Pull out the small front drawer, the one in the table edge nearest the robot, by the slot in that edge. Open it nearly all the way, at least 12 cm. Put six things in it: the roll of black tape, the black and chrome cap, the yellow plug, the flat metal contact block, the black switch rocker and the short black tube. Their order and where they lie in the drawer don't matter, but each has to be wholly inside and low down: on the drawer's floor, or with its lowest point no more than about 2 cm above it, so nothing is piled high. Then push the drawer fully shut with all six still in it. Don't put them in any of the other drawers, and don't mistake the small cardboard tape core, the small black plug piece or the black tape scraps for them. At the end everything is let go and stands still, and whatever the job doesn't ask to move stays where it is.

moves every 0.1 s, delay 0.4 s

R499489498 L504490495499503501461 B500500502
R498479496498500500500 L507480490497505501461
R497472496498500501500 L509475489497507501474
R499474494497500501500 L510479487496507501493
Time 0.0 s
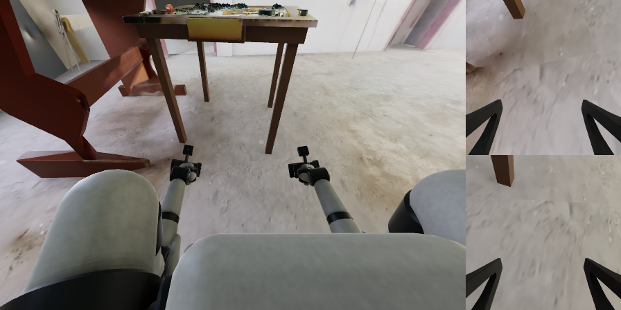C546 R586658384513567573598479502090e576602268 L441655382483566573597523502089e456602265

R498474494 L511481485496507502500
R500476493497500500500 L511479486496507501500
R499475494497500501500 L510479487496508501500
R500474494e499500501 L509478487496508501500
R500473495498500500500e499500502 L510478487496507501500
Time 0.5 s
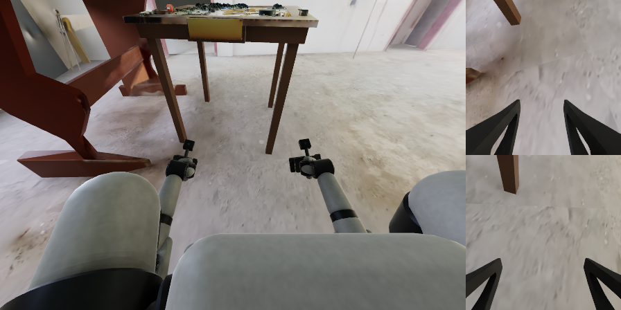C546 R584646384512568572598480503090e577602267 L445644379487568572596526493048e450601262

R499473496498500500500 L511477487497507502500
R496474496497499501500 L511478487497507502500
R496470498 L511477488496508501500
R496469498499500502500 L510477488496507501500
R498472496498500502500 L509474490497507502500
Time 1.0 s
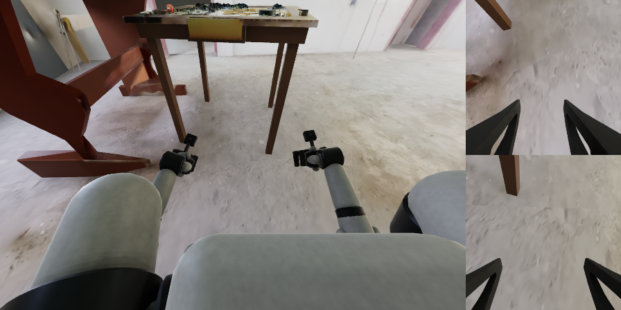C546 R584634381512571570598481503090e578602266 L449633373493572569594527481048e443599259

R497472496498499501500 L510474489497507501500
R495471497498499501500 L509474489497507501500
R497471497 L509474489497507502500
R498471497498499501500 L506473490497507502500
R496471497 L507473490497507502500
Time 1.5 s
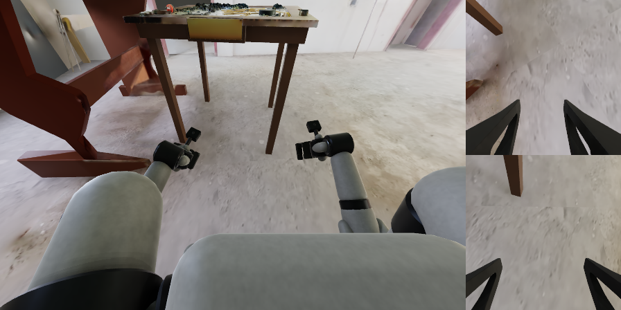C546 R582620378510574566598483504090e580600270 L455621366500576564590528467048e435593259

R496470497498499501500 L507473490498507502500e482468506
R503470496 L508473490498507502500e483460502
R503470495497501500500 L504469491498506503500
R501469496500499501500 L507464493498506502500
R502478496497501499500 L507477494498505501500
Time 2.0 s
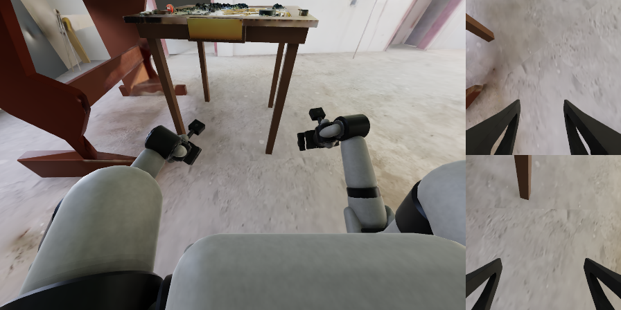C546 R578606376506577564599487507090e582595275 L460609360507581559585527454048e428585262

R500477495496501499500 L507479492498505501500e490456498
R499476495498500500500 L508476490497506501500e488451499
R500481495496502500500 L503481494498504501500
R499478495496501500500 L504476497500504502500
R499474495498499500500 L507475491498505502500
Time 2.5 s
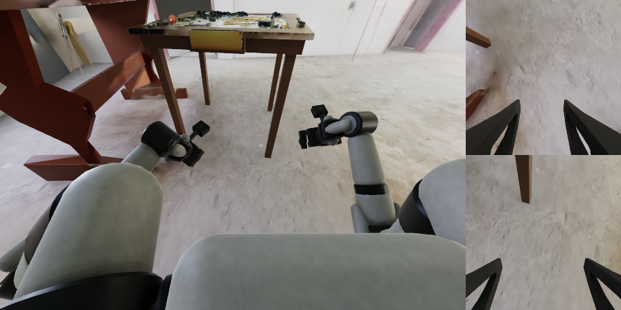C546 R579604372506577563599487505090e584593273 L464608355511583555578527443048e421577262

R499480496496501499500 L504480493499504501500e491451501
R499479495496502499500 L504477495499504501500e490446503
R499476494498500500500 L503474492497505502500
R499480495497501500500 L502476497499503502500
R498477495496501499500 L506475496499504501500
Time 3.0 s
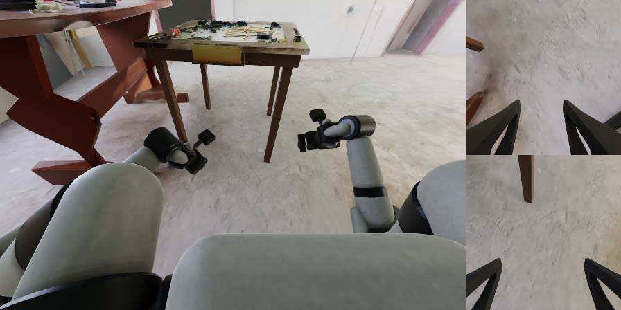C545 R577605373505579561599489506090e583592274 L467610353515586550572525435048e417570265

R500474495498500500500 L509475491498506501500e494448504
R499481495496501499500 L506479495499504500500e495449504
R498478495496502500500 L500474498500503502500
R500475495498500500500 L502471495499504502500
R499480496497501499500 L505477495499504501500
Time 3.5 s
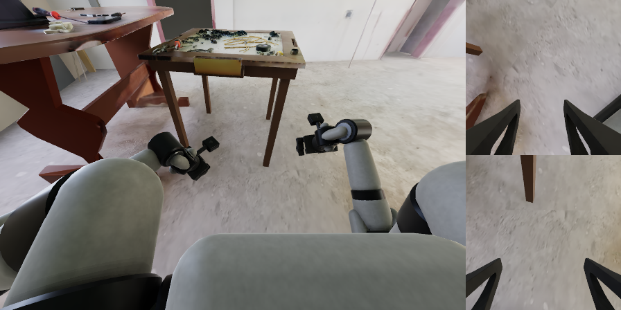C546 R574612371503580559599490508090e581596272 L468618347516588545567524430048e413566263

R499477496496501499500 L506477495499505501500e499456504
R500475495498500500500 L508475491497506501500e499452506
R499481495496501500500 L504475497499504501500
R499479495496502500500 L503473499500504501500
R500475495498500500500 L507476490497505501500
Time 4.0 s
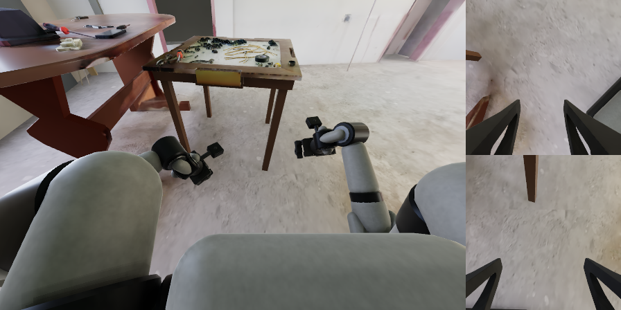C546 R577616372503582557599491508090e584598274 L474623347517590541561523424048e415562268

R499480495497501499500 L508480493498504500500
R498478495496501499500 L506475497500504501500e502458506
R498474494496501500500 L509474491497506501500e501453508
R499471495499499501500 L509465493498507501500
R498479495496501500500 L504472501501504500500
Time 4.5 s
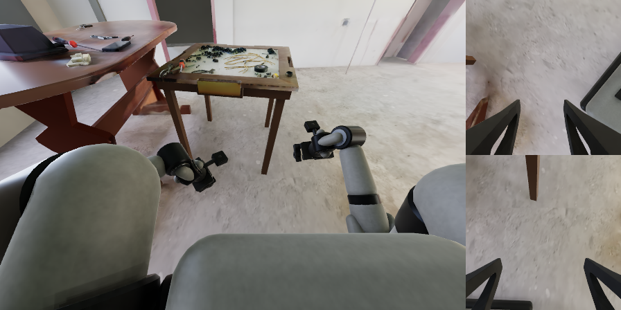C546 R576618367502583555599492508090e583597270 L477625339518592536554521419048e415556266

R500477495496502499500 L506478495499504500500
R501475495498500499500 L509477488496505501500
R499480495496501499500 L508481492498504500500e504465507
R498477495496501499500 L507477496499504501500e504461508
R499475494498500500500 L505472496499505502500
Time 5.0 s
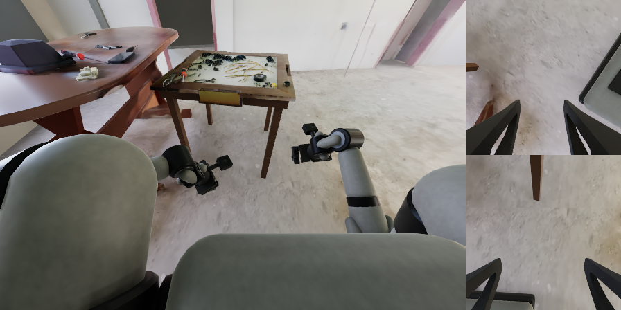C546 R573621365501585553599494509090e581598268 L479628335519593532546520414048e414553268

R499480495496501500500 L508474499500504500500
R498478495496501500500 L508476495499505500500
R499475495498500500500 L509476489497506501500
R498479496497501499500 L509481492497504500500
R498477496496501499500 L507476497499504500500e505467507
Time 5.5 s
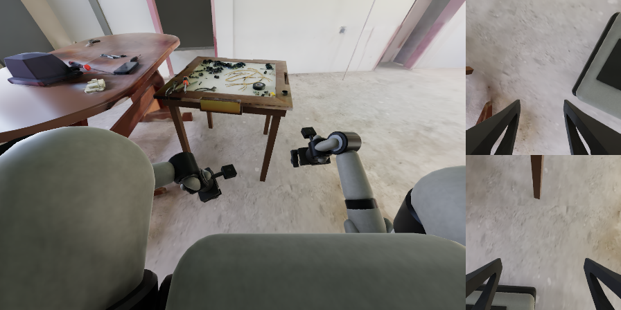C546 R574627364500586551599494509090e582602268 L483636332520595526540516410048e417555271

R497474495496501500500 L508474492497506501500e504462507
R499470495499499501500 L511468490497507501500
R498479494496501500500 L509475499500504500500
R500477494496501499500 L506478494499504501500
R501475494498500499500 L507476489497506501500
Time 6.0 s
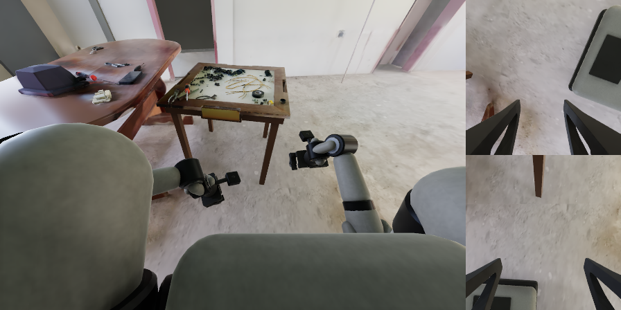C546 R573626362500587549600495509090e582598267 L487636327520596519532512406048e419551273

R499480495496501499500 L508480491497505500500
R498478495495501500500 L508477497499505500500
R498475495498500500500 L509474492498506501500
R499479496497501499500 L509480491498505500500
R498478494496501499500 L509477497499504500500
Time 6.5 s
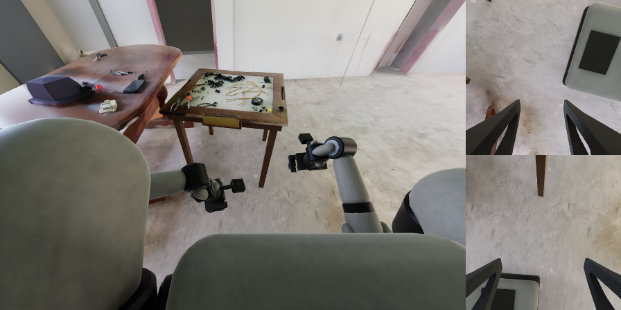C546 R573629357498588547600497509090e581599262 L490639319520597514523509403048e421551272

R498474494496501500500 L508474492497505501500
R499470495499499501500 L512470486496507501500
R498477496496500500500 L507477496499505501500
R500477495496501499500 L507478496499505501500
R500475495498500499500 L508475490497506501500
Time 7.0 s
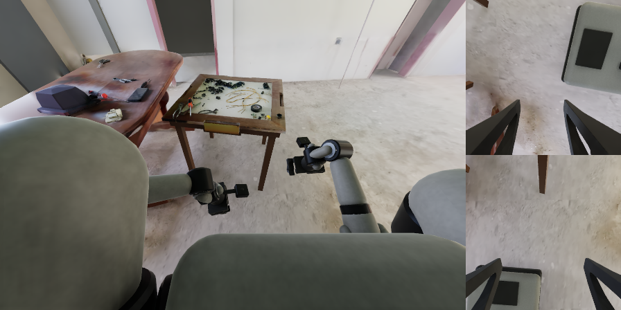C546 R570634359497590544600498509090e579601265 L492644320519598509516506401048e422554277

R499479495497501498500 L509480490497505500500
R499477495496501499500 L508477496499505500500
R498474494496501500500 L508474492498506501500
R499480495497500500500 L509480490497505500500
R499490496497501499500 L506487501
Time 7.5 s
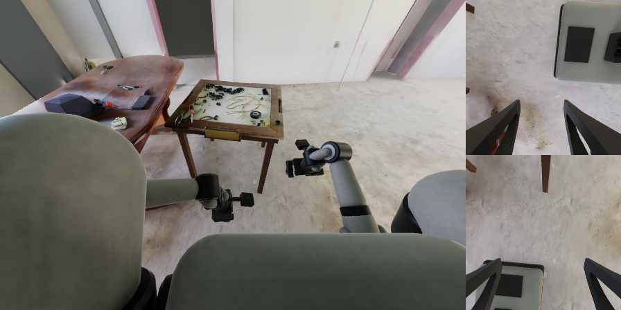C546 R567636355496591542600500509090e577601262 L493648313518598503506502400048e422556279

R501496498e502497499 L501495502
Re502503499 L502498500
R501501498e504505499 L502500500
R501501498e504506499
R501502498e504507499
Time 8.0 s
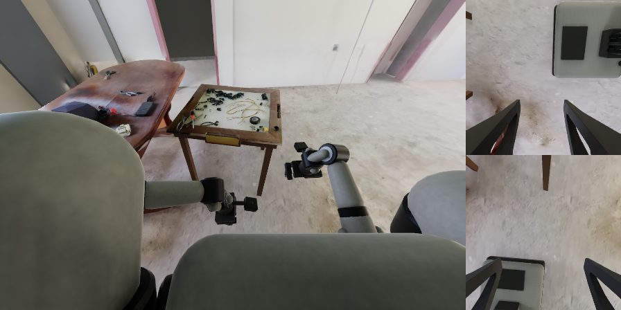C546 R569640359495592539600501510090e579603267 L498652315516599500501500400048e427558284

R501502499e504507499
Re505507499
Re505507499
Re505507499
Re505507499
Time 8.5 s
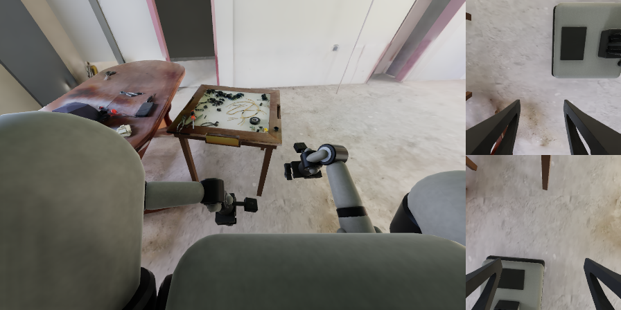C546 R567642353496592539600500509090e577604261 L497654310517599500500500400048e426559279

B504502499
B509504498
B514506498
B517507497
B518507497
B518508497
B518508497
B518508497
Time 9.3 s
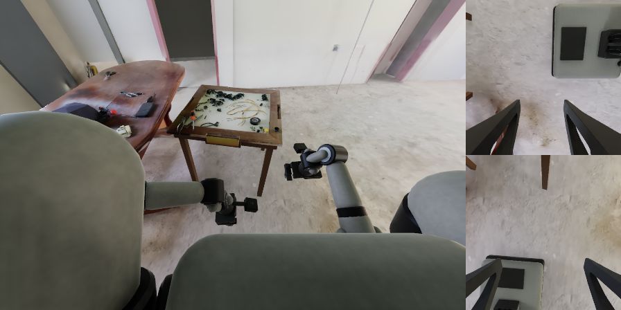C546 R571641356497592538600500507090e578603264 L499653314517599499499500400048e428558284

B518508497
B518508497
B518508497
B518508497
B518508497
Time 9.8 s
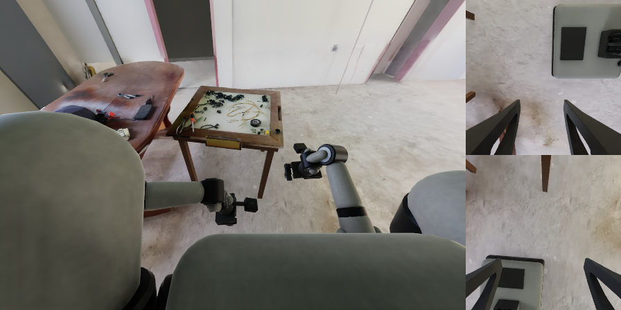C546 R568642357497592538600500508090e576604265 L497654314517599499500500400048e426559284

B518508497
B518508497
B517508497
B517507497
B517507497
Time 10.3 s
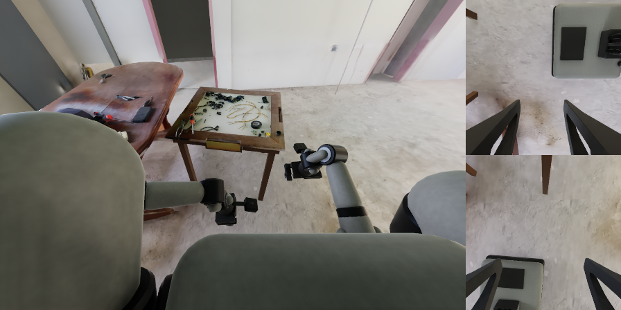C546 R567641358497592538600500508090e576603267 L497653316517599499500500400048e425558285

B518507497
B518508497
B518508497
B518508497
B518508497
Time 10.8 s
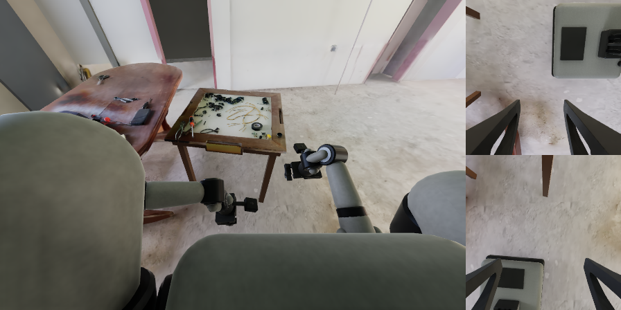C546 R570641355497592538600500508090e579603264 L499653313517599500500500400048e428558282

B518508497
B518508497
B518508497
B518508497
B518508497
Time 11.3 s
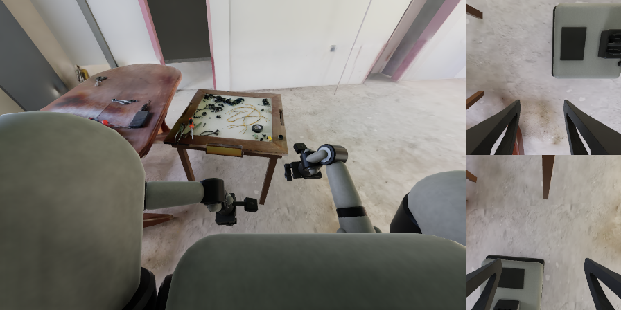C546 R570640359496592538600500510090e580602268 L500652316517599500501500400048e429558284

B518508497
B518508497
B518508497
B518508497
B518508497
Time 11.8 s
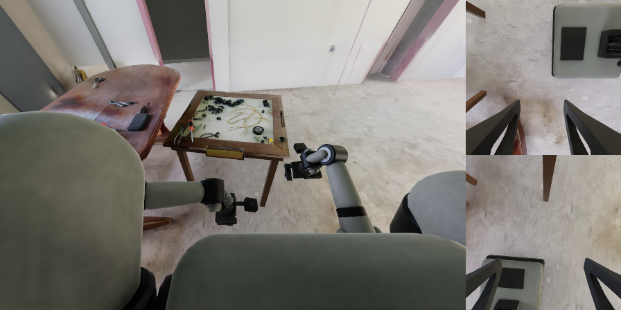C546 R567640357497592538600500509090e576602265 L497652314517599500500500400048e426557283

B518508497
B518508497
B518508497
B518508497
B518508497
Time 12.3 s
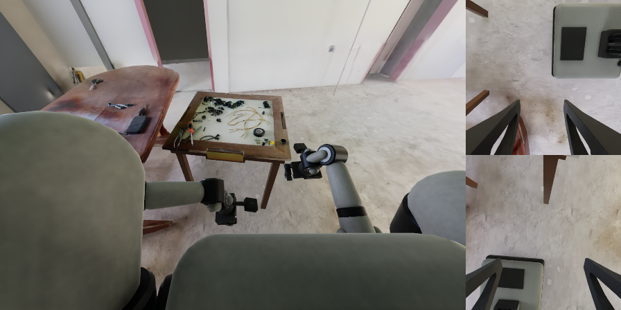C546 R569643356497592538600500508090e578605264 L499655313517599500500500400048e427560283

B518508497
B517508497
B517508498
B517508498
B518508497
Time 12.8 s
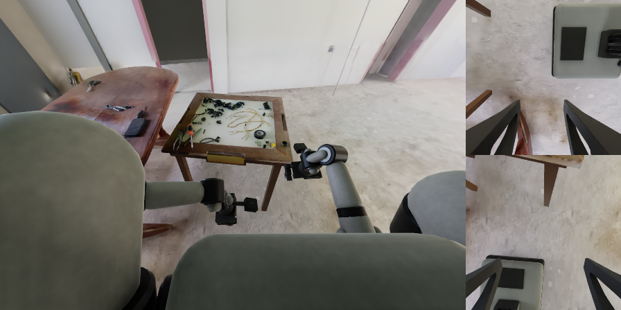C546 R568644357497592538600500508090e577606265 L497655314517599500500500400048e426561283

B518508497
B518508497
B518508497
B518508497
B518507497
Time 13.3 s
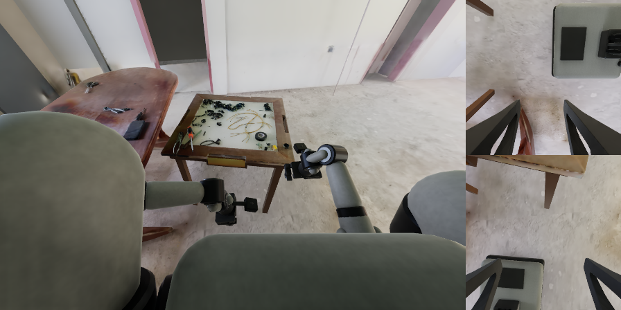C546 R568641356497592538600500508090e577602264 L497652313517599500500500400048e426558282

B518507497
B518508497
B518508497
B518508497
B518508497
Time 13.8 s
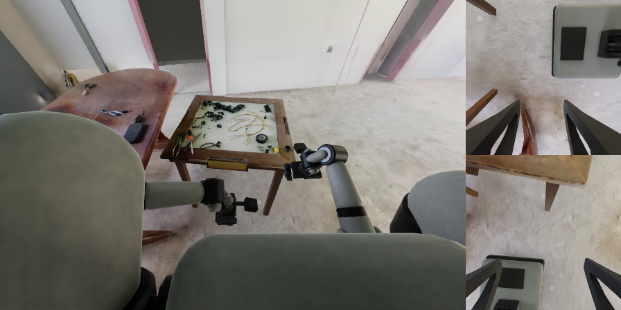C546 R568642354497592538600500508090e576604262 L497654311517599499499500400048e425559281

B518508497
B518508497
B518508497
B518508497
B518508497
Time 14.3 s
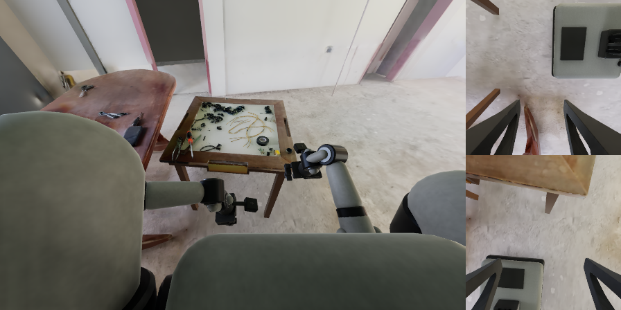C546 R570642354497592538600500508090e579604263 L499654311517599500500500400048e428560281

B518508497
B517508497
B517508497
B517508497
B518508497
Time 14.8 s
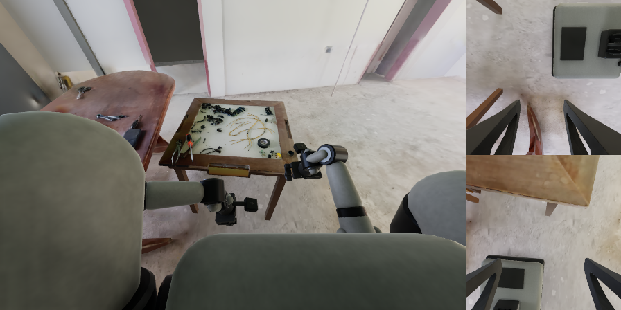C546 R572638355497592538600500509090e581600264 L502650312517599500500500400048e430555282

B518508497
B518508497
B518508497
B518508497
B518508497
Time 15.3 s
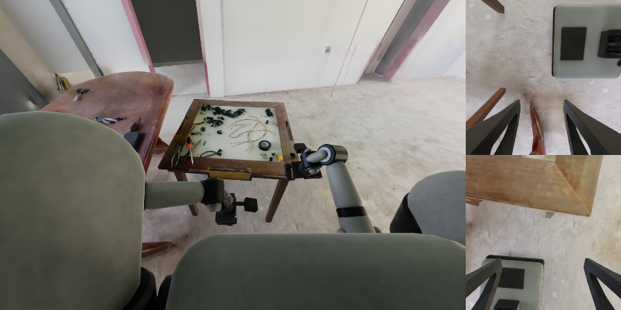C546 R569642353497592538600500507090e577604261 L498654311517599499499500400048e427559281

B518508497
B518508497
B518508497
B518508497
B518508497
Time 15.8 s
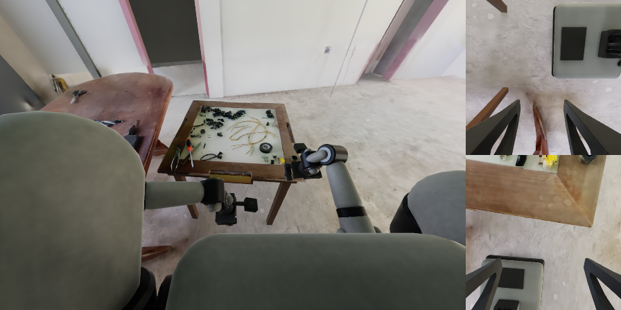C546 R570640358497592538600500509090e580601267 L500651315517599500501500400048e429557284

B518508497
B518508497
B517508497
B517508497
B517508497
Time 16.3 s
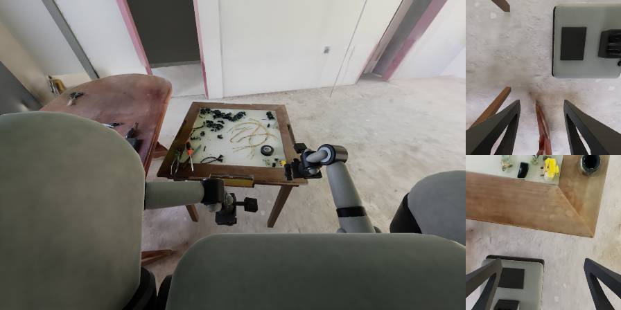C546 R567644356497592538600500508090e575606264 L496656313517599499499500400048e424561283

B518507497
B518507497
B518508497
B518508497
B518508497
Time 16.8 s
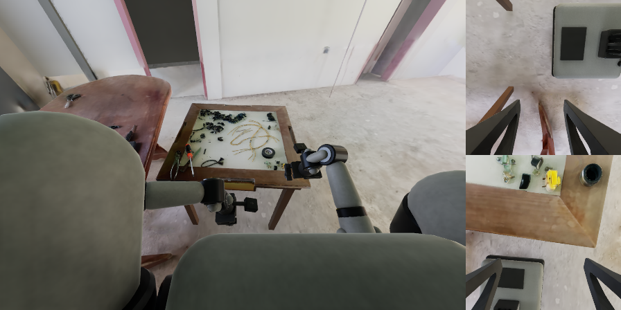C546 R569644352496592538600500509090e579605260 L499655308517599500501500400048e428561277

B518508498
B518508497
B518508497
B518508497
B518508497
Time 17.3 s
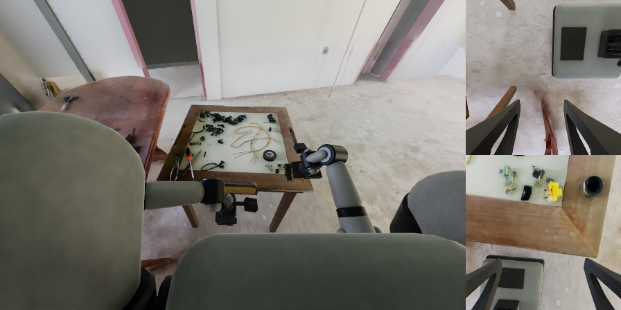C546 R565644357497592538600500508090e574606265 L494656314517599500500500400048e423562284

B518508497
B518508497
B518508497
B517508497
B517508497
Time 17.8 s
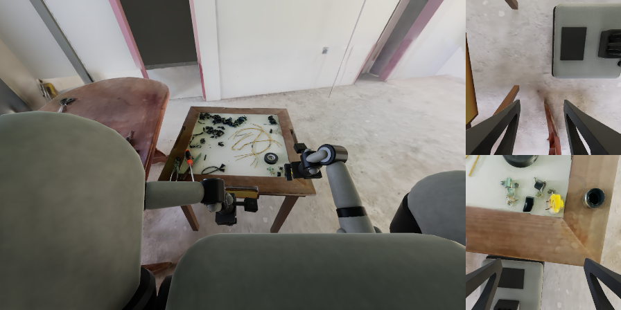C546 R566642357497592538600500508090e575604265 L496654314517599500500500400048e424559283

B517508497
B518508497
B518508497
B518508497
B518508497
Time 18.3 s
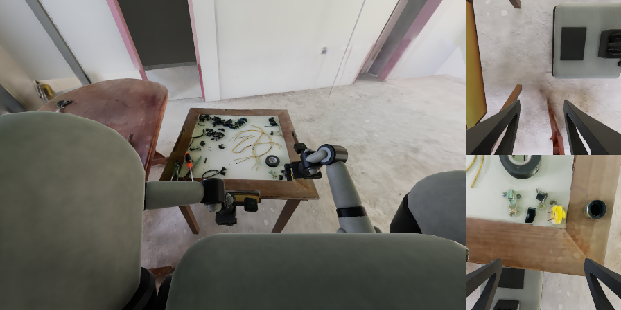C546 R568642355497592538600500508090e577604264 L498654312517599500500500400048e427560281

B518508497
B518508497
B518508497
B518508497
B518508497
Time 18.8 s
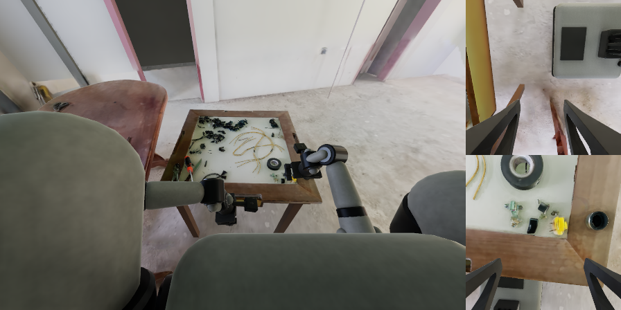C546 R567642352497592538600500508090e576604260 L496654309517599500500500400048e425560278

B518508497
B517508497
B517508497
B517508497
B518508497
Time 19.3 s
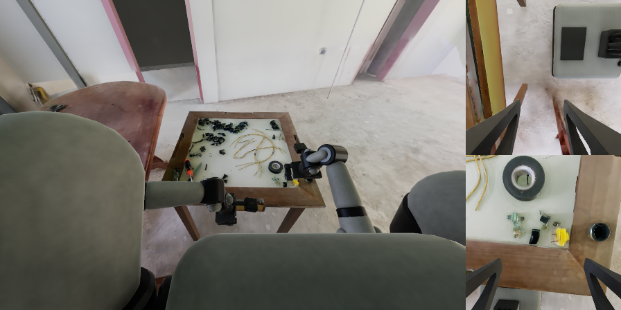C545 R568645356497592538600500508090e577607264 L497657313517599499499500400048e426562283

B518508498
B518508497
B518508497
B518508497
B518508497
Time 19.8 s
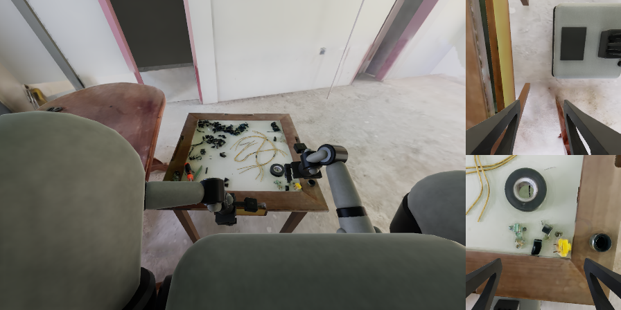C546 R574640356497592538600500508090e582602264 L503652313517599500500500400048e432558283

B518508497
B518508497
B517508497
B517508497
B517508497
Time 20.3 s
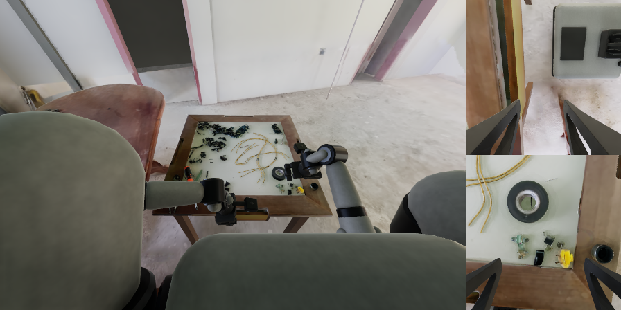C546 R571642356497592538600500509090e581604265 L501654313517599500501500400048e430560282

B513506498
B509504499
B505502499
hold
hold
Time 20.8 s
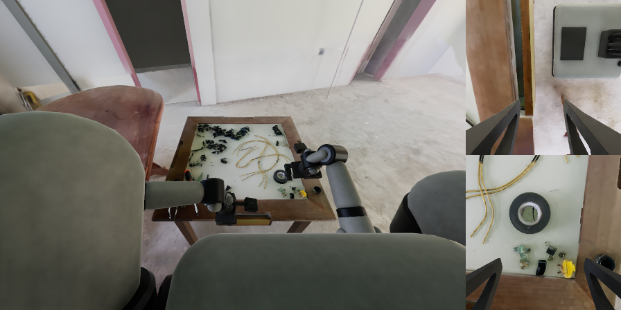C546 R567645354497592538600500509090e577607262 L497657311517599500500500400048e426562280

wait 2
R497504503497492499500 L499507502501499500495
R495508507494485497500 L498514503501499500495
R497508511493482496500 L498519505500500500490
R500505513494483496500 L500518506500500500490
R499506513494483496500e526462529 L500517507501500499490
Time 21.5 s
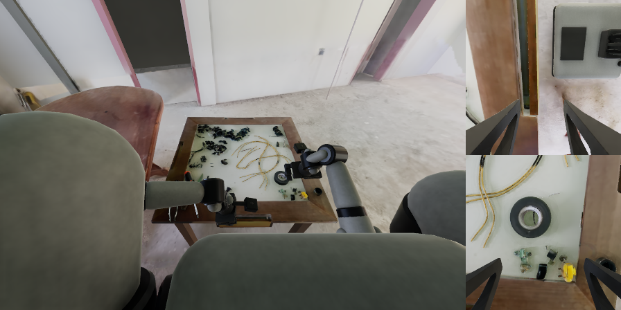C546 R567646353496593537599500510090e578605263 L497657310517599500500499400048e426563279

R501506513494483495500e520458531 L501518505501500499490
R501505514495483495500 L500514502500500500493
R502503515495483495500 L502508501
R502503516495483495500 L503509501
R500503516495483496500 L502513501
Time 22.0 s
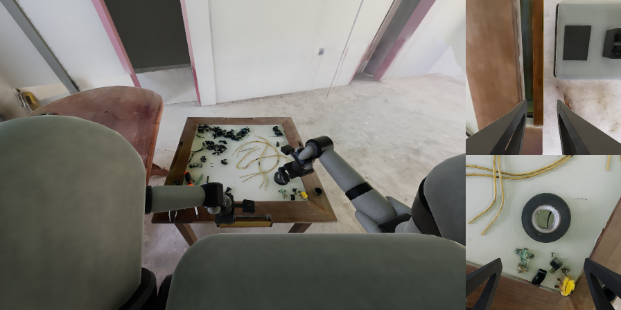C546 R563652356492597523592498540090e591591275 L496665313517599500501500400031e428567279

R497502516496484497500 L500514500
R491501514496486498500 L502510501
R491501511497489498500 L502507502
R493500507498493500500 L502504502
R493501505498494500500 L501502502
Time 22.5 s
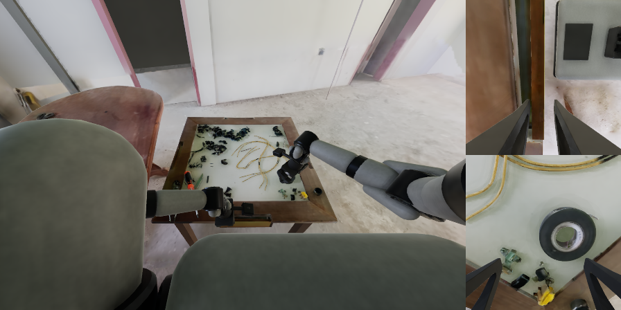C546 R563658361496599509575497566090e591572289 L495671312516599499501499400026e429570279

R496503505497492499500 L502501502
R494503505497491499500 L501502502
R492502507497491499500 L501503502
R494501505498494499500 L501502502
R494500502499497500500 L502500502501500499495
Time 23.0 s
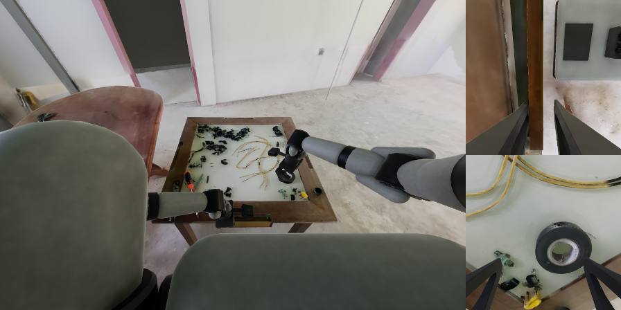C546 R562659364498600504564499577090e585566295 L495674312516599499501499400026e430572279

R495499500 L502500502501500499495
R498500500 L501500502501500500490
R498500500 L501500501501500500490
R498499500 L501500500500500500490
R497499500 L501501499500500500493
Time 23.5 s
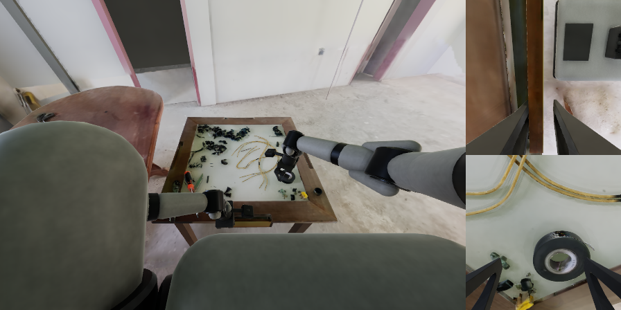C546 R561660366500600500557500582090e581565298 L495675313517599499501499400023e431572279

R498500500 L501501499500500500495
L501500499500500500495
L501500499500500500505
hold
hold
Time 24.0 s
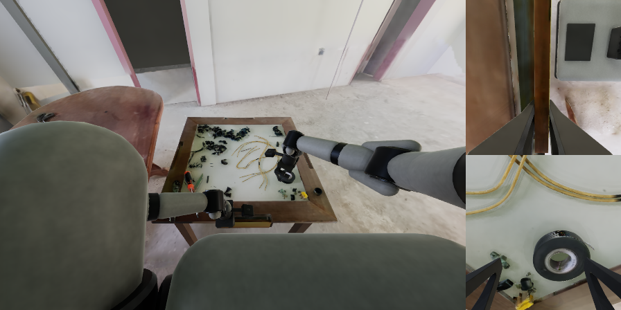C546 R561660366500600500557500582090e581565298 L495674313517599500501500400014e431572279

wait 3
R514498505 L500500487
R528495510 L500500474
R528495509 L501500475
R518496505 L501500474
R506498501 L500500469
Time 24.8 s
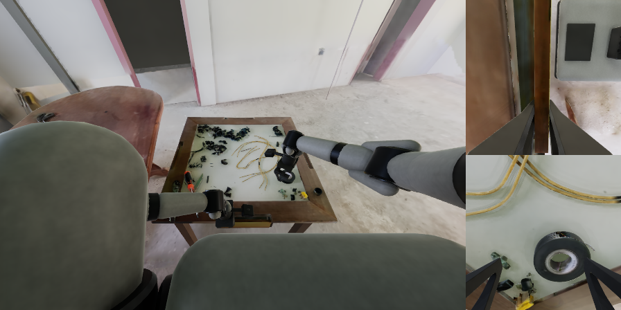C546 R560660366499600500556501583090e581564298 L495674313517599501501500400014e430572279

R503499501 L501500460
R503499501 L501500461
R503499501 L501500464
R504499501 L501500468
R503499501 L501500473
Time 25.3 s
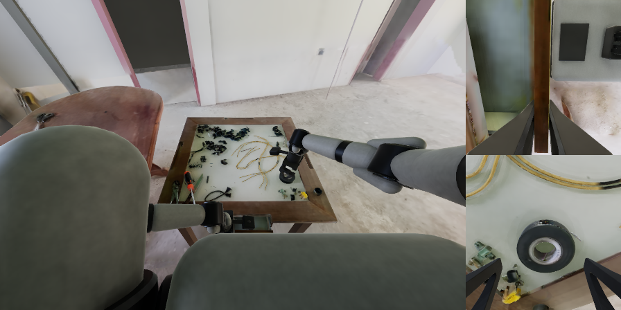C546 R566659368499600500555501583090e582563299 L495674301517599502501502400014e428573275

R502500501 L501500482
R502500500 L501500484
L501500484
L502500482
L502500484
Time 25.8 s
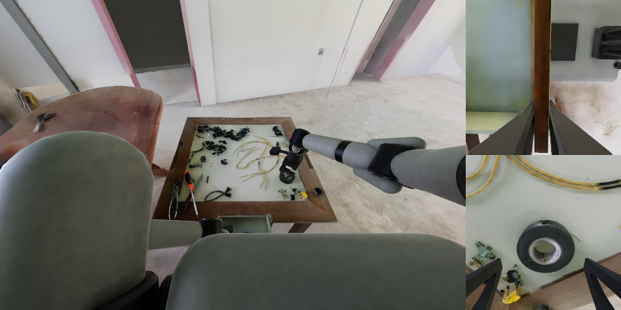C546 R567659368499600500556501583090e582563299 L495674288517599502501501400014e425574270

L502500485
L502500485
L502500485
L501500486
L502500490
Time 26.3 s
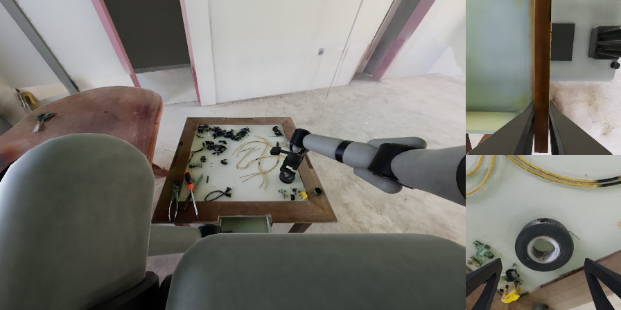C546 R567659368499600500556501583090e582563299 L495674284516599502502501400014e425574268

L501500492
L501500493
L501500493
L501500493
L501500493
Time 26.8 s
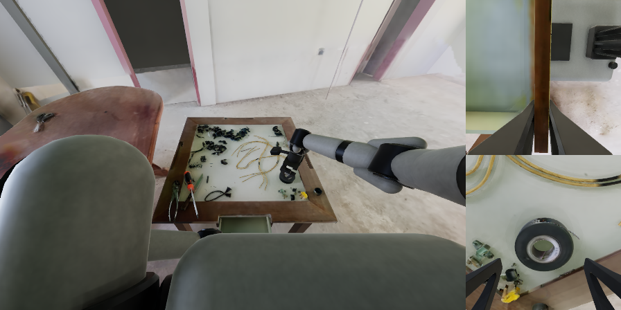C546 R567659368499600500556501583090e582563299 L495674281516599502502501400014e424575267

L501500494
L501500497
hold
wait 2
R501507501
R501513501
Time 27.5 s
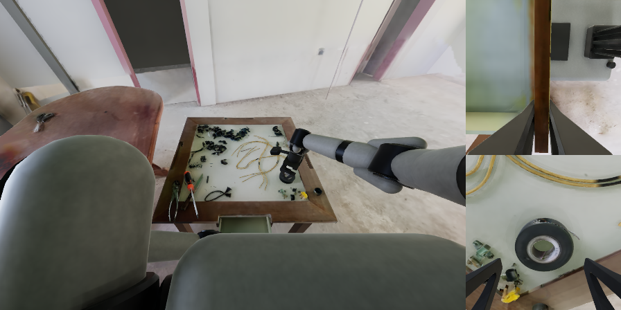C546 R567659368499600500556501583090e581563299 L495674279516599501501501400014e424575267

R501519501
R494525498
R493521498
R493515498
R495508500
R496504500
R497502500500500500495
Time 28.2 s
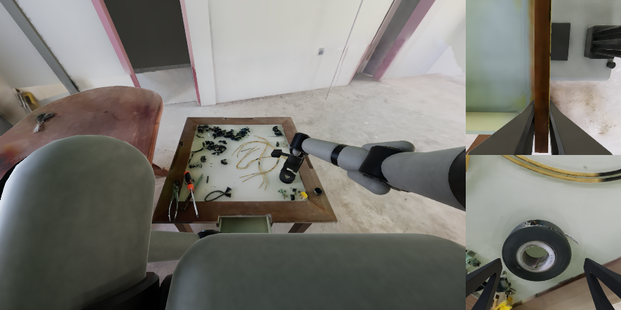C546 R569665369500600500556500583090e578566299 L495674279516599501501501400014e424575267

R497502500500500500495
R497502500500500500490
R498502500500499500490
R498501500500500500490
R499501499500500500490
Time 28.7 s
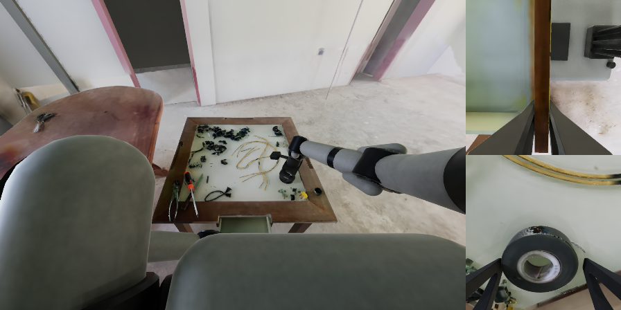C546 R568668369499600500556501583086e576567300 L495674279516599501501501400014e424575267

R499501499500500500495
R499501500500500500495
R500496499500500500495
R499490500500500500505
R500476500
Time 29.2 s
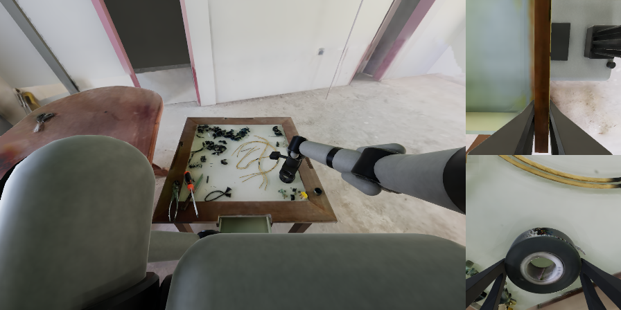C546 R568668369499600500556501583076e576567300 L495674279516599501501501400014e424575267

R506465501
R508472504
R507487503
R504498498
R502501496
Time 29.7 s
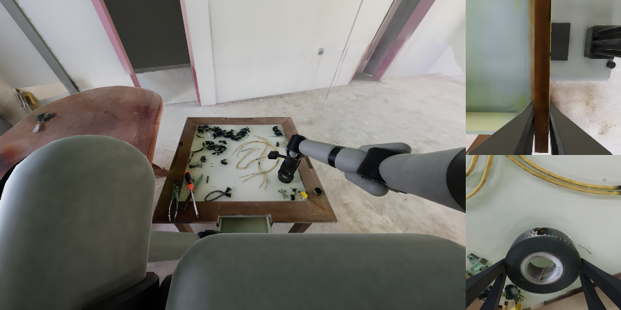C546 R565664368499600499555502583076e578566299 L495674279516599501501501400014e424575267

R502500497
R502500498
hold
hold
hold
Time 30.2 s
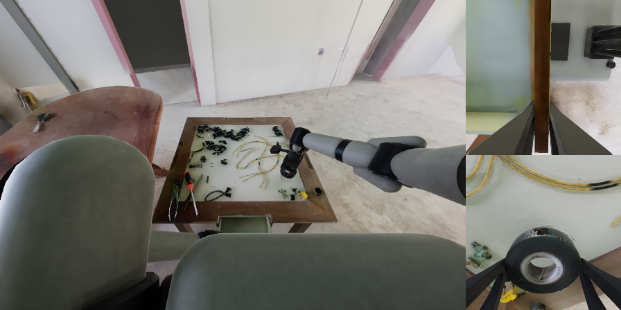C546 R567658370500600501556499583076e582563299 L495674279516599501501501400014e424575267

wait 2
R491500488500497500500 L500500500500500500514
R483500475500494500500 L500500500500500500510
R483501475501493500500 L500500501500500500507
R489501476501494499500 L499485504
R490500476501495499500 L499470505
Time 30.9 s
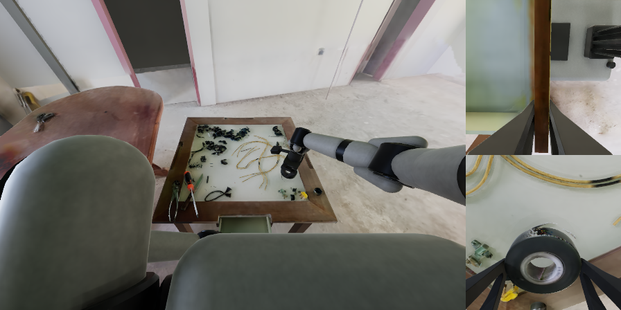C546 R567658368499600500556501583076e583562298 L496674279516599501501500400015e424574267

R486501475501494500500 L496466504
R484501474501494500500 L486475510501495502500
R484501472501493499500 L482481514500491501500
R486501476501494499500 L481485519501491501500
R485501476501494499500 L479492522502489501500
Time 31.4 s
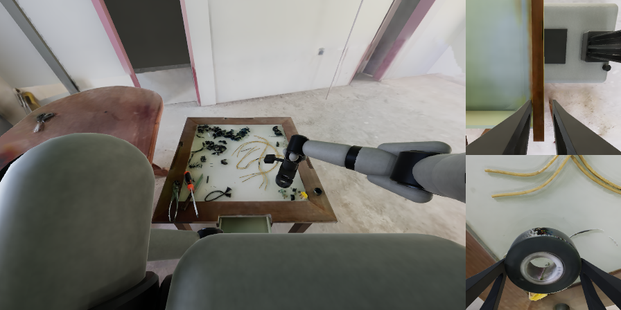C546 R558658355498600499546502589076e590562293 L498667279519598500500500400023e423572267

R484500475502494499500 L478497524502487501500
R484501476501494500500 L478500525502487501500
R483501475501494500500 L480500520501487500500e494489498
R484500475502494499500 L479500523501486499500e494488499
R483500476501494500500 L477500526502487500500
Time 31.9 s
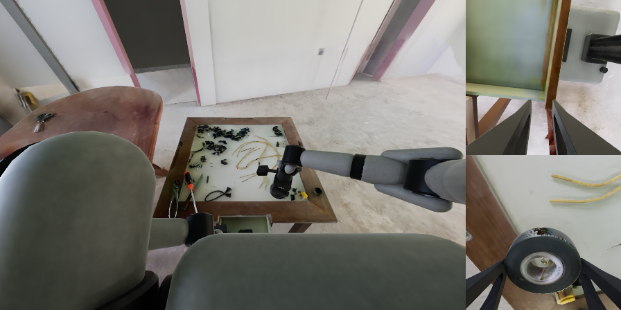C546 R549658341499600499535501594077e594563290 L491659285518598503515500401023e418565265

R482501475500494501500 L476499529503487501500
R483500475502493500500 L478500524502486500500
R483500477502493500500 L479501523502487500500
R482502476501494500500 L480501524501487501500
R480500477502493500500 L482501525501486500500
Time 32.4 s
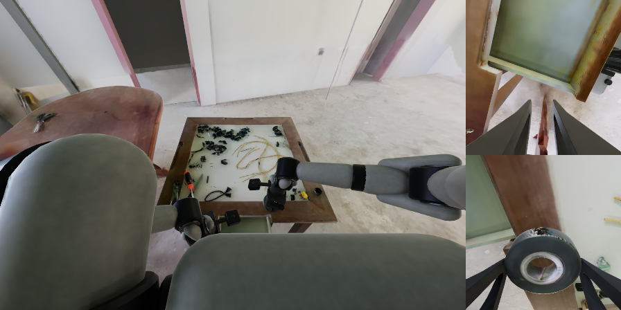C546 R541659328499600499525502597077e595565288 L484658295519598508534501406023e415561263

R478499479502493501500 L483500526502487500500
R477501478502492501500 L486500525502487500500
R478503479503492500500 L486500527501486500500
R478502480503492501500 L489500527502488500500
R481515486503495501500 L491500527502487500500
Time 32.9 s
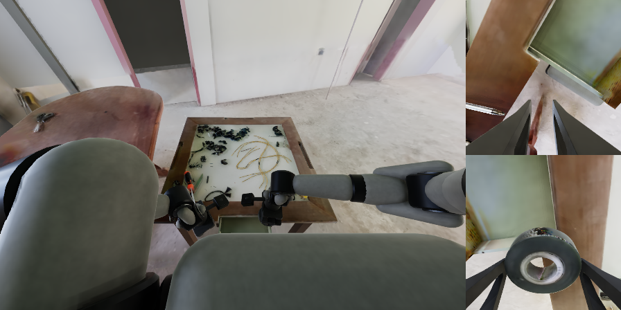C546 R533659312500600497514503599077e594568286 L475658307517597514556502417023e414561263

R487527495503497501500 L492501528501485499500
R490528496e487514500 L492500527502487499500
R492529498 L493500527502488500500e506519501
R492532503 L495501527501487500500e509523501
R495531505 L496502525501487499500
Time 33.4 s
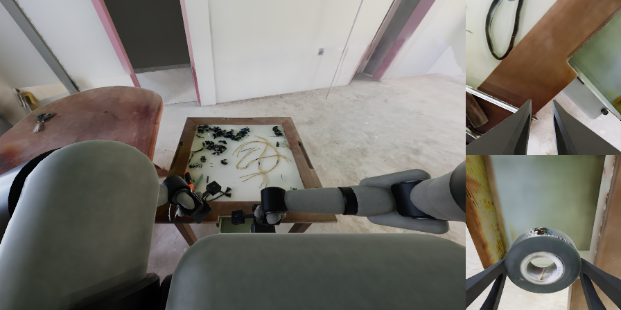C546 R525663301500600498504502600077e591573285 L470659318515597519573502432023e415564264

R494519504 L498503526500486499500
R493509505503499501500 L497503532500483499500
R493503507503499501500 L504506517500487498500e541561483
R495501507503499501514 L512510511498488496500
R495500507503499501511 L501505526499485498500
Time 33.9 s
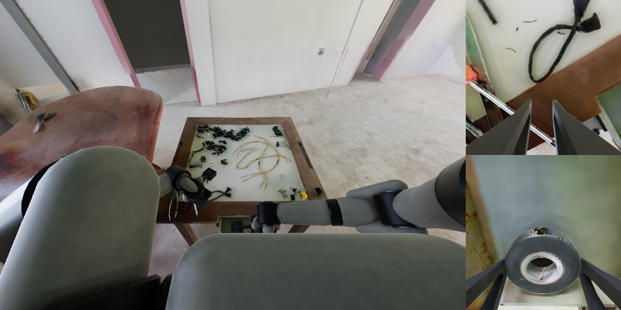C546 R525679299500600497503503600077e586580284 L467658333511596525586503450023e420575265

R495500507503500501507 L498498529502488499500
R496500507 L501498525502490499500
R496500506 L497499525501488500500e534513514
R497499505 L495500526500487500500e536511516
R498499504 L501498516500493499500
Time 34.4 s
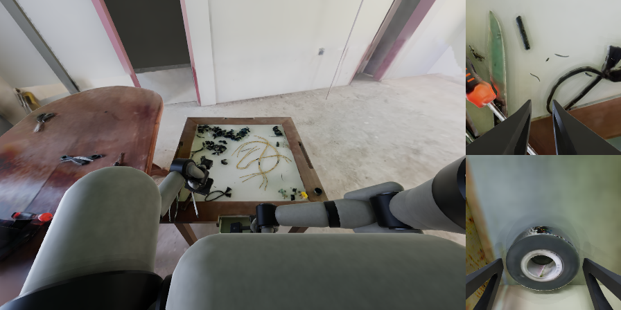C546 R524680299500600497502503600087e585581284 L467660344507596527596501471023e438599261

R499500502 L501498513500495498500
L496499513500494499500
L495498514501493500500e521503509
L497497513501494501500e522504507
L501499510500495499500
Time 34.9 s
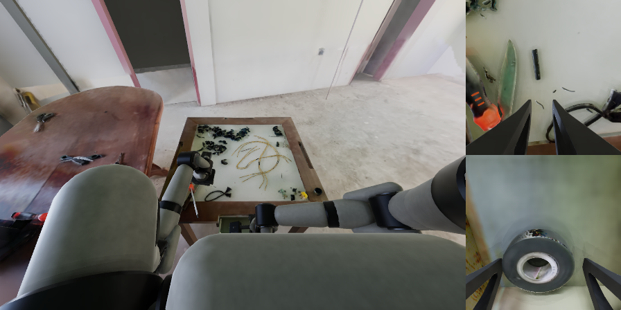C546 R523680300499600499502501600087e584581284 L468660355503595530599501487023e453604267

L501502506499496498500
L495500507500496500500
L494497510501496501500e516500507
L497498509501496500500e517501506
L501499503500498498500
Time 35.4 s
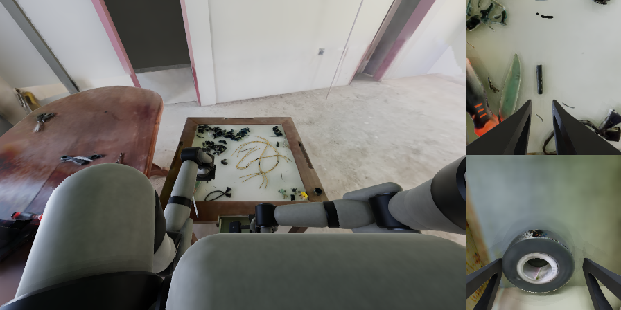C546 R523680300499600499502501600087e584581284 L468660360501595531600500496023e460605271

hold
L497501499
L497502498
L497501498
L497501499
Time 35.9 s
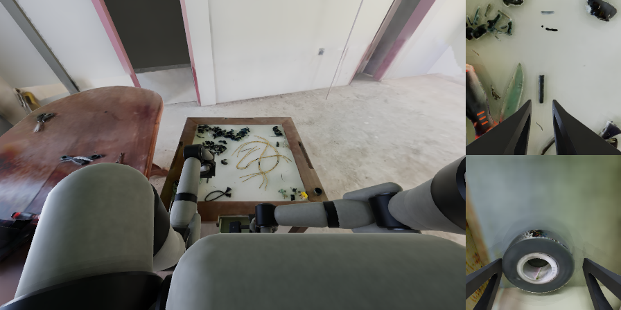C546 R523680300499600500503500600087e584581284 L467659364500595532600500500023e465605273

L497501499
hold
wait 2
R500485500 L500507501
R500470500 L500514501499501500500
R500463500 L501517502
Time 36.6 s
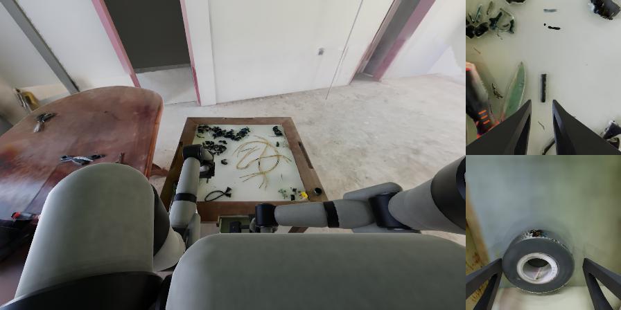C546 R523680300499600500503500600087e585581284 L467660364500595532600500501023e465605273

R512466503499500498495 L502512506
R518467504499501498495 L505509508
R518470505499501499490 L503507508e509500503
R526483507497503499490 L504504506e510501502
R534492513497504499490 L506503505
R537496515498504498490 L503504503
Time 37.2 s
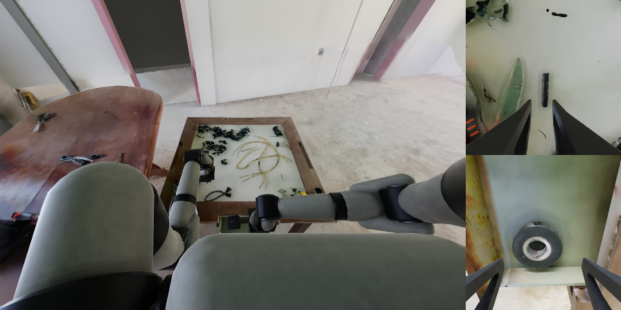C546 R522666302498600501501499600083e588575286 L466667363500596529600500501023e464605273

R537497513498503498490 L502504503
R535498514498503499490 L502501505
R537499516499504499494 L502501504
R538499517499504499500 L502501504
R538499517499503499500 L501500504
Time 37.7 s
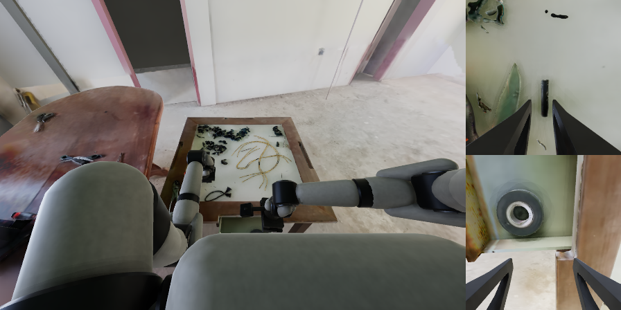C546 R532659307498600501505499600065e596565286 L466669364500596529600500500023e466604274

R537499517499503498500 L502501504
R537498517499504498500 L502501503502500500495e507502499
R536498517499504499500 L502501503502500500495e507502499
R537498517499503499500 L503500502501500499490
R537498516499503499500 L502500502501500499491
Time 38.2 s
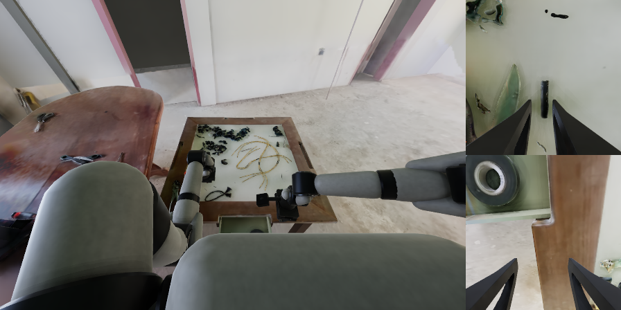C546 R548659317498600500509500600055e602555283 L466670364500596529600500500023e466604275

R536498516499503499500 L501500502501500500492
R536498516499504499500 L500499501500500500495
R536498516499504499500
R536498516498503499500
R535498515498503499500
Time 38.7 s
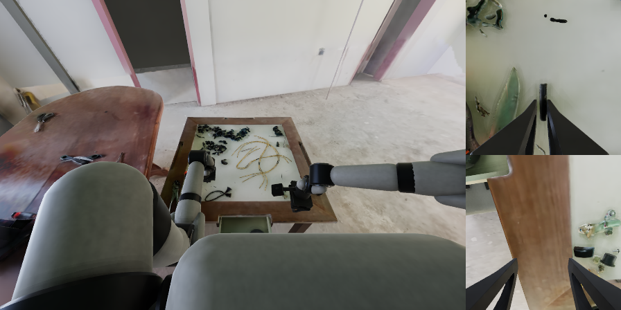C546 R564659326498600501514500599055e606550281 L467670365500595531600500500010e467605275

R535497516499503499500 L500496500
R534498515499503500500 L500493500
R533499513499503500500 L500491500
R523499506499503499500 L500493501
R518500502498502499500 L499491500
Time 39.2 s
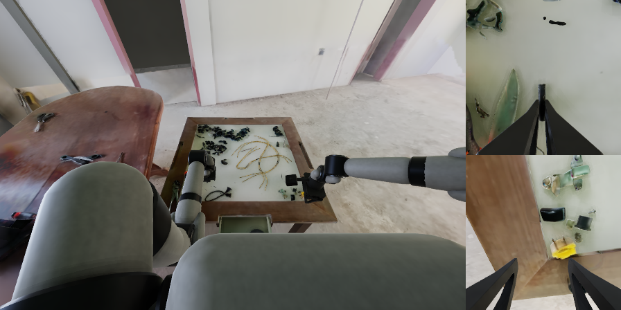C546 R579658336499600500518500598055e607548280 L467670365500595531600500500006e468605275

R516501502 L500488500
R518500505498502500500 L499487501
R513500504 L499491500
R509501501 L499492500
R505501500 L500492500
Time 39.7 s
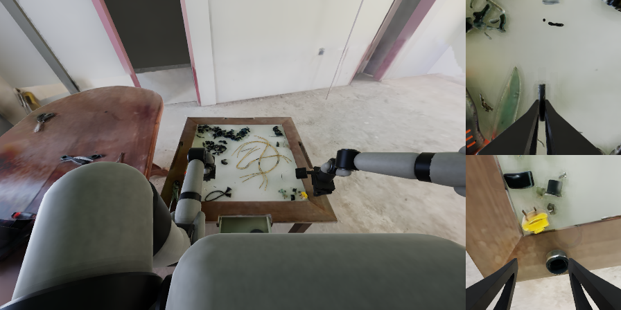C546 R589657342499600501521499598055e607547280 L467667365500595530600500500006e468605275

R504501501499501500500 L500493500
R505501501 L500493500
R506501501 L500493500
R505501500 L499494500
R502501499 L499496500
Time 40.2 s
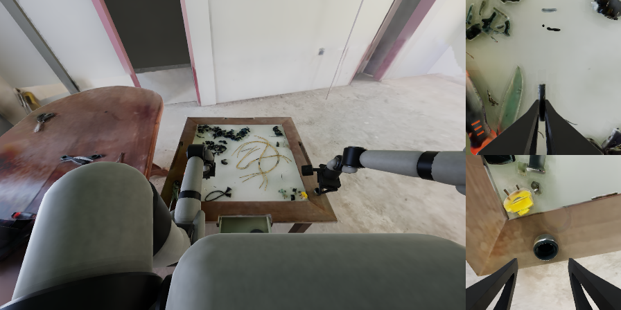C546 R597657345500600501523499597055e607547280 L467662365500595530600500500006e468605275

R500501498 L499498500
R498501497 L499498500
R499500497
R499500497 L499498500
R499500497
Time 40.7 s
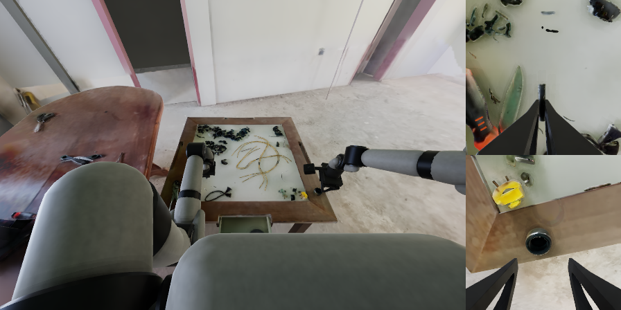C546 R599657347500600502524498597055e607548280 L467661365501595530600499500006e468605275

hold
hold
hold
hold
hold
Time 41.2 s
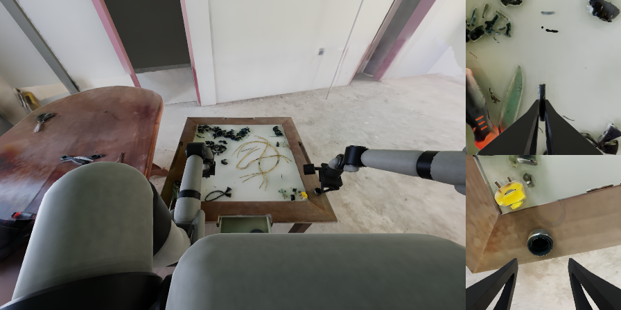C546 R599657346500600501524499597055e607548280 L467660365501595530600499500006e468605275

R498508499 L505500487500508501500
R495515499 L511500474500516501500
R494522499 L516506463498520501500
R495523501 L513511459496519501500
R498518503 L513507461497519501500
R498513503 L515504463498520501500
R498507503 L515505463498520501500
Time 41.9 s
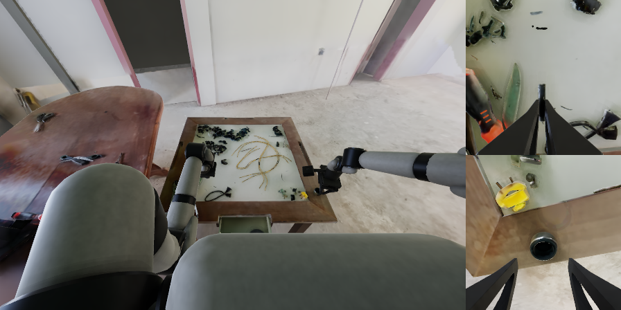C546 R599659345500600499524501597055e607549281 L469657363502594533599502490006e462605271

R498503503 L514506463497519500500
R499501504501500500495 L514505464498519500500
R499500504501500500495 L515504464498520500500e465477494
R499500503501500500490 L516504463497520500500e467474498
R499500502501500500490 L511502467499519502500
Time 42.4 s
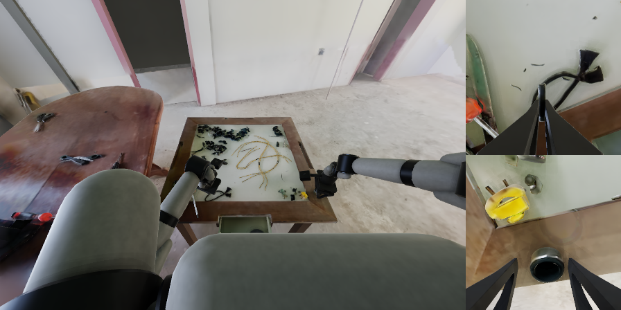C546 R598667345500600498524502597055e604555282 L476659343509596527589504455006e444603260

R499500502501500500490 L510499471501519502500
R499500501501500500490 L513501467499519501500
R499495501500500500490 L513502467498519501500
R500490500500500500490 L513500469499519501500e484470511
R500477499500500501495 L513500469499519500500e487470512
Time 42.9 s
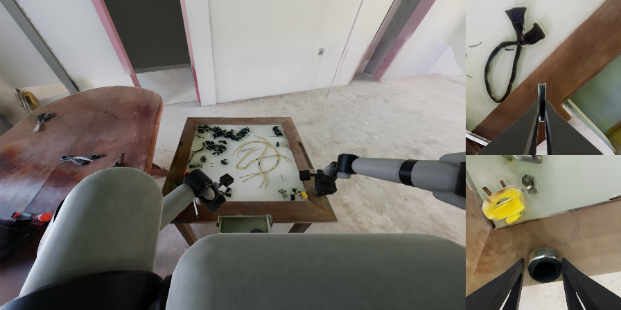C546 R598667345500600499525501597039e604555282 L483660325516597519570502428006e429592257

R505465499500501500495 L511499471500519501500
R509474499499502499495 L509500472500519501500
R507489499499502499505 L514501468499519500500
R502500495 L513503471499519501500
R501502494 L513505473499520500500
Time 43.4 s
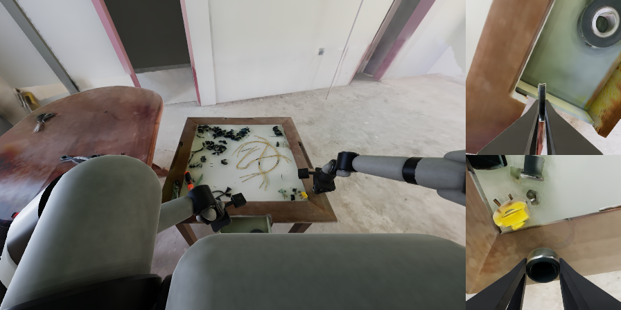C546 R595662346498600500523500597034e605553282 L490660308520597510542501409006e422580260

R501501494 L510518481499514500500
R501501494 L508527487500508500500
R501501496 L507525489499504499500
R502500498 L509522487498503498500
R501500499 L506521494e507510502
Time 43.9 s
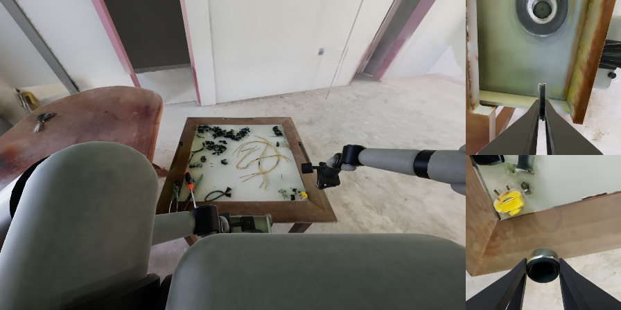C546 R597657348500600502524499597034e607548281 L495663294520598503512501401006e421573264

L505520495
L505515495
L506512496
L505511496
L505509498
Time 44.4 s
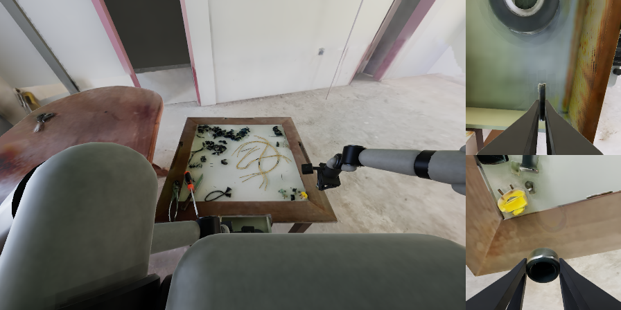C546 R597657347499600500524500597034e607548281 L495674292519598502507501400006e424577264

L504508500
L504506500
L504506499
L505507500
L504506500
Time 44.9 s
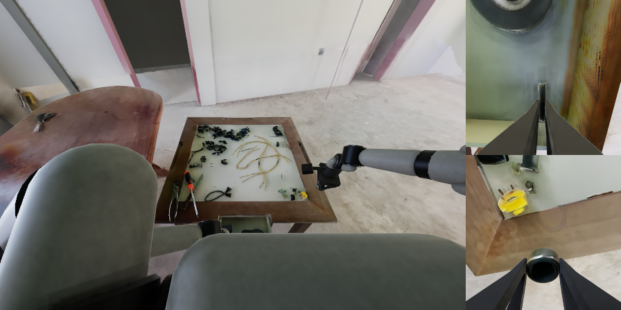C546 R597657346499600500524500597034e607548281 L496679290519598501507499400006e425580264

L504503500500500499514
L504501500500500499514
L504501500500501499511
L503501498
L503501498
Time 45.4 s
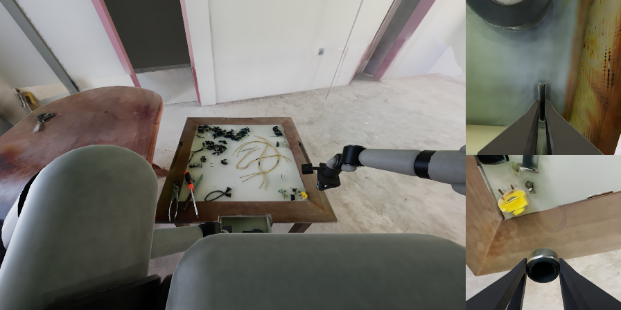C546 R597657346499600500524500597034e607548281 L496681290519598501507499400008e426581264

L503501498
L502501499
L502500498
L501500498
L500500498
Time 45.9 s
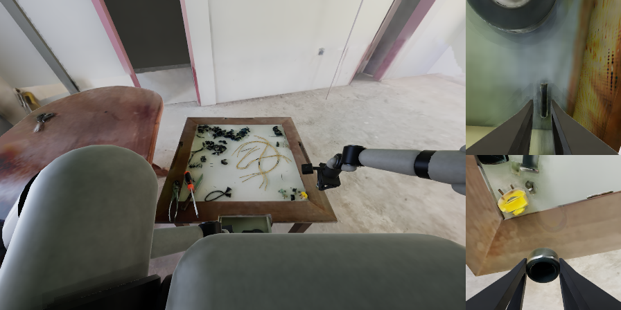C546 R597657346499600500524500597034e607548281 L496681291520598501507500400019e426581264

L500501498
hold
hold
hold
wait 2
R487500494 L500485500
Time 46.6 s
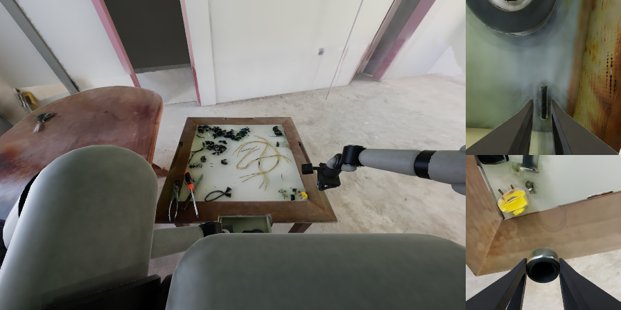C546 R597657346499600500524500597034e607548281 L497681291520598501506500400019e426581264

R473501488500498500500 L500470501
R465502487501497501500 L498464503
R467500490502497501500 L491466506
R466498491502498500500 L489465502
R467499490 L490467501
R466500490502497500500 L479476506500494502500
R462500491502496501500 L469483506499489503500
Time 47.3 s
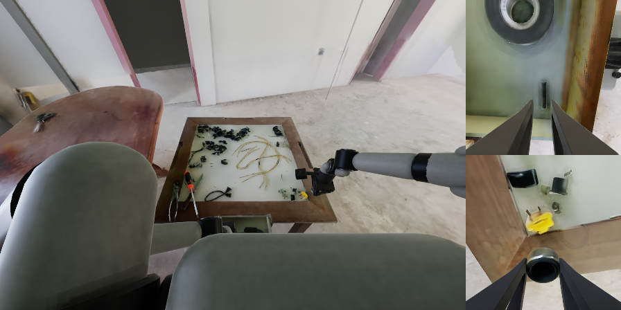C546 R589658341499600498524503597034e607548280 L499673291522598502505501400019e424577265

R462500490501497501500 L464487510499488503500
R463500491 L464491509499489503500
R462501489501497501500 L463494510500488502500e489473495
R463501489501497501500 L465495510500489502500e491472497
R462502487501497501500 L462494513501489502500
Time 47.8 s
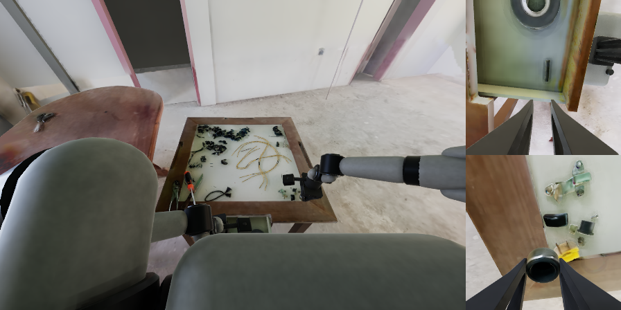C546 R574658334500600498521502598034e606549281 L490658293520598502514499401019e417566263

R462502486501497501500 L461494514501489502500
R462502487501497501500 L462495513501489503500
R462501487501497501500 L463496510500489503500
R461501487501497501500 L463495512500488502500
R462501486501497501500 L463495512500489502500
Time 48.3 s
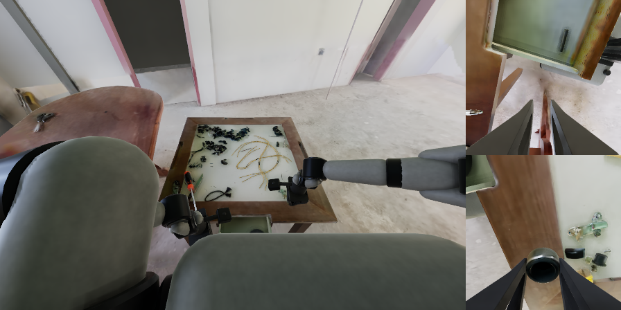C546 R558658328500600499519501598034e603553284 L474656296518598504532498405019e412554260

R461501486501497501500 L463494512500489502500e499478498
R461501485501497501500 L463493512500489502500e500479498
R461501486501497502500e485522504 L463492515501489503500
R461501486501497502500 L478494511502494502500
R461500488502497501500 L492496507
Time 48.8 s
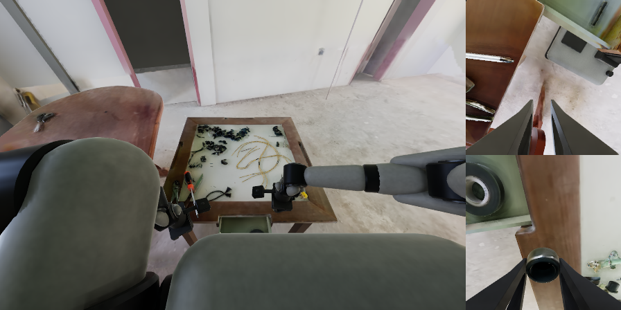C546 R543658321500600499516501599034e597560287 L457654300514599505549498413019e410545257

R462498492503497501500 L499497504
R460500491502497502500 L500498504
R461502490502498502500 L500498504
R463502491502498502500 L500498504
R472514495503498501500 L500498503
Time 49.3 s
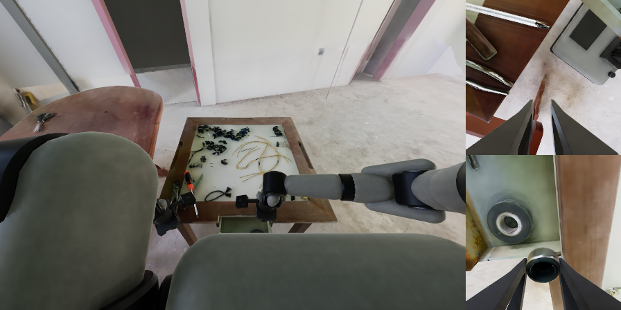C546 R527659312501600497513502599034e590570289 L446653303511599506558499419019e409540256

R479526499503499500500e478514502 L500498503
R485528498e480511501 L500498503
R487523497 L499499502
R491519502
R495517502
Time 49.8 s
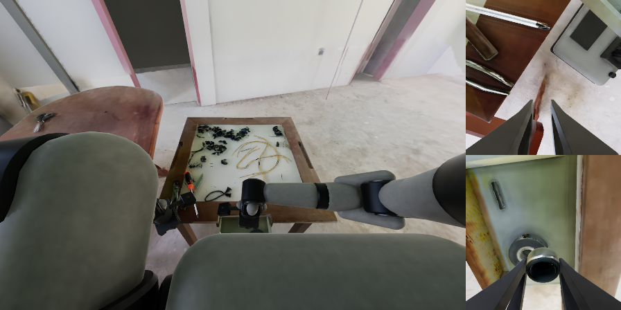C546 R513663307500600498510502599034e580579289 L447653303511599507558499418019e409540256

R496514502
R493511502502498501500
R494509502502498501500
R494507502
R495507502
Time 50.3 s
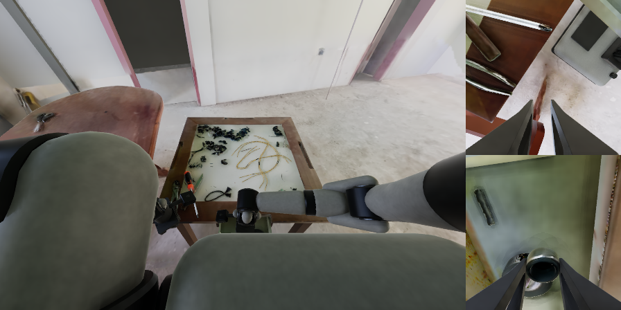C546 R511674306500600498511502599034e574583289 L446652304511599508558500418019e409540256

R495504502
R494505501
R494506502
R495504501501499501514e496499502
R495501501501499501511
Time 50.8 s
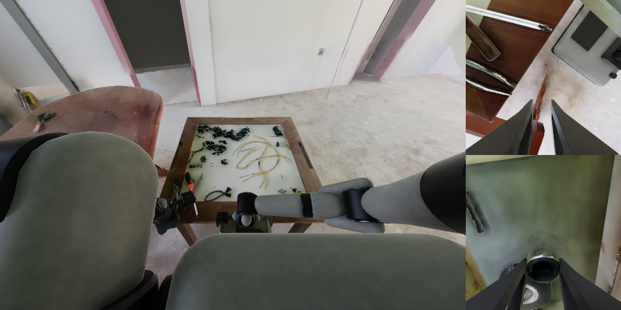C546 R511678307500600499510501599034e573584288 L446652304511599507558500419019e409540256

R494499501501499501507
R495498506503499501500
R495498505
R495498504
R496499503
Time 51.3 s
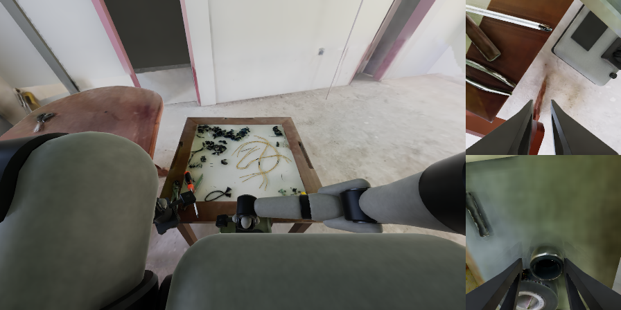C546 R510681305500600497510503599045e572585288 L446652304511599507558500419019e409540256

R498499502
hold
hold
hold
hold
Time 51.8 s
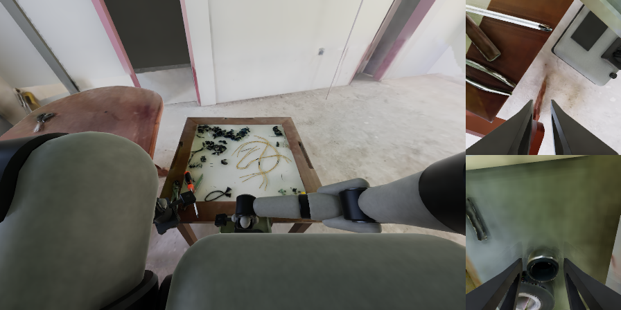C546 R509681306499600499509501600045e571584289 L446652304511599507558500419019e409540256

R501479500
R500458500
R504450505
R513455510500499500500
R520472513500491499500
R520487512499485498500
R523496514499482498500
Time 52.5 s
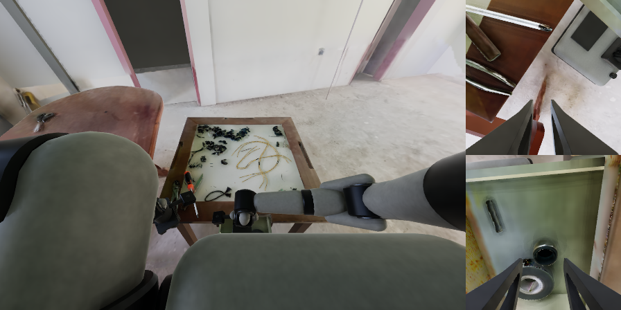C546 R507670306498600500508501600045e574580290 L446652304511599507558500419019e409540256

R524497522501482499500e505454512
R526498523501482499500
R526498523501482498500
R525498522500482498500
R526499520500481499500
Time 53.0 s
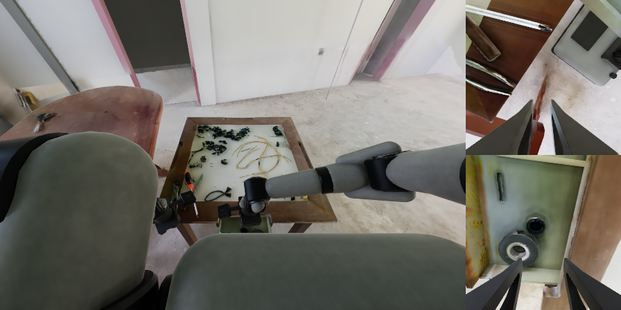C546 R514660310497600499485501599045e579563297 L446652304511599508558500419019e409540256

R526499521500482499500
R527500519500482498500
R526499520500482498500
R526499518500482499500
R527500519500482498500
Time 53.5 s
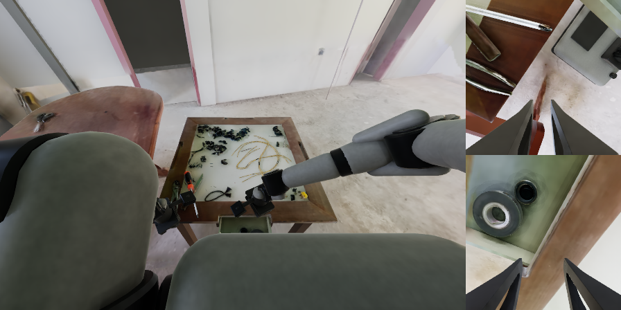C546 R524660320497600499452499588045e581547299 L446652304511599508558500419019e409540256

R527500518500482498500
R525500518500481498500
R525500518500481499500
R525500518501482499500
R523500518501482499500
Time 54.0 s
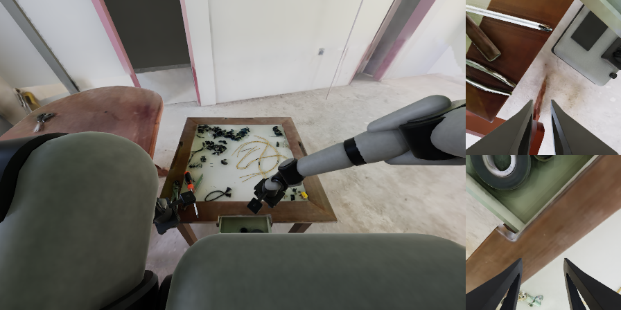C546 R534660329498600499426499567045e582541298 L446652304511599508558500419019e409540256

R522500518501481499500
R520500519501481500500
R509500511500489500500
R508501509500491500500
R507501509500488500500
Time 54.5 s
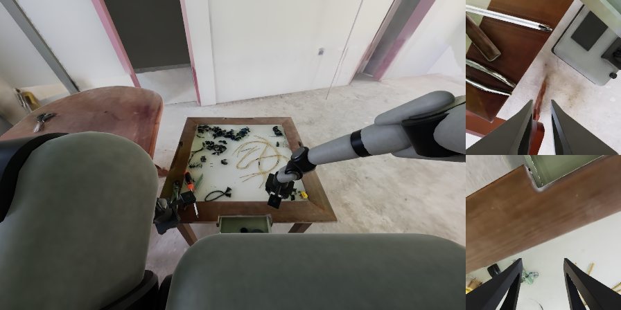C546 R547660337499600499408500539045e581539298 L446652304511599508558500419019e409540256

R510500513501488500500
R505500507500493500500
R501501505500494501500
R501502505500494501500e499506501
R504501506500494500500
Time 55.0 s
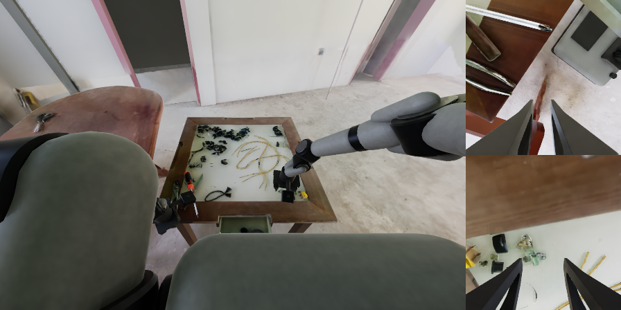C546 R554660344500600499401500517045e578541300 L446652304511599508558500419019e409540256

R505501504500495500500
R508502504500495499500
R504502504500494500500
R502502503500495500500
R500502501
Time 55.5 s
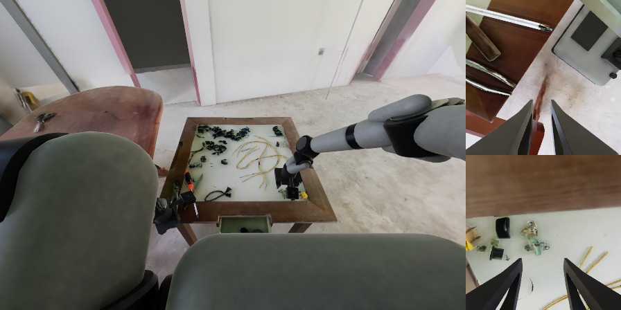C546 R556659347500600500400500506045e577542300 L446652304511599508558500419019e409540256

hold
R498501499
R499501500
hold
R499511497
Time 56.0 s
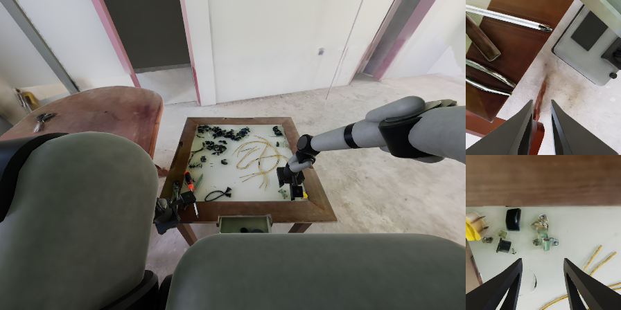C546 R559659349500600500400500499045e576543301 L446652304511599508558500419019e409540256

R498520495
R497522495
R496519499
R498512503
R498508503
R499505502
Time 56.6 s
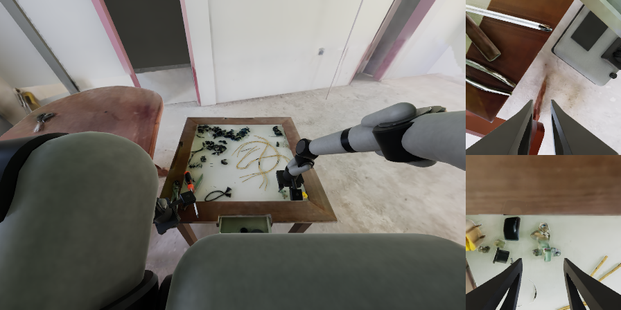C546 R559665347501600499400501498045e575546301 L446652304511599508558500419019e409540256

R499504502
R499502502
R499500502
R499499503500500501495
R499499503500500501495
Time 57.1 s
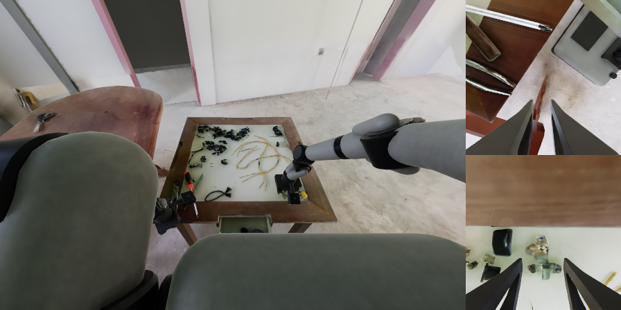C546 R558670346501600499400501498045e573551301 L446652304511599508558500419019e409540256

R499500502500500500490
R499500500500500500490
R499500500500500500490
R501500500500500500495
R501500500500500500495
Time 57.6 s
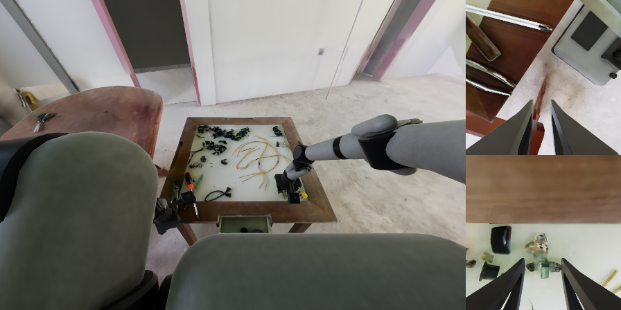C546 R558670347500600499400500499038e572552301 L446652304511599508558500419019e409540256

R501495500500500500495
R501489500500500500505
R501477500
R507466503
R509475503
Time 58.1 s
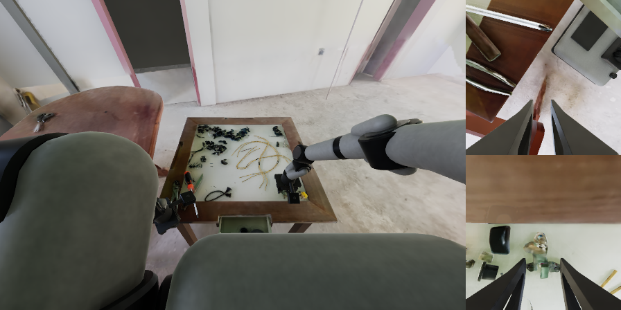C546 R558670347500600499400500498037e572551301 L446652304511599508558500419019e409540256

R507489502
R505500498
R502502496
R503501497
R503501498
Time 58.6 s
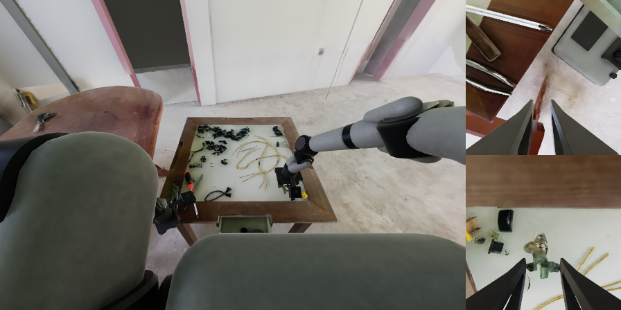C546 R556660348498600500400499497037e575543301 L446652304511599508558500419019e409540256

R503501499
R503500499
R502500499
hold
hold
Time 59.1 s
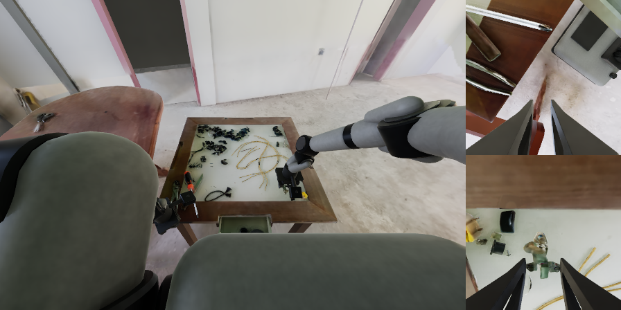C546 R557660348499600500400499498037e576543301 L446652304511599508558500419019e409540256

hold
R489500492500508500500
R478500483500516500500
R472500479500519500500
R476499482501519499500
R478498484501519499500
R476499481501519500500
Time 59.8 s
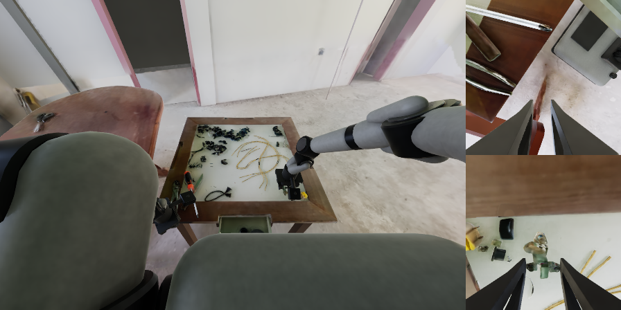C546 R555660345499600499400499506037e577543300 L446652304511599508558500419019e409540256

R476499481501519500500
R476499480500519500500
R476499481500519500500
R474499481500519500500
R473501478500519500500
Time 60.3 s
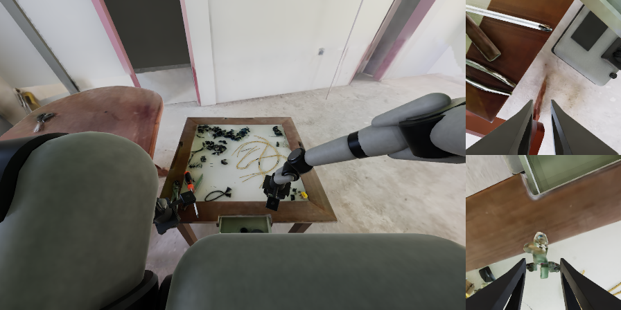C546 R541660334499600499408499539037e581541298 L446652304511599508558500419019e409540256

R471500479500518500500
R467499479500518501500
R465499480500518502500
R466500479501518502500
R466500479501518502500
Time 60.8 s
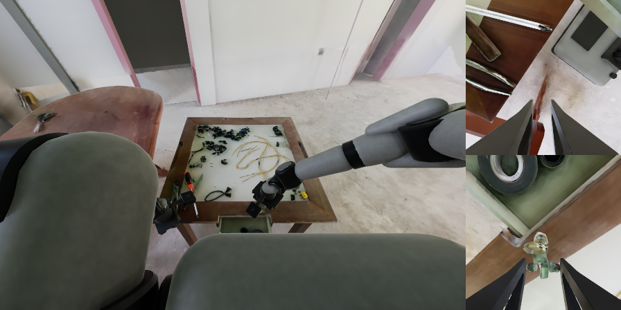C546 R531660324501600500427501568037e582543298 L446652304511599508558500419019e409540256

R465499478501518502500
R465499479501518502500
R466500479500518501500
R467500478500518501500
R468502479501518502500e486548486
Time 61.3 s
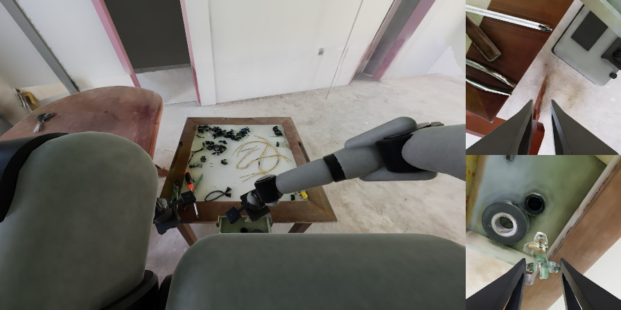C546 R518660314501600499454501589037e578554299 L446652304511599508558500419019e409540256

R471505479500518502500
R478519484500512501500
R482528488500506501500
R489525495501503501500
R492521501
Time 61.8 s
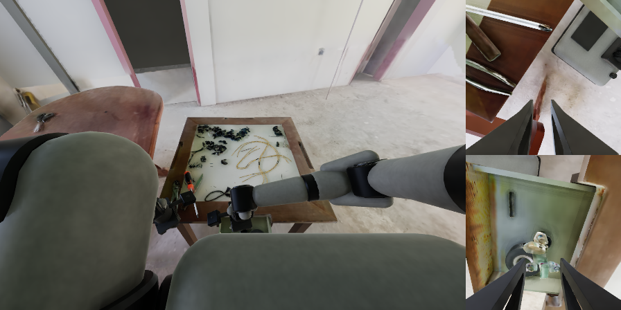C546 R504661304500600499486501599037e572572296 L446652304511599508558500419019e409540256

R494518506503500501500
R497516507504500500500
R496513505
R495510504e492500502
R496508505e493498503
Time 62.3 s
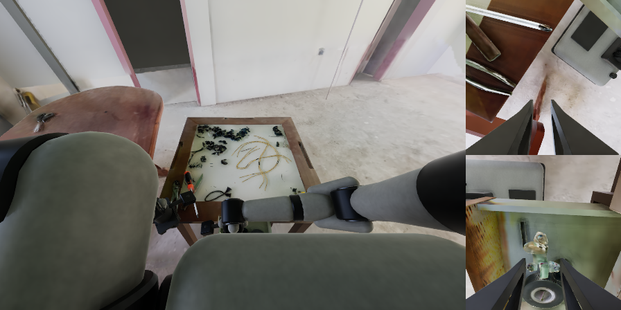C546 R499672298500600496495504600037e567585290 L446652304511599508558500419019e409540256

R496506503
R496505507
R496503506
R496503506
R496505505
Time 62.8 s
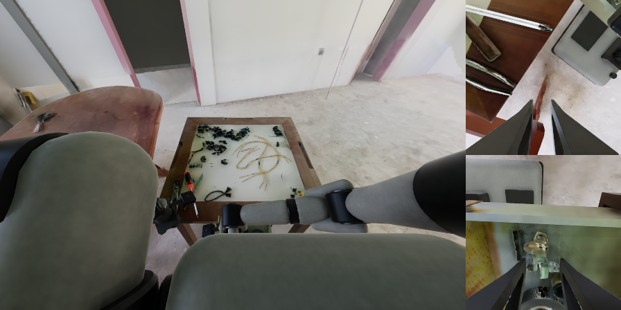C546 R499679298500600497496503600037e564586289 L446652304511599508558500419019e409540256

R496503504502500500514
R497500503501499500511
R496499504502499501507
R498499504
R498499504
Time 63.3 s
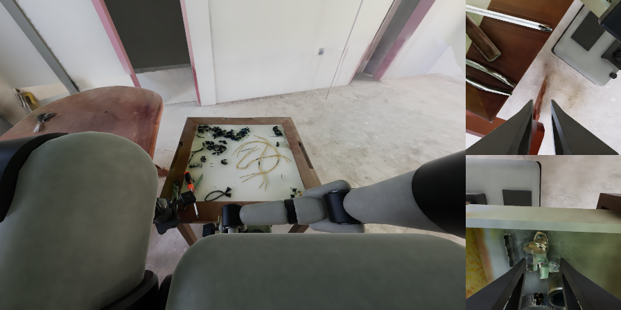C546 R499682299500600498496502600038e563586289 L446652304511599508558500419019e409540256

R499499505
R499499503
R499499502
R500500502
hold
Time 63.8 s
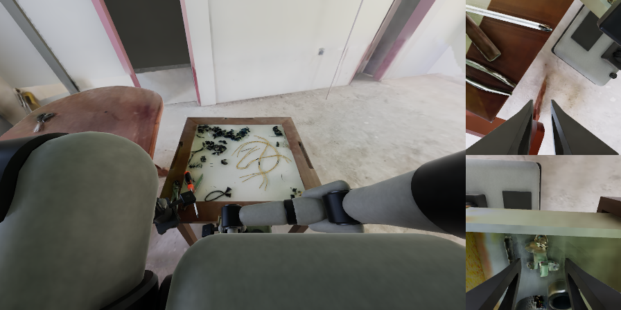C546 R498682299499600498496502600047e563586289 L446652304511599508558500419019e409540256

R500480501
R499460500
R503450502
R511453506
R521469510500495498495
R525482512499487498495
R534494513498483498490e516445520
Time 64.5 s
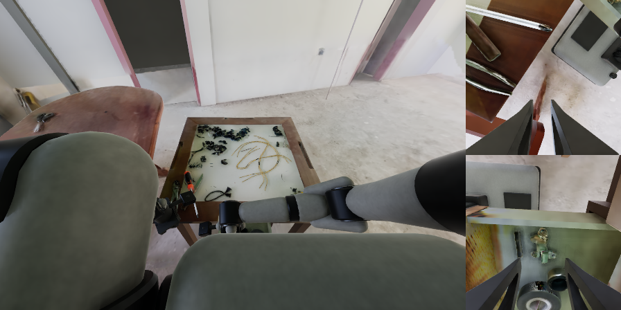C546 R496671299498600500494500600047e565583291 L446652304511599508558500419019e409540256

R537497518500483498490
R538498521500484498490
R539499522500483498495
R539499523500483498500
R540500522500484498500
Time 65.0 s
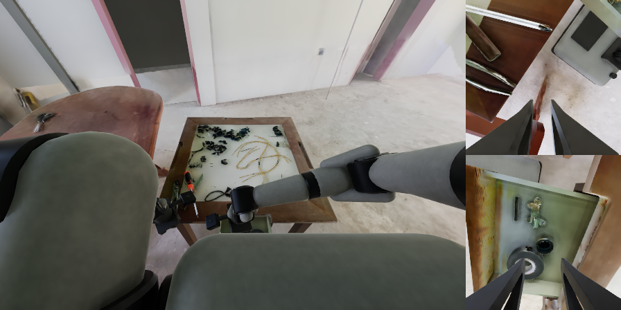C546 R505660304498600500475500597036e572566298 L446652304511599508558500419019e409540256

R539500522500484499500
R539500521500483498500
R540499521500483498500
R538499520500483498500
R539500519500484498500
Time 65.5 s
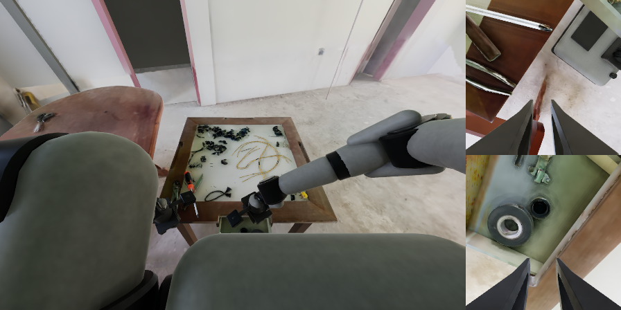C546 R521660313497600499446499584028e579547299 L446652304511599508558500419019e409540256

R540500519500484498500
R539499519500483498500
R538499519501483499500
R537500519501483499500e508498496
R537500519500484499500e507501497
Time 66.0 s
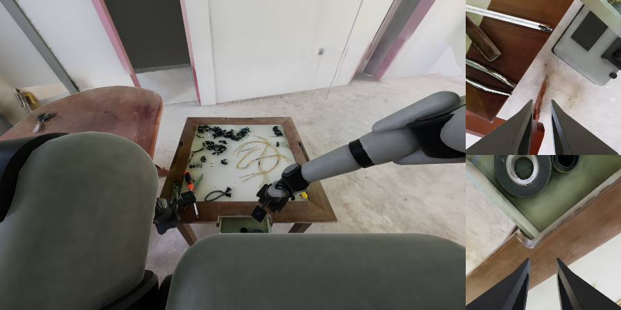C546 R537660322498600499422499563028e583538297 L446652304511599508558500419019e409540256

R524499513500492500500
R519501509500492500500
R517501508500489500500
R522501512500490499500
R510500506500494500500
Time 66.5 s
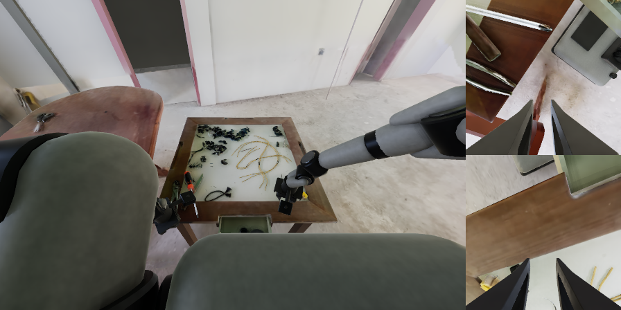C546 R554659332501600500407501537028e585536296 L446652304511599508558500419019e409540256

R506501505500495501500
R506501504499494501500
R510501505499495500500
R507500505500496500500
R504501504500496500500
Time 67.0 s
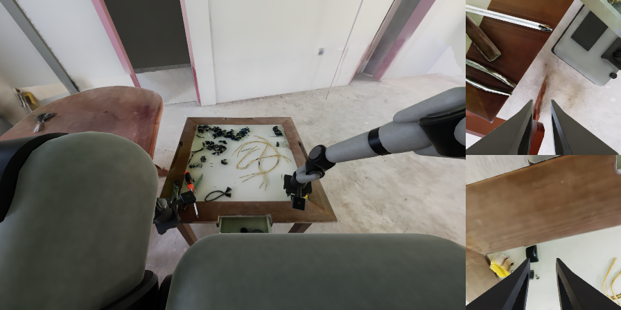C546 R563659336501600500403501523028e585537296 L446652304511599508558500419019e409540256

R504501503500496500500
R505501503500496501500
R505501503500496501500
R503501502
hold
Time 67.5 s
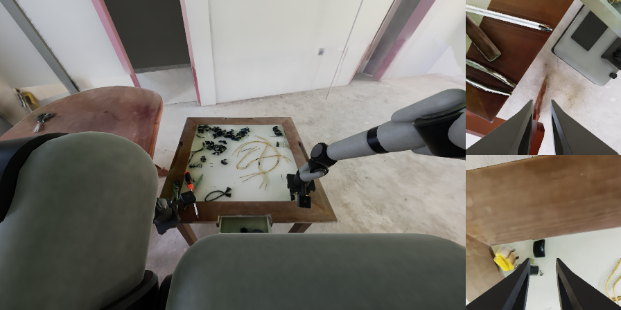C546 R567660338501600500401501515028e584538296 L446652304511599508558500419019e409540256

R498501499
hold
hold
hold
hold
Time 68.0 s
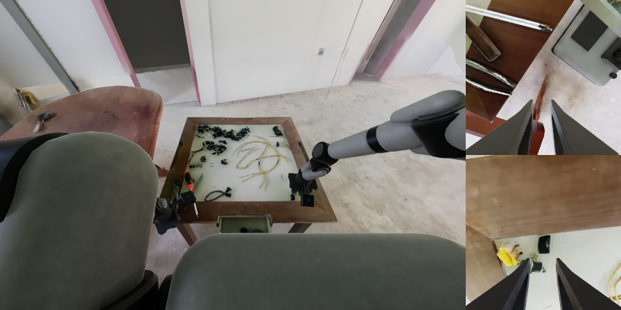C546 R568660339500600500401500511028e584539297 L446652304511599508558500419019e409540256

hold
R500510500
R500519501
R499522499
R497520498
R498513500
R499508502
R499505503
R499504503
R499502501
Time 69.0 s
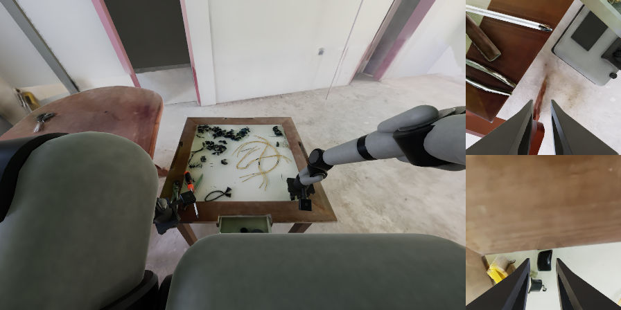C546 R569668339500600499401500511028e582545298 L446652304511599508558500419019e409540256

hold
R499499502500500500495
R500499502500500500495
R499499503501500500490
R500500501500500500490
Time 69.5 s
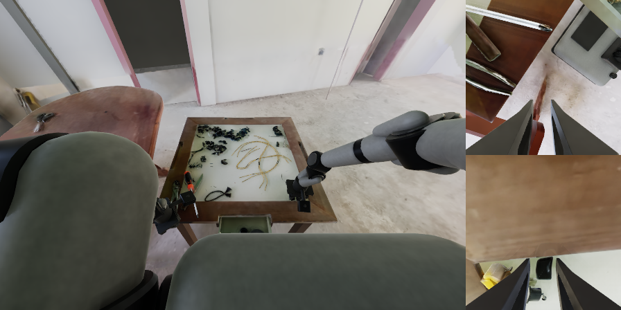C546 R568670339500600499401500511028e581547298 L446652304511599508558500419019e409540256

R501500500500500500490
R500500500500500500492
R500500500500500500495
R500500500500500500495
R500495500500500500505
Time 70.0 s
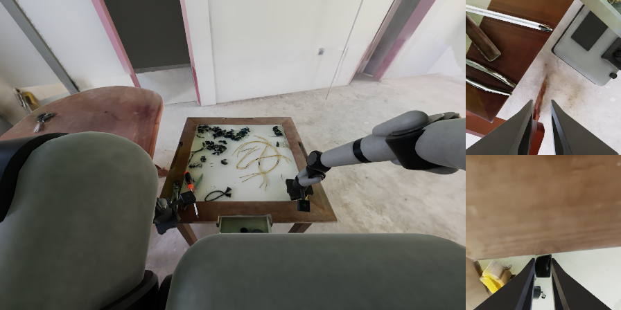C546 R568670339500600499401500511017e581547298 L446652304511599508558500419019e409540256

R500489500
R501476500
R506466501
R509476501
R508491500
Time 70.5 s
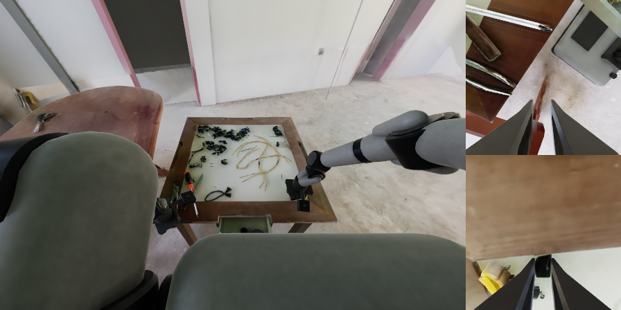C546 R567669339499600499400499510017e581546298 L446652304511599508558500419019e409540256

R505501496
R504502495
R504502495
R504502495
R503502497
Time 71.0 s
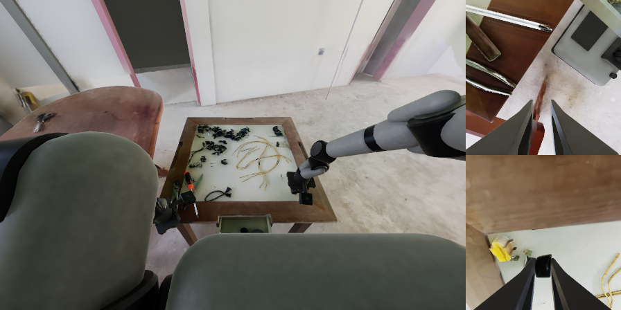C546 R567659341499600501400499509017e583538297 L446652304511599508558500419019e409540256

R502501499
hold
hold
hold
R487500494500507499500
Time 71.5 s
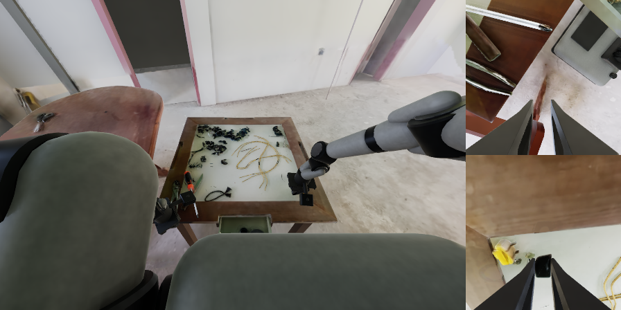C546 R567660340499600500401499510017e583538297 L446652304511599508558500419019e409540256

R473500488500515499500
R476499491500510501500
R477499494501510501500
R476498495502516499500
R463498487500518501500
R461498488501518501500
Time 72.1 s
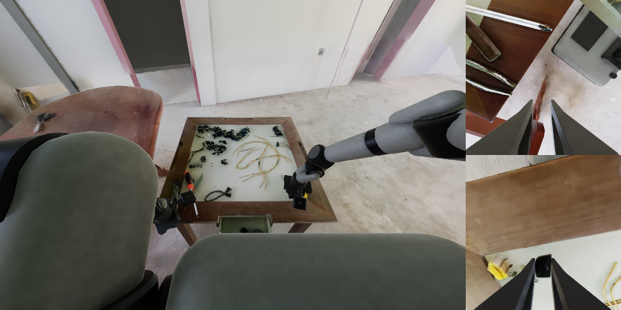C546 R561661335500600498402500522017e584538296 L446652304511599508558500419019e409540256

R464499489501518500500
R464499487500518500500
R462499487500518501500
R459499486501517501500
R459500485501517501500
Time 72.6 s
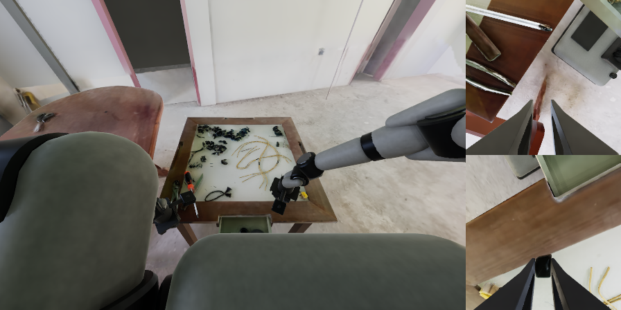C546 R548660330501600499413501549017e585538296 L446652304511599508558500419019e409540256

R459500484500517501500e492521505
R459500485500518501500e491524505
R460500484500518501500
R459501483500517501500
R457499485501517502500
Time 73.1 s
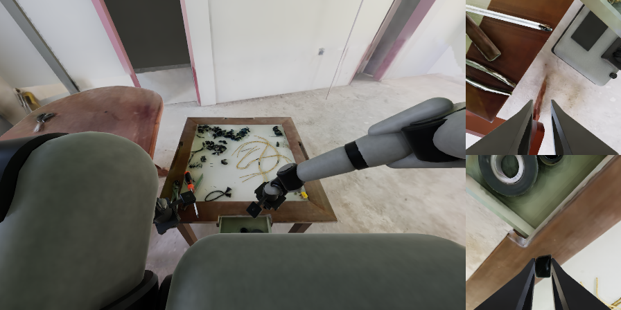C546 R532660323501600500434501575017e583543298 L446652304511599508558500419019e409540256

R456499486501517502500
R457499485501517502500
R460502486501518502500
R465505487501518502500
R473519489500511501500
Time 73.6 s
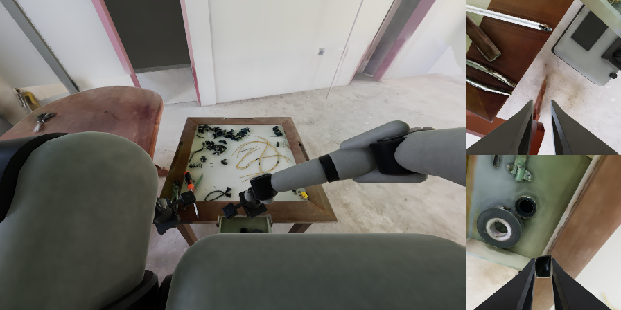C546 R516660316502600499463502593017e576556299 L446652304511599508558500419019e409540256

R482530492500505500500
R488526498502503500500
R490520502503501501500
R492517504503500502500
R496516506503499501500
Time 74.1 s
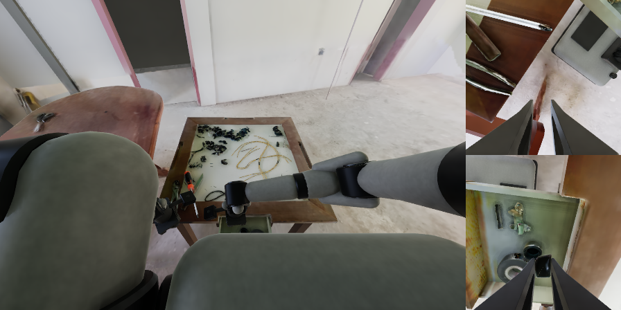C546 R501665309500600497489503599017e567573297 L446652304511599508558500419019e409540256

R496513505
R495509506
R494507504
R495506504
R496506504
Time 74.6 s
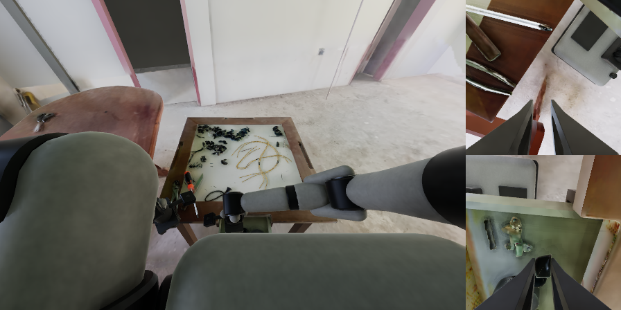C546 R499676308500600497491503600017e563580294 L446652304511599508558500419019e409540256

R496504504
R496504504
R495504504
R495503503502499500514
R496500504502499500511
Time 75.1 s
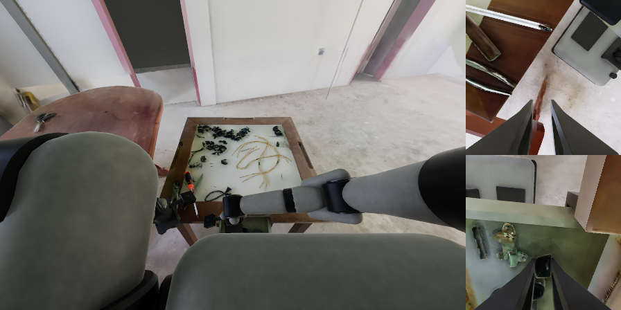C546 R499680308500600498491502600017e562582293 L446652304511599508558500419019e409540256

R496498505502499501507
R496498505
R497498505
R498498505
R498499504
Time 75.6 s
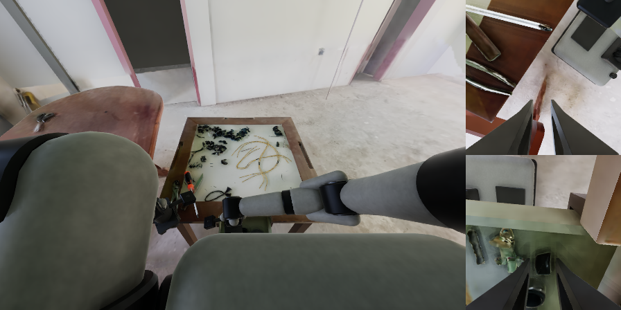C546 R499682308500600498491502600028e561582292 L446652304511599508558500419019e409540256

R499499503
R498499501
hold
hold
hold
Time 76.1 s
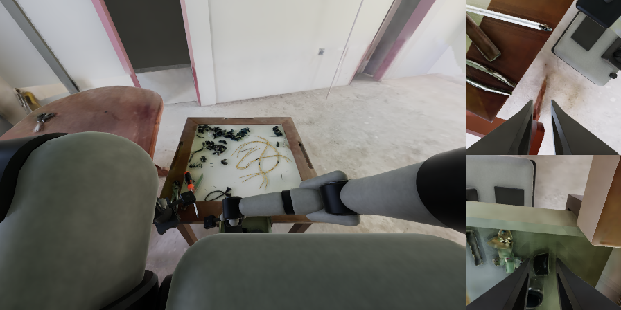C546 R499682309500600499490501599028e561582293 L446652304511599508558500419019e409540256

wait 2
R500479500
R500457500
R506447503500501500521
R516451507500502499521
R533472510500502498513
R539487512
R542497511
R541498510498501498500
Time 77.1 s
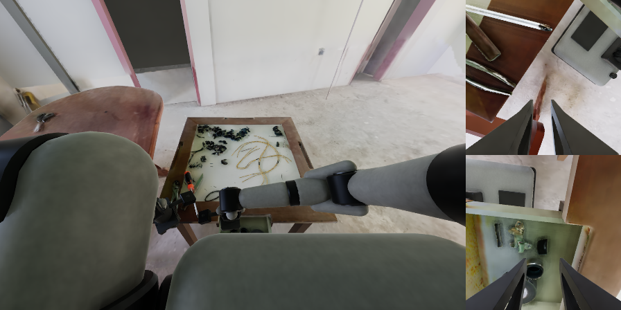C546 R496665309498600500489500599041e565576295 L446652304511599508558500419019e409540256

R537499509e523476499
R539501508
R540501510
R541500510498500499500
R539500509
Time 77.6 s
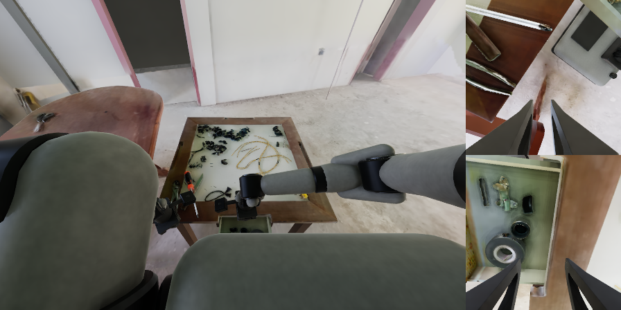C546 R512659316498600502489498599048e578566297 L446652304511599508558500419019e409540256

R540500511
R540500512
R540500511
R542500512
R541500511
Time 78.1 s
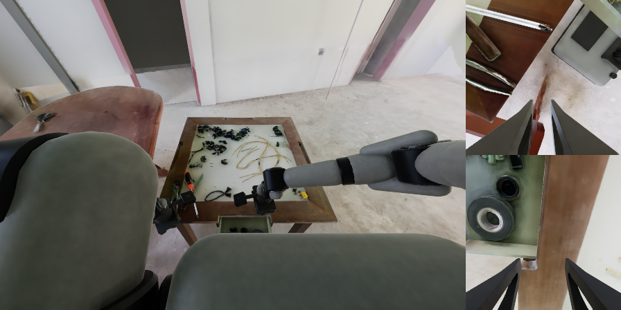C546 R528659322498600501488499599048e587556295 L446652304511599508558500419019e409540256

R541500511
R542500510498500498500
R542500510
R541500511
R542500511
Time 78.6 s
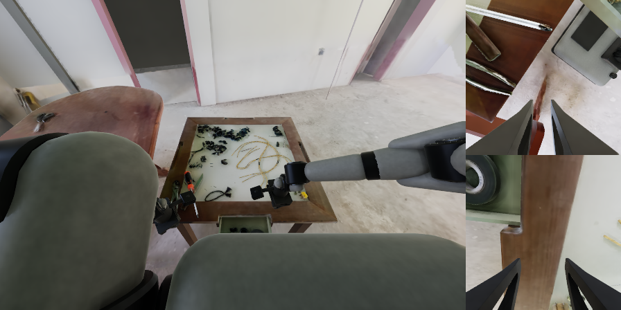C546 R544658328498600501488498599048e594549291 L446652304511599508558500419019e409540256

R540500510
R537498511
R526498507
R520498505
R519499504
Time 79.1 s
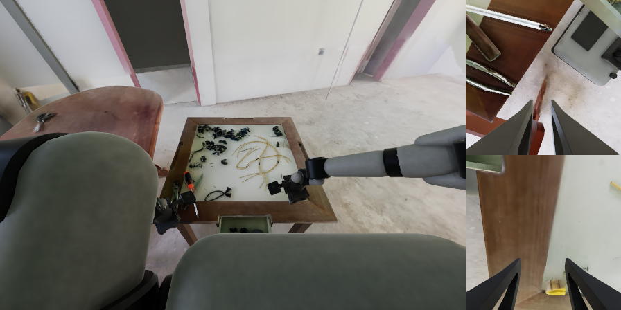C546 R561659334499600500486500599048e599545288 L446652304511599508558500419019e409540256

R522499505
R520500503499501499500
R515500502
R513499501e506501495
R513499500e506501495
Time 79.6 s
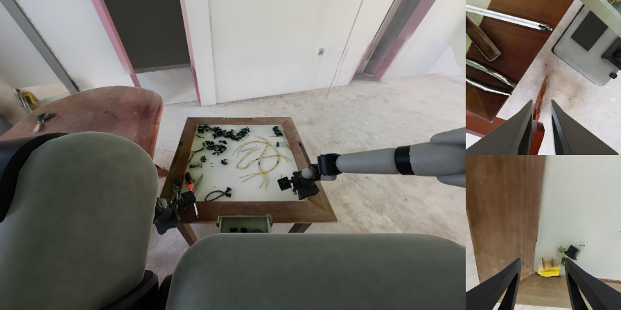C546 R571658338499600500486499599048e601543286 L446652304511599508558500419019e409540256

R513501498
R510502497
R511502498
R509500499
R506500498
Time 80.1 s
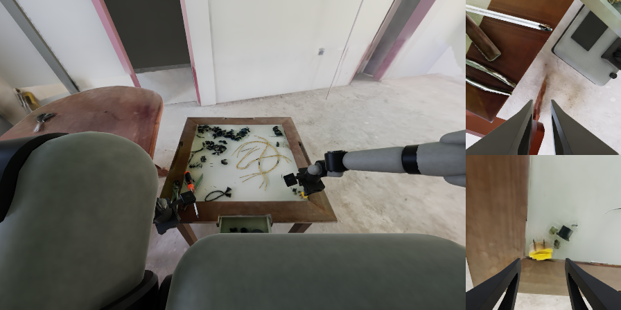C546 R577657341500600502487498599048e602543285 L446652304511599508558500419019e409540256

R505500496
R505501496
R505501497
R504501497
R504500498
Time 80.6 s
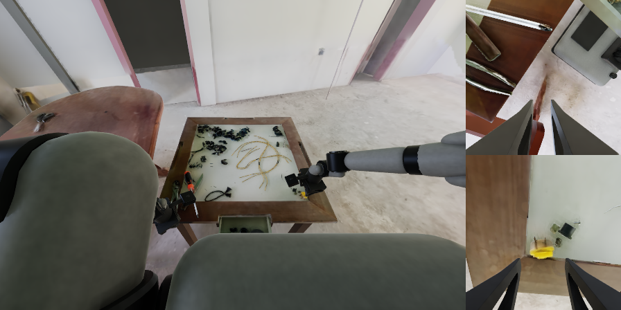C546 R578658341500600501486499599048e602543284 L446652304511599508558500419019e409540256

R503500499
hold
hold
hold
R503508501500493501500
R507516503500486501500
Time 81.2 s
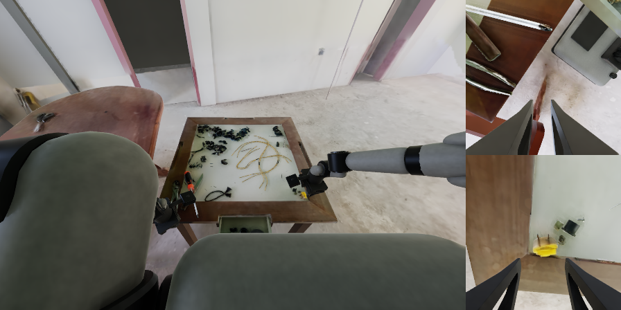C546 R579658341500600500487500599048e603543284 L446652304511599508558500419019e409540256

R506521501500490499500
R495522500499497500500
R489518501
R492514502
R496507501
R495502502
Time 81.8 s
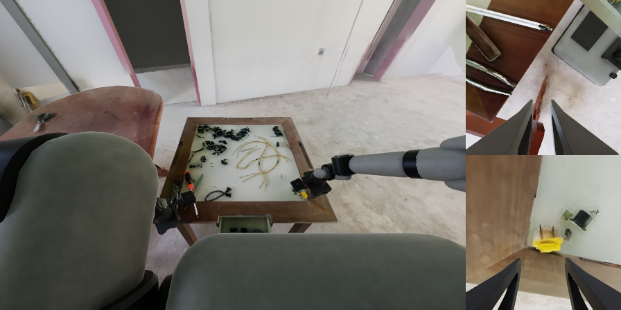C546 R584664341501600500476501597048e602546285 L446652304511599508558500419019e409540256

R494500503502499501495
R495500504502499501495
R495500503502499501490
R494500503501499501490
R496500502501499500490
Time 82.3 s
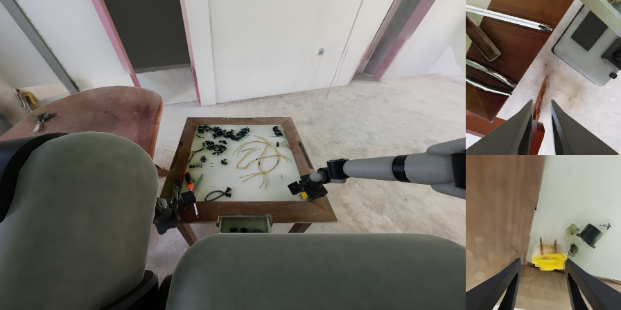C546 R583668340500600498476502597047e601550286 L446652304511599508558500419019e409540256

R497500501501499500490
R499500501500500500490
R499499501500500500495
R500500499500500500495
R501495499500500500495
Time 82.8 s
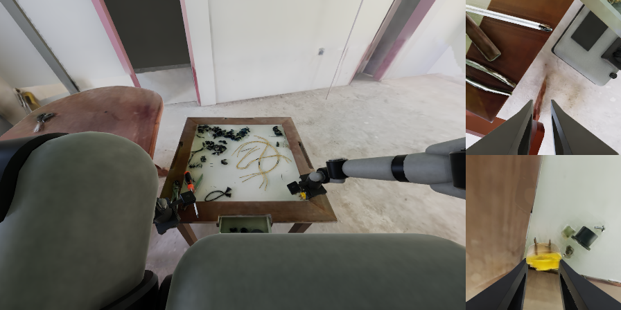C546 R582668341500600500476500597033e600550286 L446652304511599508558500419019e409540256

R500489500500500500505
R502476499
R507466500
R509476500
R508490500
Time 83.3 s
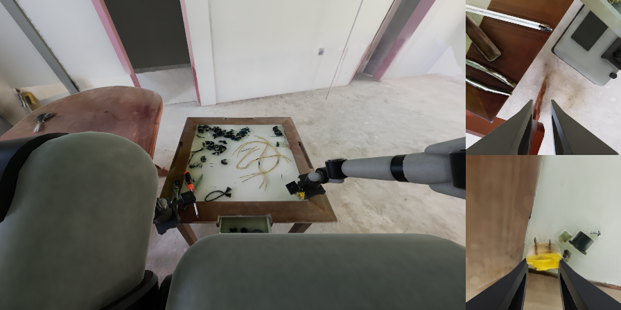C546 R581668341499600500475500597032e600550286 L446652304511599508558500419019e409540256

R505500496
R504501495
R504501495
R504501495
R503501496
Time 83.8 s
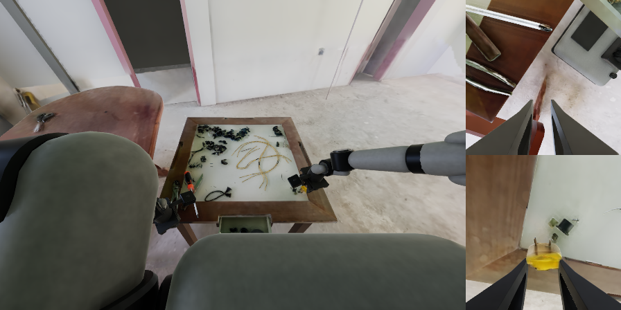C546 R580657343499600502473498596032e602543284 L446652304511599508558500419019e409540256

R502501498
hold
hold
hold
hold
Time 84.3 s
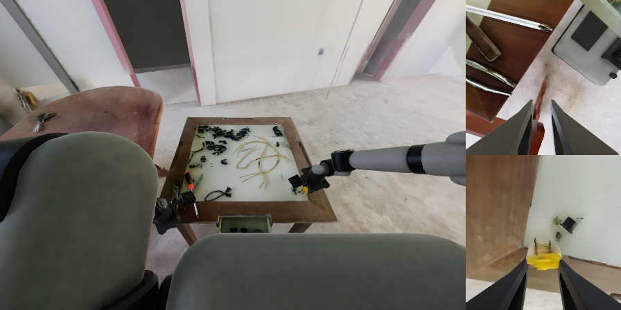C546 R581658342500600501474499597032e603543284 L446652304511599508558500419019e409540256

R487500492500502500500
R475500484500503500500
R468500482
R469499486501502501500
R468498486502503501500
R466498487
R465499486502501501500
R466498486
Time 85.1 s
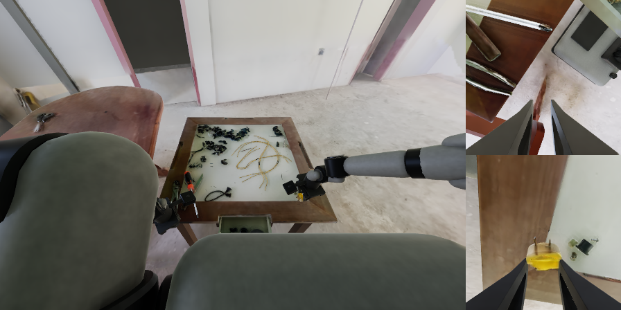C546 R574659334500600498479502598032e603543284 L446652304511599508558500419019e409540256

R465499485501501501500
R465500485501501501500
R465500484501502501500
R465501482
R465501483501501501500
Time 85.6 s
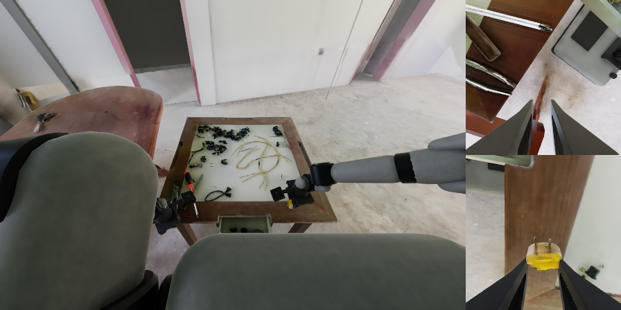C546 R560658325500600499484501599032e602544285 L446652304511599508558500419019e409540256

R465500482502502500500
R465500483501502501500
R464500483
R465499485502502501500
R464498485502502502500e489527502
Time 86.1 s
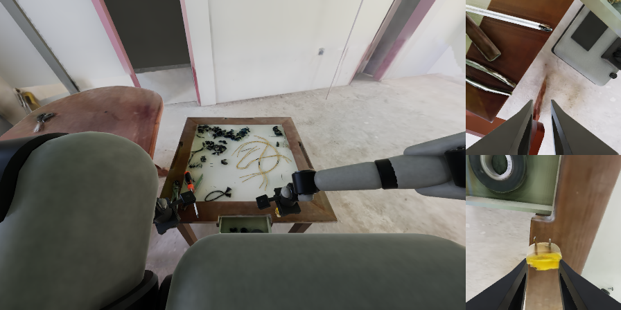C546 R546658316501600499489502599032e598550287 L446652304511599508558500419019e409540256

R463499483
R464500484502501501500
R464499485502502501500
R462499484502502502500
R463501482501502502500
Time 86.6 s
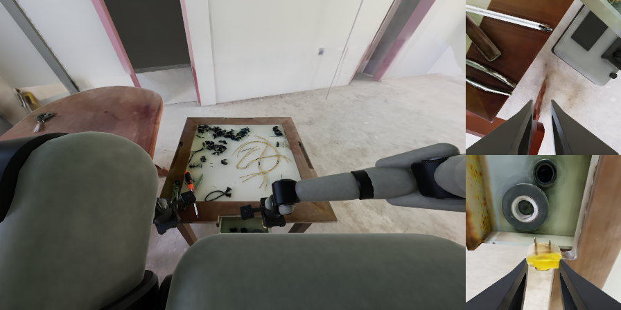C546 R533659307501600497493503600032e594559289 L446652304511599508558500419019e409540256

R465502482
R471513488501501502500
R479525493
R486527497
R488522501503500501500e486508501
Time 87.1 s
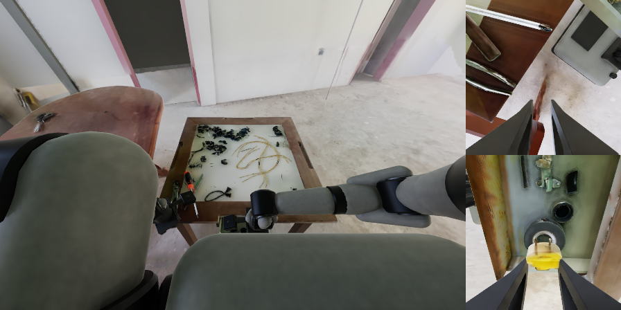C546 R517660297501600498497502600032e585575288 L446652304511599508558500419019e409540256

R491518505503500502500e489502504
R495516503
R496512507
R495510505
R495508504
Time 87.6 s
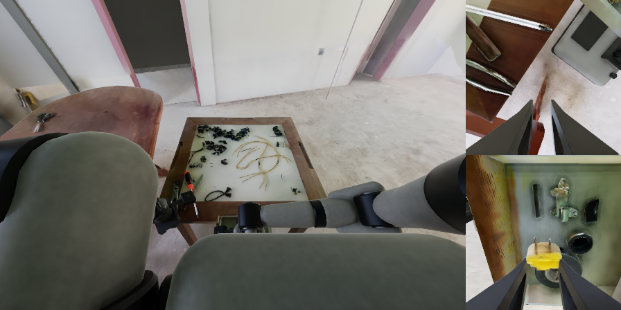C546 R510671292500600497499503600032e578584286 L446652304511599508558500419019e409540256

R495507504
R495506504
R495503504
R495504504e494498504
R495505505e493499504
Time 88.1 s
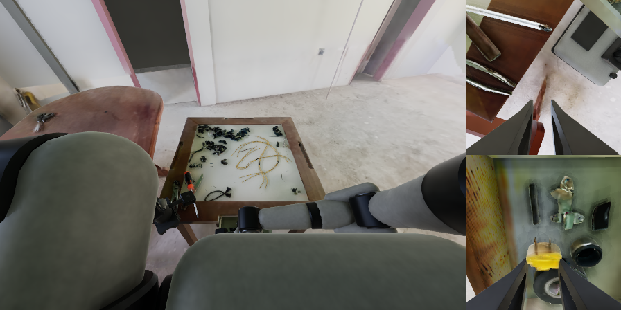C546 R511677293500600497500503600032e576585286 L446652304511599508558500419019e409540256

R496503505502499500514
R495499507503499500511
R495498507503499501507
R495498506
R497498506
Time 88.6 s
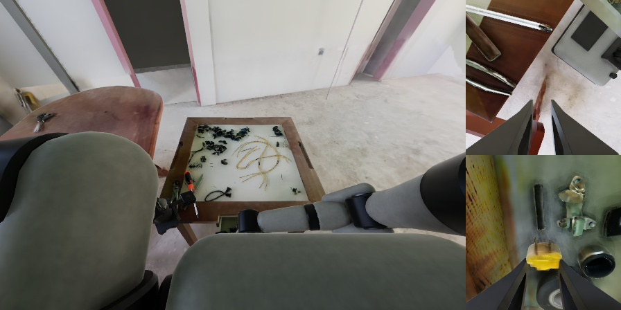C546 R511680291500600497499503600034e575585286 L446652304511599508558500419019e409540256

R497498506
R497498506
R497499504
R498499502
hold
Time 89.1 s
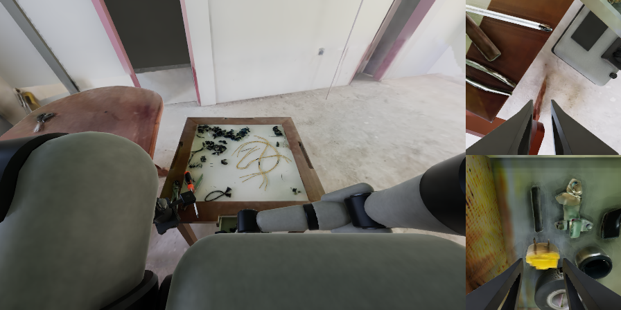C546 R510680292500600498499502600043e574585286 L446652304511599508558500419019e409540256

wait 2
R500480500
R500459500
R505454492497501502495
R515463486496502503495
R525483474493502505490
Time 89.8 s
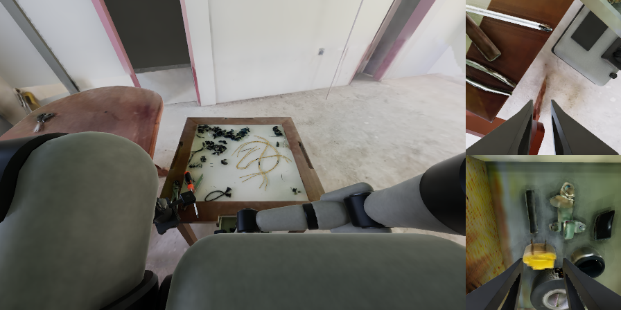C546 R509679293499600500498500600043e575584286 L446652304511599508558500419019e409540256

R526497468492502508490
R527504467492502507490
R527505467491502507490e531478487
R522504468491501509490e529476487
R524504470492501507490
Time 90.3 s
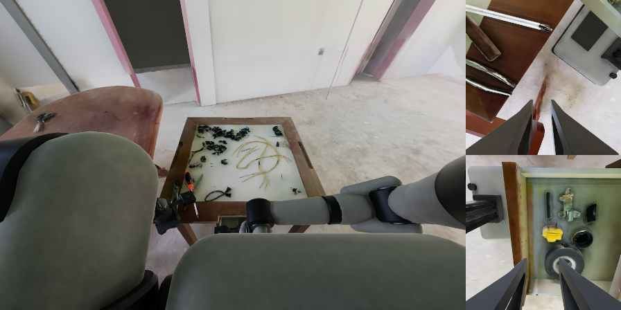C546 R511662287489599496499504600031e585578285 L446652304511599508558500419019e409540256

R517517481495501504492
R511530491497501501494
R506530496497500500495
R499515507497500501500
R497505524
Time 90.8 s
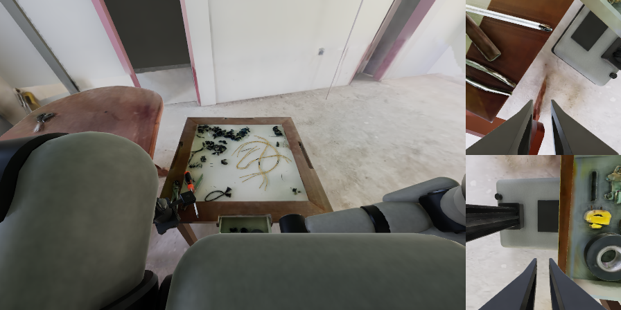C546 R520664273475596485499515599011e599570279 L446652304511599508558500419019e409540256

R498502535
R500501536
R501501538
R501500538
R500500537
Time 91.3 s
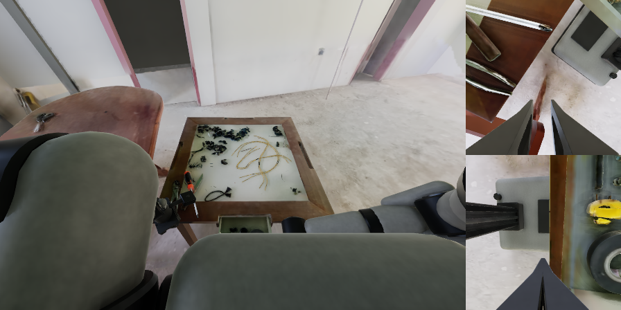C546 R522673277473595482499518598000e598571279 L446652304511599508558500419019e409540256

R500500537
R500500535
R500500530
R500500523
R500500519
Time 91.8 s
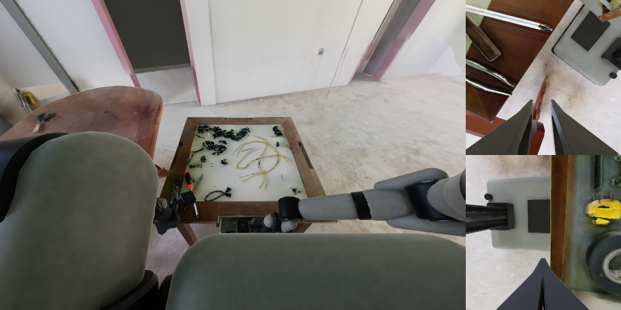C546 R522673294473595482499518598000e595569284 L446652304511599508558500419019e409540256

R500500515
R500500513
R500500511
R500500507
R500500507
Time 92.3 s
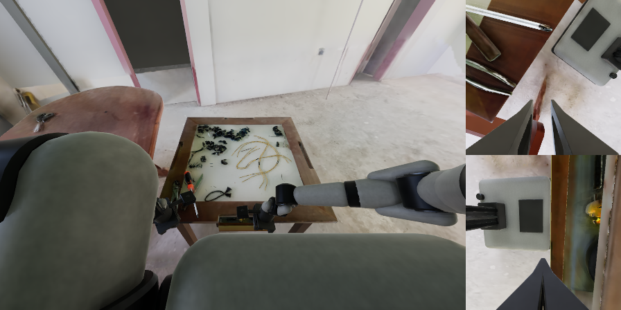C546 R522674306474595483499518598000e592568287 L446652304511599508558500419019e409540256

R500500507
R501500510
R500500512
R501500512
R501500512
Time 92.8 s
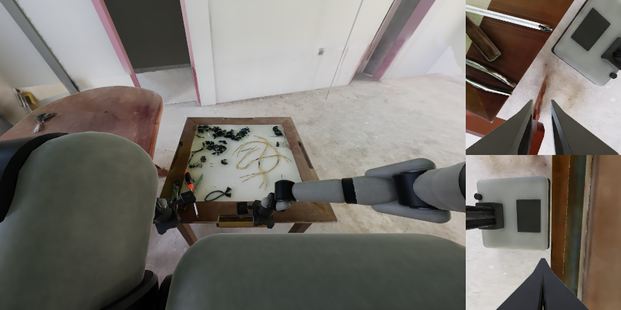C546 R522674310474595482499519598000e591568288 L446652304511599508558500419019e409540256

R501500512503501500500
R501500512503501500500
R501500512503501500500
R502500512503501500500
R501500512503501500500
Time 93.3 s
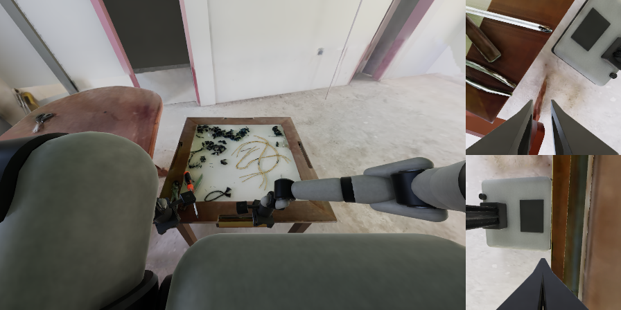C546 R522674309474594479498521598000e591568289 L446652304511599508558500419019e409540256

R502500512503501500500
R501494498503501500540
R501488484503501500540
R501486482503501500540
R502476488501501500521
R506469490499501498508
R505464493
R505464494
R505479495
R506494497
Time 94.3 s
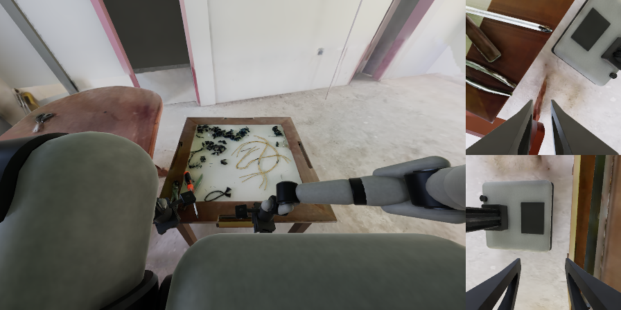C546 R521666304472595483497517598049e594564287 L446652304511599508558500419019e409540256

R506502497
R505502496
R505502496
R504502496
R503501497
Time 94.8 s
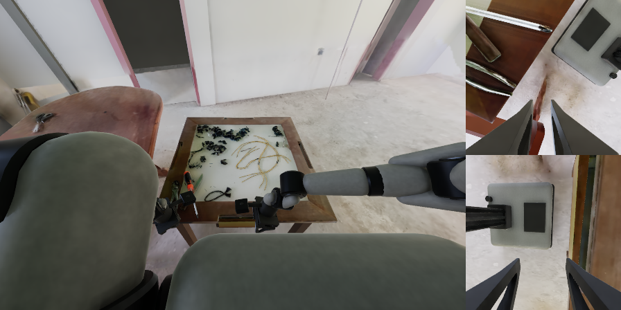C546 R521654303473595484497516599050e597557287 L446652304511599508558500419019e409540256

R501501498
hold
hold
hold
hold
hold
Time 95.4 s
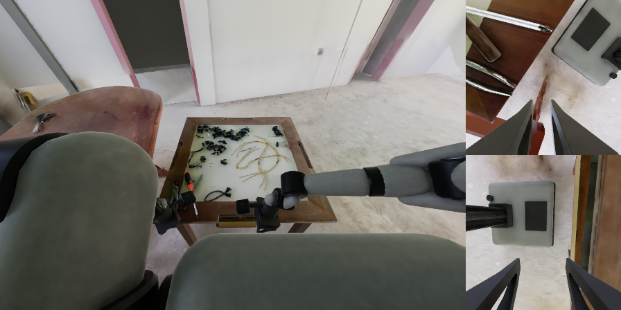C546 R522654302474595483498517598050e598557287 L446652304511599508558500419019e409540256

hold
hold
hold
hold
hold
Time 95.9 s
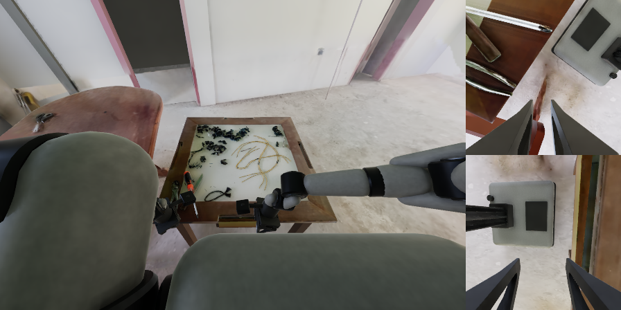C546 R522654302474595483498518598050e598557287 L446652304511599508558500419019e409540256

hold
hold
hold
hold
hold
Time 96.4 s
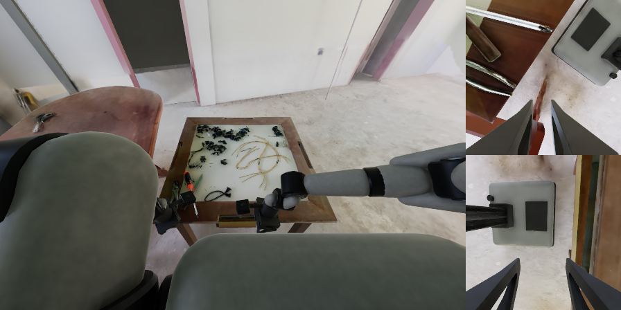C546 R522655302474595483498518598050e598557287 L446652304511599508558500419019e409540256

done
